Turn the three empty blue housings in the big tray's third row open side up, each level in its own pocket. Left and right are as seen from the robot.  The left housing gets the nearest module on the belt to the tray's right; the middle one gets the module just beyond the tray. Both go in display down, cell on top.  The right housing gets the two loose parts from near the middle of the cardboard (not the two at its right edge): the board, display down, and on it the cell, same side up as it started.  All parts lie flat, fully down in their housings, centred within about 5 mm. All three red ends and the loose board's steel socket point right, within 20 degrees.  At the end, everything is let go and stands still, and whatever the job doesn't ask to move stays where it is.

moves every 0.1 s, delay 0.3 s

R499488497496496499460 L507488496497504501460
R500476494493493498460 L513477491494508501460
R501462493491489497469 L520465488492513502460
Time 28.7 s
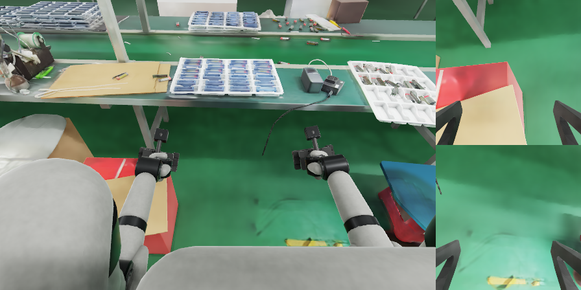C546 R586653386514565575597477502089e575601268 L446656386489566574598520496089e454602269

R501457492489488497489 L520461485491515503480
R501454491488487497500 L521457486491516503500
R501453492489486496500 L520455487491516503500
R502453491489486496500 L521455487490516503500
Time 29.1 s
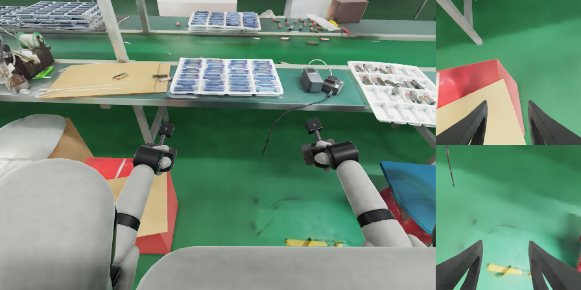C546 R584643383507573568596477516044e582597269 L453647381497573568596521481037e448600268

R502454490488487496500 L522455486490516503500
R502452491488487496500 L521454487491516503500
R503451493489487496500 L520453488491516503500
R503450492488487496500 L520453488491516504500
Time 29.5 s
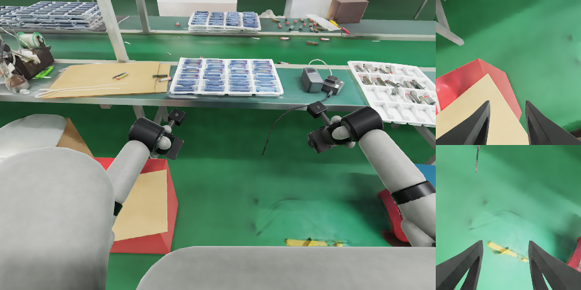C546 R582626378496584554590479539044e596584274 L463630375510583555588519457034e436591272

R504449492488487496500 L520451489492516504500
R505448493489488496500 L521451489492516503500
R506447494490488496500 L521451489491515503500
R504447495490487496500 L521451489491515503500
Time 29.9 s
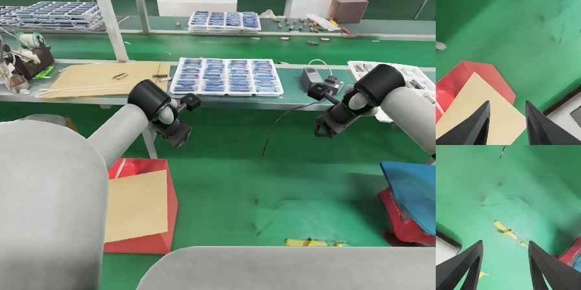C546 R579609373490593535579486560044e607561280 L473613368518590539575514435034e428573282

R504445496491487496500e491432503 L520451490492515503500e502423517
R504449499493489496500 L517455492494513503500e505429511
R502454500495491497500 L513457498496510503500
R501474502498495498500 L508474501498506501500
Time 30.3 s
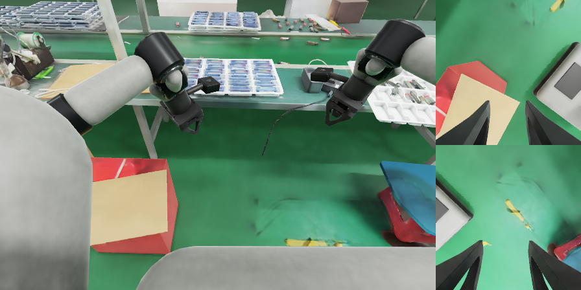C546 R579593367489598514566497575044e608535284 L484597361522596519557504418034e426550291

R498491502 L504490503
R499502501 L501499502
R501502501 L501500502
R501500502 L501500502
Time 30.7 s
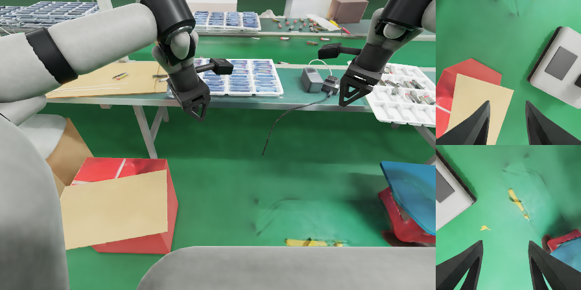C546 R580579367492599507559500581044e605520283 L488584358521597511547500412034e428530293

R501500502 L501500502
L501500502
hold
hold
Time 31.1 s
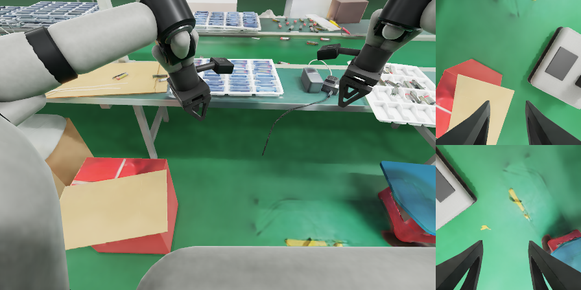C546 R580579366492599506558500581044e605520284 L488584358521597511546500411034e428530293

hold
B505501500
B510501500
B515501500
B518502499
B519502499
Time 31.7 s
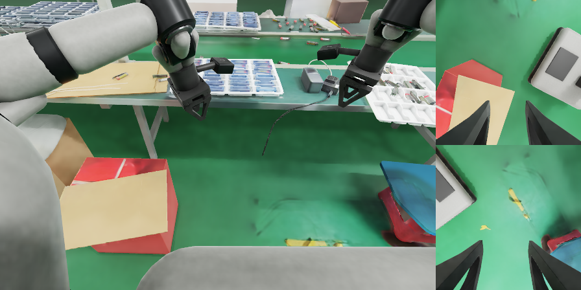C546 R580579367492599506558500581044e605520284 L488584359521597511546500411034e428530294

B519503500
B519503500
B519503500
B519503500
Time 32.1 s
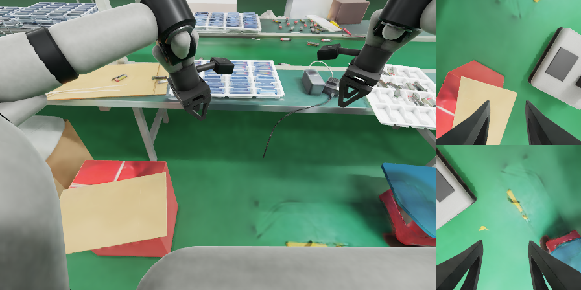C546 R582582370492599506558500582044e607523287 L490587362521597511547500412034e430533296

B519503500
B519503499
B519503499
B520502500
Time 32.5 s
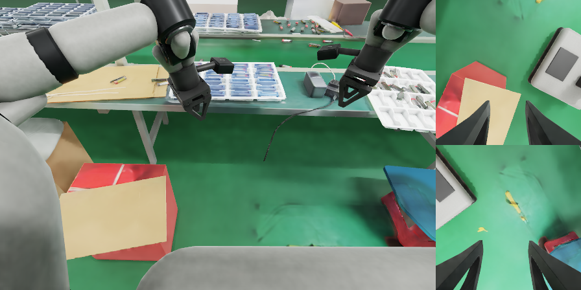C546 R581582368492599506558500582044e606523285 L489587360521597511547500411034e429533294

B520502500
B520502499
B519503500
B519503500
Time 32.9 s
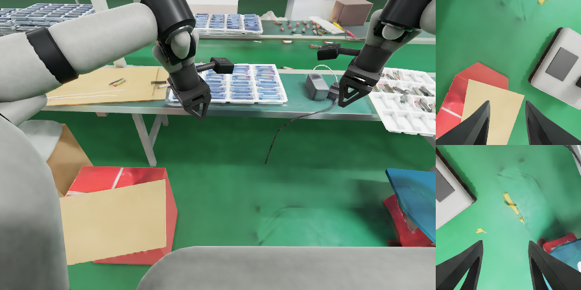C546 R582582366492599506558500581044e606523283 L489586358521597511546500411034e429532292

B519503499
B519503499
B519503500
B519503499
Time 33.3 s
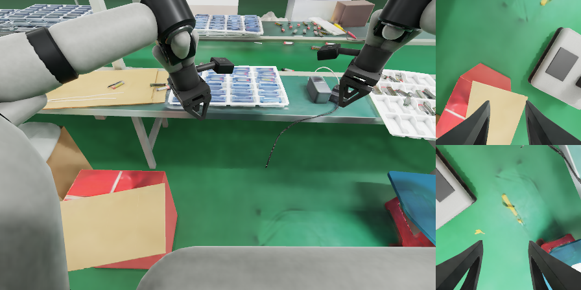C546 R582579367492599506558500581044e607520284 L490584359521597511546500411034e430530294

B519503499
B519503499
B519503500
B520503500
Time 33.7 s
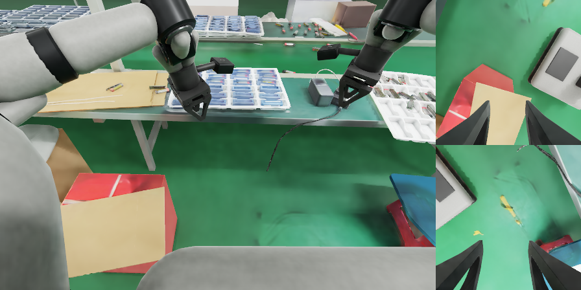C546 R584579365492599506557500582044e609520282 L491584356521597511547500412034e432530290

B520502499
B520502499
B519502500
B519503500
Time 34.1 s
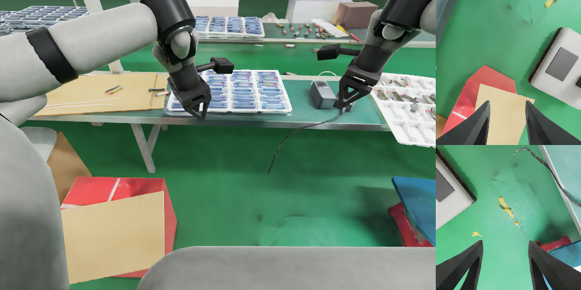C546 R577580368492599506557500582044e602521285 L484585359521597511547500412034e425531293

B519503499
B519503500
B519503499
B519503499
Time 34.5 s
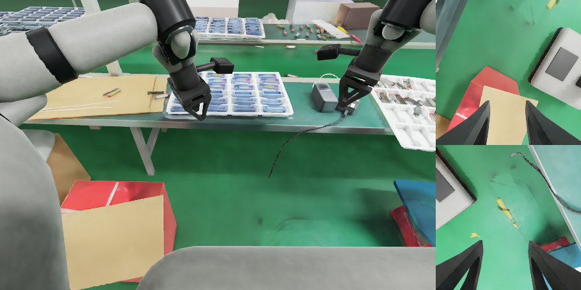C546 R584582363492599506557500582044e609523281 L492587355521597511547500412034e432533289

B519503499
B520503499
B520503500
B520503500
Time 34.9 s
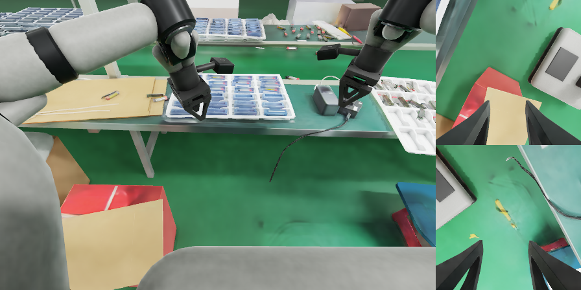C546 R580580368492599506558500581044e605521285 L488585360521597511546500411034e428531295

B519503499
B519503499
B519503500
B519502500
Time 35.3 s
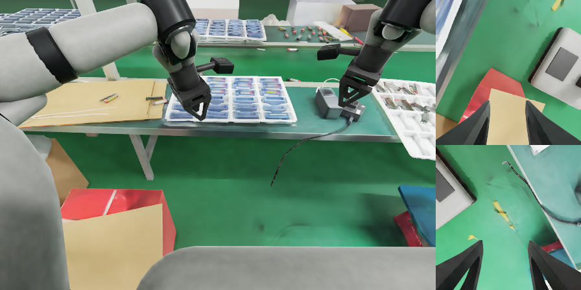C546 R585580367492599506558500581044e609521284 L493585360521597511546500411034e433531294

B519502499
B519502500
B519503500
B519503499
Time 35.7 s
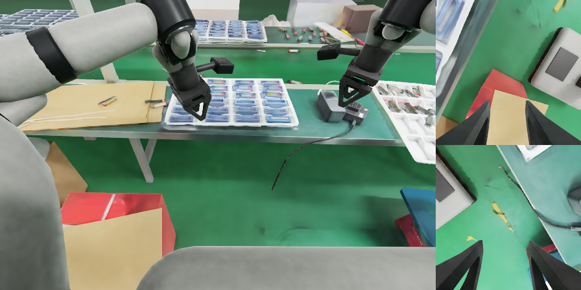C545 R582579368492599506558500581044e606520285 L489584360521597511546500411034e429530295

B520503499
B520503499
B520503500
B519503499
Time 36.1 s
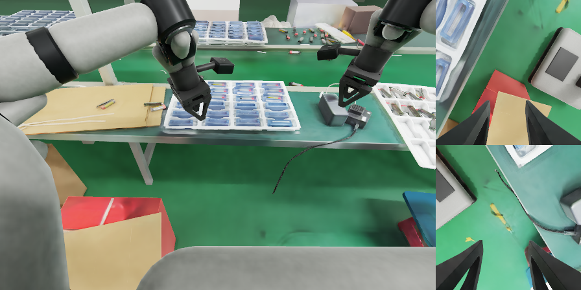C545 R582578370492599506557500582044e607519287 L490583361521597511547500412034e430529295

B519503499
B519503499
B519503500
B519503500
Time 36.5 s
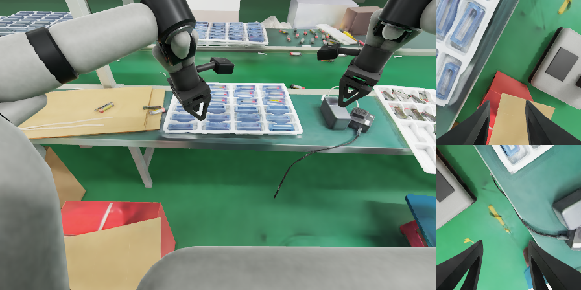C547 R577581364492599506557500582044e602522282 L485585355521597511547500412034e426532289

B519503499
B519502499
B519502500
B520502500
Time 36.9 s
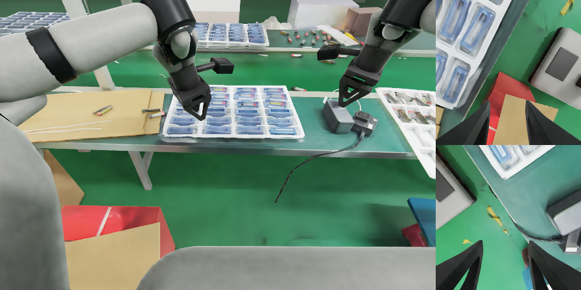C546 R581582368492599506557500582044e606523285 L488586359521597511547500412034e429533293

B520503499
B520503499
B519503499
B519503500
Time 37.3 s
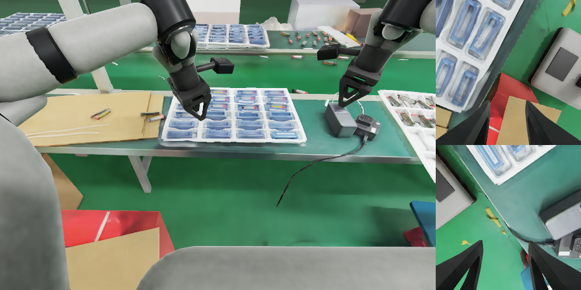C546 R578576367492599506558500582044e603517284 L486581358521597511547500412034e427527293

B519503500
B519503499
B519503499
B519503499
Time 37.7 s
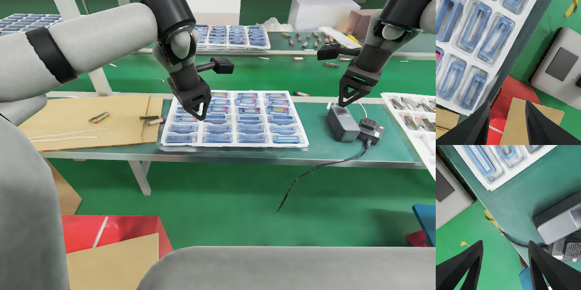C546 R581579365492599506558500582044e606520282 L489583357521597511546500411034e429529291

B519503500
B519503500
B519503500
B519503499
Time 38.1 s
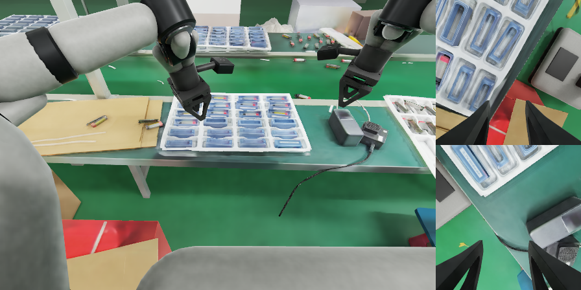C546 R582581364492599506558500582044e607523281 L490586356521597511546500411034e430532290

B519502499
B520502500
B520502500
B520503499
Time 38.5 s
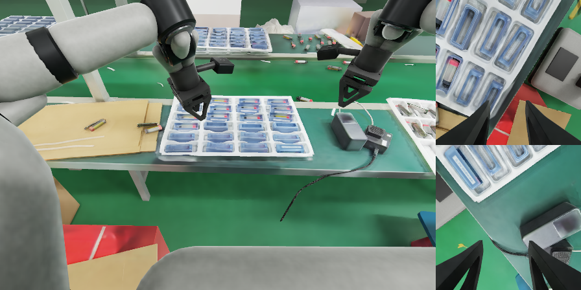C546 R579580367492599506558500582044e604521284 L487585358521597511547500412034e427531292

B519503499
B519503499
B519503500
B519503500
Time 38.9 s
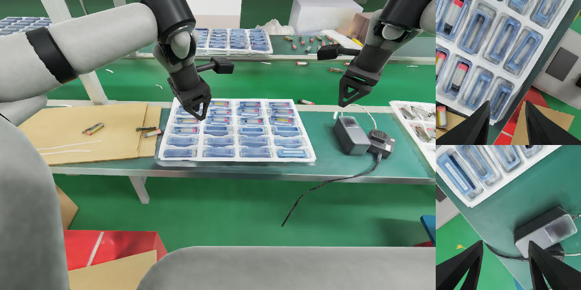C546 R580582366492599506558500581044e605523283 L488587358521597511546500411034e428533293

B519503499
B519503499
B519503499
B520503499
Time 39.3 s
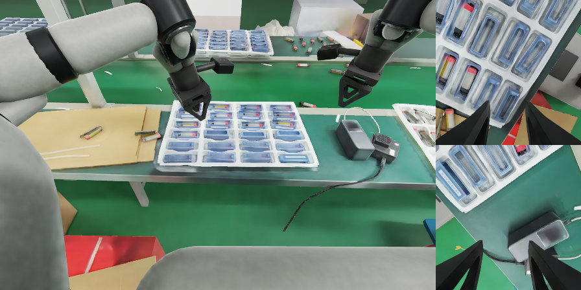C546 R583582366492599506558500582044e609523283 L491587358521597511547500412034e432533292

B520503500
B520503500
B519503499
B519502499
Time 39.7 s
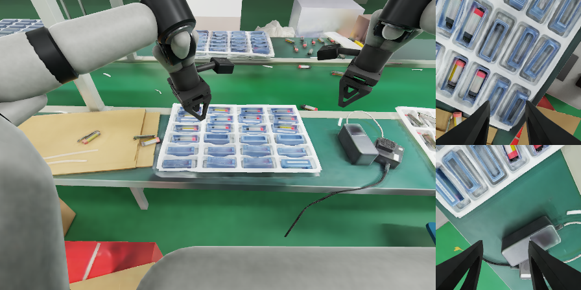C546 R581582364492599506558500581044e606523281 L489586356521597511546500411034e429533291

B519502500
B519502500
B519503500
B519503499
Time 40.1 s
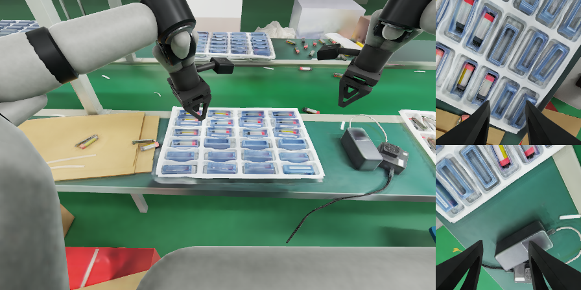C546 R578581368492599506557500582044e603522285 L486586359521597511547500412034e426532293

B519503499
B519503499
B520503500
B520503500
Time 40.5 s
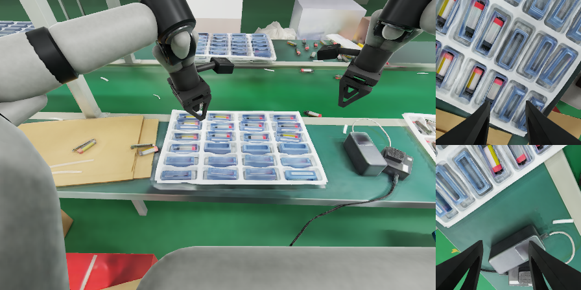C546 R582580370492599506555500583044e609521288 L490585359521597512549500413034e432531292

B520503500
B519503499
B519503499
B519503499
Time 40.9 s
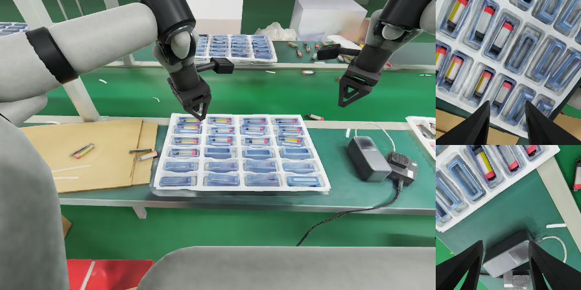C547 R582584363492599506558500581044e607525280 L490589355521597511546500411034e430535290

B519503499
B519502500
B519502500
B519502499
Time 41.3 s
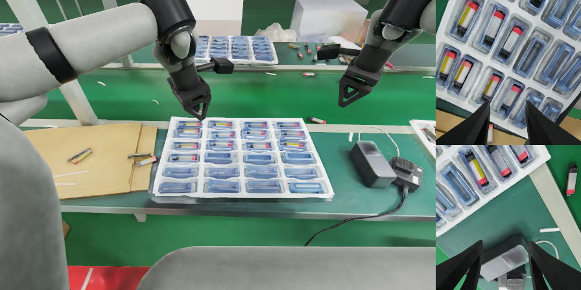C546 R583581368492599506558500582044e608522285 L491586359521597511547500412034e431532294

B519503499
B519503500
B520503500
B520503500
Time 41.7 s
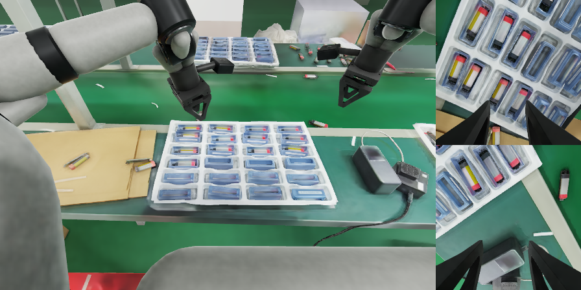C546 R583580369492599506557500582044e609521286 L491585360521597511547500412034e432531294

B520503499
B519503499
B519503499
B519503499
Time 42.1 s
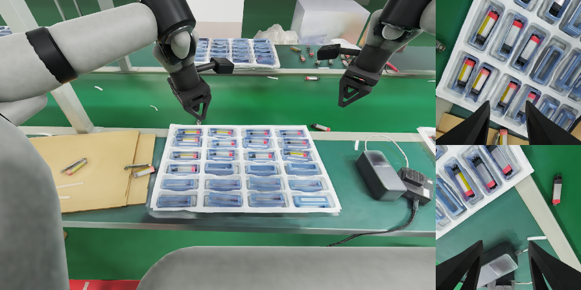C546 R580581368492599506558500582044e605522285 L488586360521597511547500412034e428532294

B519503500
B519503500
B519503499
B519503499
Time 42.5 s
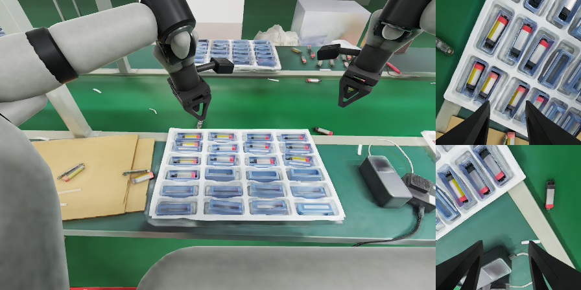C546 R583581366492599506558500582044e607522283 L490585358521597511546500411034e430531292

B519502499
B519502499
B519502500
B520503500
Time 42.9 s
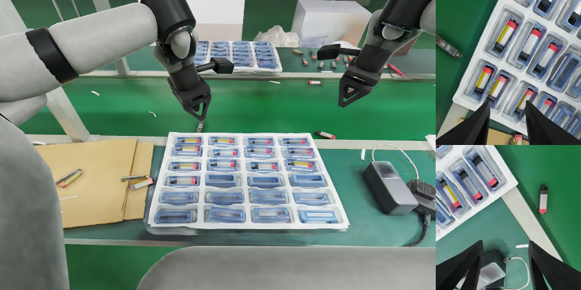C546 R582582367492599506557500582044e608523284 L490587358521597511547500412034e431533292

B520503500
B520503500
B520503499
B519503499
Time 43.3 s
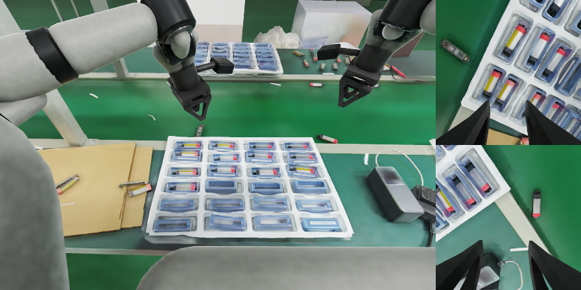C546 R581579369492599506558500581044e606520286 L489584361521597511546500411034e429530296

B519503499
B519503500
B519503500
B519503499
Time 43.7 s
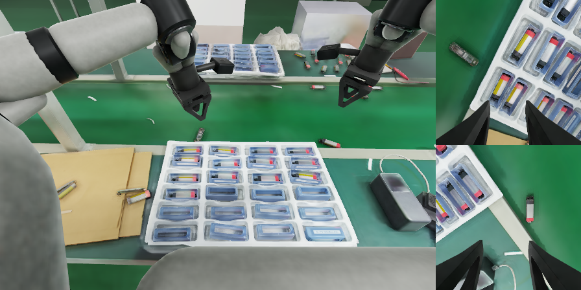C545 R581579368492599506558500581044e605520285 L488584360521597511546500411034e428530295

B519503499
B519503500
B519503500
B519502499
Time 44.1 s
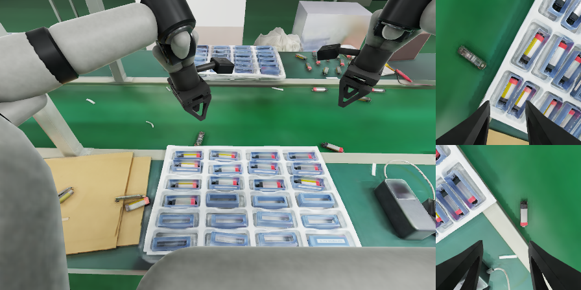C547 R585577365492599506558500582044e610518282 L493581357521597511546500411034e433528291

B514502499
B510502500
B505501500
hold
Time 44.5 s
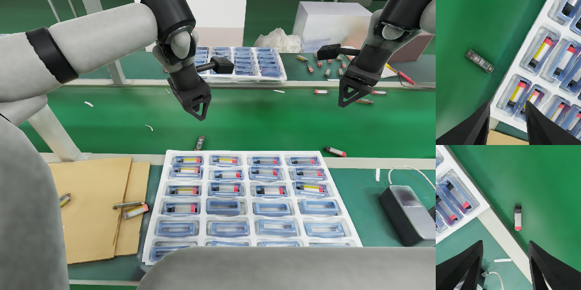C546 R580580366492599506558500582044e605521283 L488584358521597511547500412034e428531292

hold
hold
L510505490500502501500
L520509479500504502500
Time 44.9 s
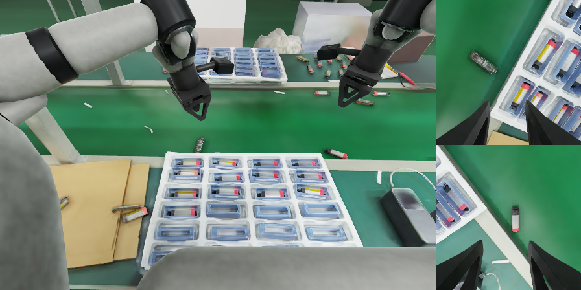C547 R582578365492599506559500581044e606519282 L489583358521597511546500411034e429530293

L519507482499504501500
L519507482499504501500
L519509480499504502500e507505506
L528511472499506502500e510508508
L529510473499506502500
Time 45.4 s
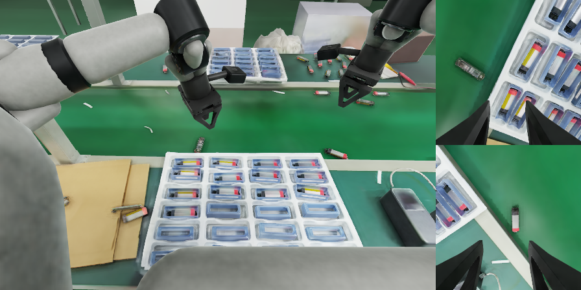C547 R582578365492599506559500581044e606519282 L495585353520597510542501409034e430533295

L528508475500506503500
L526511473499506503500
L515505484499504502500
L515503487500503502500e511497506
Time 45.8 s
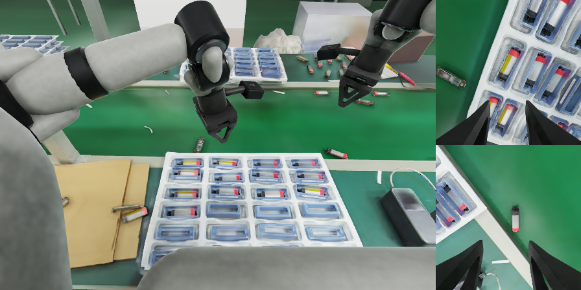C547 R582578365492599506559500581044e606519282 L504590343517598508536502407034e434535297

L519506483501504503500e515500508
L529509474500506502500
L520504484500504500500
L517505486500504501500e513482505
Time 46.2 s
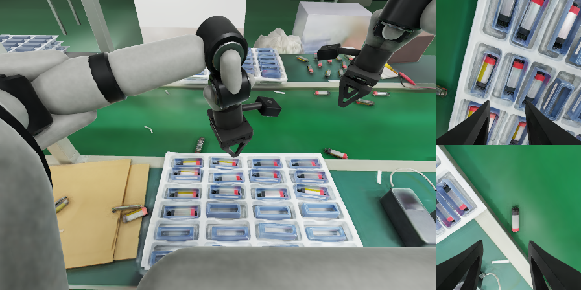C547 R582578365492599506559500581044e606519282 L511593335513599506531502405034e438536300

L520508481500504502500e518472505
L526507476500506503500
L519499489501504501500
L518503487501504502500e521477504
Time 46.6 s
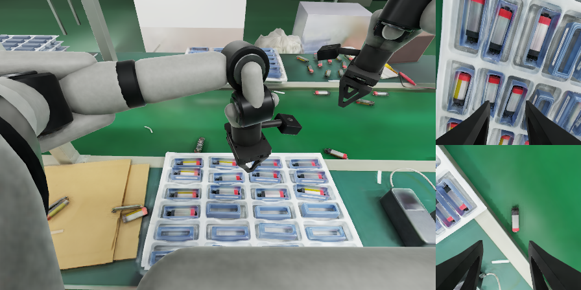C547 R582578365492599506559500581044e606519282 L519597326512599504524501403034e444534303

L519508482500505503500e527468503
L524506479501507503500
L521500487501505501500
L512507490500507503500
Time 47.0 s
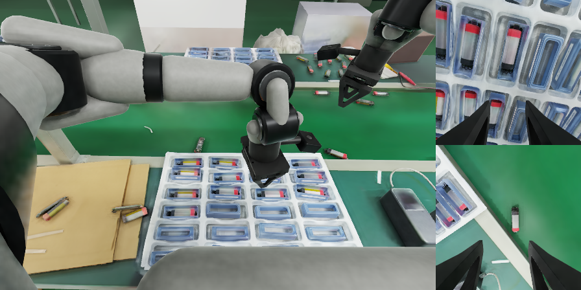C547 R582578365492599506559500581044e606519282 L526601319509600502519501402034e452527304

L508510493499509505500e523488501
L507511492499510505500e525484500
L506508497501509504500
L505506501501506502500
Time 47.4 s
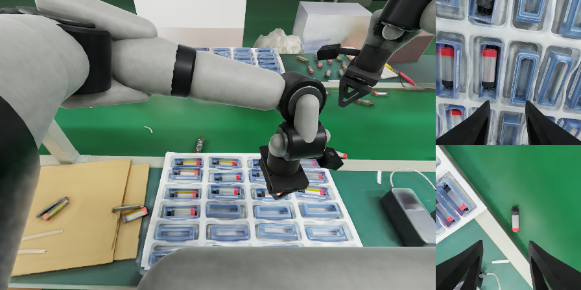C547 R582578365492599506559500581044e606519282 L533603313506600501510501401034e462521306

L500507500500504502500e510491498
L498508499e509489497
L500506502
L503505503
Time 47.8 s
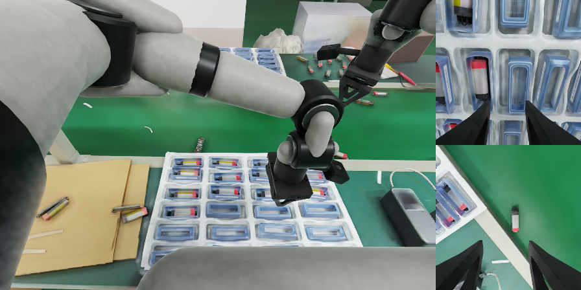C547 R582578365492599506559500581044e606519282 L534607312501600501500501400034e468518306

L501506501
L500504501
L501502500e504496499
Le504495498
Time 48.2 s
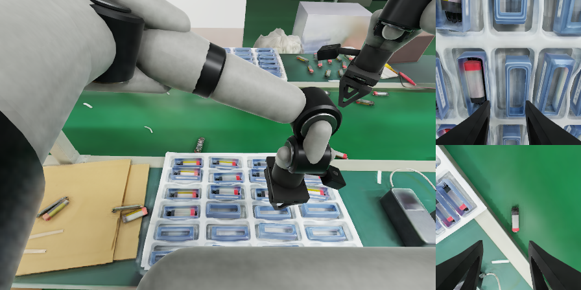C547 R582578365492599506559500581044e606519282 L534609312500600501498501400034e470517305

hold
hold
hold
hold
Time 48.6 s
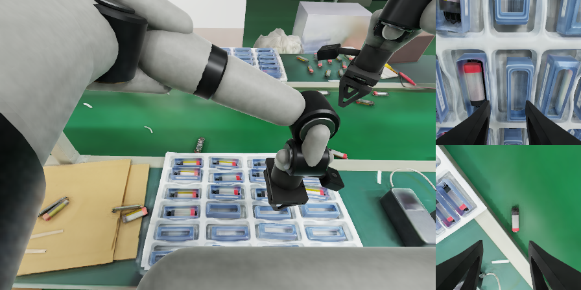C547 R582578365492599506559500581044e606519282 L534610312500600501498501400034e471516305

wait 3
L499504496
L499507492499499500500
L499509491
L500506494e506494498
L500506496e508491497
L499505502
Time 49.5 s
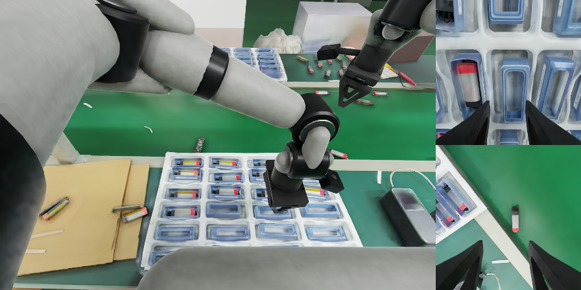C547 R582578365492599506559500581044e606519282 L534611310500600500499500400034e471516305

L500506501
L499508500
L500508500e507497499
L501505500e507495498
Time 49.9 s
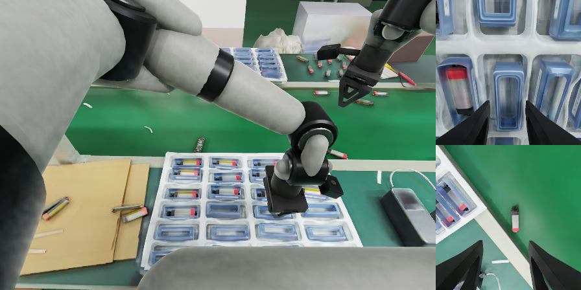C547 R582578365492599506559500581044e606519282 L534614309500600500499500400034e473515305

hold
hold
hold
hold
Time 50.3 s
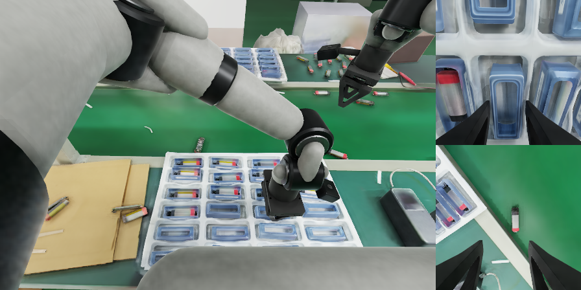C547 R582578365492599506559500581044e606519282 L533617309500600500499500400034e475514304

L500500500500500500484
L500500500500500500484
L500500500500500500491
L500500500500500500493
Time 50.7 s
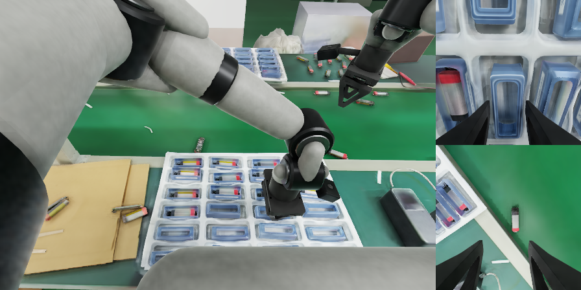C547 R582578365492599506559500581044e606519282 L533616309500600500499500400031e475514304

L500500501500500500493
L500500500500500500493
L500485501500500499504
L500470502500500498500
L498473503501499498490
L491486507501499492490
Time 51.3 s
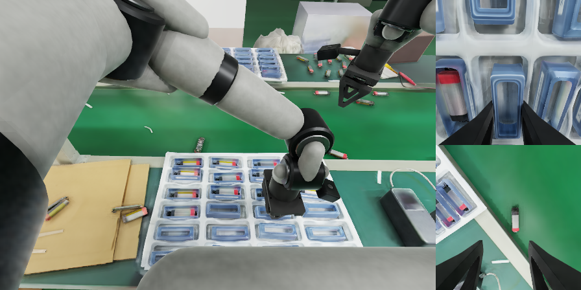C547 R582578365492599506559500581044e606519282 L534616308500600500499500400025e474513304

L491491507500500485504
R493503495501499505500 L490491511500499481500e449497487
R486505490503497510500 L490493512500498480500
R481508483504495515500 L490494510499499480490
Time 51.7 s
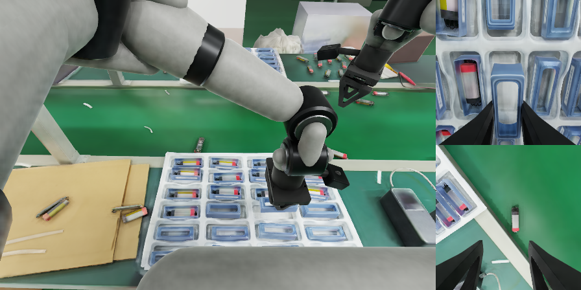C547 R582578365492599506559500581044e606520281 L534607310510600500498500400025e468508301

R484510480504495516500 L488496509499499481490
R482512478504495517500 L489495510499499480504
R481513478505495517500 L490495508499499480500
R481512478505495517500 L489496509499499481500
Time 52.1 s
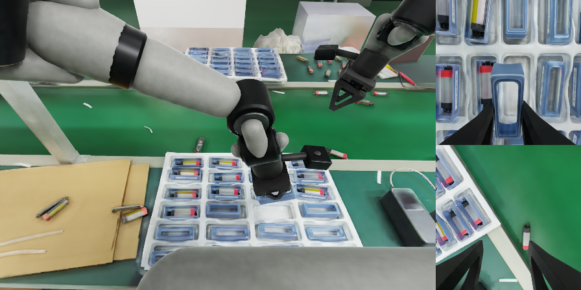C547 R573579361475596510553505585044e611523277 L533603314538592500499501400025e449508296

R482512479504495516500 L490496508499499481490
R482510480504495516500 L490496508499499480490
R480509480505495517500 L488498509499499481504
R480509480505495517500 L488499509499499481500
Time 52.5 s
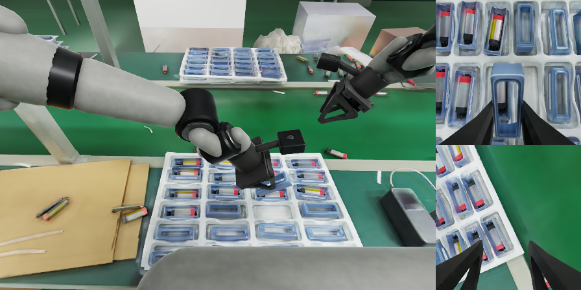C547 R563583354450586514543510590044e617525267 L531599318563577499498501400025e436512288

R480510479504495517500 L490497508499499481500e481525489
R479511478504495517500 L490497508499499481490e483527491
R479509479505495517500 L490497509499499480490
R478509479505494517500 L490499508499499481504
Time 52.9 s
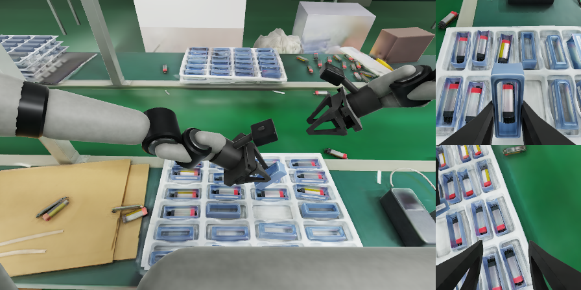C547 R554585346430569515532512594044e619523260 L529596322583556499498500400025e428518284

R478509480504494517500 L491498508499499481500
R477508480504494518500 L492497506499500480500
R477509479505494518500 L491498507499500480500
R477508481505494518500 L493499506498499483500
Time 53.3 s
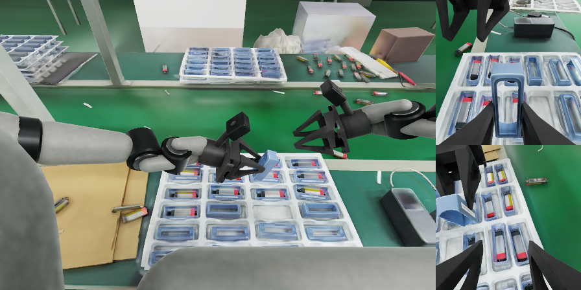C547 R544588339414549513521511597044e620526257 L526593326595530499499500400025e423528282

R478508484504494517500 L496499504498500486500
R486505491502496511500 L499500501499501491500
R486502495502496510500 L500502500499500497500
R486499498504495512500 L500501499
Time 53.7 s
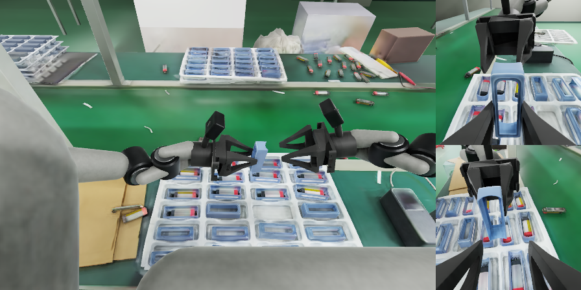C547 R535590332404525509511507599044e621535258 L523591330600505500500500400025e422538282

R486500499504496512500 L500501499
R488501498502497507500
R491500499502498504500 L501501498
R492499500502499503500
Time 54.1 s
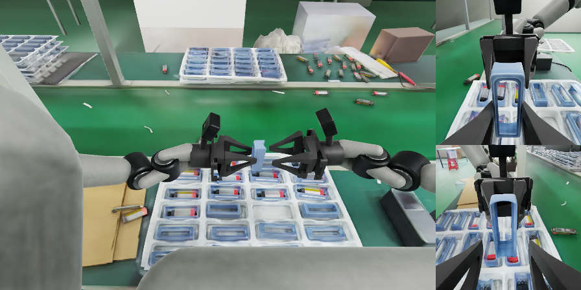C547 R530591330400509504505504600044e620545260 L522591330600500499499500400025e422541282

R493500500501499502500
R493500500501499502500
R493500500501499503500
R495501500
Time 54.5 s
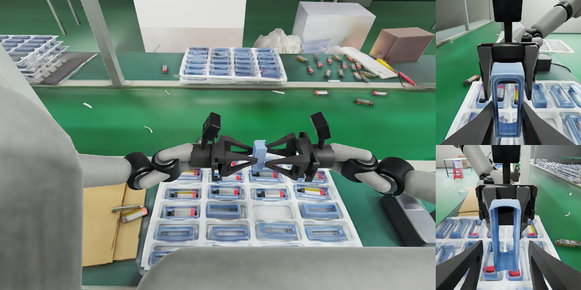C547 R526590330400503502502502600044e618552261 L523590330600500499499500400025e422541282

R497501499
hold
hold
hold
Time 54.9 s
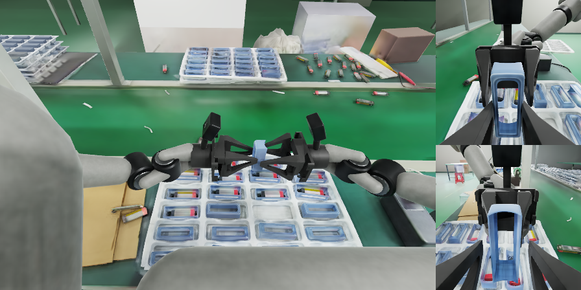C547 R524590330400499501501502600044e617555261 L523590330600500499499499400025e422541282

R500501500500500500473
R500501500500500500473
R501501500500500500484
R501500500500500500493
R500500500500500500493
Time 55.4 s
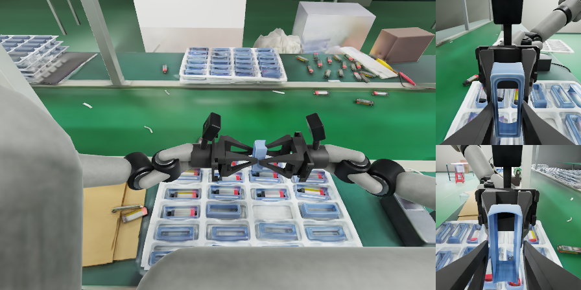C547 R523590330400499501501501600025e617555261 L523590330600500499499499400025e422541282

R500500500500500500493
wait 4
L500500500501500500514
L500500500501500500513
L499500501500500500510
hold
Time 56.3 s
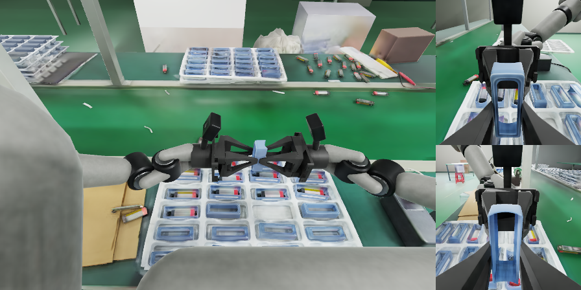C547 R523590330400499501501501600025e617555261 L523590330600500499499499400027e422541282

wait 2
R509501499500500498490 L489501503503502502500
R517501498500500496490 L479502505505504504500
R516502496500500491490 L477505512509507507500
R508502494500500488490 L483505516512510510500
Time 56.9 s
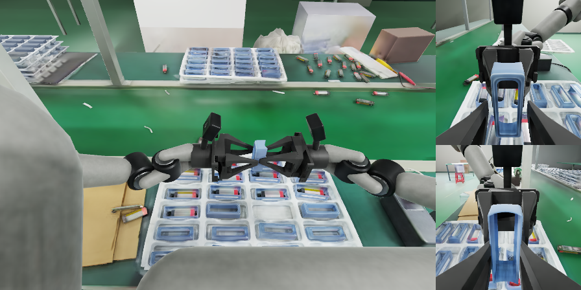C547 R524590330400499501501501600025e618554261 L523590330600500498498499400037e422541282

R502501492501499486490 L489503518514511510500
R502504492500500485490 L493503516514512510500
R503505493500501484490 L491505516513512510500
R503504493501501484490 L491504516513513510500
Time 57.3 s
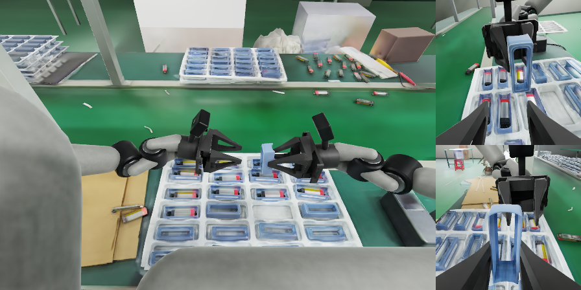C547 R528591327401511500500501600025e619547260 L514593334599512489488511401037e422540283

R503503493501500485490 L491503516514512510500
R503503492500500485490 L492504516514512511500
R503503493500501485490 L491504516513512511500
R503504493500501485490 L491504517513513510500
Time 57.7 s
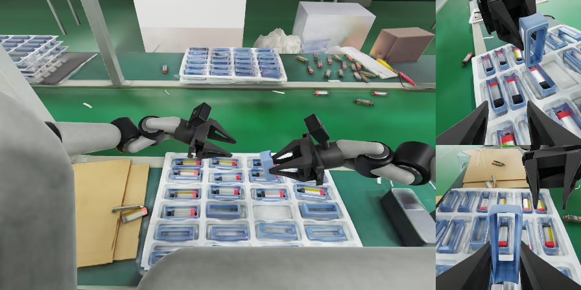C547 R529593324405532500500500600025e620537259 L510595341593528477469525408037e426539288

R503504493501500485490 L492504516514513510500
R503503492501500484490 L492505515513512510500
R502502492501500485490 L492504516513512510500e513504512
R502502493501501485490 L491504518513512511500
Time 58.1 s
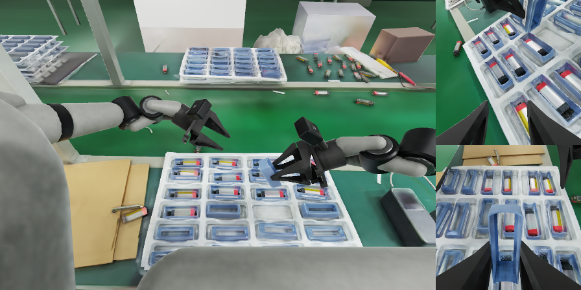C547 R530595321414550500500501600025e620530257 L506598348583547469450536421037e431539293

R503503493501501485490e494486500 L492505516513512510500
R502502493501500485490e494486501 L491508514513512511500
R502499498502500485490 L491506516513512510500
R500496501504499485490 L491505517513512510500
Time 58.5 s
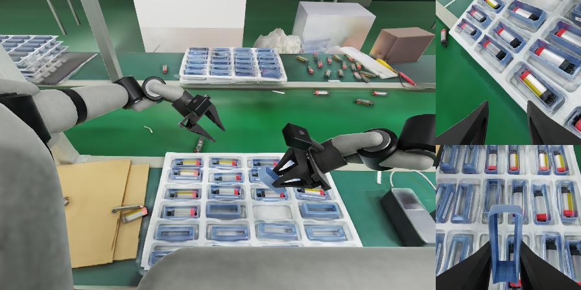C547 R531598316426568499501502600025e620525257 L502599355569564468433541438037e436540298

R499500493502499486490 L492504517513512511500
R499502491501499486490 L493504516513513511500
R500500495502500486490 L492503517513513510500
R499498497503499486490 L492504517512512510500
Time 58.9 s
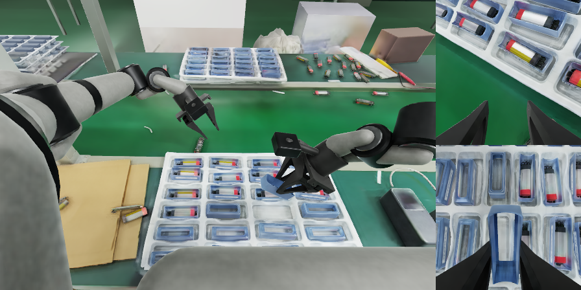C547 R533600314443582499501502600025e618522258 L497602361554579471418539458037e443541303

R498500496502499486490 L492506516512512511500
R498500497502499485490 L493507515512512511500e518499509
R497502499502499486490 L494508514512512510500e514502506
R497503500502499486490e481495530 L494508514512512509500
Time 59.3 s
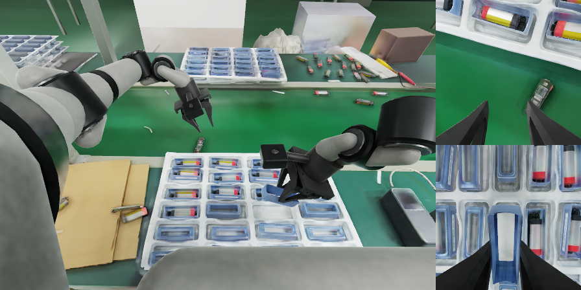C547 R534601310461592498502502600025e615521263 L493603369536591479408532480037e451541307

R498504501501499486490e478493531 L497509511513512509500
R499502503501499485490 L499516505512512510500
R497501505502498488490 L497522500511511511500e486523491
R497503500501499491490 L494522499510509509500e486520491
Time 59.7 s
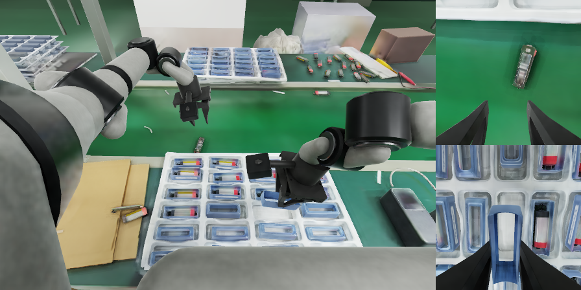C547 R534604308480598498502503600025e610522273 L489605376520598493402520500037e455543309

R499502499501499494490e486490512 L495514500507505506500
R499504499500500497490e488487507 L498511500504503503500
R500504503 L497511500503502503500
R498503505502499499490 L499510499503503502500
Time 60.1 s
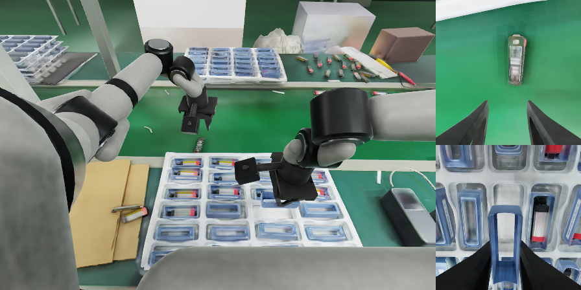C547 R535605309496600499501501600025e603522283 L490611376506600507402505519037e451551307

R499505501 L501509499e497500498
R500506500e493492502 L500509499e497495500
R500505501e493489502 L497507501
R499503501 L496504503
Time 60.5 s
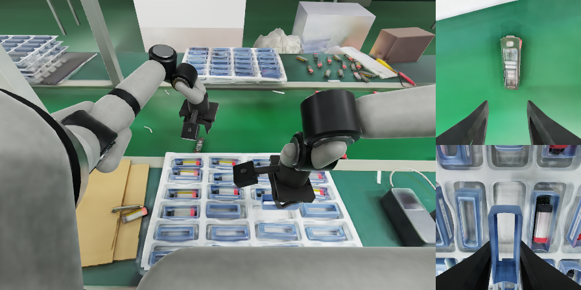C547 R535607309499600499501502600025e600520285 L489615376503599511402501522037e450555305

R498500503 L498503502
L500502501
hold
hold
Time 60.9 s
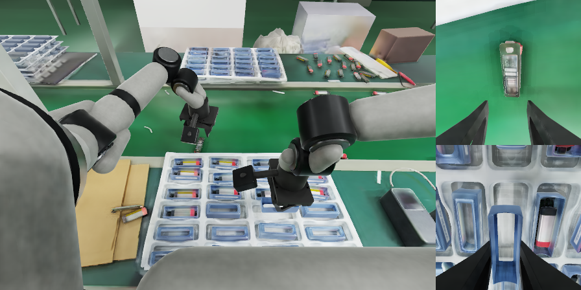C547 R535609309499600499501501600025e599518285 L489618377503599512403500523037e450555305

hold
hold
hold
hold
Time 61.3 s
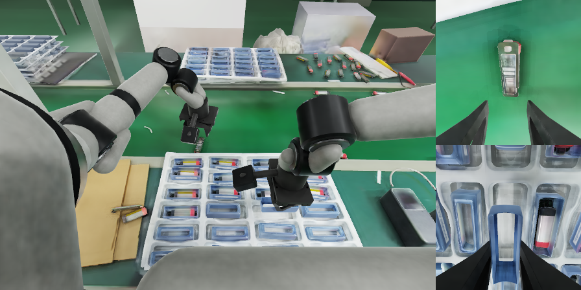C547 R535609309499600499501501600025e599518286 L489618377503599512403500522037e450555305

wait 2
R498507501 L498507499500499500500
R497513502 L497512499
R496513501499501499490 L497513498500499500500
R497511499 L500509499e498496500
R499509498e495500504 L502505500e498491501
R501508500e496497502 L498503502
R501507500 L495502504
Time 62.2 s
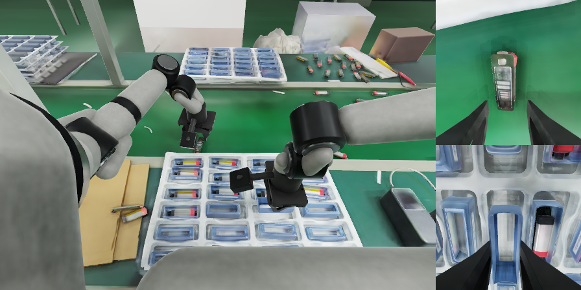C547 R533613310499600499501501600025e597521288 L488623376503599511402501521037e450558304

R499506502 L497504502
R499508501 L499505501e500494501
R499507500 L500504500e500492501
R500504499 L498501500
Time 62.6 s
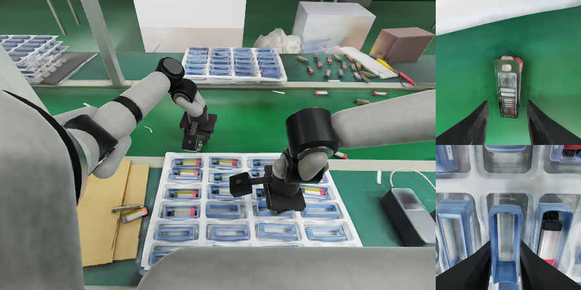C547 R534616310500600499502501600025e596521289 L488625376503599512402500521037e450556305

L497497502
L497499501
L498499502
L499498501
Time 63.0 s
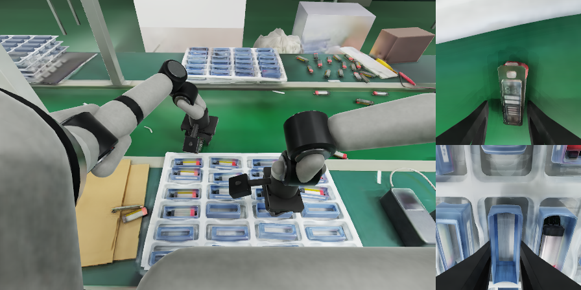C547 R534617310500600499502501600025e596522290 L489626376503599511402501522037e450555305

L499499501
L498499501
hold
hold
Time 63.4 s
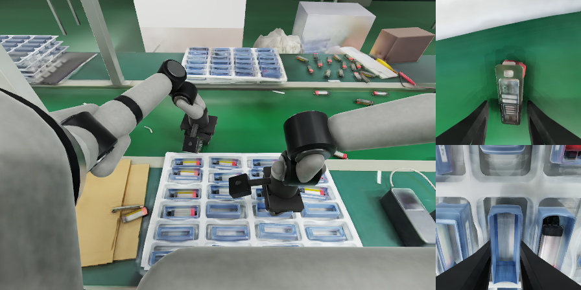C547 R534617310500600499502501600025e596522290 L488626376503599512402501521037e450555305

R500500500500500500514 L500500500500500501472
R500500500500500500511 L500500500500500501472
R500500500500500500509 L501500500500500500484
L501500500500500500493
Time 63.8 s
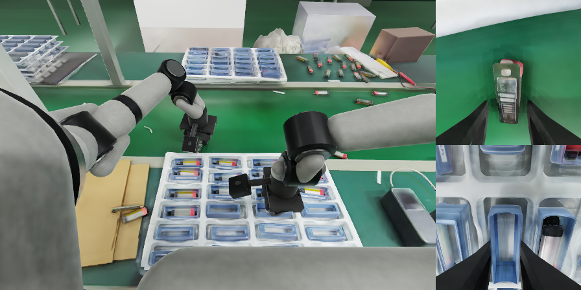C547 R534617310500600499502501600026e596523290 L488626376503599512402501521032e450555305

L501500500500500500493
L501500500500500500492
R500486501499501502500 L500484502
R499471501498501503500 L500468503
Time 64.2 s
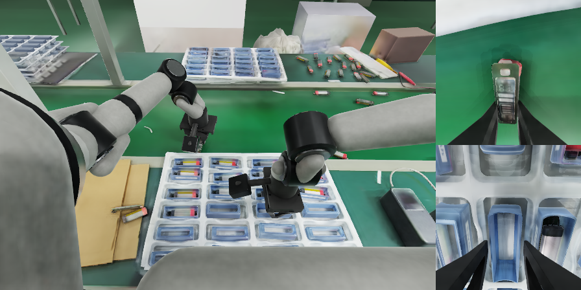C547 R534617310500600499502501600035e596522289 L488626376503599512402500521018e450554305

R500472505496504505500 L500457505501500498490
R499483508494506508500 L501457503501499495490
R501492505491507508500 L500465498500500495490e491471498
R502492507489508509500 L506474492499500489490e484481493
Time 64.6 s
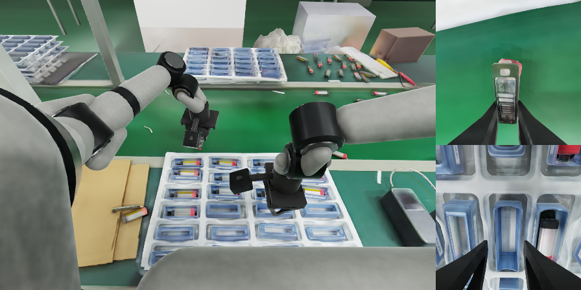C547 R533612311497600497502503600035e597519287 L490619377505599511402502521018e449550305

R499490510489509512500 L513478488500498483490
R500491510488510513500 L513482485500497480490
R501493508487511513500 L512488482498498480490
R500492509487510513500 L513490482497498480490
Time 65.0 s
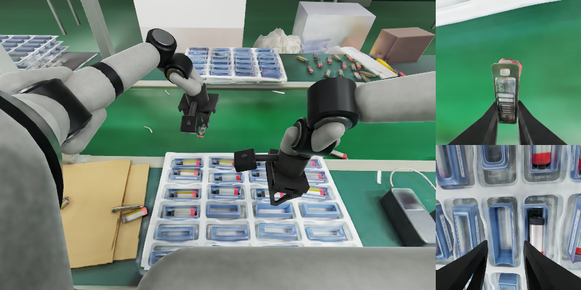C547 R532607313483598487510515598035e600516283 L493605375517598511403514520018e444542304

R500491508487510513500 L515487482498498480490
R499491508487510513500 L516486482499498480490
R498491509487510513500 L514488482499498480490
R498491509487509513500 L513489482498498480490
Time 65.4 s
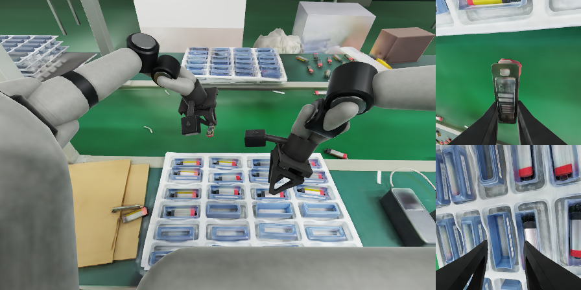C547 R531604317463589475518534592035e603517281 L499599368543590510410541517018e434544298

R498491509487509513500 L515488481498499480490
R499491509487510513500 L515487481498499480490
R499491509487510513500 L516486482498498480490
R498490509487509514500 L515487482498498480490
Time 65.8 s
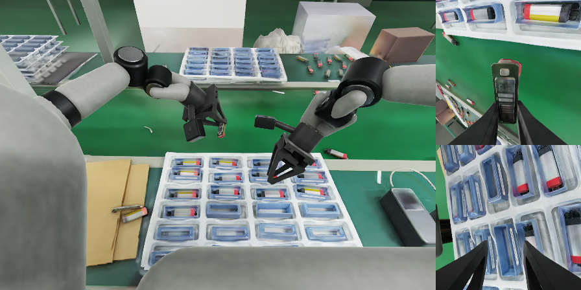C547 R530600321444576466522552582035e605520280 L506593361566574509425565515018e427549291

R498490510488509514500 L515487481499499479490
R498490510488509514500 L515487481499499479490
R497489510487509514500 L515488482498498480490
R497489510487509514500 L513490484498498483490
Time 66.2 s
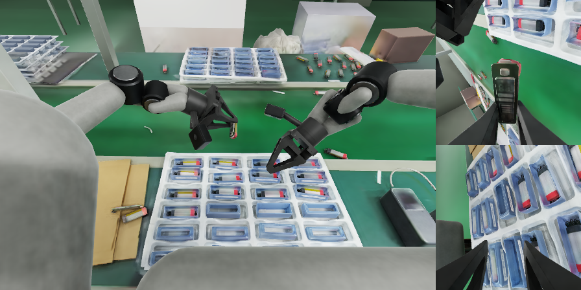C547 R529596325427558463520569569035e606524281 L513586354584553510446584512018e423555285

R497490510487509513500 L511491486499499485490
R496490509487509513500 L506495492499500492490
R496489510487509514500 L502500497
R497489510487509514500
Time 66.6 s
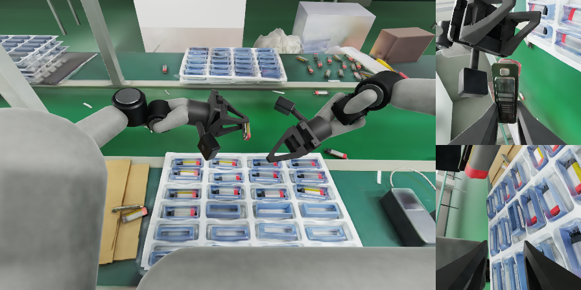C547 R529593330414537466515583554035e607528281 L519580347595529511470595509018e421562279

R497489510487509514500
R497489510487509514500
R497489510487509514500
R498489510487508514500
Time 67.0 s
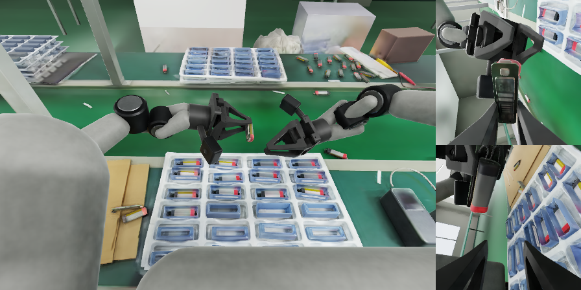C547 R528589334405516474505592539035e607533282 L520580346596525510475596508018e421564278

R498489510487508514500
R491488509488509514500e501518499
R485489506489508513500e501517498
R488495501492505509500
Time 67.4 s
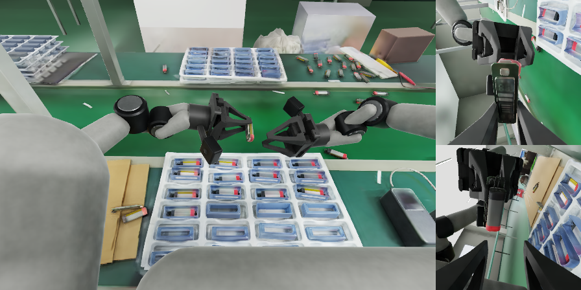C547 R527585338401494486491597523035e607538283 L520580346596525510475596508018e421564278

R490498500495502504500
R490496500497501503500
R488494500498501503500
R490495500498501502500
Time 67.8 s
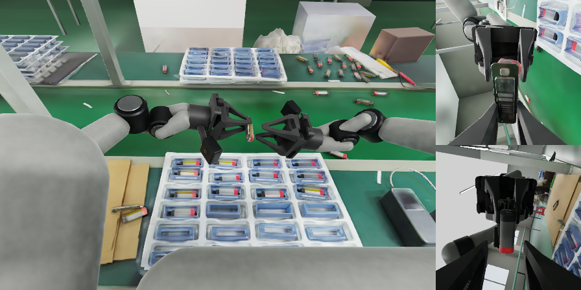C547 R524582341402479497478597512035e607543282 L520580346596525510475596508018e421564278

R491497499498501502500
R491496500
R490496499499501502500
R493497499
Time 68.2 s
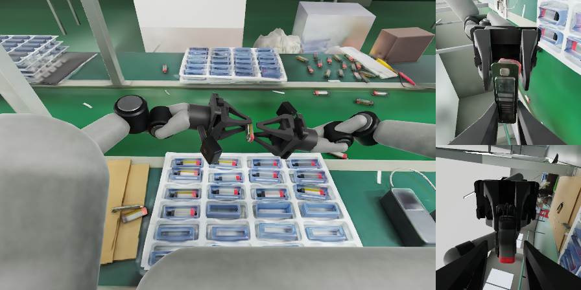C547 R521580341403476499476597510035e607544282 L520580346596525510475596508018e421564278

R496498500
R498499500
R498498500
hold
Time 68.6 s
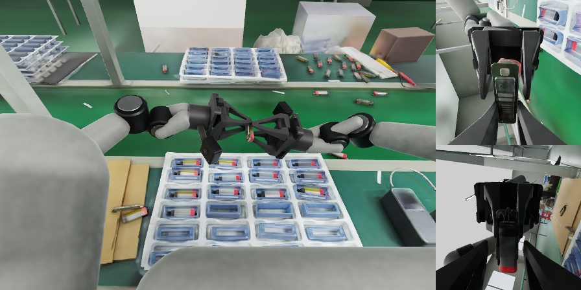C547 R518580341403475500475596509035e606544283 L520580346596525510475596508018e421564278

hold
R499499500499500501474
R499499500499500501474
R500500500500500501485
R500499500500500501492
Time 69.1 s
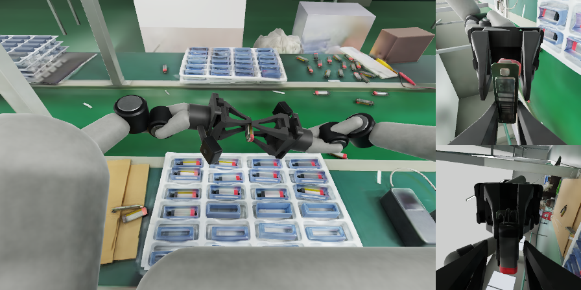C547 R518579341403474501475596509030e606544283 L520580346596525510475596508018e421564278

R500500500500500501492
R500499500500500501492
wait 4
L500500500500500500528
L499500501500500500528
L500500500500500500522
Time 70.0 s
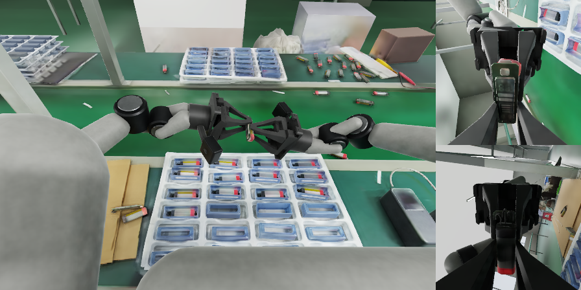C547 R518580341403474501474596509018e606545283 L520580346597524510475596508018e421564278

hold
hold
hold
hold
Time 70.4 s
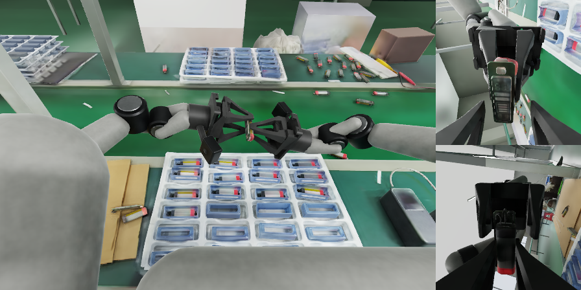C547 R517579341404473501473596509018e606545283 L519580346596524510475596508044e421564278

R510504498502498497490 L489497499499498500500
R519508496504497495490 L479496498497496500500
R517508494508494491490 L475499500492492502500
R512507493511493488490 L479504499488489502500
R506503491512491487490 L482505498487488503500
R504504489512491487490 L481507498486488503500
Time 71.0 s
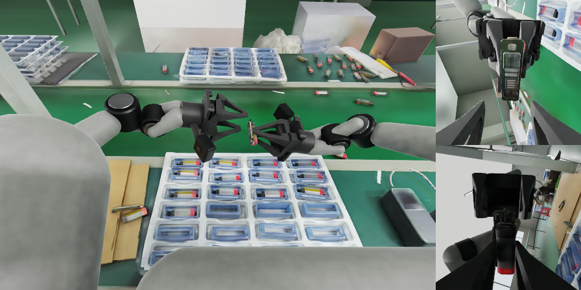C547 R520582339403478496477597511018e607544282 L515578346596525514474596505044e418560276

R505505489512491487490 L481507499486488503500
R506505490512491487490 L481506499486488503500
R506506489512491487490 L482505499486488503500
R505506489512491487490 L481505499487488503500
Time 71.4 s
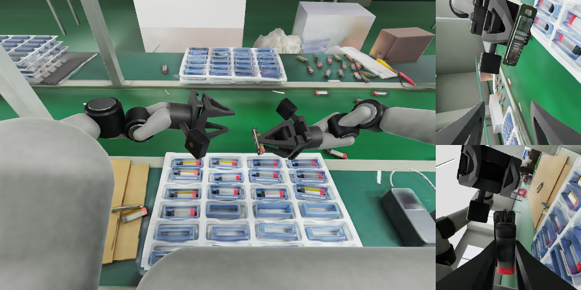C547 R523585335402497482493596525018e607539282 L508578346592531524472595485044e412551270

R505507489513491486490 L481503500487488503500
R506507490513492486490 L481503499487488503500
R507507490513492486490 L481503500487488503500
R507507490512492486490 L481503499487488503500
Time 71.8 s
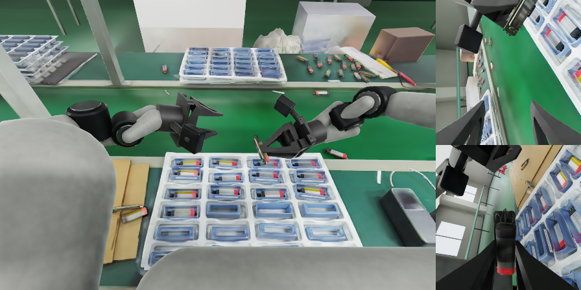C547 R524587330406518470505591540018e608533281 L501580346586539533474589462044e409540265

R506507491513491487490 L481503499487488503500
R506506491513491487490e502491495 L482502499487488503500
R506507491512492486490 L482502500487488503500
R507507491512492486490 L482502499487488503500
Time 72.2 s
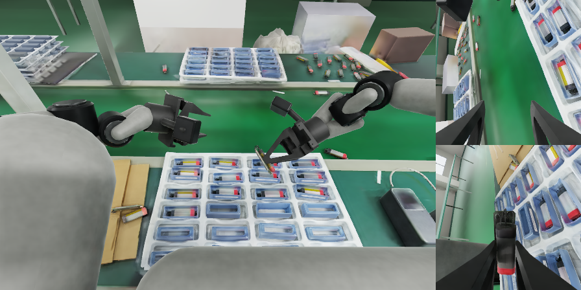C547 R526590325416540464515581556018e608528280 L494581346579548538479580443044e408529261

R507507491513491486490 L482502499487488503500
R507507490513491486490 L482502499487488503500
R507506491512492487490 L482502499487488503500
R507506491512492487490 L482502499487488503500
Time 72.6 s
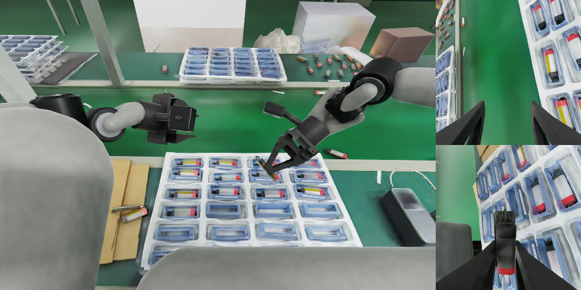C547 R528594320432563463520565573018e608523278 L486582346569560541488565425044e409520258

R508507492513491486490 L482502498487488502500
R507506491513491486490 L482502498487488502500
R506506492513491486490 L483502498487488502500
R506505491513491487490 L483501499487488502500
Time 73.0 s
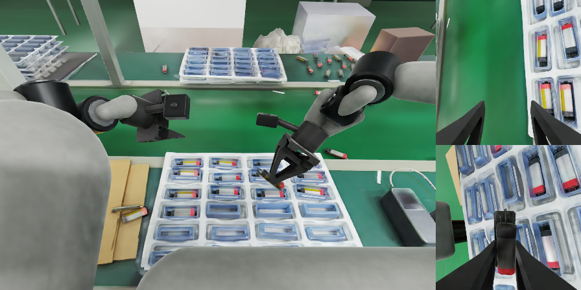C547 R530596316447578466521550584018e608520277 L480583346560568541498552415044e410515256

R505506492513491487490 L483502498487488502500
R504506493513491487490 L483501498487488502500
R503506497513491486490 L483501499487488502500
R501506498512490487490 L484501500488488502500
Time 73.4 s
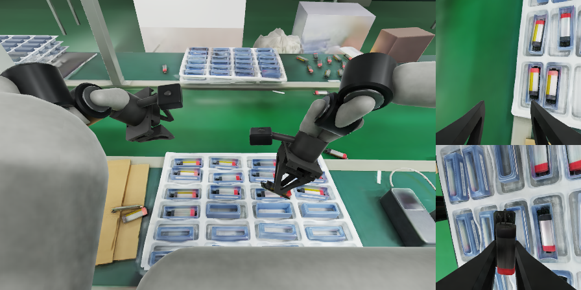C547 R533599312467591475518532593017e606516277 L473584346551578537511536408044e410512254

R500507502512490487490 L484500501488488502500e505498504
R500507502512491488490 L485500500488489502500e506498506
R499504502508494493490 L493495503494494502500
R498503501504496496490e489492506 L497489507497495501500
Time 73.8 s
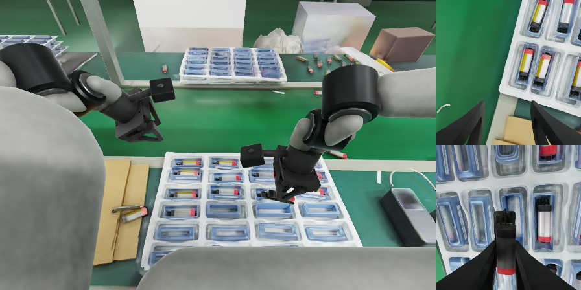C547 R534602310487598488510513599017e603515280 L465586345542586530527519406044e411512255

R500504504504498497490e489490505 L494499500493493500500
R500504503504498497490 L491503499492493500500
R499502503503498498490 L495500500495496500500
R500504502 L496499500496497500500
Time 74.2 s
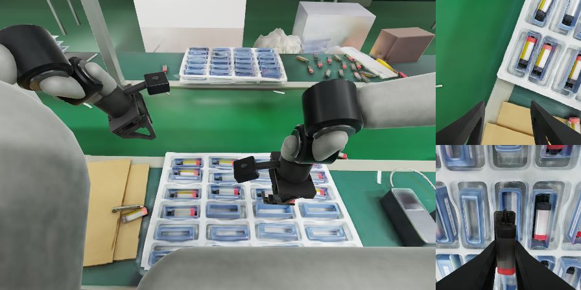C547 R535605309499600496503504600017e599515284 L461585345537590525537510408044e412511256

R500506502 L496500500496496500500
R501508502e495498503 L494500500495495500500
R501509501e495497502 L496500499495496500500
R500504502 L498499500497498500500
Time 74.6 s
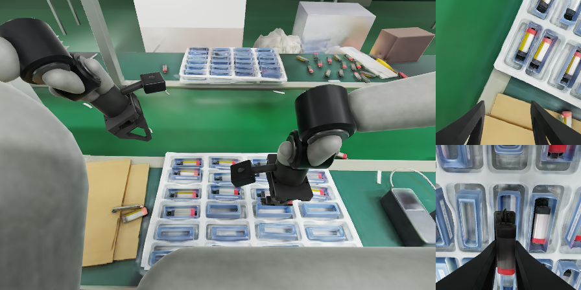C547 R534606310500600499501501600017e597514285 L458586345534592520542504409044e412512258

R498499504
R499499503
R499499503
R499499503
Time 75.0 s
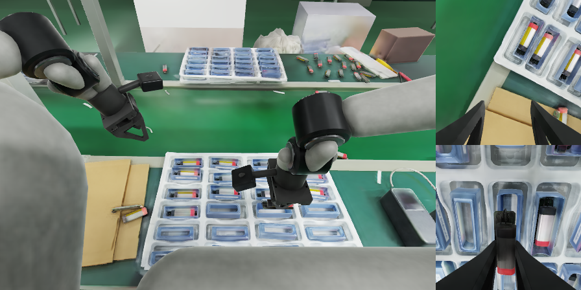C547 R535609309501600498501502600017e596514286 L457586344533593517546500411044e412513259

R499499503
R499499502
hold
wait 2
R501505501
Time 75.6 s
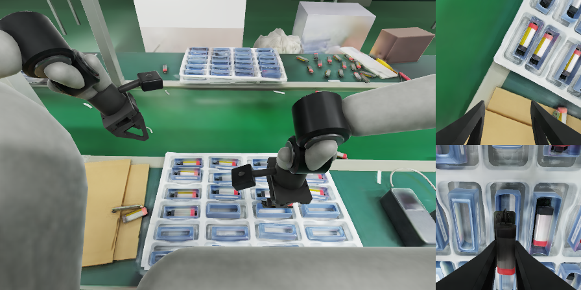C547 R535609310501600499501501600017e596514286 L457586345533593517546500411044e412513259

R501508501
R501508500
R501508498
R501509498
R501510499
R501510498
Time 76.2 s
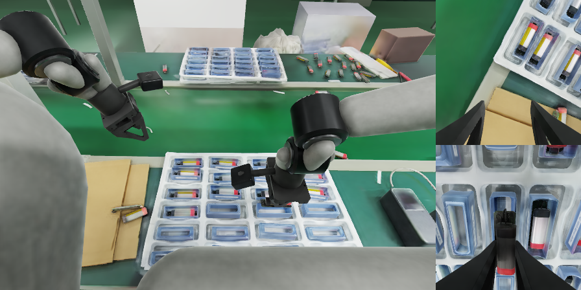C547 R535610311501600500502500600017e595515287 L457586345533593517546500411044e412513259

R501508498
R501505498
R501503499
R501502499
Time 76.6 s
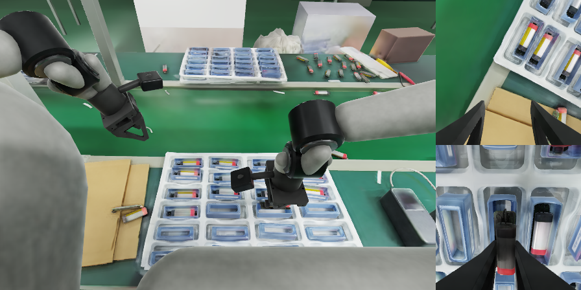C547 R535613311501600500502500600017e595517288 L457586345533593517546500411044e412513259

R501502499
R501502499
hold
hold
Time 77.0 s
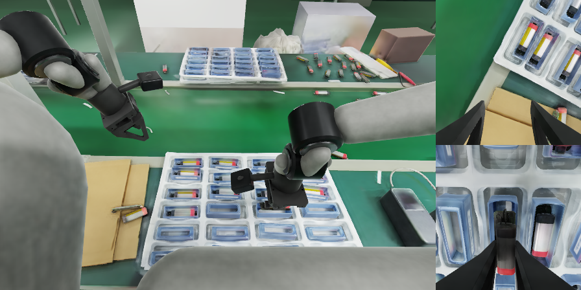C547 R535613311501600500501500600017e595517288 L457586345533593517546500411044e412513259

hold
R500500500500500500519
R500500500500500500519
R500500500500500500515
hold
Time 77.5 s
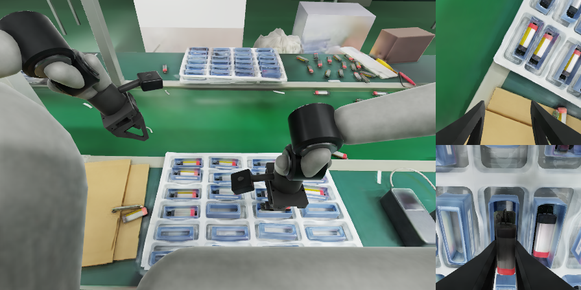C547 R535614311501600499501500600018e595518288 L457586345533593517546500411044e412513259

hold
hold
hold
R498485500
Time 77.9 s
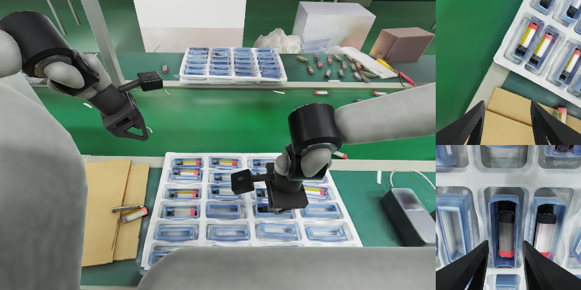C547 R535614311501600500501500600033e595517288 L457586345533593517546500411044e412513259

R497469500
R482471500
R472483501
R463495496
R461498495e469510525
R464500497e466504521
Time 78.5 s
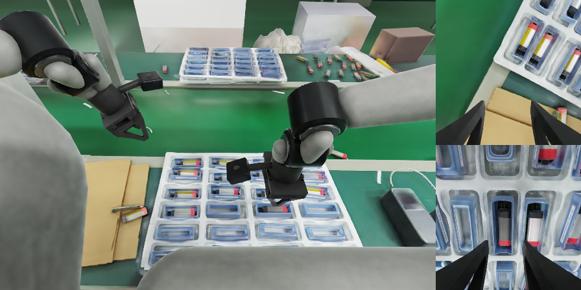C547 R530605312500600501502499600033e593514288 L457586345533593517546500411044e412513259

R467500498
R474500499
R480503499
R486506498e480491504
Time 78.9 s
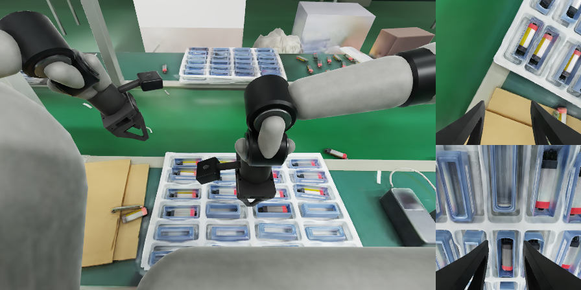C547 R516605311501600500502500600033e583518298 L457586345533593517546500411044e412513259

R488506498e481487502
R489503500
R490501501
R494504499
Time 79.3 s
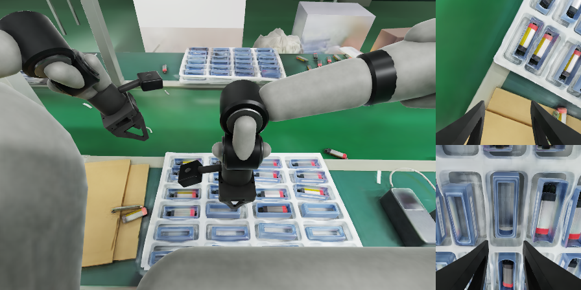C547 R509607310501600499501501600033e575520302 L457586345533593517546500411044e412513259

R498506499e494493499
R499507499e495493498
R501506500
R498502500
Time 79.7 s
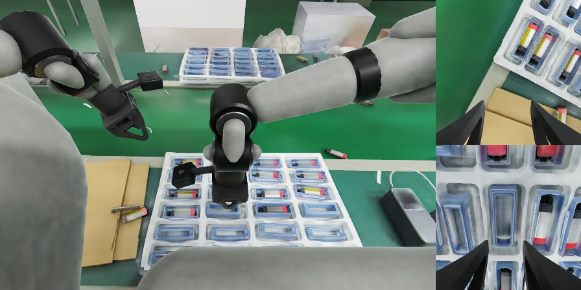C547 R506608311501600500501500600033e571518303 L457586345533593517546500411044e412513259

hold
hold
hold
hold
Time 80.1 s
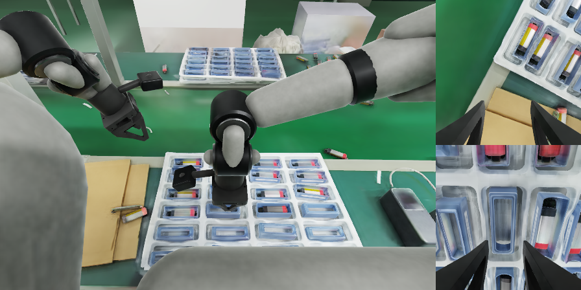C547 R506610311501600500501500600033e569517303 L457586345533593517546500411044e412513259

hold
R498505498
R496508498
R497508497
R498507498
R500508499
R500509499e496498500
R500508499e495497500
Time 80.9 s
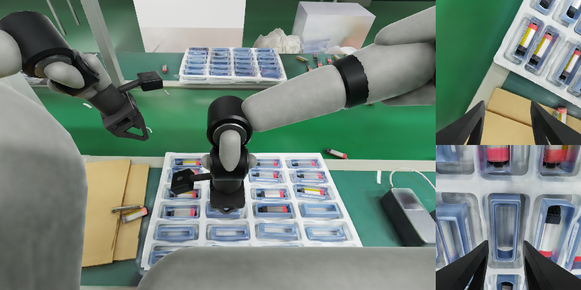C547 R505613310501600500501500600033e568519303 L457586345533593517546500411044e412513259

R500505500
R499502501
hold
hold
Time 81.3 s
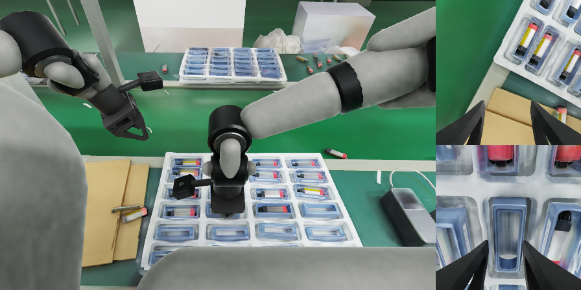C547 R506616310501600499501501600033e567519304 L457586345533593517546500411044e412513259

hold
hold
R500500500500501501484
R500500500500501501484
R501500500500500500491
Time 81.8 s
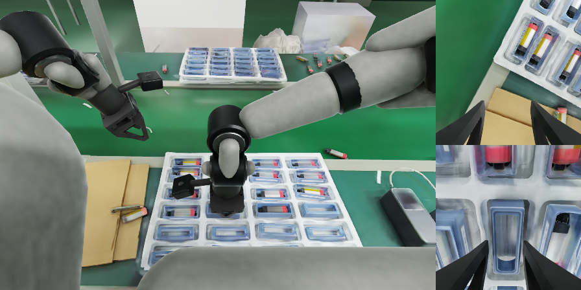C547 R505616310501600500501500600033e566519304 L457586345533593517546500411044e412513259

R500500499500500500493
R500500500500500500493
R501500500500500500493
R501485500500500501490
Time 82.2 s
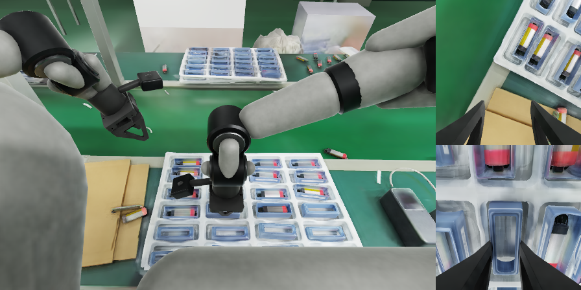C547 R505616310501600500501500600025e567518303 L457586345533593517546500411044e412513259

R500470500500500502490
R500473503
R503484507500501509490
R506490506499500516490
R507491511500501520490
R506493512500502520490
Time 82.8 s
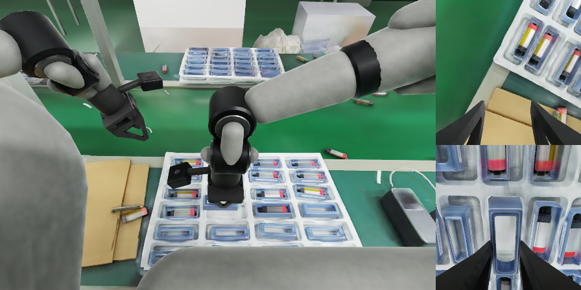C547 R504608311496600501500499600025e570514301 L457586345533593517546500411044e412513259

R505494510499501520490
R506494509499501520490
R507495508499501520490 L508502498502502495500
R507496508499501520490 L516503495503504490500
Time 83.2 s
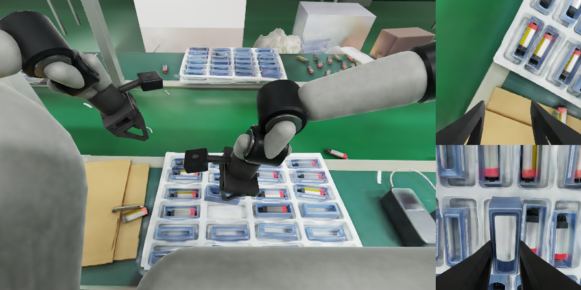C547 R505605314469595501501500600025e586513293 L457586345533593517546500411044e412513259

R507496508499501520490 L522505492504505486500
R506496507499501520490 L524509489503505484500
R507496508499500519490 L527508488503506482500
R508496509500500519490 L526507489504506482500
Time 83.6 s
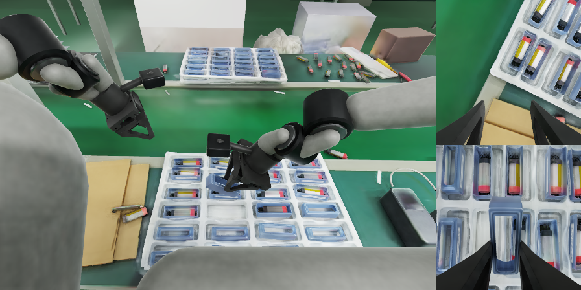C547 R505601318443582501501500600025e598515284 L462585344543589519542499409044e412512258

R507496510500501520490e517521488 L527508489504506482500
R506496510499501520490e514524491 L527508488503506482500
R507498508499500519490 L527508489503506482500
R507498507499500519490 L525508489504506483500
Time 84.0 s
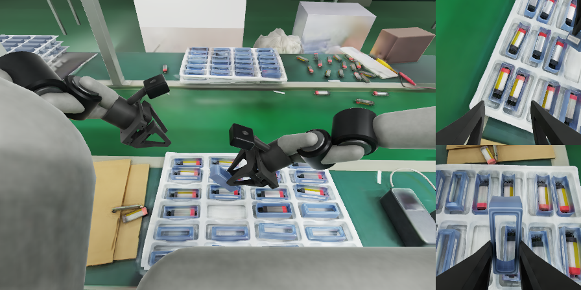C547 R506599321422562501501500600025e605521278 L473587340565574518532495406044e411514256

R505495508499500520490 L527508489504506482500
R505496508499500520490 L529507488503506482500
R505496507499500520490 L528508489503506482500
R504496507499500520490 L528507489504507482500
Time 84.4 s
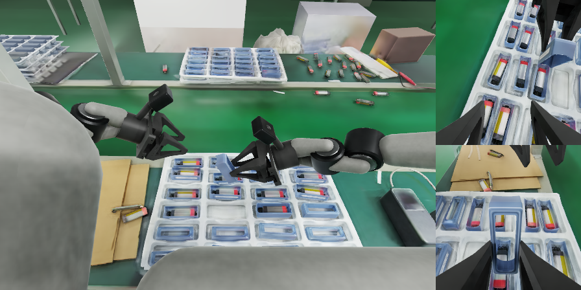C547 R508596325407537501501500600025e609530276 L483588337582555515522494403044e410519257

R502496506499500518490 L528508489504508481500
R500497504499499515490 L527506490503507482500
R500499501499499509490 L517505493501504489500
R499500500500500503490 L514501496503504490500
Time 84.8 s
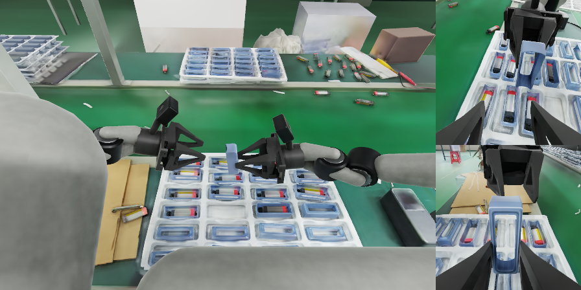C547 R510593329401511502502500600025e610540276 L494590333594531510512495401044e410529262

L513499498504505488500
L514501498503505488500
L513502497501503492500
L510500499501501495500
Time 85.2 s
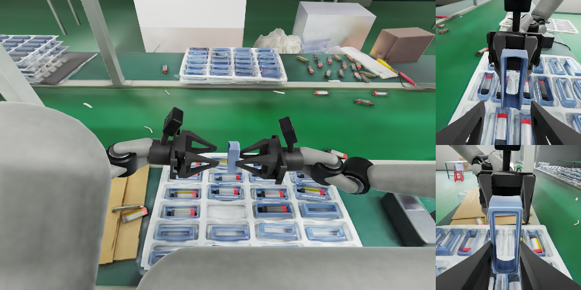C547 R510593330400501501501501600025e609545277 L501591331599514504505497400044e410539265

L509498500501501497500
L508499500501501497500
L507501500501501497500
L508502499501501497500
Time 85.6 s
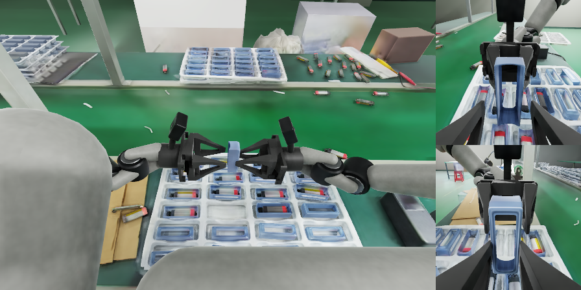C547 R510593330400500501501501600025e609545277 L506591330600504500500498400044e412547268

L506500498
L503500498
hold
hold
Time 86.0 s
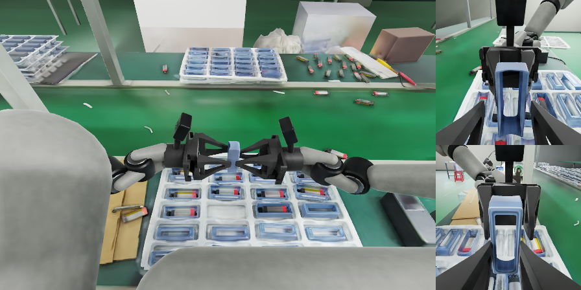C547 R510593330400500501501501600025e609545277 L508591331600501499499499400044e413550269

hold
L500500499501500499474
L500500499500500500474
L500500500500500500485
L500500500500500500494
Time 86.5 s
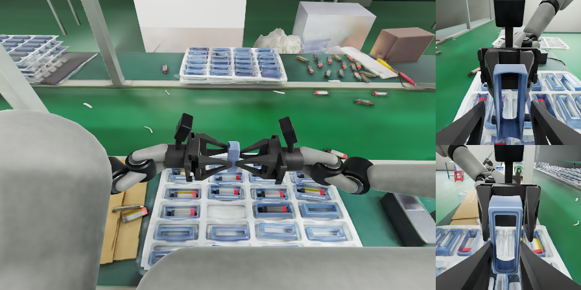C547 R510593330400500501501501600025e609545277 L509591330600500499499499400039e413550269

L500500500500500500494
L500500500500500500494
L500500500500500500504
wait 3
R500499500500500500514
R500500500500500500511
R500500500500500500509
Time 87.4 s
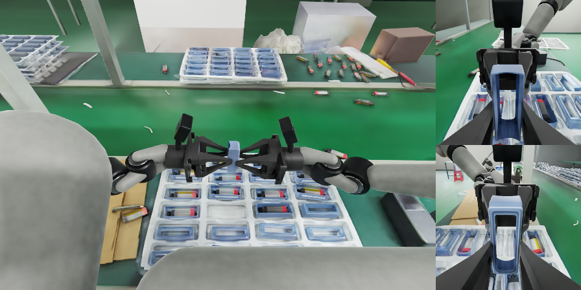C547 R510593330400500502502501600025e609545277 L509591330600500499499500400025e413550269

hold
hold
hold
R515501503499500498500 L491501499500500503500
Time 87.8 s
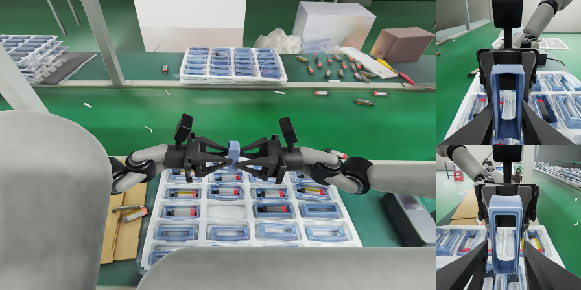C547 R510593330400500502502501600034e609545277 L509591330600500499499500400025e413550268

R529503505498501495500 L483502497500500506500
R539505512497504489500 L486504494500500512500
R540506517497505485500 L496503492500500515500
R529503513497503488500 L502501493500500512500
R528504512497503488500 L501502494500500512500
R532506513496504485500 L500505493500500515500
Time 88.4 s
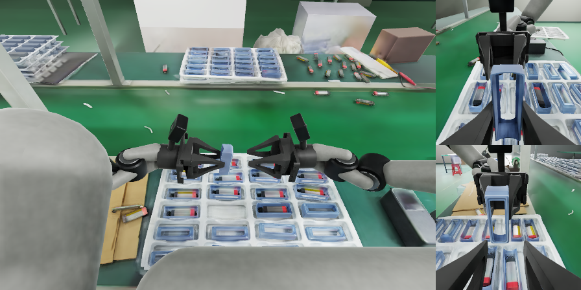C547 R520594332400509503504503600035e611540274 L505593329599511499499499400025e411544267

R530505512497504487500 L501502493501500512500
R531503513497504488500 L501501494501500512500
R532506513496504486500 L500505492500499515500
R528504512497504488500 L501502494500500512500
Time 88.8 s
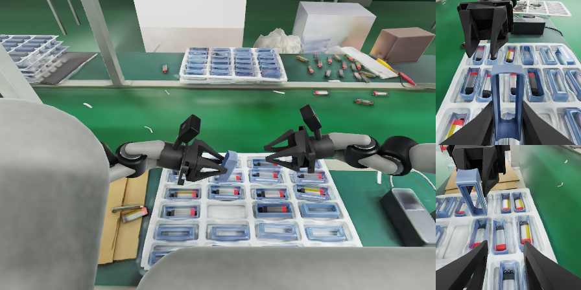C547 R531595337404527507509506599035e613531271 L506594325596528498498499400025e410537265

R530503513497504488500 L500501495501500512500
R533506513496504486500 L500504493500499515500
R530505512497503487500 L502501493500500512500
R530502513498503487500 L501500495501500512500
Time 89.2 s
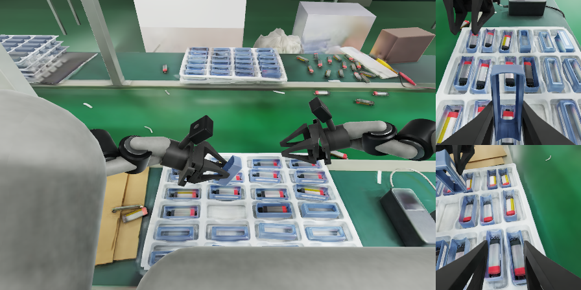C547 R541598341410542510515509598035e613525269 L506595323590544498498499400025e410531264

R532504514496504486500e501495498 L500504493501500515500
R528503513497504488500e501497498 L503501492501500511500
R528503511497503488500 L503501494501500512500e506487505
R533510508495503486500 L502504492500500515500e509486509
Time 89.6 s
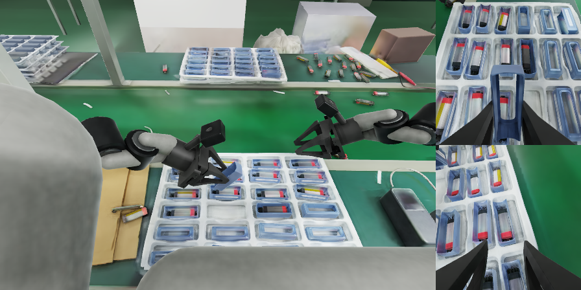C547 R553600346420559511521511597035e613522268 L506597320579561499499499400025e411527264

R530506510496504488500 L503498498502501512500
R525502512497503488500 L503496501503501511490
R528503514497503486500 L503501493501500514490
R526502513498503488500 L504501492500501511504
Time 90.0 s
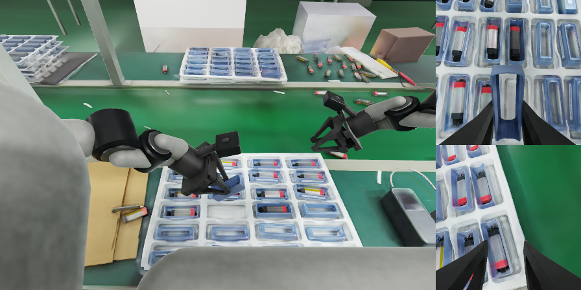C547 R566603350432573511529512595035e613520268 L506599316567574498500498400025e413523266

R526502513497503488500 L505499493501502511500e512488515
R529504513496503486500 L502503492500500514500e516486520
R525502513497503489500 L503500496502500512500
R524502513497503488500 L505498498502501513490
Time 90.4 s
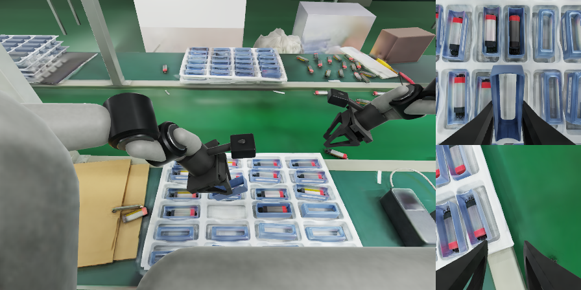C547 R576604354446584511535510593035e611519271 L507599314554584499499499400025e415522270

R528506512496504485500 L502504493500501516490
R519504509497503489500 L506502493500502510504e518492521
R509507506497503489500 L504503496500501511500e522491522
R509512504495504485500 L498505501501499516500
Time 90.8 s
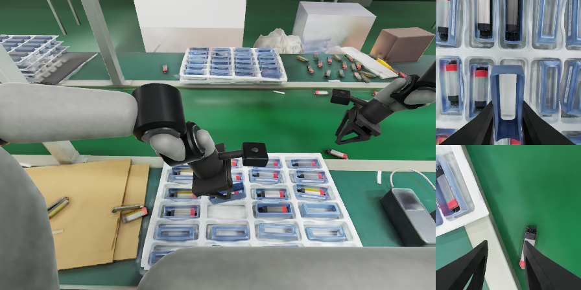C547 R588606359463593508541508591035e609519275 L506601312535594500500500400025e421519277

R505517503495504482500 L503505501501501518490
R500515503496503484500e489510517 L504506498500502516504
R498509502498502490500e494508511 L504503500500501510500
R498508501499502494500 L503504499500501506500e518491510
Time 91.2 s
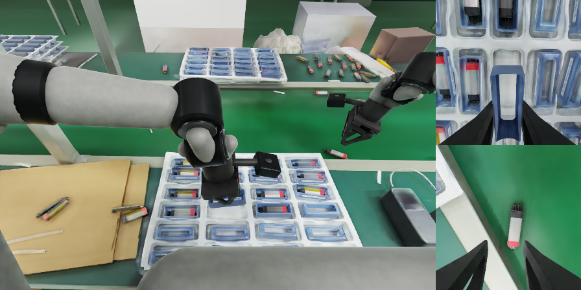C547 R594610361482598503547506588035e605520280 L506603310516599500500500400025e430518287

R501510499498502495500 L500506500500500505500e516488506
R501511498498501495500 L500505502501500504500
R500510499499500497500 L503504502
R502509499 L501506500
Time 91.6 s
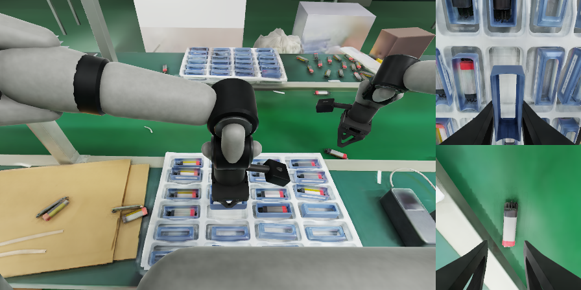C547 R593613362496600501550501586035e602522285 L506605310502600499499499400025e438519295

R503510499 L500508499e506495501
R502509499 L500509498e506494501
R501506500 L500503500
R501503501 L502499503
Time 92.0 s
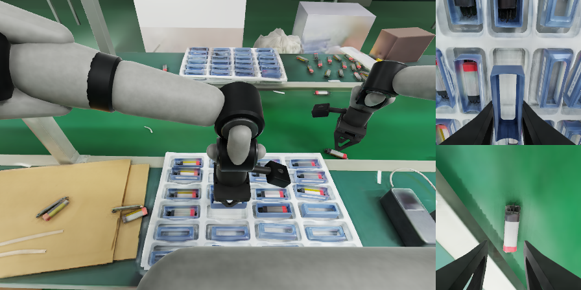C547 R593617362499600500550501586035e601524286 L507607311500600501499501400025e441518296

R502501501
R502501500
R502501500
R502501500 L501500500500500500490
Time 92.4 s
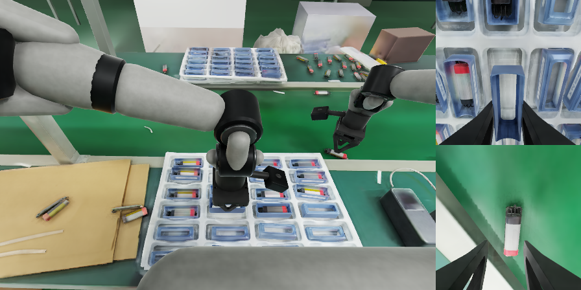C547 R593619361499600499551501586035e601525287 L506609310499600500499500400025e443517296

hold
L500500500500500500504
hold
hold
R504506502500502500494 L500505501
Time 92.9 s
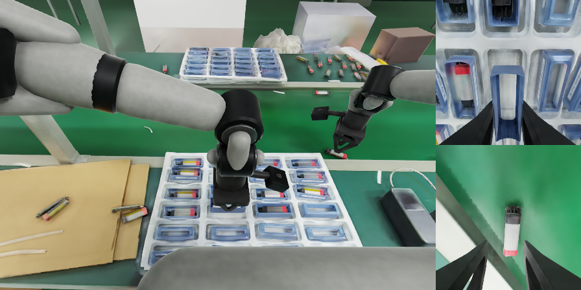C547 R593619361499600500551501586035e601525287 L506609310499600500499500400025e443517296

R505511503500503500494 L500510503500501499500
R503511502 L500509502
R498508501 L499510498
R497505502 L500510498
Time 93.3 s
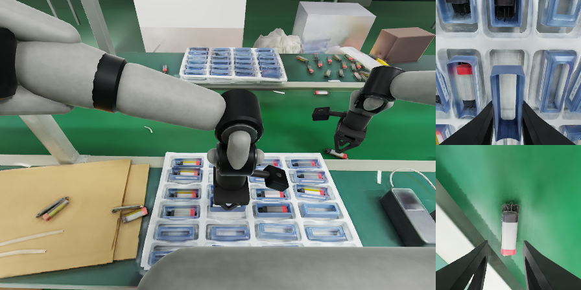C547 R595620362500600500552500585032e601526287 L507609311499600501499501400025e443517297

R498506501 L500511499
R497506501 L501510499
R497506501 L500509499
R497505502 L500509498
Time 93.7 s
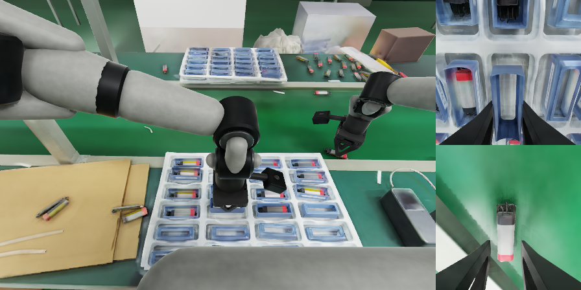C547 R596623362500600499554501584029e601528288 L506612311500600500499500400025e443519297

R497504502 L500507499
R498502501 L501504499
R497500502 L500502500
R497499502
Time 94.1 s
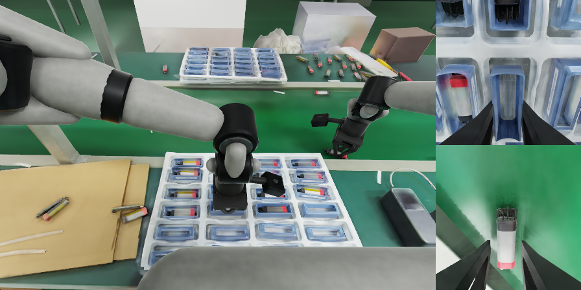C547 R596626361500600499554501584029e600530288 L506615311500600500499500400025e443521298

R497499502 L500502499
R498499502 L500502499
R498500501 L500502499
hold
hold
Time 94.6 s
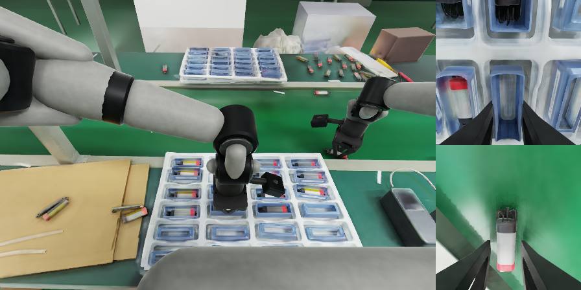C547 R596626362500600499554501584029e600530289 L507616311500600500499500400025e444521298

hold
hold
R500500500500500500480 L500500500500500499514
R500500500500500500480 L500500500500500499512
R500500500500500500489 L500500499500500500508
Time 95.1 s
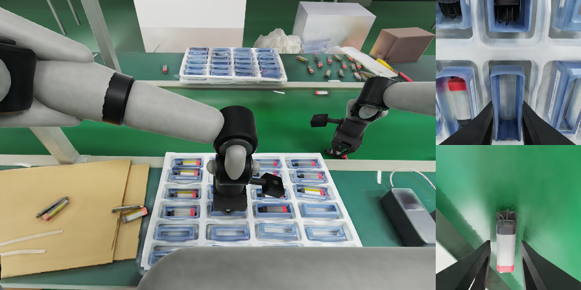C547 R595626362500600499553501585029e600530289 L507616311500600500498500400025e444521298

R500500500500500500493 L499500499
R500500500500500500494
R499500500500500500494
R500485501 L500493499
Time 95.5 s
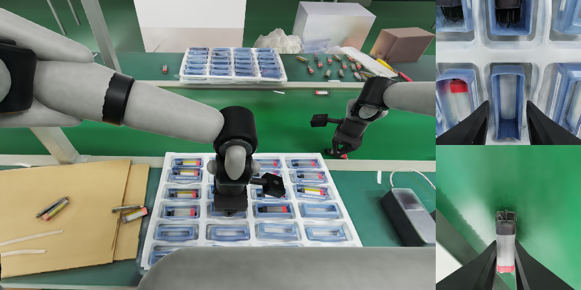C547 R595626362500600499553501585016e600530289 L507616311501600501498501400036e444521298

R500470503 L500487500
R500471504 L499488500
R501469502 L497487505501499500500
R496468496 L494487504500498499500
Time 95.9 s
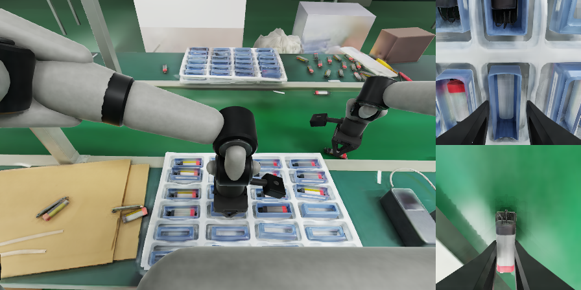C547 R594624362499600499552501585016e600529288 L507616310501600500498500400036e443521298

R493463495499500500490 L493484506
R497473499 L496489505
R489486492500499500490 L495491507502498498500
R477497480498498500490 L491491510501497497500
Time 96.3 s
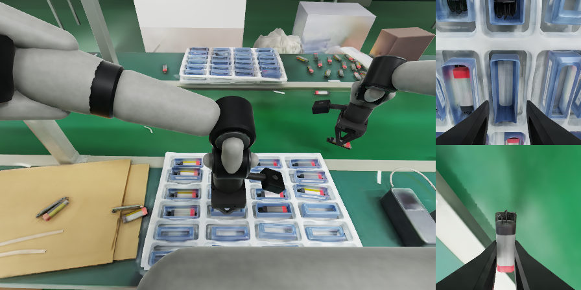C547 R592612363500600500552500586016e601522287 L505611311501600499499499400036e441517296

R469496477499497500490 L485489513502495497500
R481493488 L490491511502497498500
R483493489500498500490 L491492509502497498500
R480496484500498499490 L490492510501497497500
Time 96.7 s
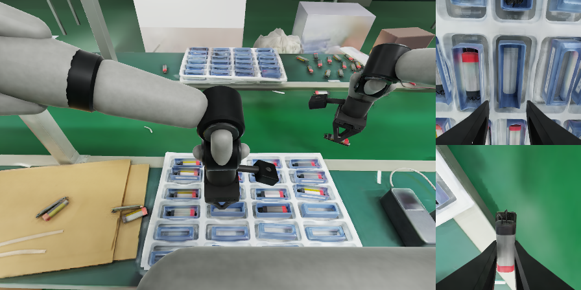C547 R585607358499600499549501587016e601518284 L502608313503600500503500400036e438514292

R470496479500497500490 L485491513502496496500
R480497485 L489493511502497498500
R481497486499498499490 L489493509501497498500
R477497483499498499490 L489492509501497497500
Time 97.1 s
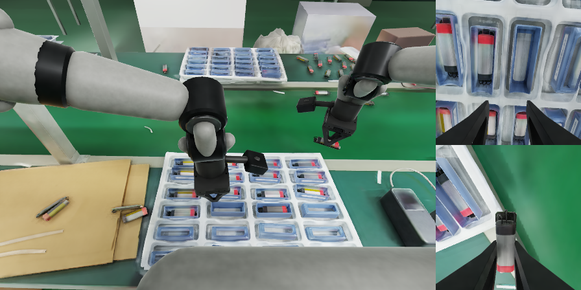C547 R576605353499600500545500589016e601516283 L498606316507600501507500400036e434511287

R468497479499496500490e501504501 L484491513502496497500
R477498486500497500490e501505502 L488493510502497498500
R479499486500498500490 L489493509502497498500
R477499482500498499490 L487493511501496497500
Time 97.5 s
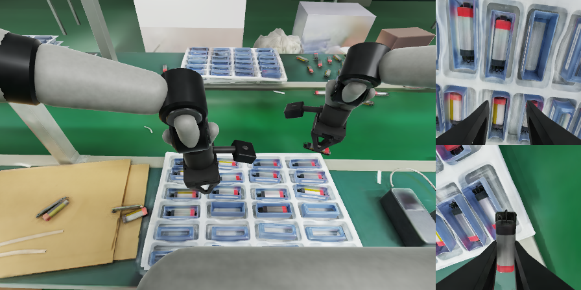C547 R566604347500600499542501591016e601516283 L493603319511599502512501401036e430509282

R468498477499496500490 L484491513501495497500
R477498486 L487493511502497498500
R477498487499497500490 L489493510502497498500
R475499483499497500490 L487492511502497498500
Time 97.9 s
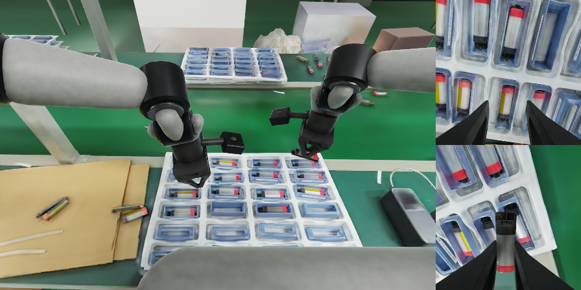C547 R556603341500600500538500592016e601517284 L489601322514599503516501401036e428507278

R466498478499496500490 L483491513502495497500
R476499484 L488492511502497498500
R477500485499497500490e490499508 L489493510501497498500
R474499482500497500490e487498510 L488492512501497497500
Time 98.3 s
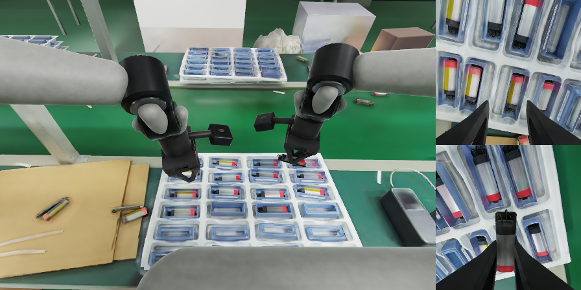C547 R546602335500600500534500594016e599519287 L484599325517598505521501402036e425506273

R469496480500496500490 L484490514502495497500
R476496487500496500490 L487492511502496499500
R478499485499497500490 L489492510502497498500
R475499482499497499490e482495511 L488491511502497497500
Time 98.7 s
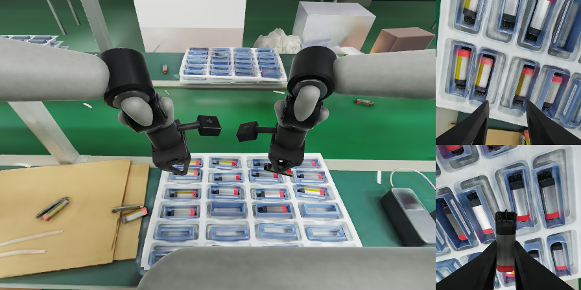C547 R536602329500600500531500595016e595521291 L479597328520598506525501403036e424505270

R467498478499496500490e475487512 L482490514502496497500
R477496488501496500490 L487492511502497498500
R477495491501496500490 L489492511502497498500
R475498485500497499490e474481506 L488491511502497497500
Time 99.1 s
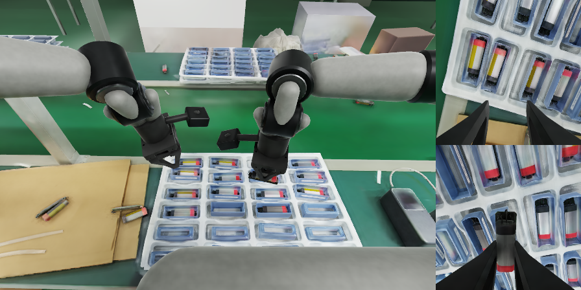C547 R526602321500600498527502596016e590523296 L475595332523597508530501405036e422504267

R466497480500495500490e465474506 L484490513501495497500
R477495488502496500490 L487494509501496498500
R481500493502492500490 L486492511501496497500
R484508490500489499490 L485491512501496496500
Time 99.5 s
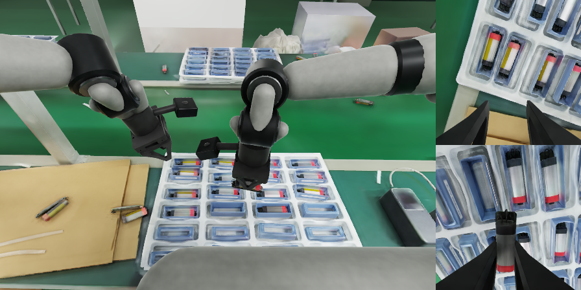C547 R516601315500600498522502598016e581519299 L470593335526596511534501406036e421504264

R484509487499489499490e479490502 L484491512502495497500
R492509492499492499490e483484498 L487493508501496497500
R499506501501494499490 L490494508500497497500
R499505503500496500490 L489493509501497497500
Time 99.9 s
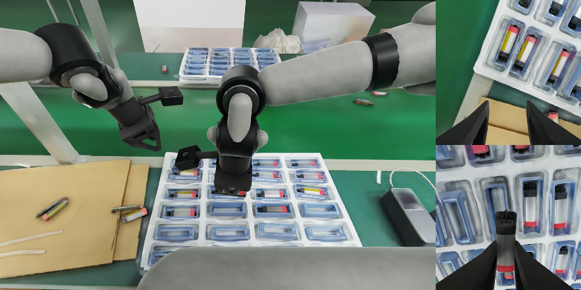C547 R507602312500600500511500599016e574516301 L464590340528595514539502408036e420503262

R501506500499497500490 L492495507501497498500e496504497
R501507498 L494496505
R501508498e497498500 L494498503500498498500
R501508498e496498500 L493499502
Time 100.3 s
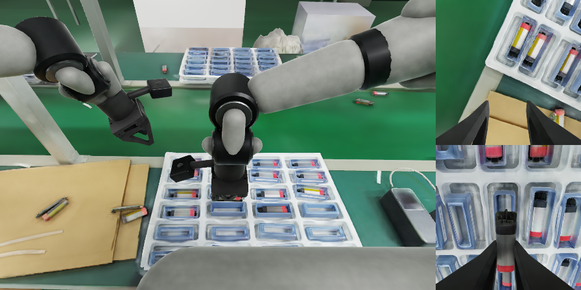C547 R506604312501600501503499600016e570513301 L460588343531594516543501410036e420503261

R501507499 L492497504500498499500
R500505500 L494496504
R501503499 L497497503
R502502499 L498498502
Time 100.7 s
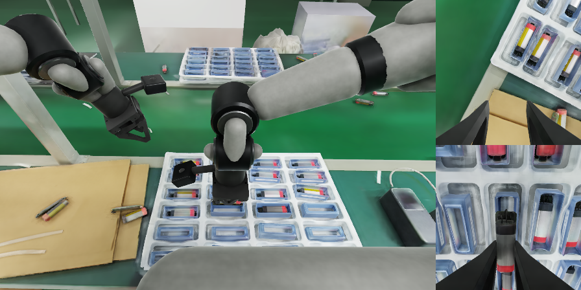C547 R506607311500600500502500600016e569513301 L458587344532593517545500411036e419504260

L499498502
L499498502
L499498502
L499498502
L500499502
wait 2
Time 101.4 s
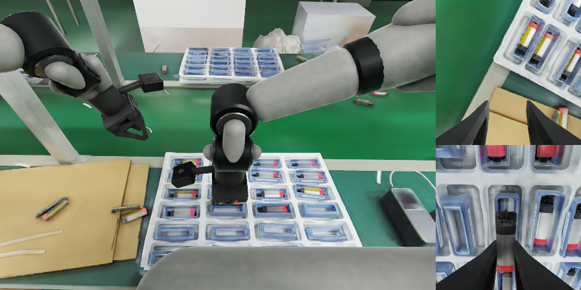C547 R506608311501600500502500600016e569513301 L457586345532593517546500411036e419504260

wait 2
R501504500
R501508500500500498490
R502507500
R500506501
R500506500
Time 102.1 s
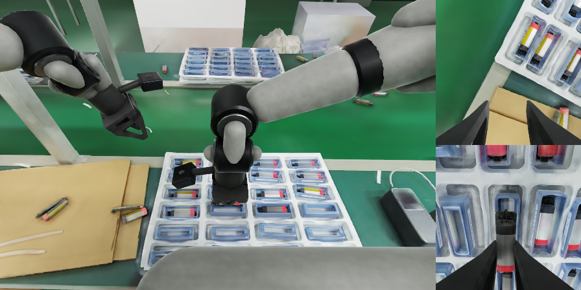C547 R507609311501600499502501600016e569514301 L456586345532593517546500411036e419504260

R501508500
R500507501
R499506501e495498500
R499503501e495496499
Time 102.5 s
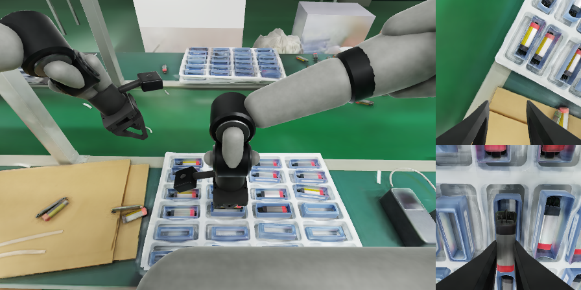C547 R507612311502600499502501600016e568515302 L456586345532593517546500411036e419504260

hold
R499498501
R499498501
R499498501
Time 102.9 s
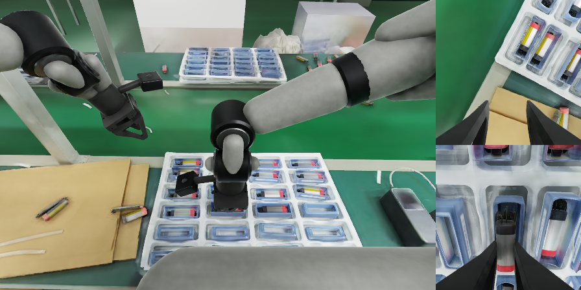C547 R507615311503600499502501600016e567516302 L456586345532593517546500411036e419504260

hold
hold
hold
hold
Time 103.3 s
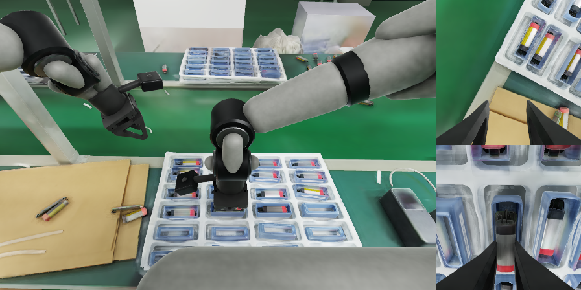C547 R507614311503600499502501600016e567516302 L456586345532593517546500411036e419504260

hold
R500500500500500500525
R500500500500500500525
R500500500500500500520
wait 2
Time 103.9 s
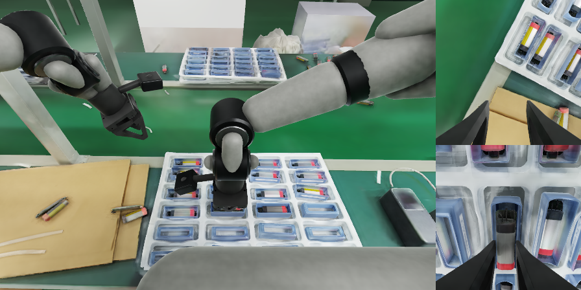C547 R507614311502600499502501600027e566515302 L456586345532593517546500411036e419504260

hold
hold
R502486500
R503471501
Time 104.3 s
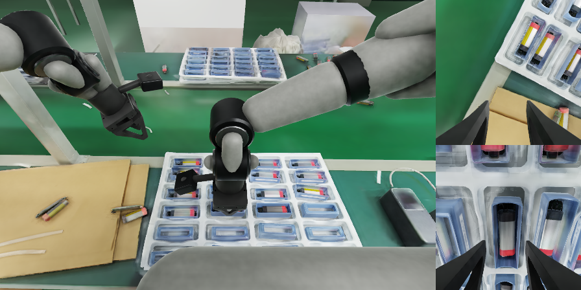C547 R507614311502600499502501600038e567515302 L456586345532593517546500411036e419504260

R502474502
R517484508501504501500 L509501497
R529488510500506502500 L518503494500501501500
R536485516501507502500 L526504491499503501500
R523490513501505501500 L519503493
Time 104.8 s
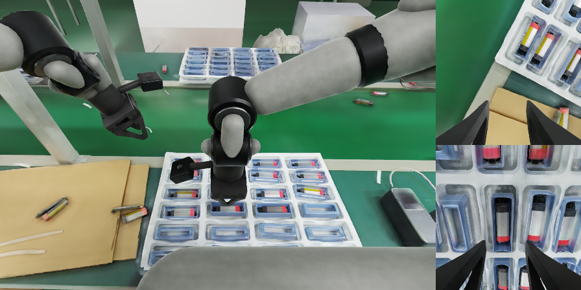C547 R506605312501600500502500600038e569509299 L456586345532593517546500411036e419504260

R521493510501505502500 L521504492499502501500
R525493513501505503500 L527505490499502503500
R535491518501507503500 L537506487499504503500
R526493513501505502500 L527503491499503501500
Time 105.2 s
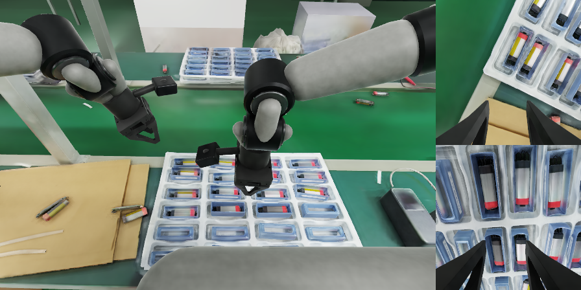C547 R518601316499600500510500599038e579505293 L464587343532593516544500410036e419505262

R525495510501505502500e521499485 L524503491499502501500
R527494511500506503500e522499482 L527504490500502503500
R534492516500508503500 L537505487499504503500
R525495512501505502500 L528504490499504501500
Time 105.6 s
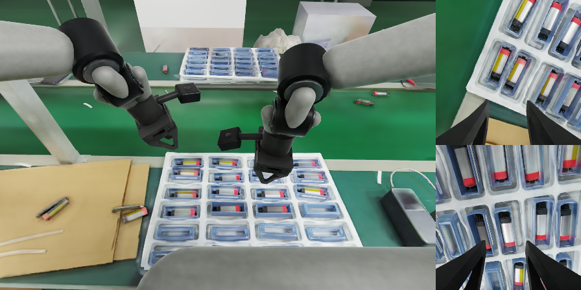C547 R528598322496600502517498598038e587502287 L475589339530594514541501409036e421505267

R525494513502505502500 L524504491499503502500
R530494513501506503500 L527505490499503503500
R537491517501508502500 L537506487499504502500e509513526
R527494512501506501500 L528504490499503501500e506512519
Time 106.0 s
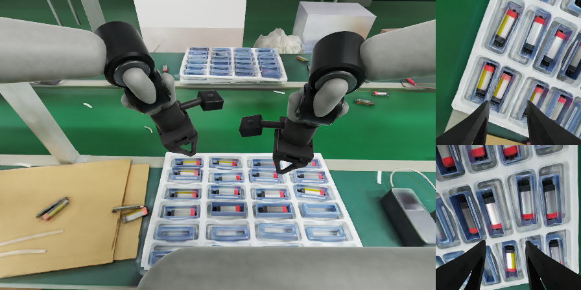C547 R537595326492600503524499597038e593501280 L485590336528595513538502408036e424506273

R524495511501505502500 L525506489498503502500
R528494512500505503500 L528507489499503503500
R536492517501507503500 L536507487499504502500
R528494512501506501500 L525504490499503501500
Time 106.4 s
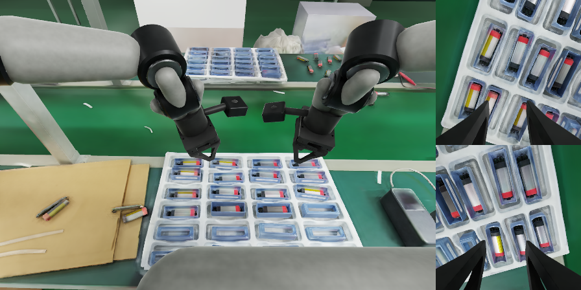C547 R547592331489599506532498595038e597500274 L496592332526596512535502406036e427510280

R525495510500505501500 L523504492499503502500
R528493512500506502500e510504490 L526505491499503503500
R534492516501507503500e511505489 L537506487499504503500
R527496510501506502500 L526504490499503502500
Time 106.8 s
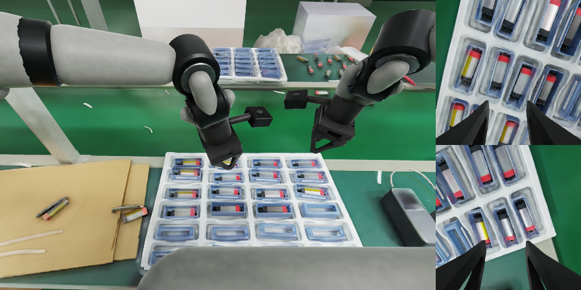C547 R558590337486599507540499592038e600499269 L506594328524597510531502405036e433513288

R527499507500505502500 L524505491499503502500
R528496511500505503500 L526506490499502503500
R536494516500507502500 L535506486499504503500
R526496510500505501500 L524505487499504502500e528488509
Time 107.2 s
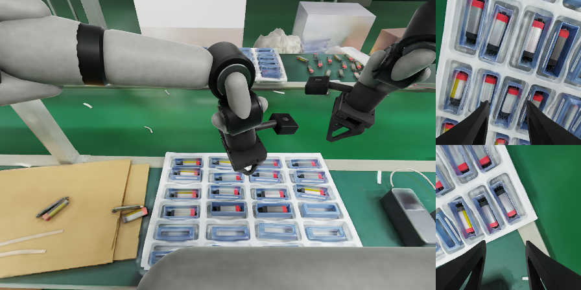C547 R568586342484598510547499588038e603500265 L518595325521597509528503404036e441515296

R519497507500504502500 L523505490499504502500e530483506
R519497507500504502500 L528502493500503503500
R526495511501505502500 L540502489501504502500
R518498506500503501500 L526502490500504501500
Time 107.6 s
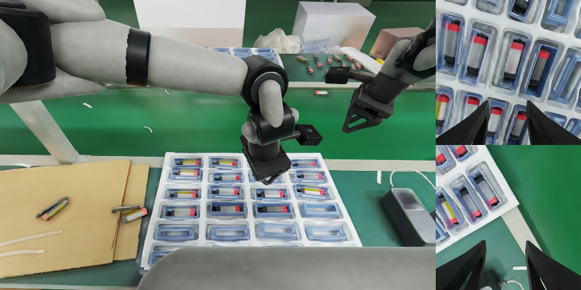C547 R578584347482598512553500585038e604500264 L527598321518598506525502403036e451516301

R508502501 L523504491500503502500e532485500
R501503498 L526505492500502503500e540482498
R501502498 L538503487500505503500
R501502499 L527501489500504501500
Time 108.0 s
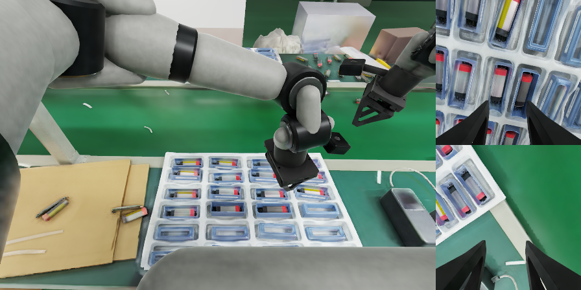C547 R585582350480597514557500582038e605501264 L538599318517598506521502402036e464514304

R501502499 L523504491500504502500e532491495
R500502499 L525506491499504503500e539489492
L532505488499505503500
L526504488499504503500
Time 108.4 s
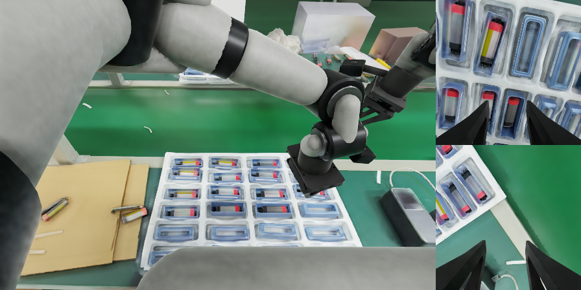C547 R585582350480597513557501582038e605501264 L549601315514599505518502402036e477511303

L516508492499507506500e531499493
Re502502499 L506506495499506505500e517502497
L505507497500508506500
Re501501499 L501505498499505504500e508507501
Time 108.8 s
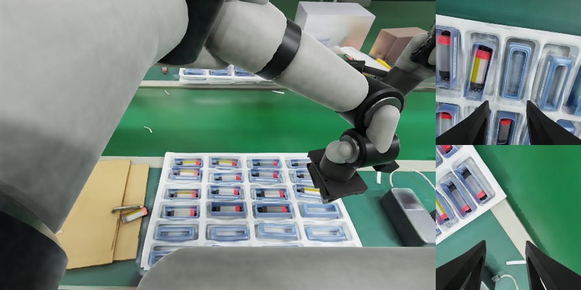C547 R585582350480597513557501582038e605501264 L559603312510599503513502401036e490509301

R502501499 L504504497499504503500
L501507496499505504500
L500509497499505504500
Re501500499 L499506498499503503500e505504500
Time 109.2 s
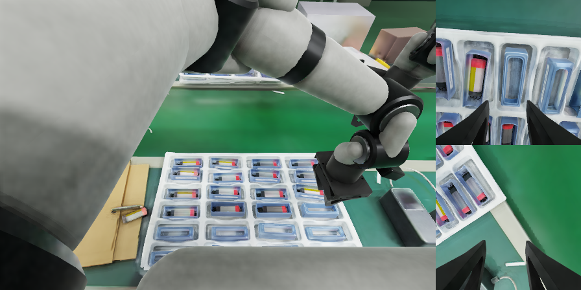C547 R584582350480597513556500583038e605501264 L561605311504600502505502400036e496510300

L497506499499502503500e504503499
L498507500
L498508499
L498509499
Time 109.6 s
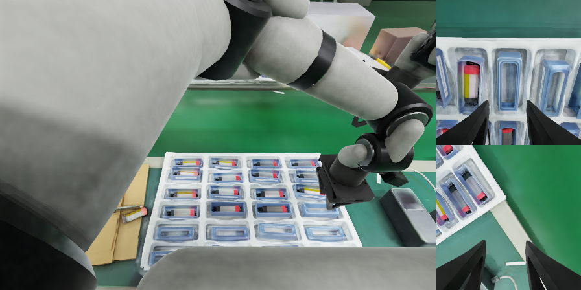C547 R585582350480597513557500582038e605501264 L562607311501600501500501400036e498512300

L498508499
L499505500
L500503500
L500502500
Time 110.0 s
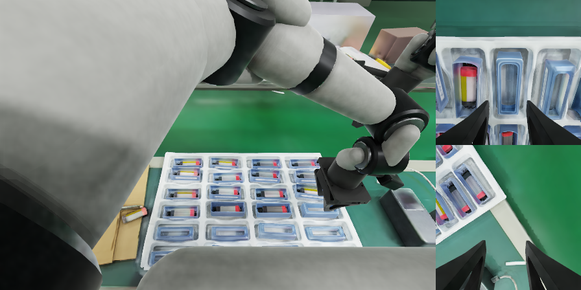C547 R585582350480597513557501582038e605501264 L561609311500600500500500400036e499513300

hold
hold
hold
hold
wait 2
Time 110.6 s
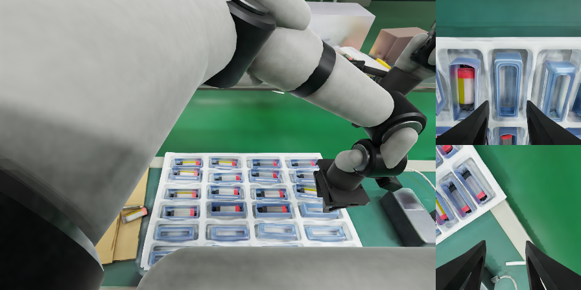C547 R585582350480597513557501582038e605501264 L561610310500600500499500400036e499514300

L500505500500501500500
L499509500500502500500
L499509500
L500507499
L501506500
L500507501
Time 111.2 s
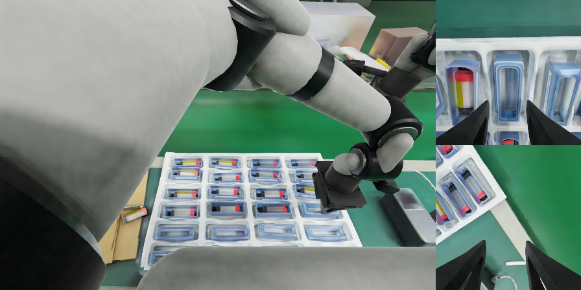C547 R585582350480597513557501582038e605501264 L561612310499600501498501400036e500515301

L500507501
L500507500
L501504500
hold
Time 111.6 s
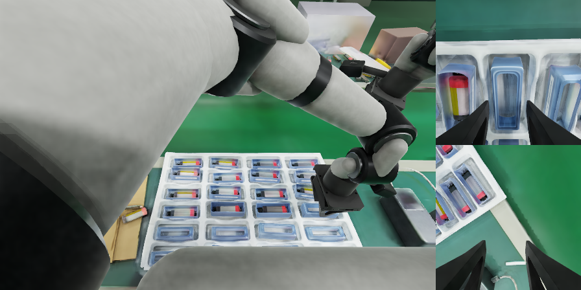C547 R585582350480597513557501582038e605501264 L561615310499600500498500400036e500517301

hold
hold
hold
R500500500500500500506 L500500501501500500482
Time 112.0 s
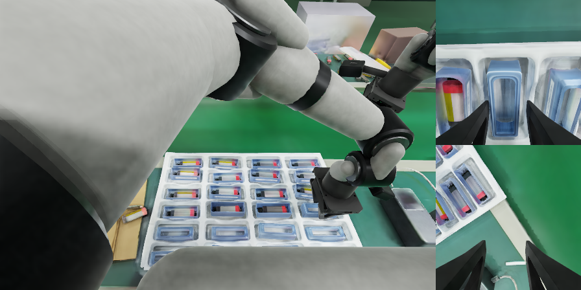C547 R585582350480597513557501582038e605501264 L561617310499600499498499400036e500517301

R500500500500500500506 L500500501501500500482
L500500500500500500491
L500500500500500500494
L500500500500500500494
L499500500500500500494
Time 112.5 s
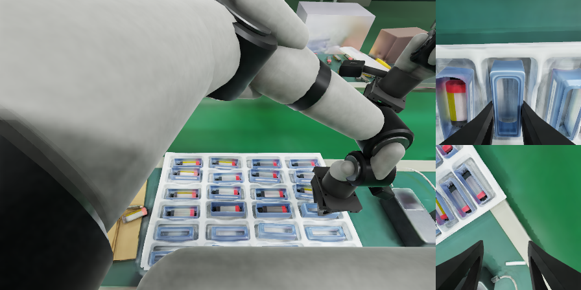C547 R585582350480597513557501582043e605501264 L561616310499600500498500400025e500517301

L499485500500500499504
L498470501500500498500
L498473503
L488484508500499492500
L482489507499500484500
L479489514500498480500
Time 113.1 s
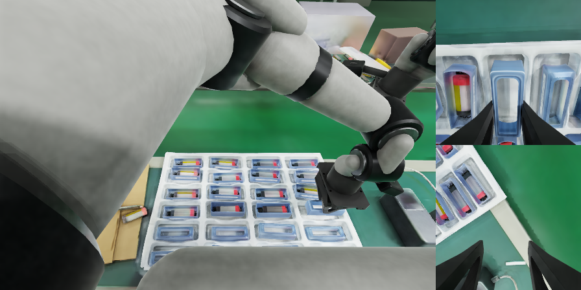C547 R585582350480597513557501582043e605501264 L562610310502600501497501400025e497514301

L479491516500497480500
R492501497502498505500 L480493511499498480500
R484503493503496510500 L478494510499499480500
R477506490505495515500 L478494512500499480500
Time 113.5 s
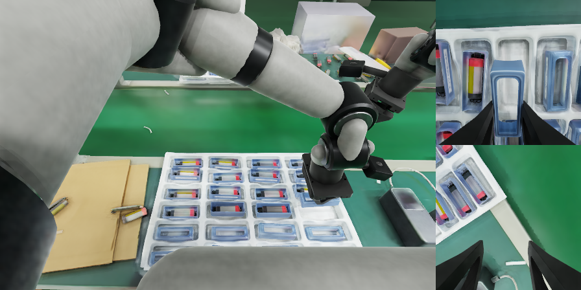C547 R585582350480597513557501582043e605501263 L557605313524597501497501400025e480511303

R475507489506494517500 L479493511499498480500
R474507487505494518500 L479493510499498481500
R475508487505494518500 L479493510499499481500
R474509487505494518500 L479494509499499480500e456518482
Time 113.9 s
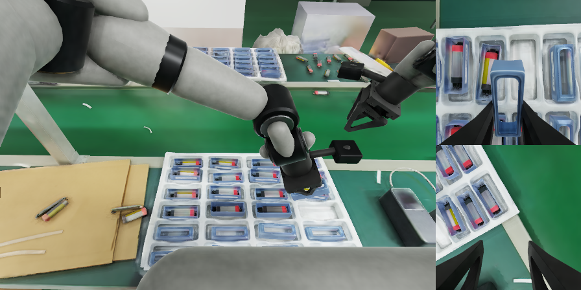C547 R577583347465592516551505586043e608502260 L551602316551586500497502400025e458512301

R474509487505494518500 L480494509499499480500e460521482
R473508487505494518500 L479496508499499480500
R473508487505495518500 L481493510500499480500
R473508487505494518500 L479495510499498481500
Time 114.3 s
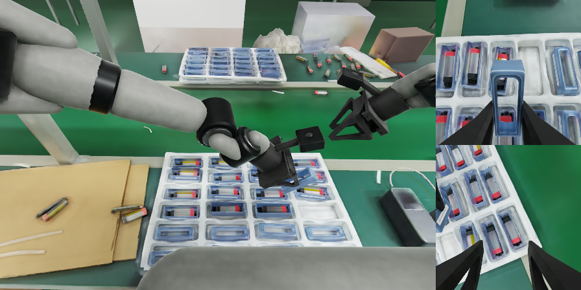C547 R566585342441579517540509591043e610505256 L544600320573568499498501400025e442517295

R473508487505494518500 L478496510499498481500
R473508487504494518500 L479494510499499480500
R473508487504494518500 L480495510499499480500
R472508487504494519500 L480496510500499481500
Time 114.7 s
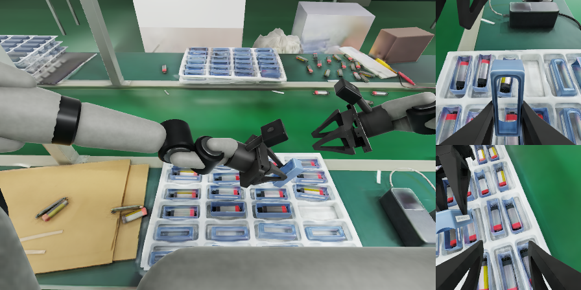C547 R555587338422560516528510596043e612510256 L537596323590544499499501400025e431525289

R471508486504493519500 L480496508500500481500
R472508487504493519500 L482497507499500483500
R474506490504494518500 L485498507498499486500e494526494
R483504495502496511500 L492499504499499492500e496517495
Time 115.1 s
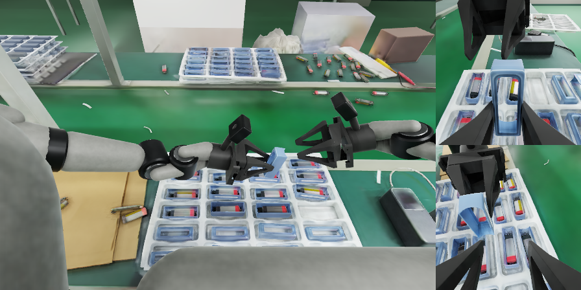C547 R544589333408538513517508598043e614517260 L530593327599516499499501400025e426534286

R485501498503496511500 L496500502500499497500
R486498501504496513500e500527511 L498502500
R486500500503496512500e499528510
R487503497500497508500 L498500501
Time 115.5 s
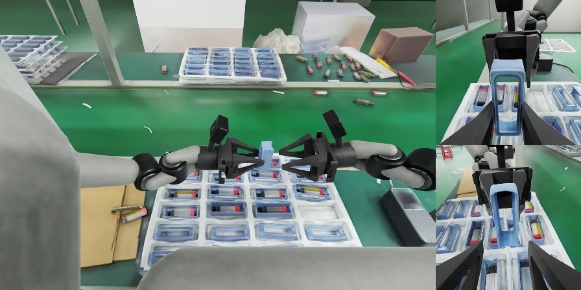C547 R536592329402518506507506600043e614527266 L526591329600500499499500400025e424542284

R489502498500498505500
R491499502501499504500
R491498502502499503500
R492499502501500503500
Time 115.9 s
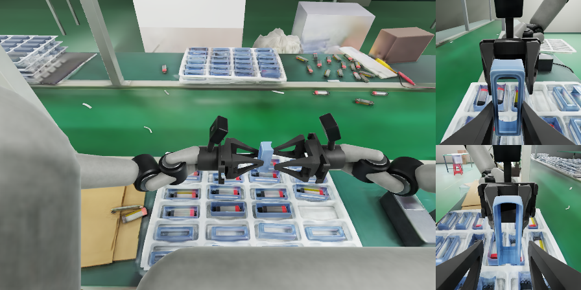C547 R531591328400506502502503600043e614534269 L526592329600500500500500400025e424543284

R492499502501500504500
R494499501501500503500
R497500501
R499499502
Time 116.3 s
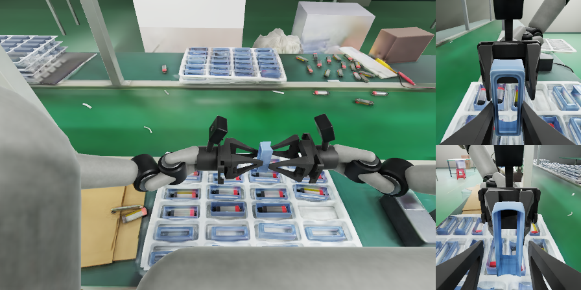C547 R528591329400502500500502600043e613537271 L526592329600500500500500400025e424542284

R499499502
R499499502
hold
hold
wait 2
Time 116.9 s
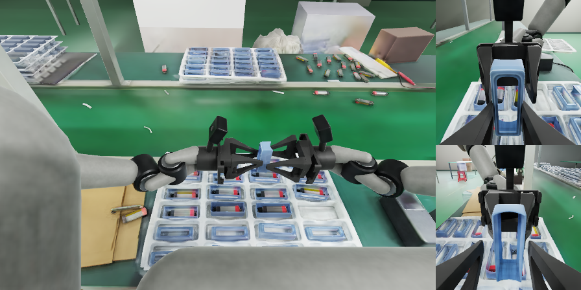C547 R527591328400500499499501600043e613538272 L526592329600500500500500400025e424542284

hold
R501501502
R501501504
R501501503
hold
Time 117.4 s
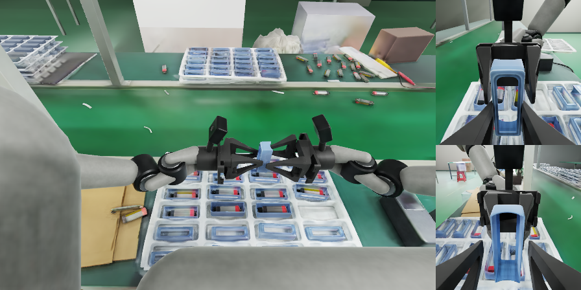C547 R527591329400500500500501600043e612538272 L526592329600500500500500400025e424542284

hold
hold
hold
R500500499500499500474
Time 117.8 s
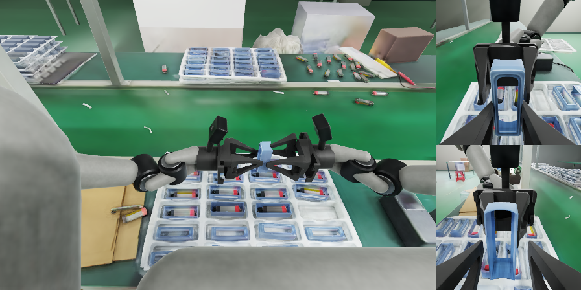C547 R527591330400500501501501600043e612539272 L526592329600500500500500400025e424542284

R500500499500499500474
R500500500500500500484
R500500501500501500493
R500500501500500500493
R500500501500500500493
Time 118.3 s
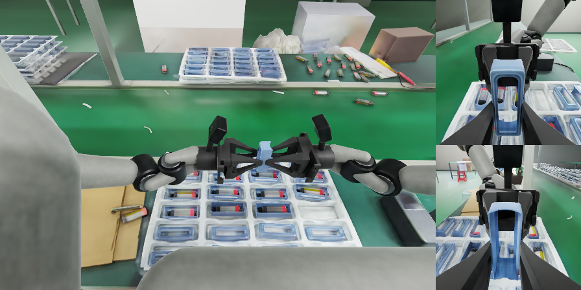C547 R527591329400500499499501600025e612539272 L526592330600500500500500400025e424542284

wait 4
R511500499500500497490 L486501499500501502540
R521501498500500495490 L471501498501502503540
R518501498500500496490 L474502501501500503540
R512503495500500493490 L474503501502500505532
R509504492500500490490 L470503497502502508520
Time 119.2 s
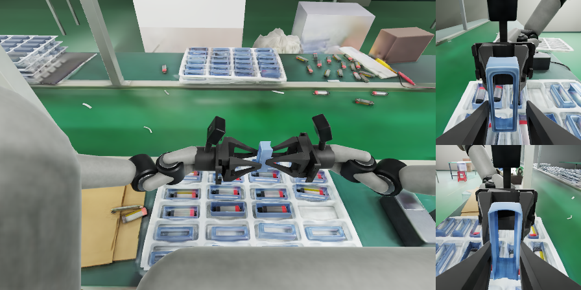C547 R528591330400501499499501600025e612538272 L523592328600501498498501400046e423541283

R509503491500500487490 L461503496503503510508
R508502495500500491490 L474502499503501507500
R507501494501499492490 L476503499503502507500
R507504492500499490490 L470504496503503508500
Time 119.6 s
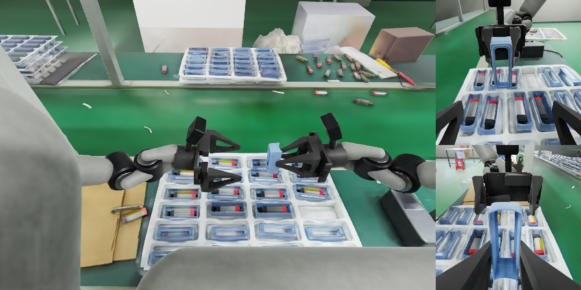C547 R533592328401511500500501600025e614533269 L512593328600509495495503400087e420536279

R510504490500500488490 L460504497504503510500
R507502495500501492490 L472504499502501507500
R507502494500500492490 L475503498502502507500
R508505492500500489490 L470504495503503509500
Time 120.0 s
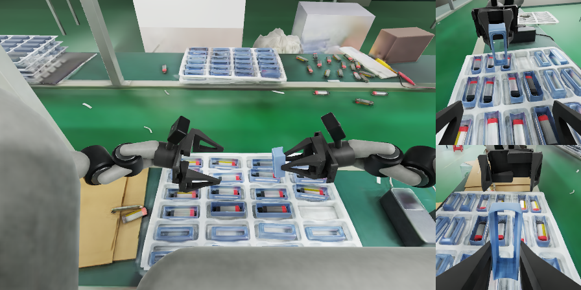C547 R536593326403524499500501600025e614527266 L501594326598519491490506401087e417530275

R510504491501500487490 L460504497504503511500e493489484
R507501495501500492490 L472503499503501507500e494495488
R506501494500500492490 L475503499502501506500
R508504492500500489490 L472507492501503508500
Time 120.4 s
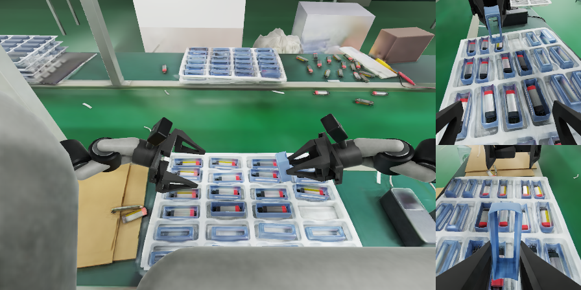C547 R539594324407536500500501600025e614522263 L489595325595530488484509402087e416526271

R510503492500500487490 L462506495503503510500
R508501496501500492490 L472503499503501507500
R507502494501500492490 L475500500503502506500
R508504492500500490490 L470501497503504508500
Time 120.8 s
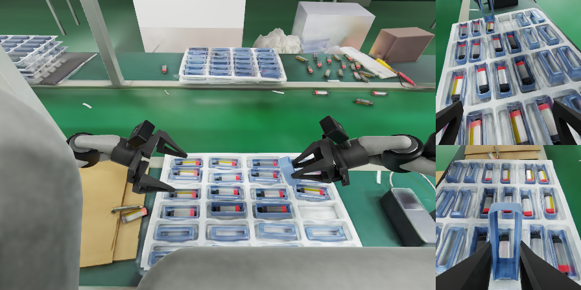C547 R542595322412548500500501600025e614517259 L478597323590540485479510403087e414523267

R510503491500500488490 L461503498504503510500
R507501495501500492490 L473502500503501507500
R507502494500500492490 L475501499503502507500
R509505493500500489490 L470502497504504508500
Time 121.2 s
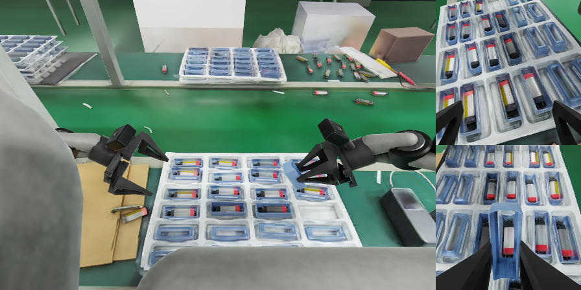C547 R544596320419559500500501600025e614514256 L466598321585550482474511404087e414521264

R510504492501499488490 L461502498505503510500
R507501495501500492490 L473502499503501507500
R507502494500500492490 L475502498502502506500
R509504493500500489490 L470502498503504508500
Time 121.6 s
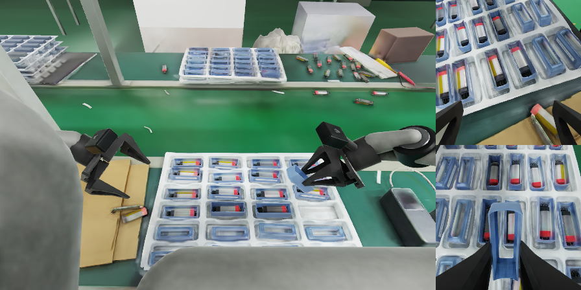C547 R547597318427568499500501600025e613511253 L455599320578559481468513406087e413519262

R510503492500500488490 L462503497504503510500
R506501495501500492490 L476502497503502506500
R507502494501500492490 L475502498502502506500
R509504492500500490490 L469503497503503508500
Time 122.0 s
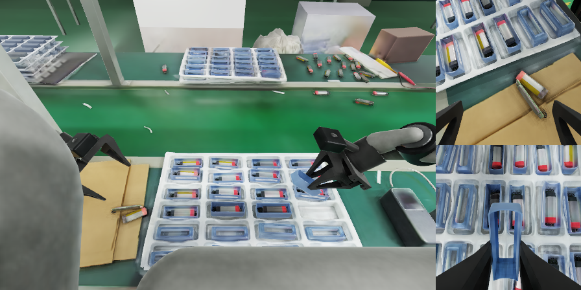C547 R550598316437577499501501600025e613508250 L443600319571568481462513408087e413518261

R510503492500500488490 L462504496504503510500
R507501495501500492490 L477504497502502506500
R506501494501499492490 L476503498502501506500
R509504492500500489490 L470504497503503508500
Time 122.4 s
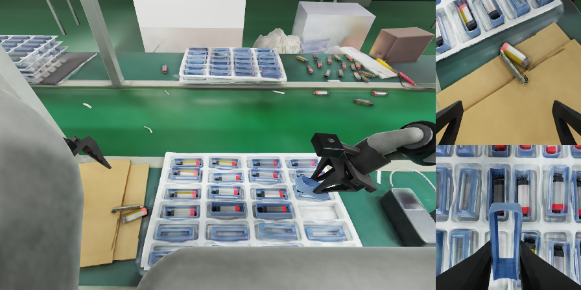C547 R553599314447585499501501600025e612506248 L431601318562576481457513411087e413517261

R510503492500500488490 L461504496504503510500
R506501495500499493490 L477503498503502505500
R505502495500499492490 L478504498503502506500
R505504494500499489490 L473505497504503509500e496502497
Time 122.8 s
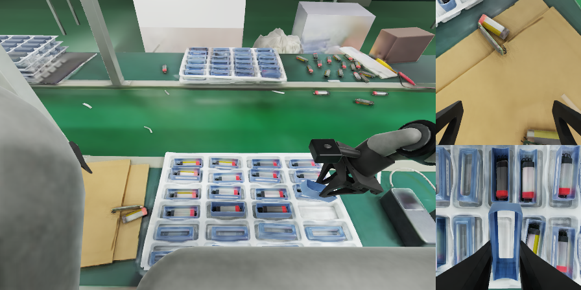C547 R556600312458591500502501600025e611505246 L419602316552583481451511413087e413517261

R503504493500499489490 L470504498504503510500e496502496
R501502496500499493490 L482503496502502505500
R502505497500499489490 L488508494502503508500
R503507498500499484490 L487509498505505513500
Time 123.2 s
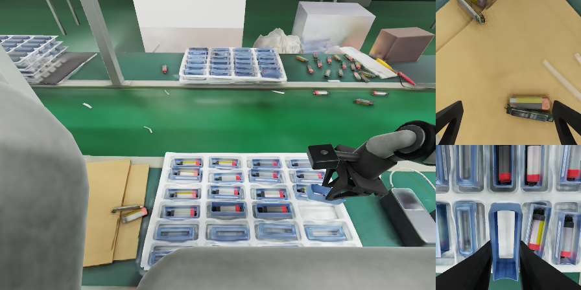C547 R559601311470595500502501600025e611504246 L408603316541590484446510416087e412518261

R498507497500498484490 L492507502507506516500
R498507499501498484490 L495504503507505516500
R498508499501498488490 L499505503505504511500
R497508499501498493490 L499505503504502507500
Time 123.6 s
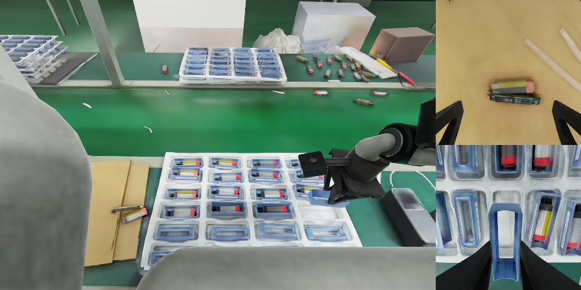C547 R561603310487599499503502600025e610504252 L403607314527595485439504421087e412516258

R499506499500499497490 L499505502503501504500
R501507498e495498507 L500505501
R500508498e495497506 L499505502
R500507500 L500507502
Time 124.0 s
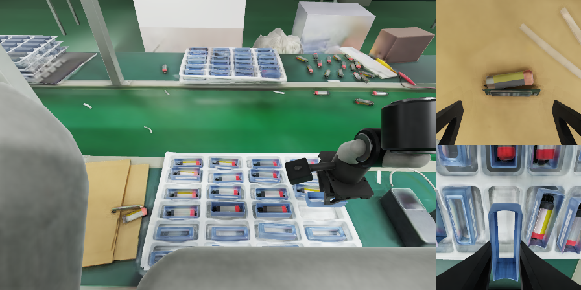C547 R560605310501600500502500600025e607505261 L402609314512599489435500424087e412513254

R498505501 L500508502
R500504499 L501506501
R500503499 L501504501
L500502501
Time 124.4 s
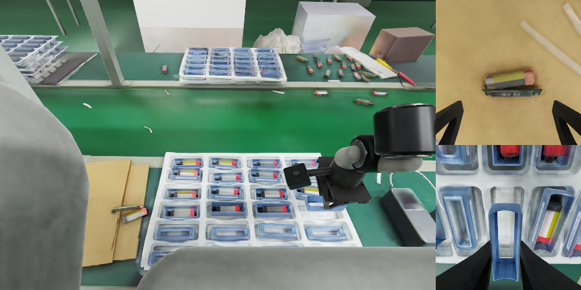C547 R561608310502600499502501600025e606505263 L402610315511599491434500425087e412512254

R500502499 L500502501
L500502501
L500502501
hold
hold
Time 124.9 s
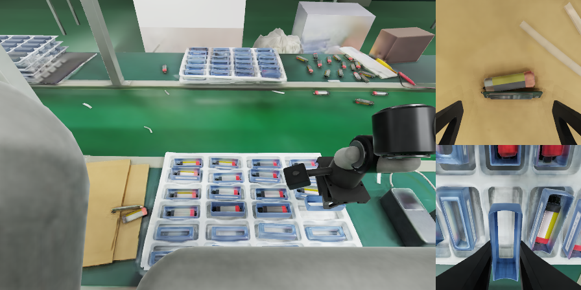C547 R561609310502600499502501600025e606505263 L402611315511599491434500425087e412513254

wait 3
R500506499 L498506498
R500510499 L496511497
R501510499500499500490 L496511496
R501508501 L499508498
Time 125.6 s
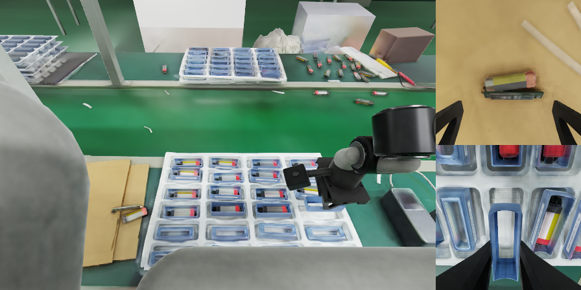C547 R561609310502600499502501600025e606505263 L402612315511599491435501424087e412513255

R501508501 L500506500
R500509501 L500507501
R500508500 L500507500
R500508501 L501506500
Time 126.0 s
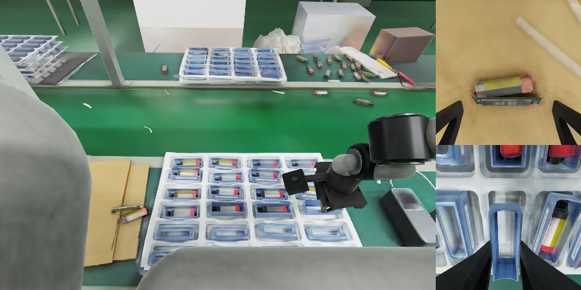C547 R561613310502600500501500600025e606507265 L401615314511599491435500424087e412515256

R500507501 L501505501
R501505501 L501504500
R500502501 L500502500
hold
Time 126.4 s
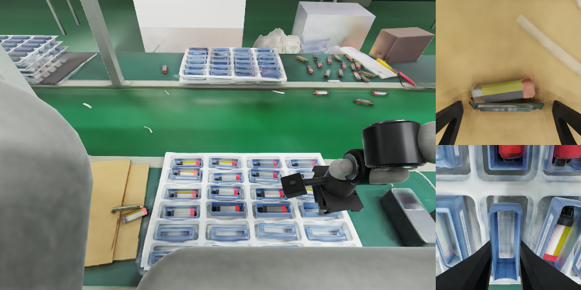C547 R561616310502600499501501600025e606509267 L401618314511599491435500424087e412516256

hold
hold
hold
R501500501500500500514 L501500500500501500472
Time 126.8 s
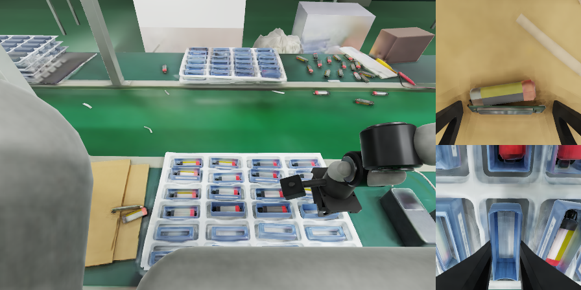C547 R561617309502600499501501600025e606510268 L401619314511599491435500424087e412516257

R501500501500500500511 L501500501500501500472
R501500500500500500509 L501500501500501499484
L501500500500500499494
L500500499500500500494
L500500499500500500493
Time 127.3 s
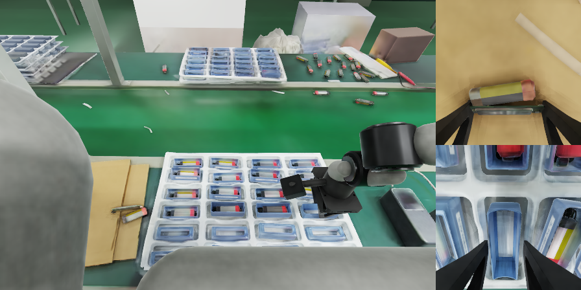C547 R561617310502600499501500600034e606510268 L400619314511599491434500425066e412516257

R497485501499501502500 L501490500
R495471502499501503500 L502480500500500500504
R488471506497505509500 L514475503501499496500
R482481508494508514500 L522475506502498492490
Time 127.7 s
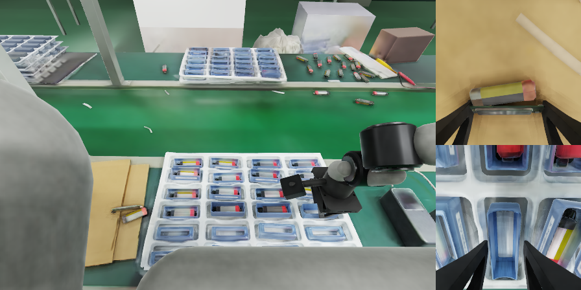C547 R561616310502600499501501600035e606509267 L401619314511599491434501425066e412516257

R480491506491508515500 L532483506502498489490
R483496504491508515500 L535489506502497489504
R487498502494505510500 L524493504501498492500
R488497502494506510500 L523493505501497492500
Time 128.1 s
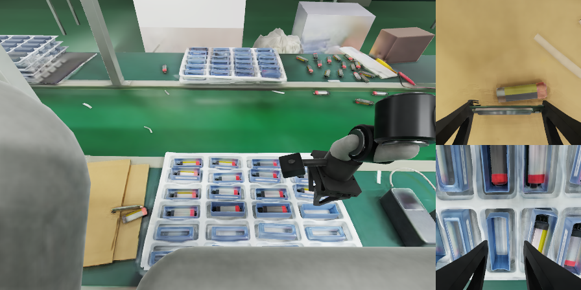C547 R555607313488599495506506600035e607506264 L408611316519598493436507424066e412513254

R483494504492507513500 L528492506502497491500
R487495505494506510500 L524493504502498493500
R488497503494506510500 L524493506502497492490
R482495503492506513500 L528491508503496490504
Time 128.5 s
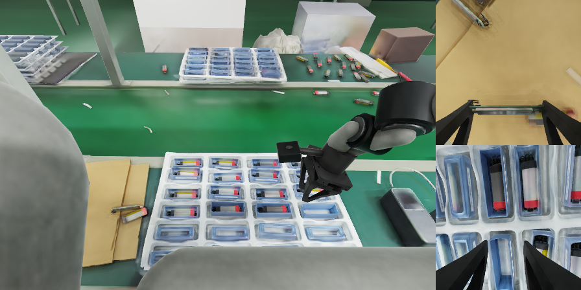C547 R548605314470595488512516598035e608509265 L420608317532594495440516422066e412513254

R487496505494505510500 L524493506502498492500
R487496505494505510500 L525492506502498492500
R482494504493506513500 L529491508502496490490
R485495504494505511500 L526493506502497492490
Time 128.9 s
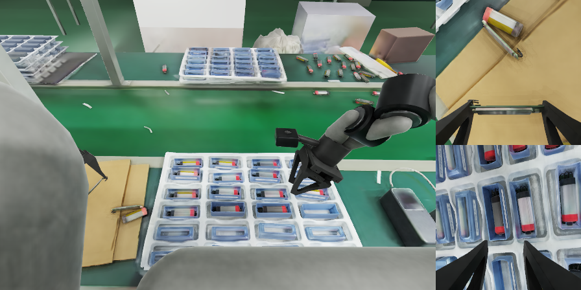C547 R542603317455588484517526595035e609511267 L431606319544590498444525421066e412513253

R485496504494505511500 L524493506502497492504
R481495505493506513500 L530491508503497490500
R485495504494505510500 L526493507502498492500
R485495503494504511500 L526494507502498492500
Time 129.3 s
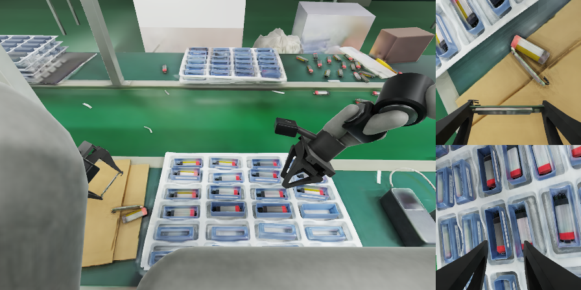C547 R537601319442579482520535591035e609514268 L440604320554584501450533419066e412513253

R482493506493506513500 L531492508502496489500
R485495505494505510500 L527493505501498491490
R484496503494505511500 L527494506501498492490
R481493506493506514500 L530493508502497490504
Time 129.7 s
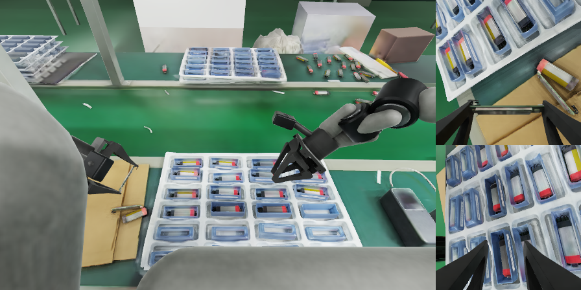C547 R531598322429568481520545587035e610517270 L451601323564577506458541419066e412513254

R485495505494505510500 L527494505502498491500
R485495504494504510500 L527495504501498491500
R482492507494506513500 L530494507501496490490
R485495506495505511500 L526495505501497492490
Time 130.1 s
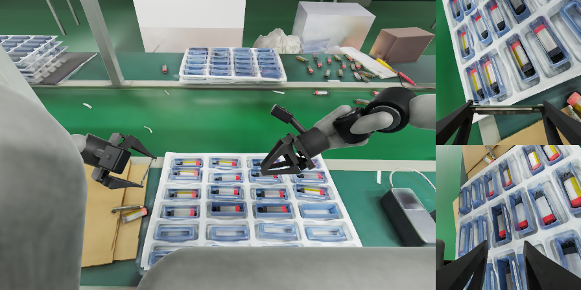C547 R525596324418554483519555582035e610521273 L463598325573568509465548419066e412515255

R485496504494505511500 L528495504501498491504
R482493508493506513500 L530493507502497489500
R486494506494505511500 L526495505501498491500
R485495504494505511500 L528495504501498491490
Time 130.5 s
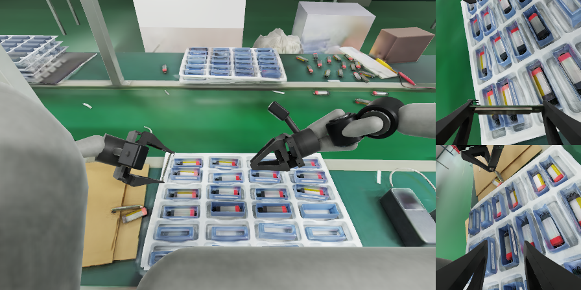C547 R519594326410540485515563576035e610526275 L473596327580559513474553419066e412517258

R483493507493506513500 L530494507501496490490
R485495506495505511500 L526495504501498492504
R484497503495504510500e499520503 L524495503501499492500e498513506
R483497503495505510500 L521496505501498493500e498514505
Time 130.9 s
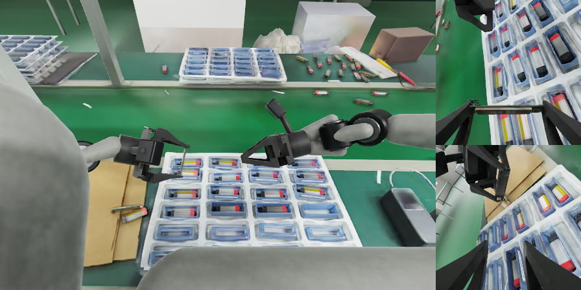C547 R513591329403524490511570570035e610531277 L484593329586548517484558420066e412520261

R482497501494504510500 L520497504500497493490
R486499498495502507500 L514499502500498495490
R488499500497502504500 L512498502500499496504
R488499500498502503500 L509499502
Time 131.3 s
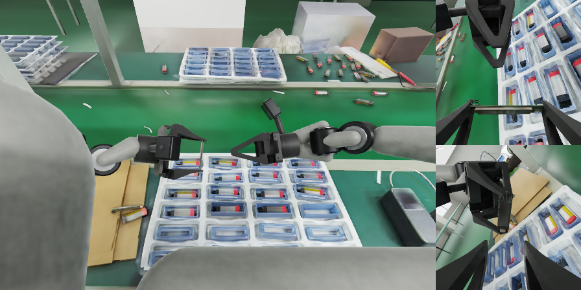C547 R507589332401510496505575566035e609537279 L493591331591537520492560421066e412525264

R489499500498502503500 L508498502501499498500
R490499500498501503500 L507498502501499498490
R491499500499501503500 L507499501500499498490
R491499500 L507499502500499498504
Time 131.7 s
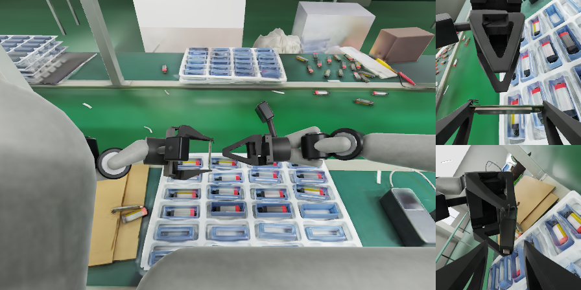C547 R503589332400504498502578563035e608541280 L498590331592533521496561421066e412527265

R491500500498501502500 L506498502
R493500500 L505499501500500498500
R496500500 L502500501500500499490
hold
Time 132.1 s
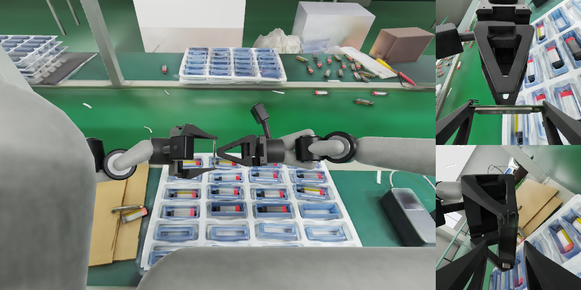C547 R499589331400501499500578562035e607543281 L500590332593530522499561421066e412528266

L499500502501499500504
hold
hold
L500500500500500500490
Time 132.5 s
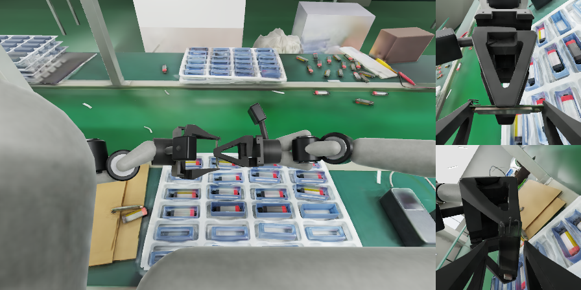C547 R498589331400500498499579562035e607544281 L501590332593529522499561421066e412529267

hold
R500500500500501500474 L500500500500500500504
R500500500500501500474
R500500499500500500485
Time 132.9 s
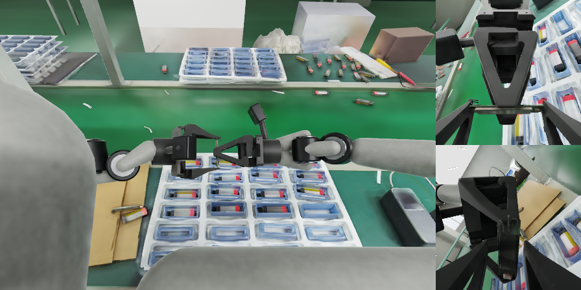C547 R498589331400500499499579561035e607544281 L501590332593529522500561421066e412529267

R500499498500499500494 L499500500500500500490
R500499499500500500494
R500500499500500500494 L499500500500500500504
R499499498500499500504 L500501501
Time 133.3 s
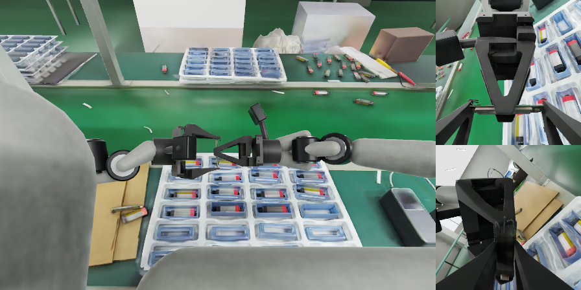C547 R498589332400500500500579561016e607545281 L501589332593529522500561421066e412529267

R499499499 L500501501
L499500500500500500490
hold
L499500501500500500515
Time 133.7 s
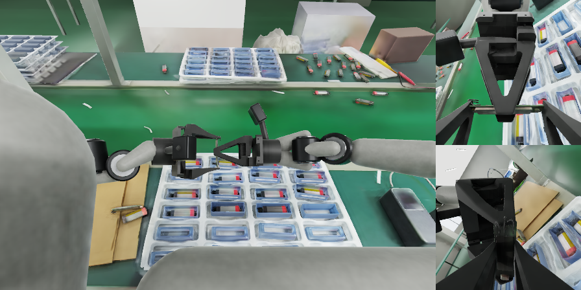C547 R498589332400500500500579561016e607545281 L501589332593529522500561421066e412529267

L500500501500500500515
R500500500500500500490 L499500501500500500512
L502499499
R500501500500500500504 L502499499
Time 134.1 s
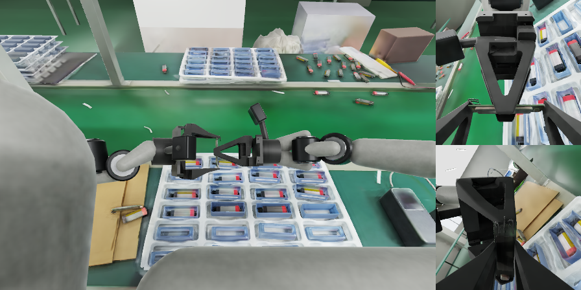C547 R498589332400500500500579561016e607545281 L501590332593529522500562421073e412529267

R500501500
hold
R514501499501499498500 L486499496501502502500
R527502497503498495490 L471497492502504504500
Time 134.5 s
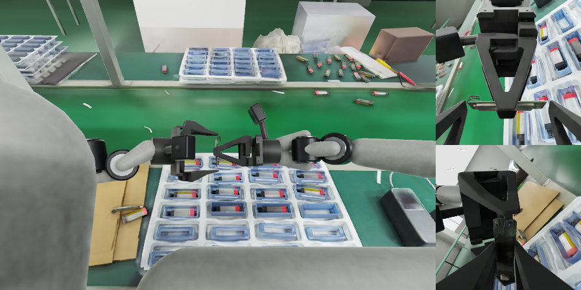C547 R498589332400500500500579561016e607544281 L501590332593529523500562421079e412529267

R523503499502499495490 L474499496501502505500
R519503496503497492504 L472504497503504508500
R517503490505493489500 L471504493505509510500
R517502493506495490500 L470505496505507510500
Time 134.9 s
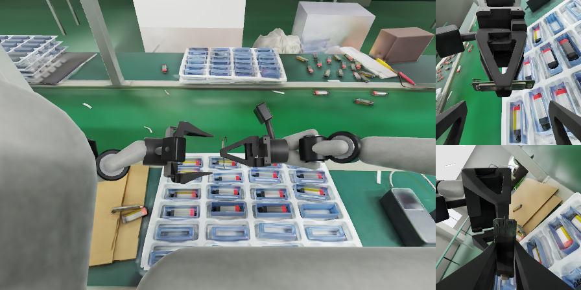C547 R505589332400505499503578563016e608540279 L494589330593532520496562422079e412527264

R520503496506496489500 L468505496505507510500
R521505491506494488490 L467505493505510511500
R518503493505495490490 L471505496504508510500
R519502494506495490504 L469505495504507510500
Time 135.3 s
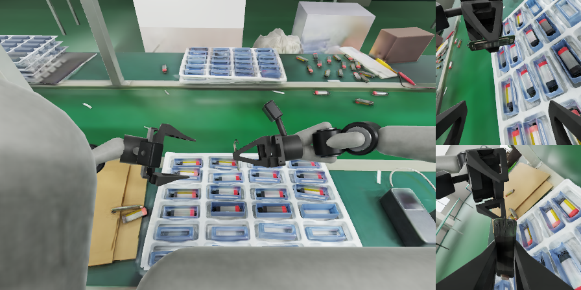C547 R510590329402516493507573568016e610535277 L485591328591540513482565426079e411524262

R520504490506493487500 L467506492505510511500
R519503493505495489500 L470505495504507510500
R519502495505495490490 L469504496504507510500
R521504491506494488490 L467505492505510511500
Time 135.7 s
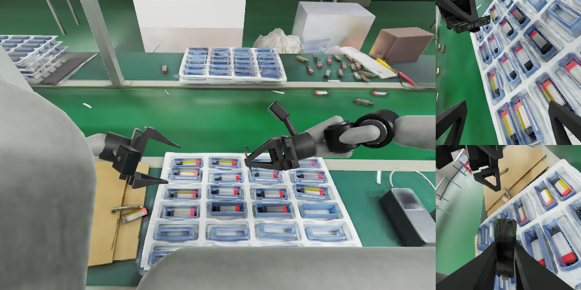C547 R517592325406532487512566574016e611528274 L474593325586550504464566434079e411522262

R518504493505495489504 L470505496505508509500
R519502494505495489500 L471505494504508509500
R522504492506494488500 L466505493505509510500
R519503493505495490500e504492489 L471505495504507509500
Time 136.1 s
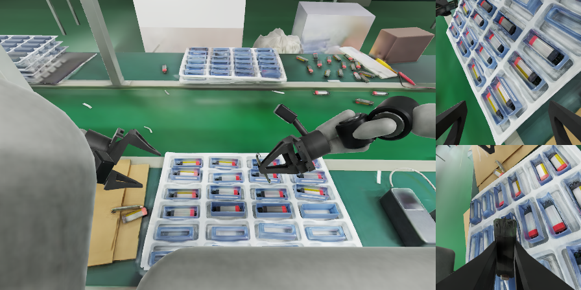C547 R524594322413547483516558580016e612523270 L462595323578562497447564444079e411521261

R519502494505495490490e503493489 L471506493503507509500
R521503492506494488504 L467507492504509510500
R519505492504496489500 L471505494504507508500
R519502494505496489500 L470505493504507509500
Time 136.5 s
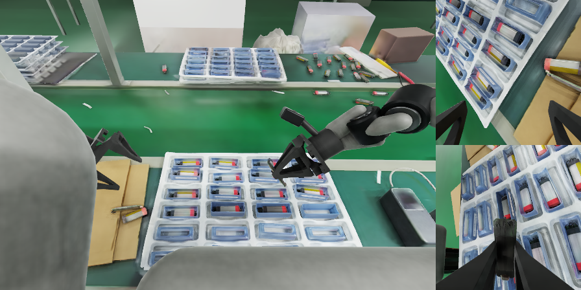C547 R532595320423561481518549585016e612518267 L451597321569572493433560455079e411520261

R521503493506494488490 L466506491504509511500
R519503493505495490490 L472504493503507509500
R520502494505495490504 L472505491503507508500
R522504492506494487500 L469507490504510510500
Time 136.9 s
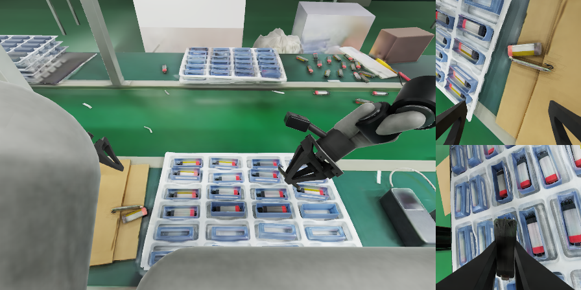C547 R539597317435573481519540590016e613515263 L439599319558581490421553468079e410520260

R519503494505496489500 L472505491503508509500
R518502495506495490500 L471505492503507509500
R522503493507494488490 L467506493505509510500
R519502493505496490490 L471505494504507508500
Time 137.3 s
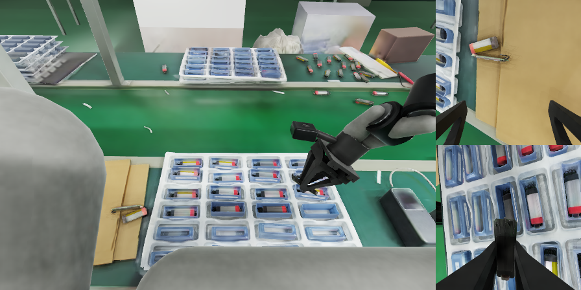C547 R547599314448584482517531594016e613511259 L427601317545588489412543482079e410518259

R518502495505496489504 L473505492504508509500
R518503495506494488500 L474506494505509510500
R514500494505495490500 L478503490502507510500
R506494500503498495500 L486498491500504503500
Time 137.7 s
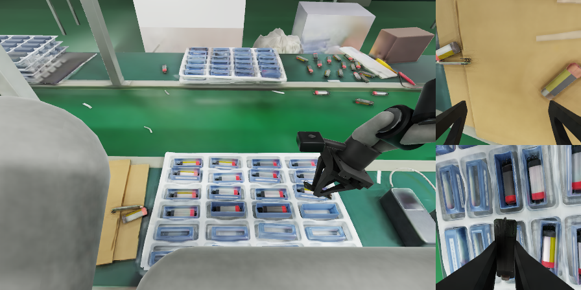C547 R554600311462591486514521597016e612508255 L416603315533594490406532494079e409516257

R504499500504496492490e498483514 L490500496503508505500e499479504
R506504498506493487490e496487516 L489504496505512509500e500478502
R503503498508492485504 L492505492504513511500
R500501505510492485500 L494505497505512513500
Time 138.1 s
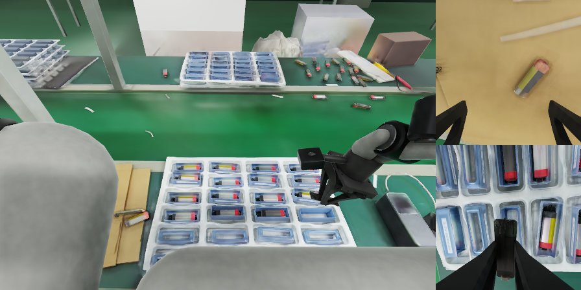C546 R558609310475596489509514599016e612511256 L408612312521598493402521503079e409518254

R497504504507493489500 L497506500504509511500
R497507501504495493500 L499506500503506507500
R499504503503498496500 L498503501502503504500
R499504501 L498503499
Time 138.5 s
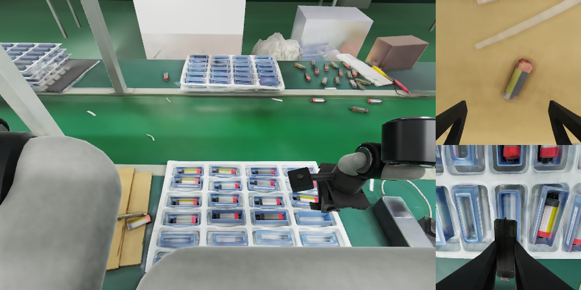C546 R562616311495600496502504600016e612513264 L407619312506600497402507520079e411516256

R499505501501499500490e496497507 L498504500
R499507501e495498507 L498507500
R500506502500500500504 L499508500
R498501505 L499505501
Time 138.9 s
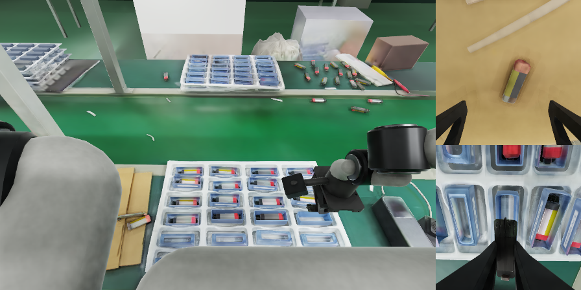C546 R561618311500600499499501600016e611514268 L407621312501600499403501524079e411516256

R499500503
R499500501501500500490 L497499501
R498499501501500500504 L497499501
L497499501
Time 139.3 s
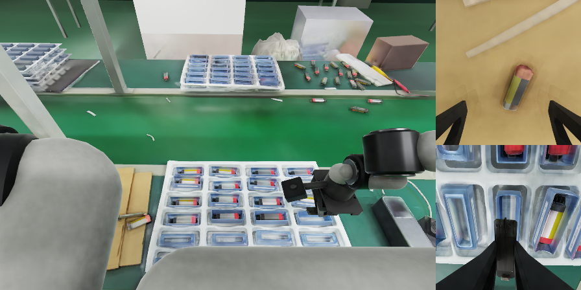C546 R562620311501600499499501600016e610514270 L407623312502600499403502524079e410518256

hold
R500499501500500500490
hold
R500499500500500500504
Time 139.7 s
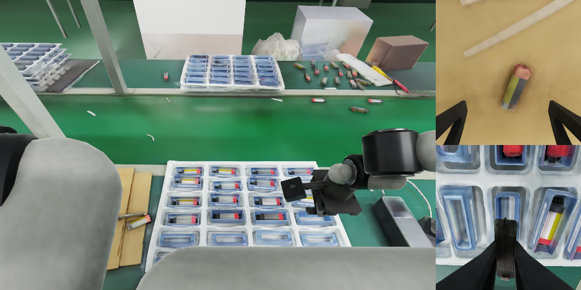C546 R562620311501600499499501600016e610515270 L407623312501600499403501524079e410518256

hold
hold
R500503500 L497504499500500500466
R500506500500499499490 L494508498500499500466
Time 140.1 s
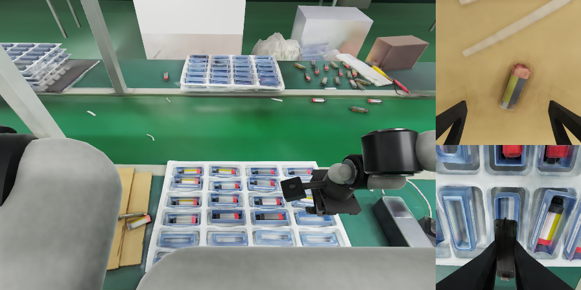C546 R562620312501600499499501600016e610515270 L407623312501600500403501524079e410518256

R501507501 L494509497500499500478
R501506501500499499504 L499508499
R502506501 L502507499
R501505501 L503507499
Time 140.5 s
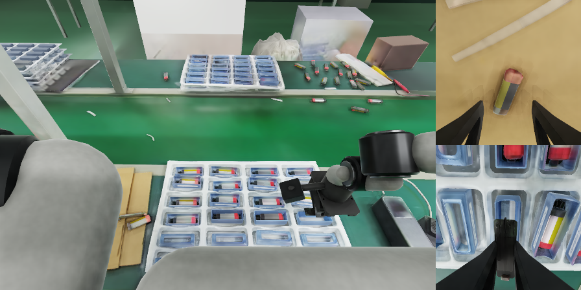C546 R561621311501600499498501600016e610516271 L404625312500600500403500523045e410519256

R502505501 L502507500
R502505502501500500490 L501507500
R502504502 L501506500
R501501501500500500504 L501503500
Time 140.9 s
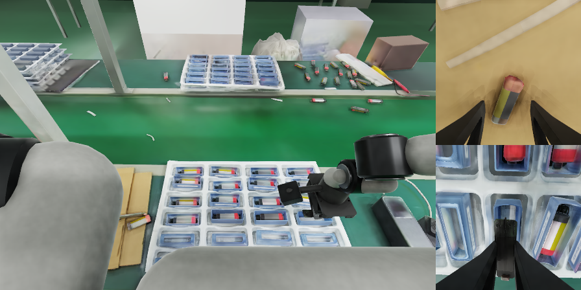C546 R561624311501600499498501600016e609517273 L404628311500600500403500523044e410521257

hold
L501499501
L501499501
L501499501
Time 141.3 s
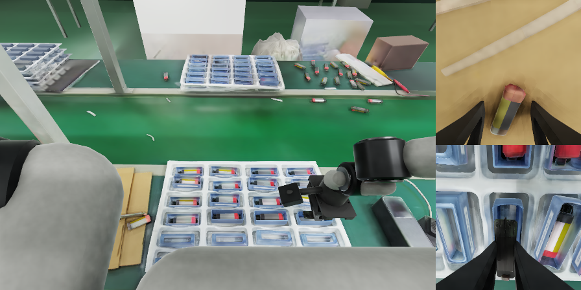C546 R561625311501600499498501600016e610518273 L404630311500600499403500523044e409522257

R501499501501500499490 L501499501
L501499501
R500499500500499500504 L501499501
L501499501
hold
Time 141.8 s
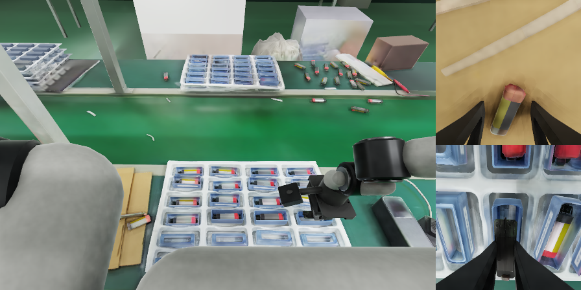C546 R561625312501600499498501600016e609518273 L404630311500600499403500523044e409522257

hold
R501499500500500500490
hold
R500499500500501500521 L500499500500500500465
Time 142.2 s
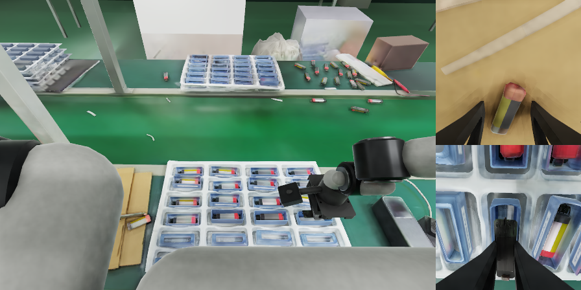C546 R561625312501600500498500600016e609518273 L404630311500600500403500523044e409522257

R500499500500500500521 L500499500500500500465
R500500499500500500517 L500499499499500500478
L500499499499500500495
L500499499500500500494
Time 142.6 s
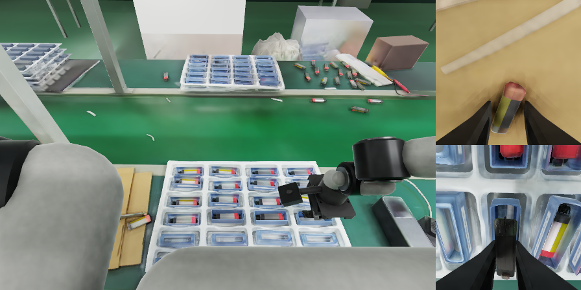C546 R561625312501600500498500600025e609518273 L404630311500600500403500523023e409522257

L499499498499500500494
L499498499
hold
hold
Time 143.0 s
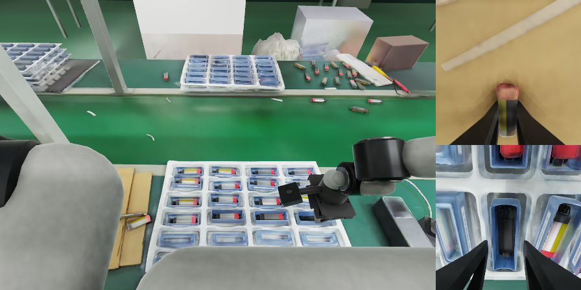C546 R561625312501600500498500600034e609518273 L405630312501600500403501523016e409523257

R500493500 L500484499
R500487500 L501469499
R499488501 L500471501
R501488501 L513477503501496501490
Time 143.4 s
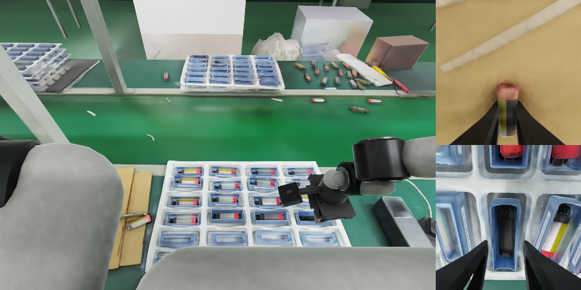C546 R561625312501600500498500600034e609518273 L404630311501600499403501523016e409522257

R502487501499502501500 L529483500500492500490
R503484503 L537483500500492499490
R504486507500504501500 L534485504502491500490
R504486510501504502500 L536491502501490500490
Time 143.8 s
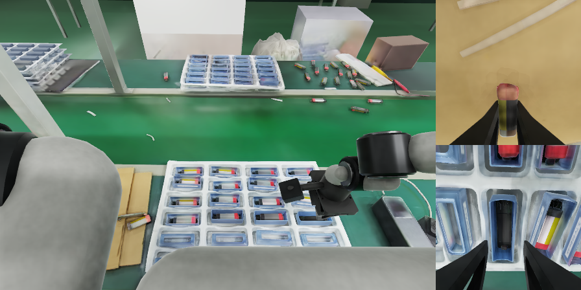C546 R562621313502600500498500600034e609516271 L407621311500600499402500519016e411515255

R506488511501505503500 L539496500500490499490
R506491507500504502500 L527496503501494499490
R507492509500504502500 L528496502501494499490
R506492510500505502500 L533496503501492500490
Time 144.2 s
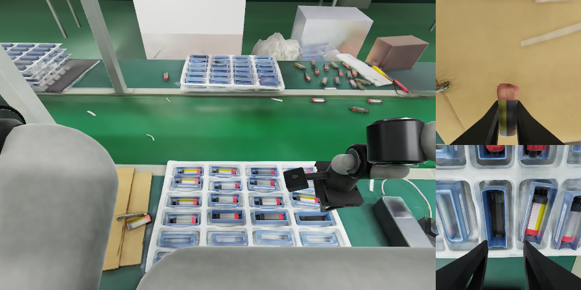C546 R563616315500600501503499600034e610513269 L421617311500600499400500505016e412512253

R509490514500506502500 L542496502501491499490
R506493508500504502500 L529497502501494499490
R506494508500504502500 L527497501501493500490
R507492510500505503500 L532496503501491501490
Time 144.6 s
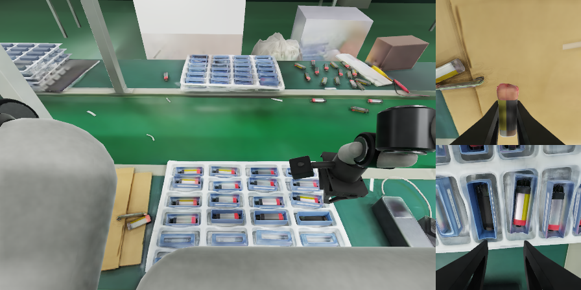C546 R566613320497600502509499600034e611512267 L433617311500600499400500495016e412513253

R509490514500506503500 L543495501500491499490
R507494507500505502500 L529496502501493499490
R505494507500504502500 L528497501501493499490
R506493510500505502500 L533496501500491500490
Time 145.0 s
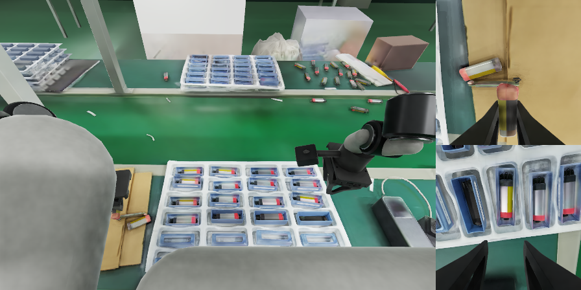C546 R568611324494600503515498599034e611511266 L445616311499600499401499483016e412514253

R508491514501506502500 L542495500500491499490
R506494507500504502500 L530496500500494498490
R506495506499504502500 L528497500500493499490
R507494509499505503500 L532497501500490500490
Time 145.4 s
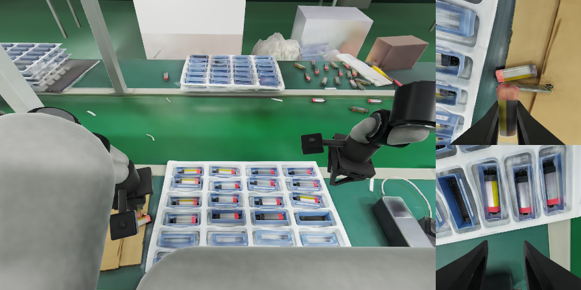C546 R571608329492600505521497598034e611511265 L457616311499600499404499472016e411518254

R508491513500506503500 L544494500500491498490e503515512
R505494507500504502500 L531493503502495499490e505507510
R505495507500504502500 L526491510504495501490
R506494509499505503500 L529493508502491501490
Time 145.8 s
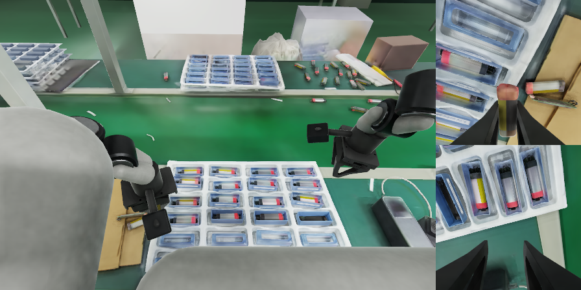C546 R573605333490599506528497596034e611510265 L469616310500600497408499460016e410523257

R509491513500506503500 L542495500500491499490
R504494508500503502500 L532496498500495499490
R503495507500503502500 L530494502502495499490
R505494509499505503500 L532494504502491500490e512511525
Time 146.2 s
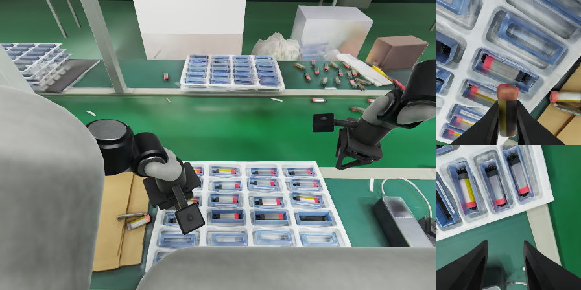C546 R576603337488599507534498594034e611510265 L480615311500600499414499450016e412529262

R507491513500506503500 L541494500500491500490
R505494508500504502500 L529493504501495500490
R503495507500503502500 L529494503501495499490
R504494509499504503500 L531497501500491500490e523505531
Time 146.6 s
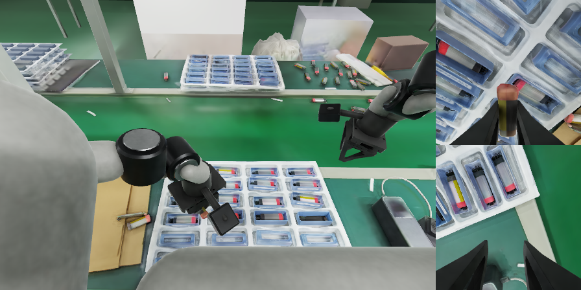C546 R579600341486599509540498591034e611510265 L493614310501600498420499440016e415536270

R506492513500505503500 L541496499500491500490e531504539
R503494508500504502500 L530493502502495500490
R502496506499503502500 L531492503502495499490
R502495508499503503500 L532496500500491500490
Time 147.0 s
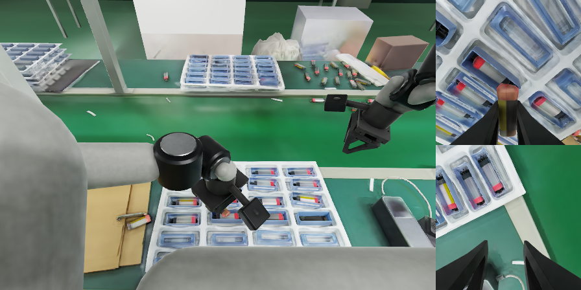C546 R582598345484598511546498589034e611510266 L504614311500600498427499432016e422542281

R505493510500504503500 L541496499500491500490e542500535
R502496506500503502500 L530495498500495499490e533490526
R501498504499503502500 L529494501502495500490
R501497505499503502500 L532495501501491500490
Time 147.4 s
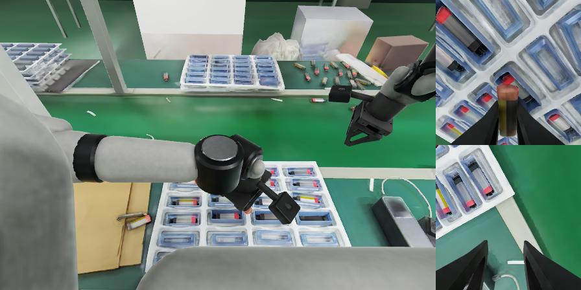C546 R584595349482598512550499587034e611510267 L516613311500600499436499423016e433545292

R503495507500503502500 L541496497500492500490
R501496504 L530496495499495500490e534497516
L528497497499494500490e534495513
R498500499 L531496501501492500490
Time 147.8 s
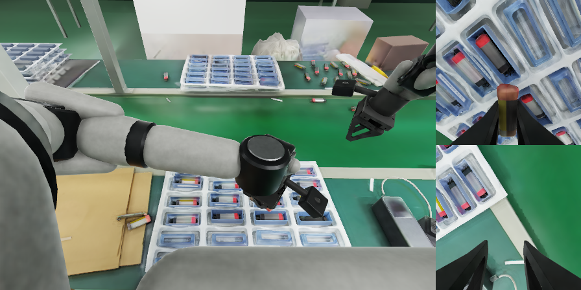C546 R585594352480597513554499584034e611511268 L528612313500600501445501417016e447545302

R498500499 L540495499501491500490
R498500499 L530495496500495499490
L529496496499494499490
L531498497499490500490
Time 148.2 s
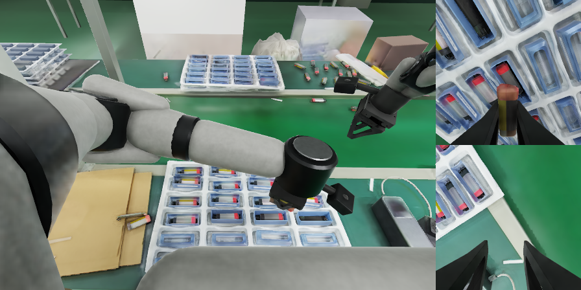C546 R586593353480597514555499584034e611511268 L540612312500600500454500411016e461546307

L538497496499489500490e546495503
L530495493499494499490e534487502
L522497499501490500490
L517502500501484501490
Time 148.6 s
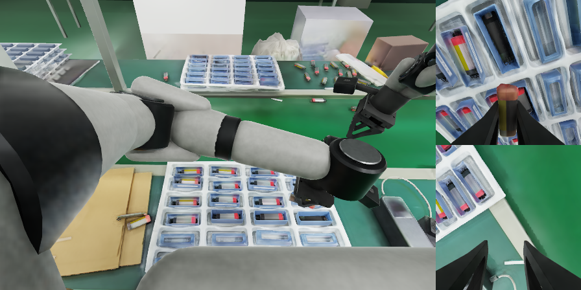C546 R585594352480597513555500584034e611511268 L552612312500600500465500406016e475547309

L513501502501486501490e524489498
L511501498500485500490e519498498
L506504499501483500490
L501509499500486500490
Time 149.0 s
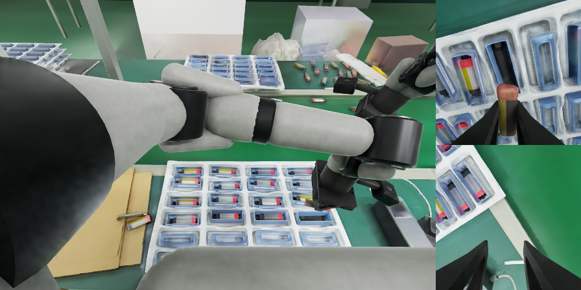C546 R585594352480597513555500584034e611511268 L559613312500600500478499402016e486544309

L500510497499490500490e504495499
L500506496498494500490e505478500
L501500502
L501502502
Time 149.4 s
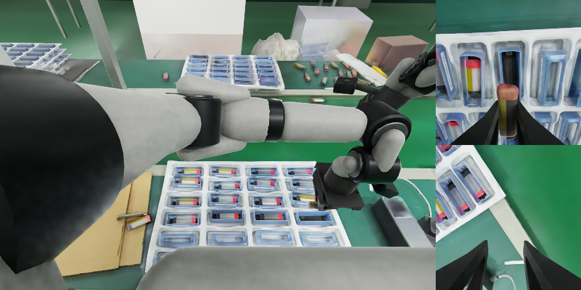C546 R585594352480597513555500584034e611511268 L561616312500600501498501400016e491546309

L501505499
L501507498e506482498
L501504498e506480498
L500497502
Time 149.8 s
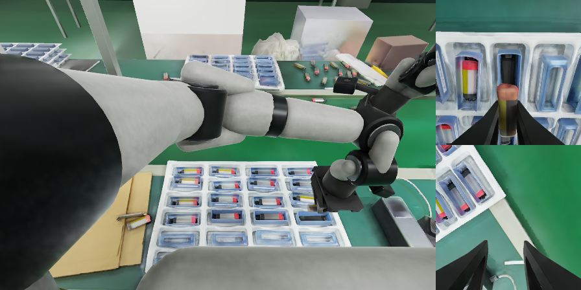C546 R585594352480597513555500584034e611511268 L561617312500600501502501400016e492541308

L501496500
L500498499
L500498499
L500498498
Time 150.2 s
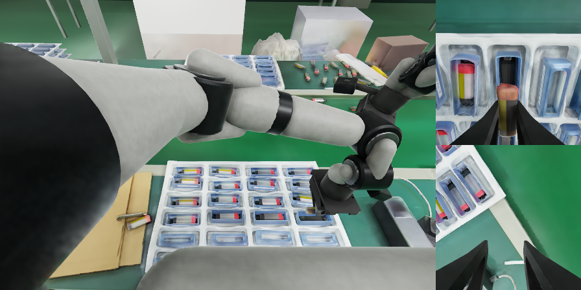C546 R585594352480597513555500584034e611511268 L561620312500600501502501400016e493538308

hold
hold
hold
hold
L501503501500501499490
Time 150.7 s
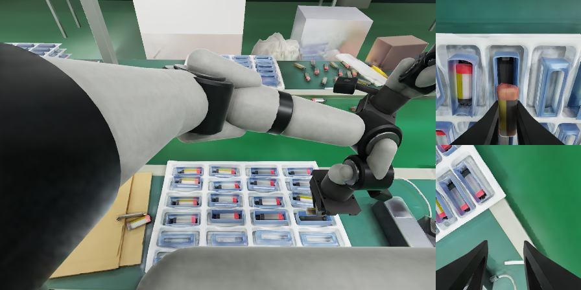C546 R585594352479597513555500584035e611511268 L561619312500600500502500400016e493538308

L502506501
L502508502501501498490e504489498
L502506500e506483497
L499504502
L502504502
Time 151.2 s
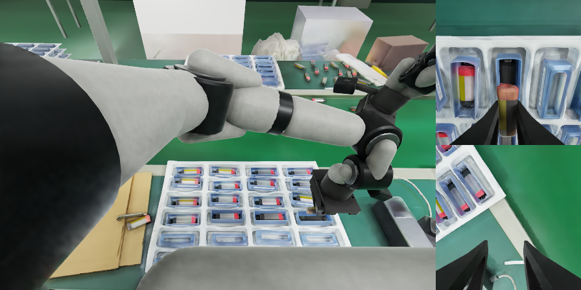C546 R585594352479597513555500584035e611511268 L562621312501600500501500400016e494538308

L500507500
L499507500e506491497
L500504500e505490497
L500499502
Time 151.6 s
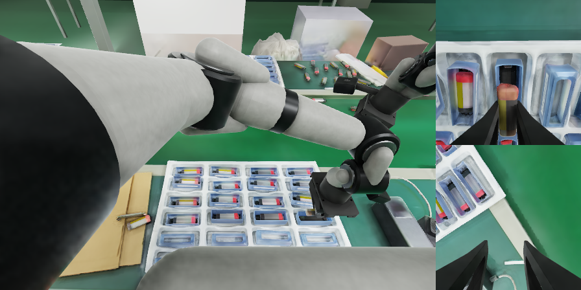C546 R585594352479597513555500584035e611511268 L562623312502600501501501400016e495534307

L501498501
hold
hold
L500498501
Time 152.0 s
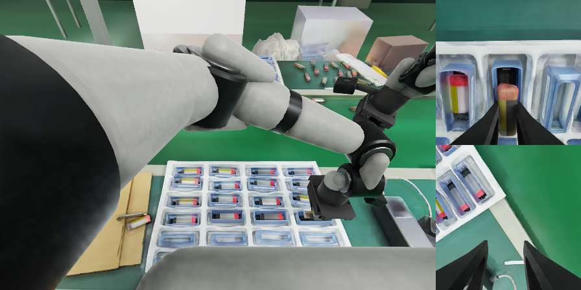C546 R585594352479597513555500584035e611511268 L561625312501600501500501400016e497533307

L501497501499499500490
L500497500
L499499500
Le502495499
Le502495499
hold
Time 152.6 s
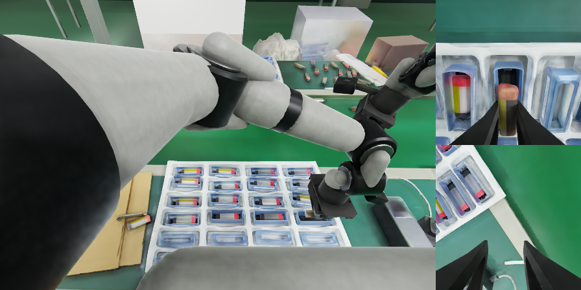C546 R585594352479597513555500584035e611511268 L562624312502600500501500400016e497532306

hold
hold
L500499500500500500521
L500499500500500500521
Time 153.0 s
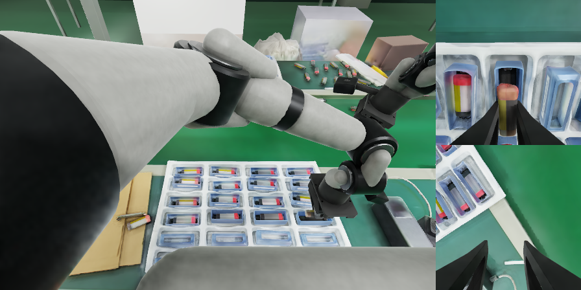C546 R585594352479597513555500584035e611511268 L562624312502600500501500400016e497531306

L501499500500500500518
hold
hold
hold
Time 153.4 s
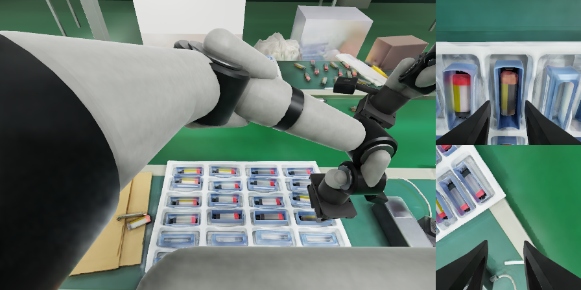C546 R585594352479597513555500584035e611511268 L562624312502600500501500400034e497531306

hold
L500487500
L499474500
L493460501
L484456505
L476456508e479456494
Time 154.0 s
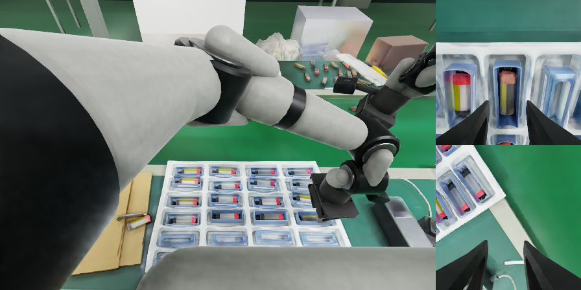C546 R585594352479597513555500584035e611511268 L562621311502600500501500400035e497529306

L472458509e476453490
L476462508
L480468507
L487482503
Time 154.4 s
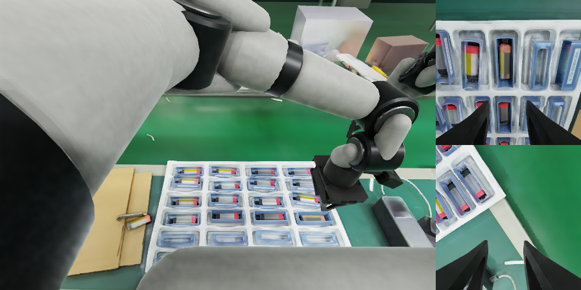C546 R585594352479597513555500584035e611511268 L557605311502600499500499400035e490518305

L493493502e496490496
L498498500e501494497
L499498501
hold
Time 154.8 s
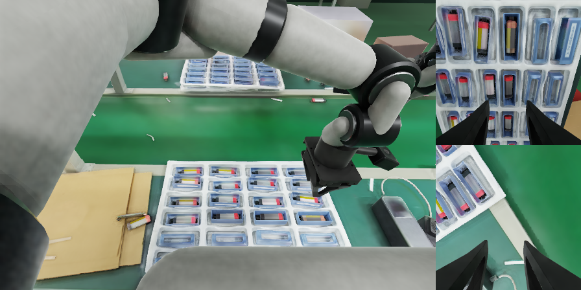C546 R585594352479597513555500584035e611511268 L551595313502600500501500400035e484508303

hold
hold
hold
hold
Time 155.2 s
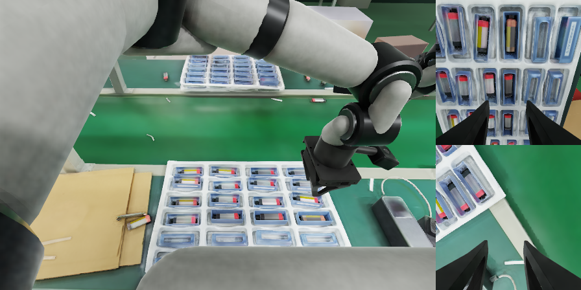C546 R585594352479597513555500584035e611511268 L550595313502600500501500400035e484507302

hold
hold
hold
hold
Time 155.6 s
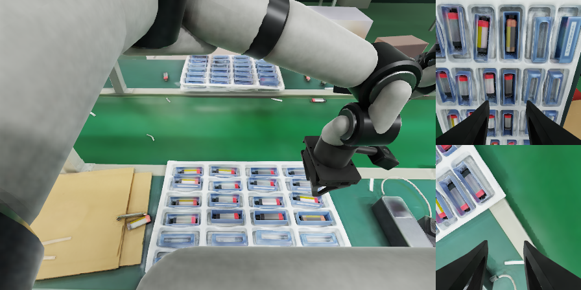C546 R585594352479597513555500584035e611511268 L550595313502600500501500400035e484507302

hold
hold
hold
hold
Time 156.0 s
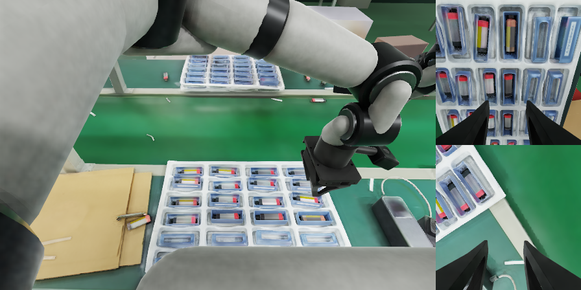C546 R585594352479597513555500584035e611511268 L550595313502600500501500400035e484507302

done
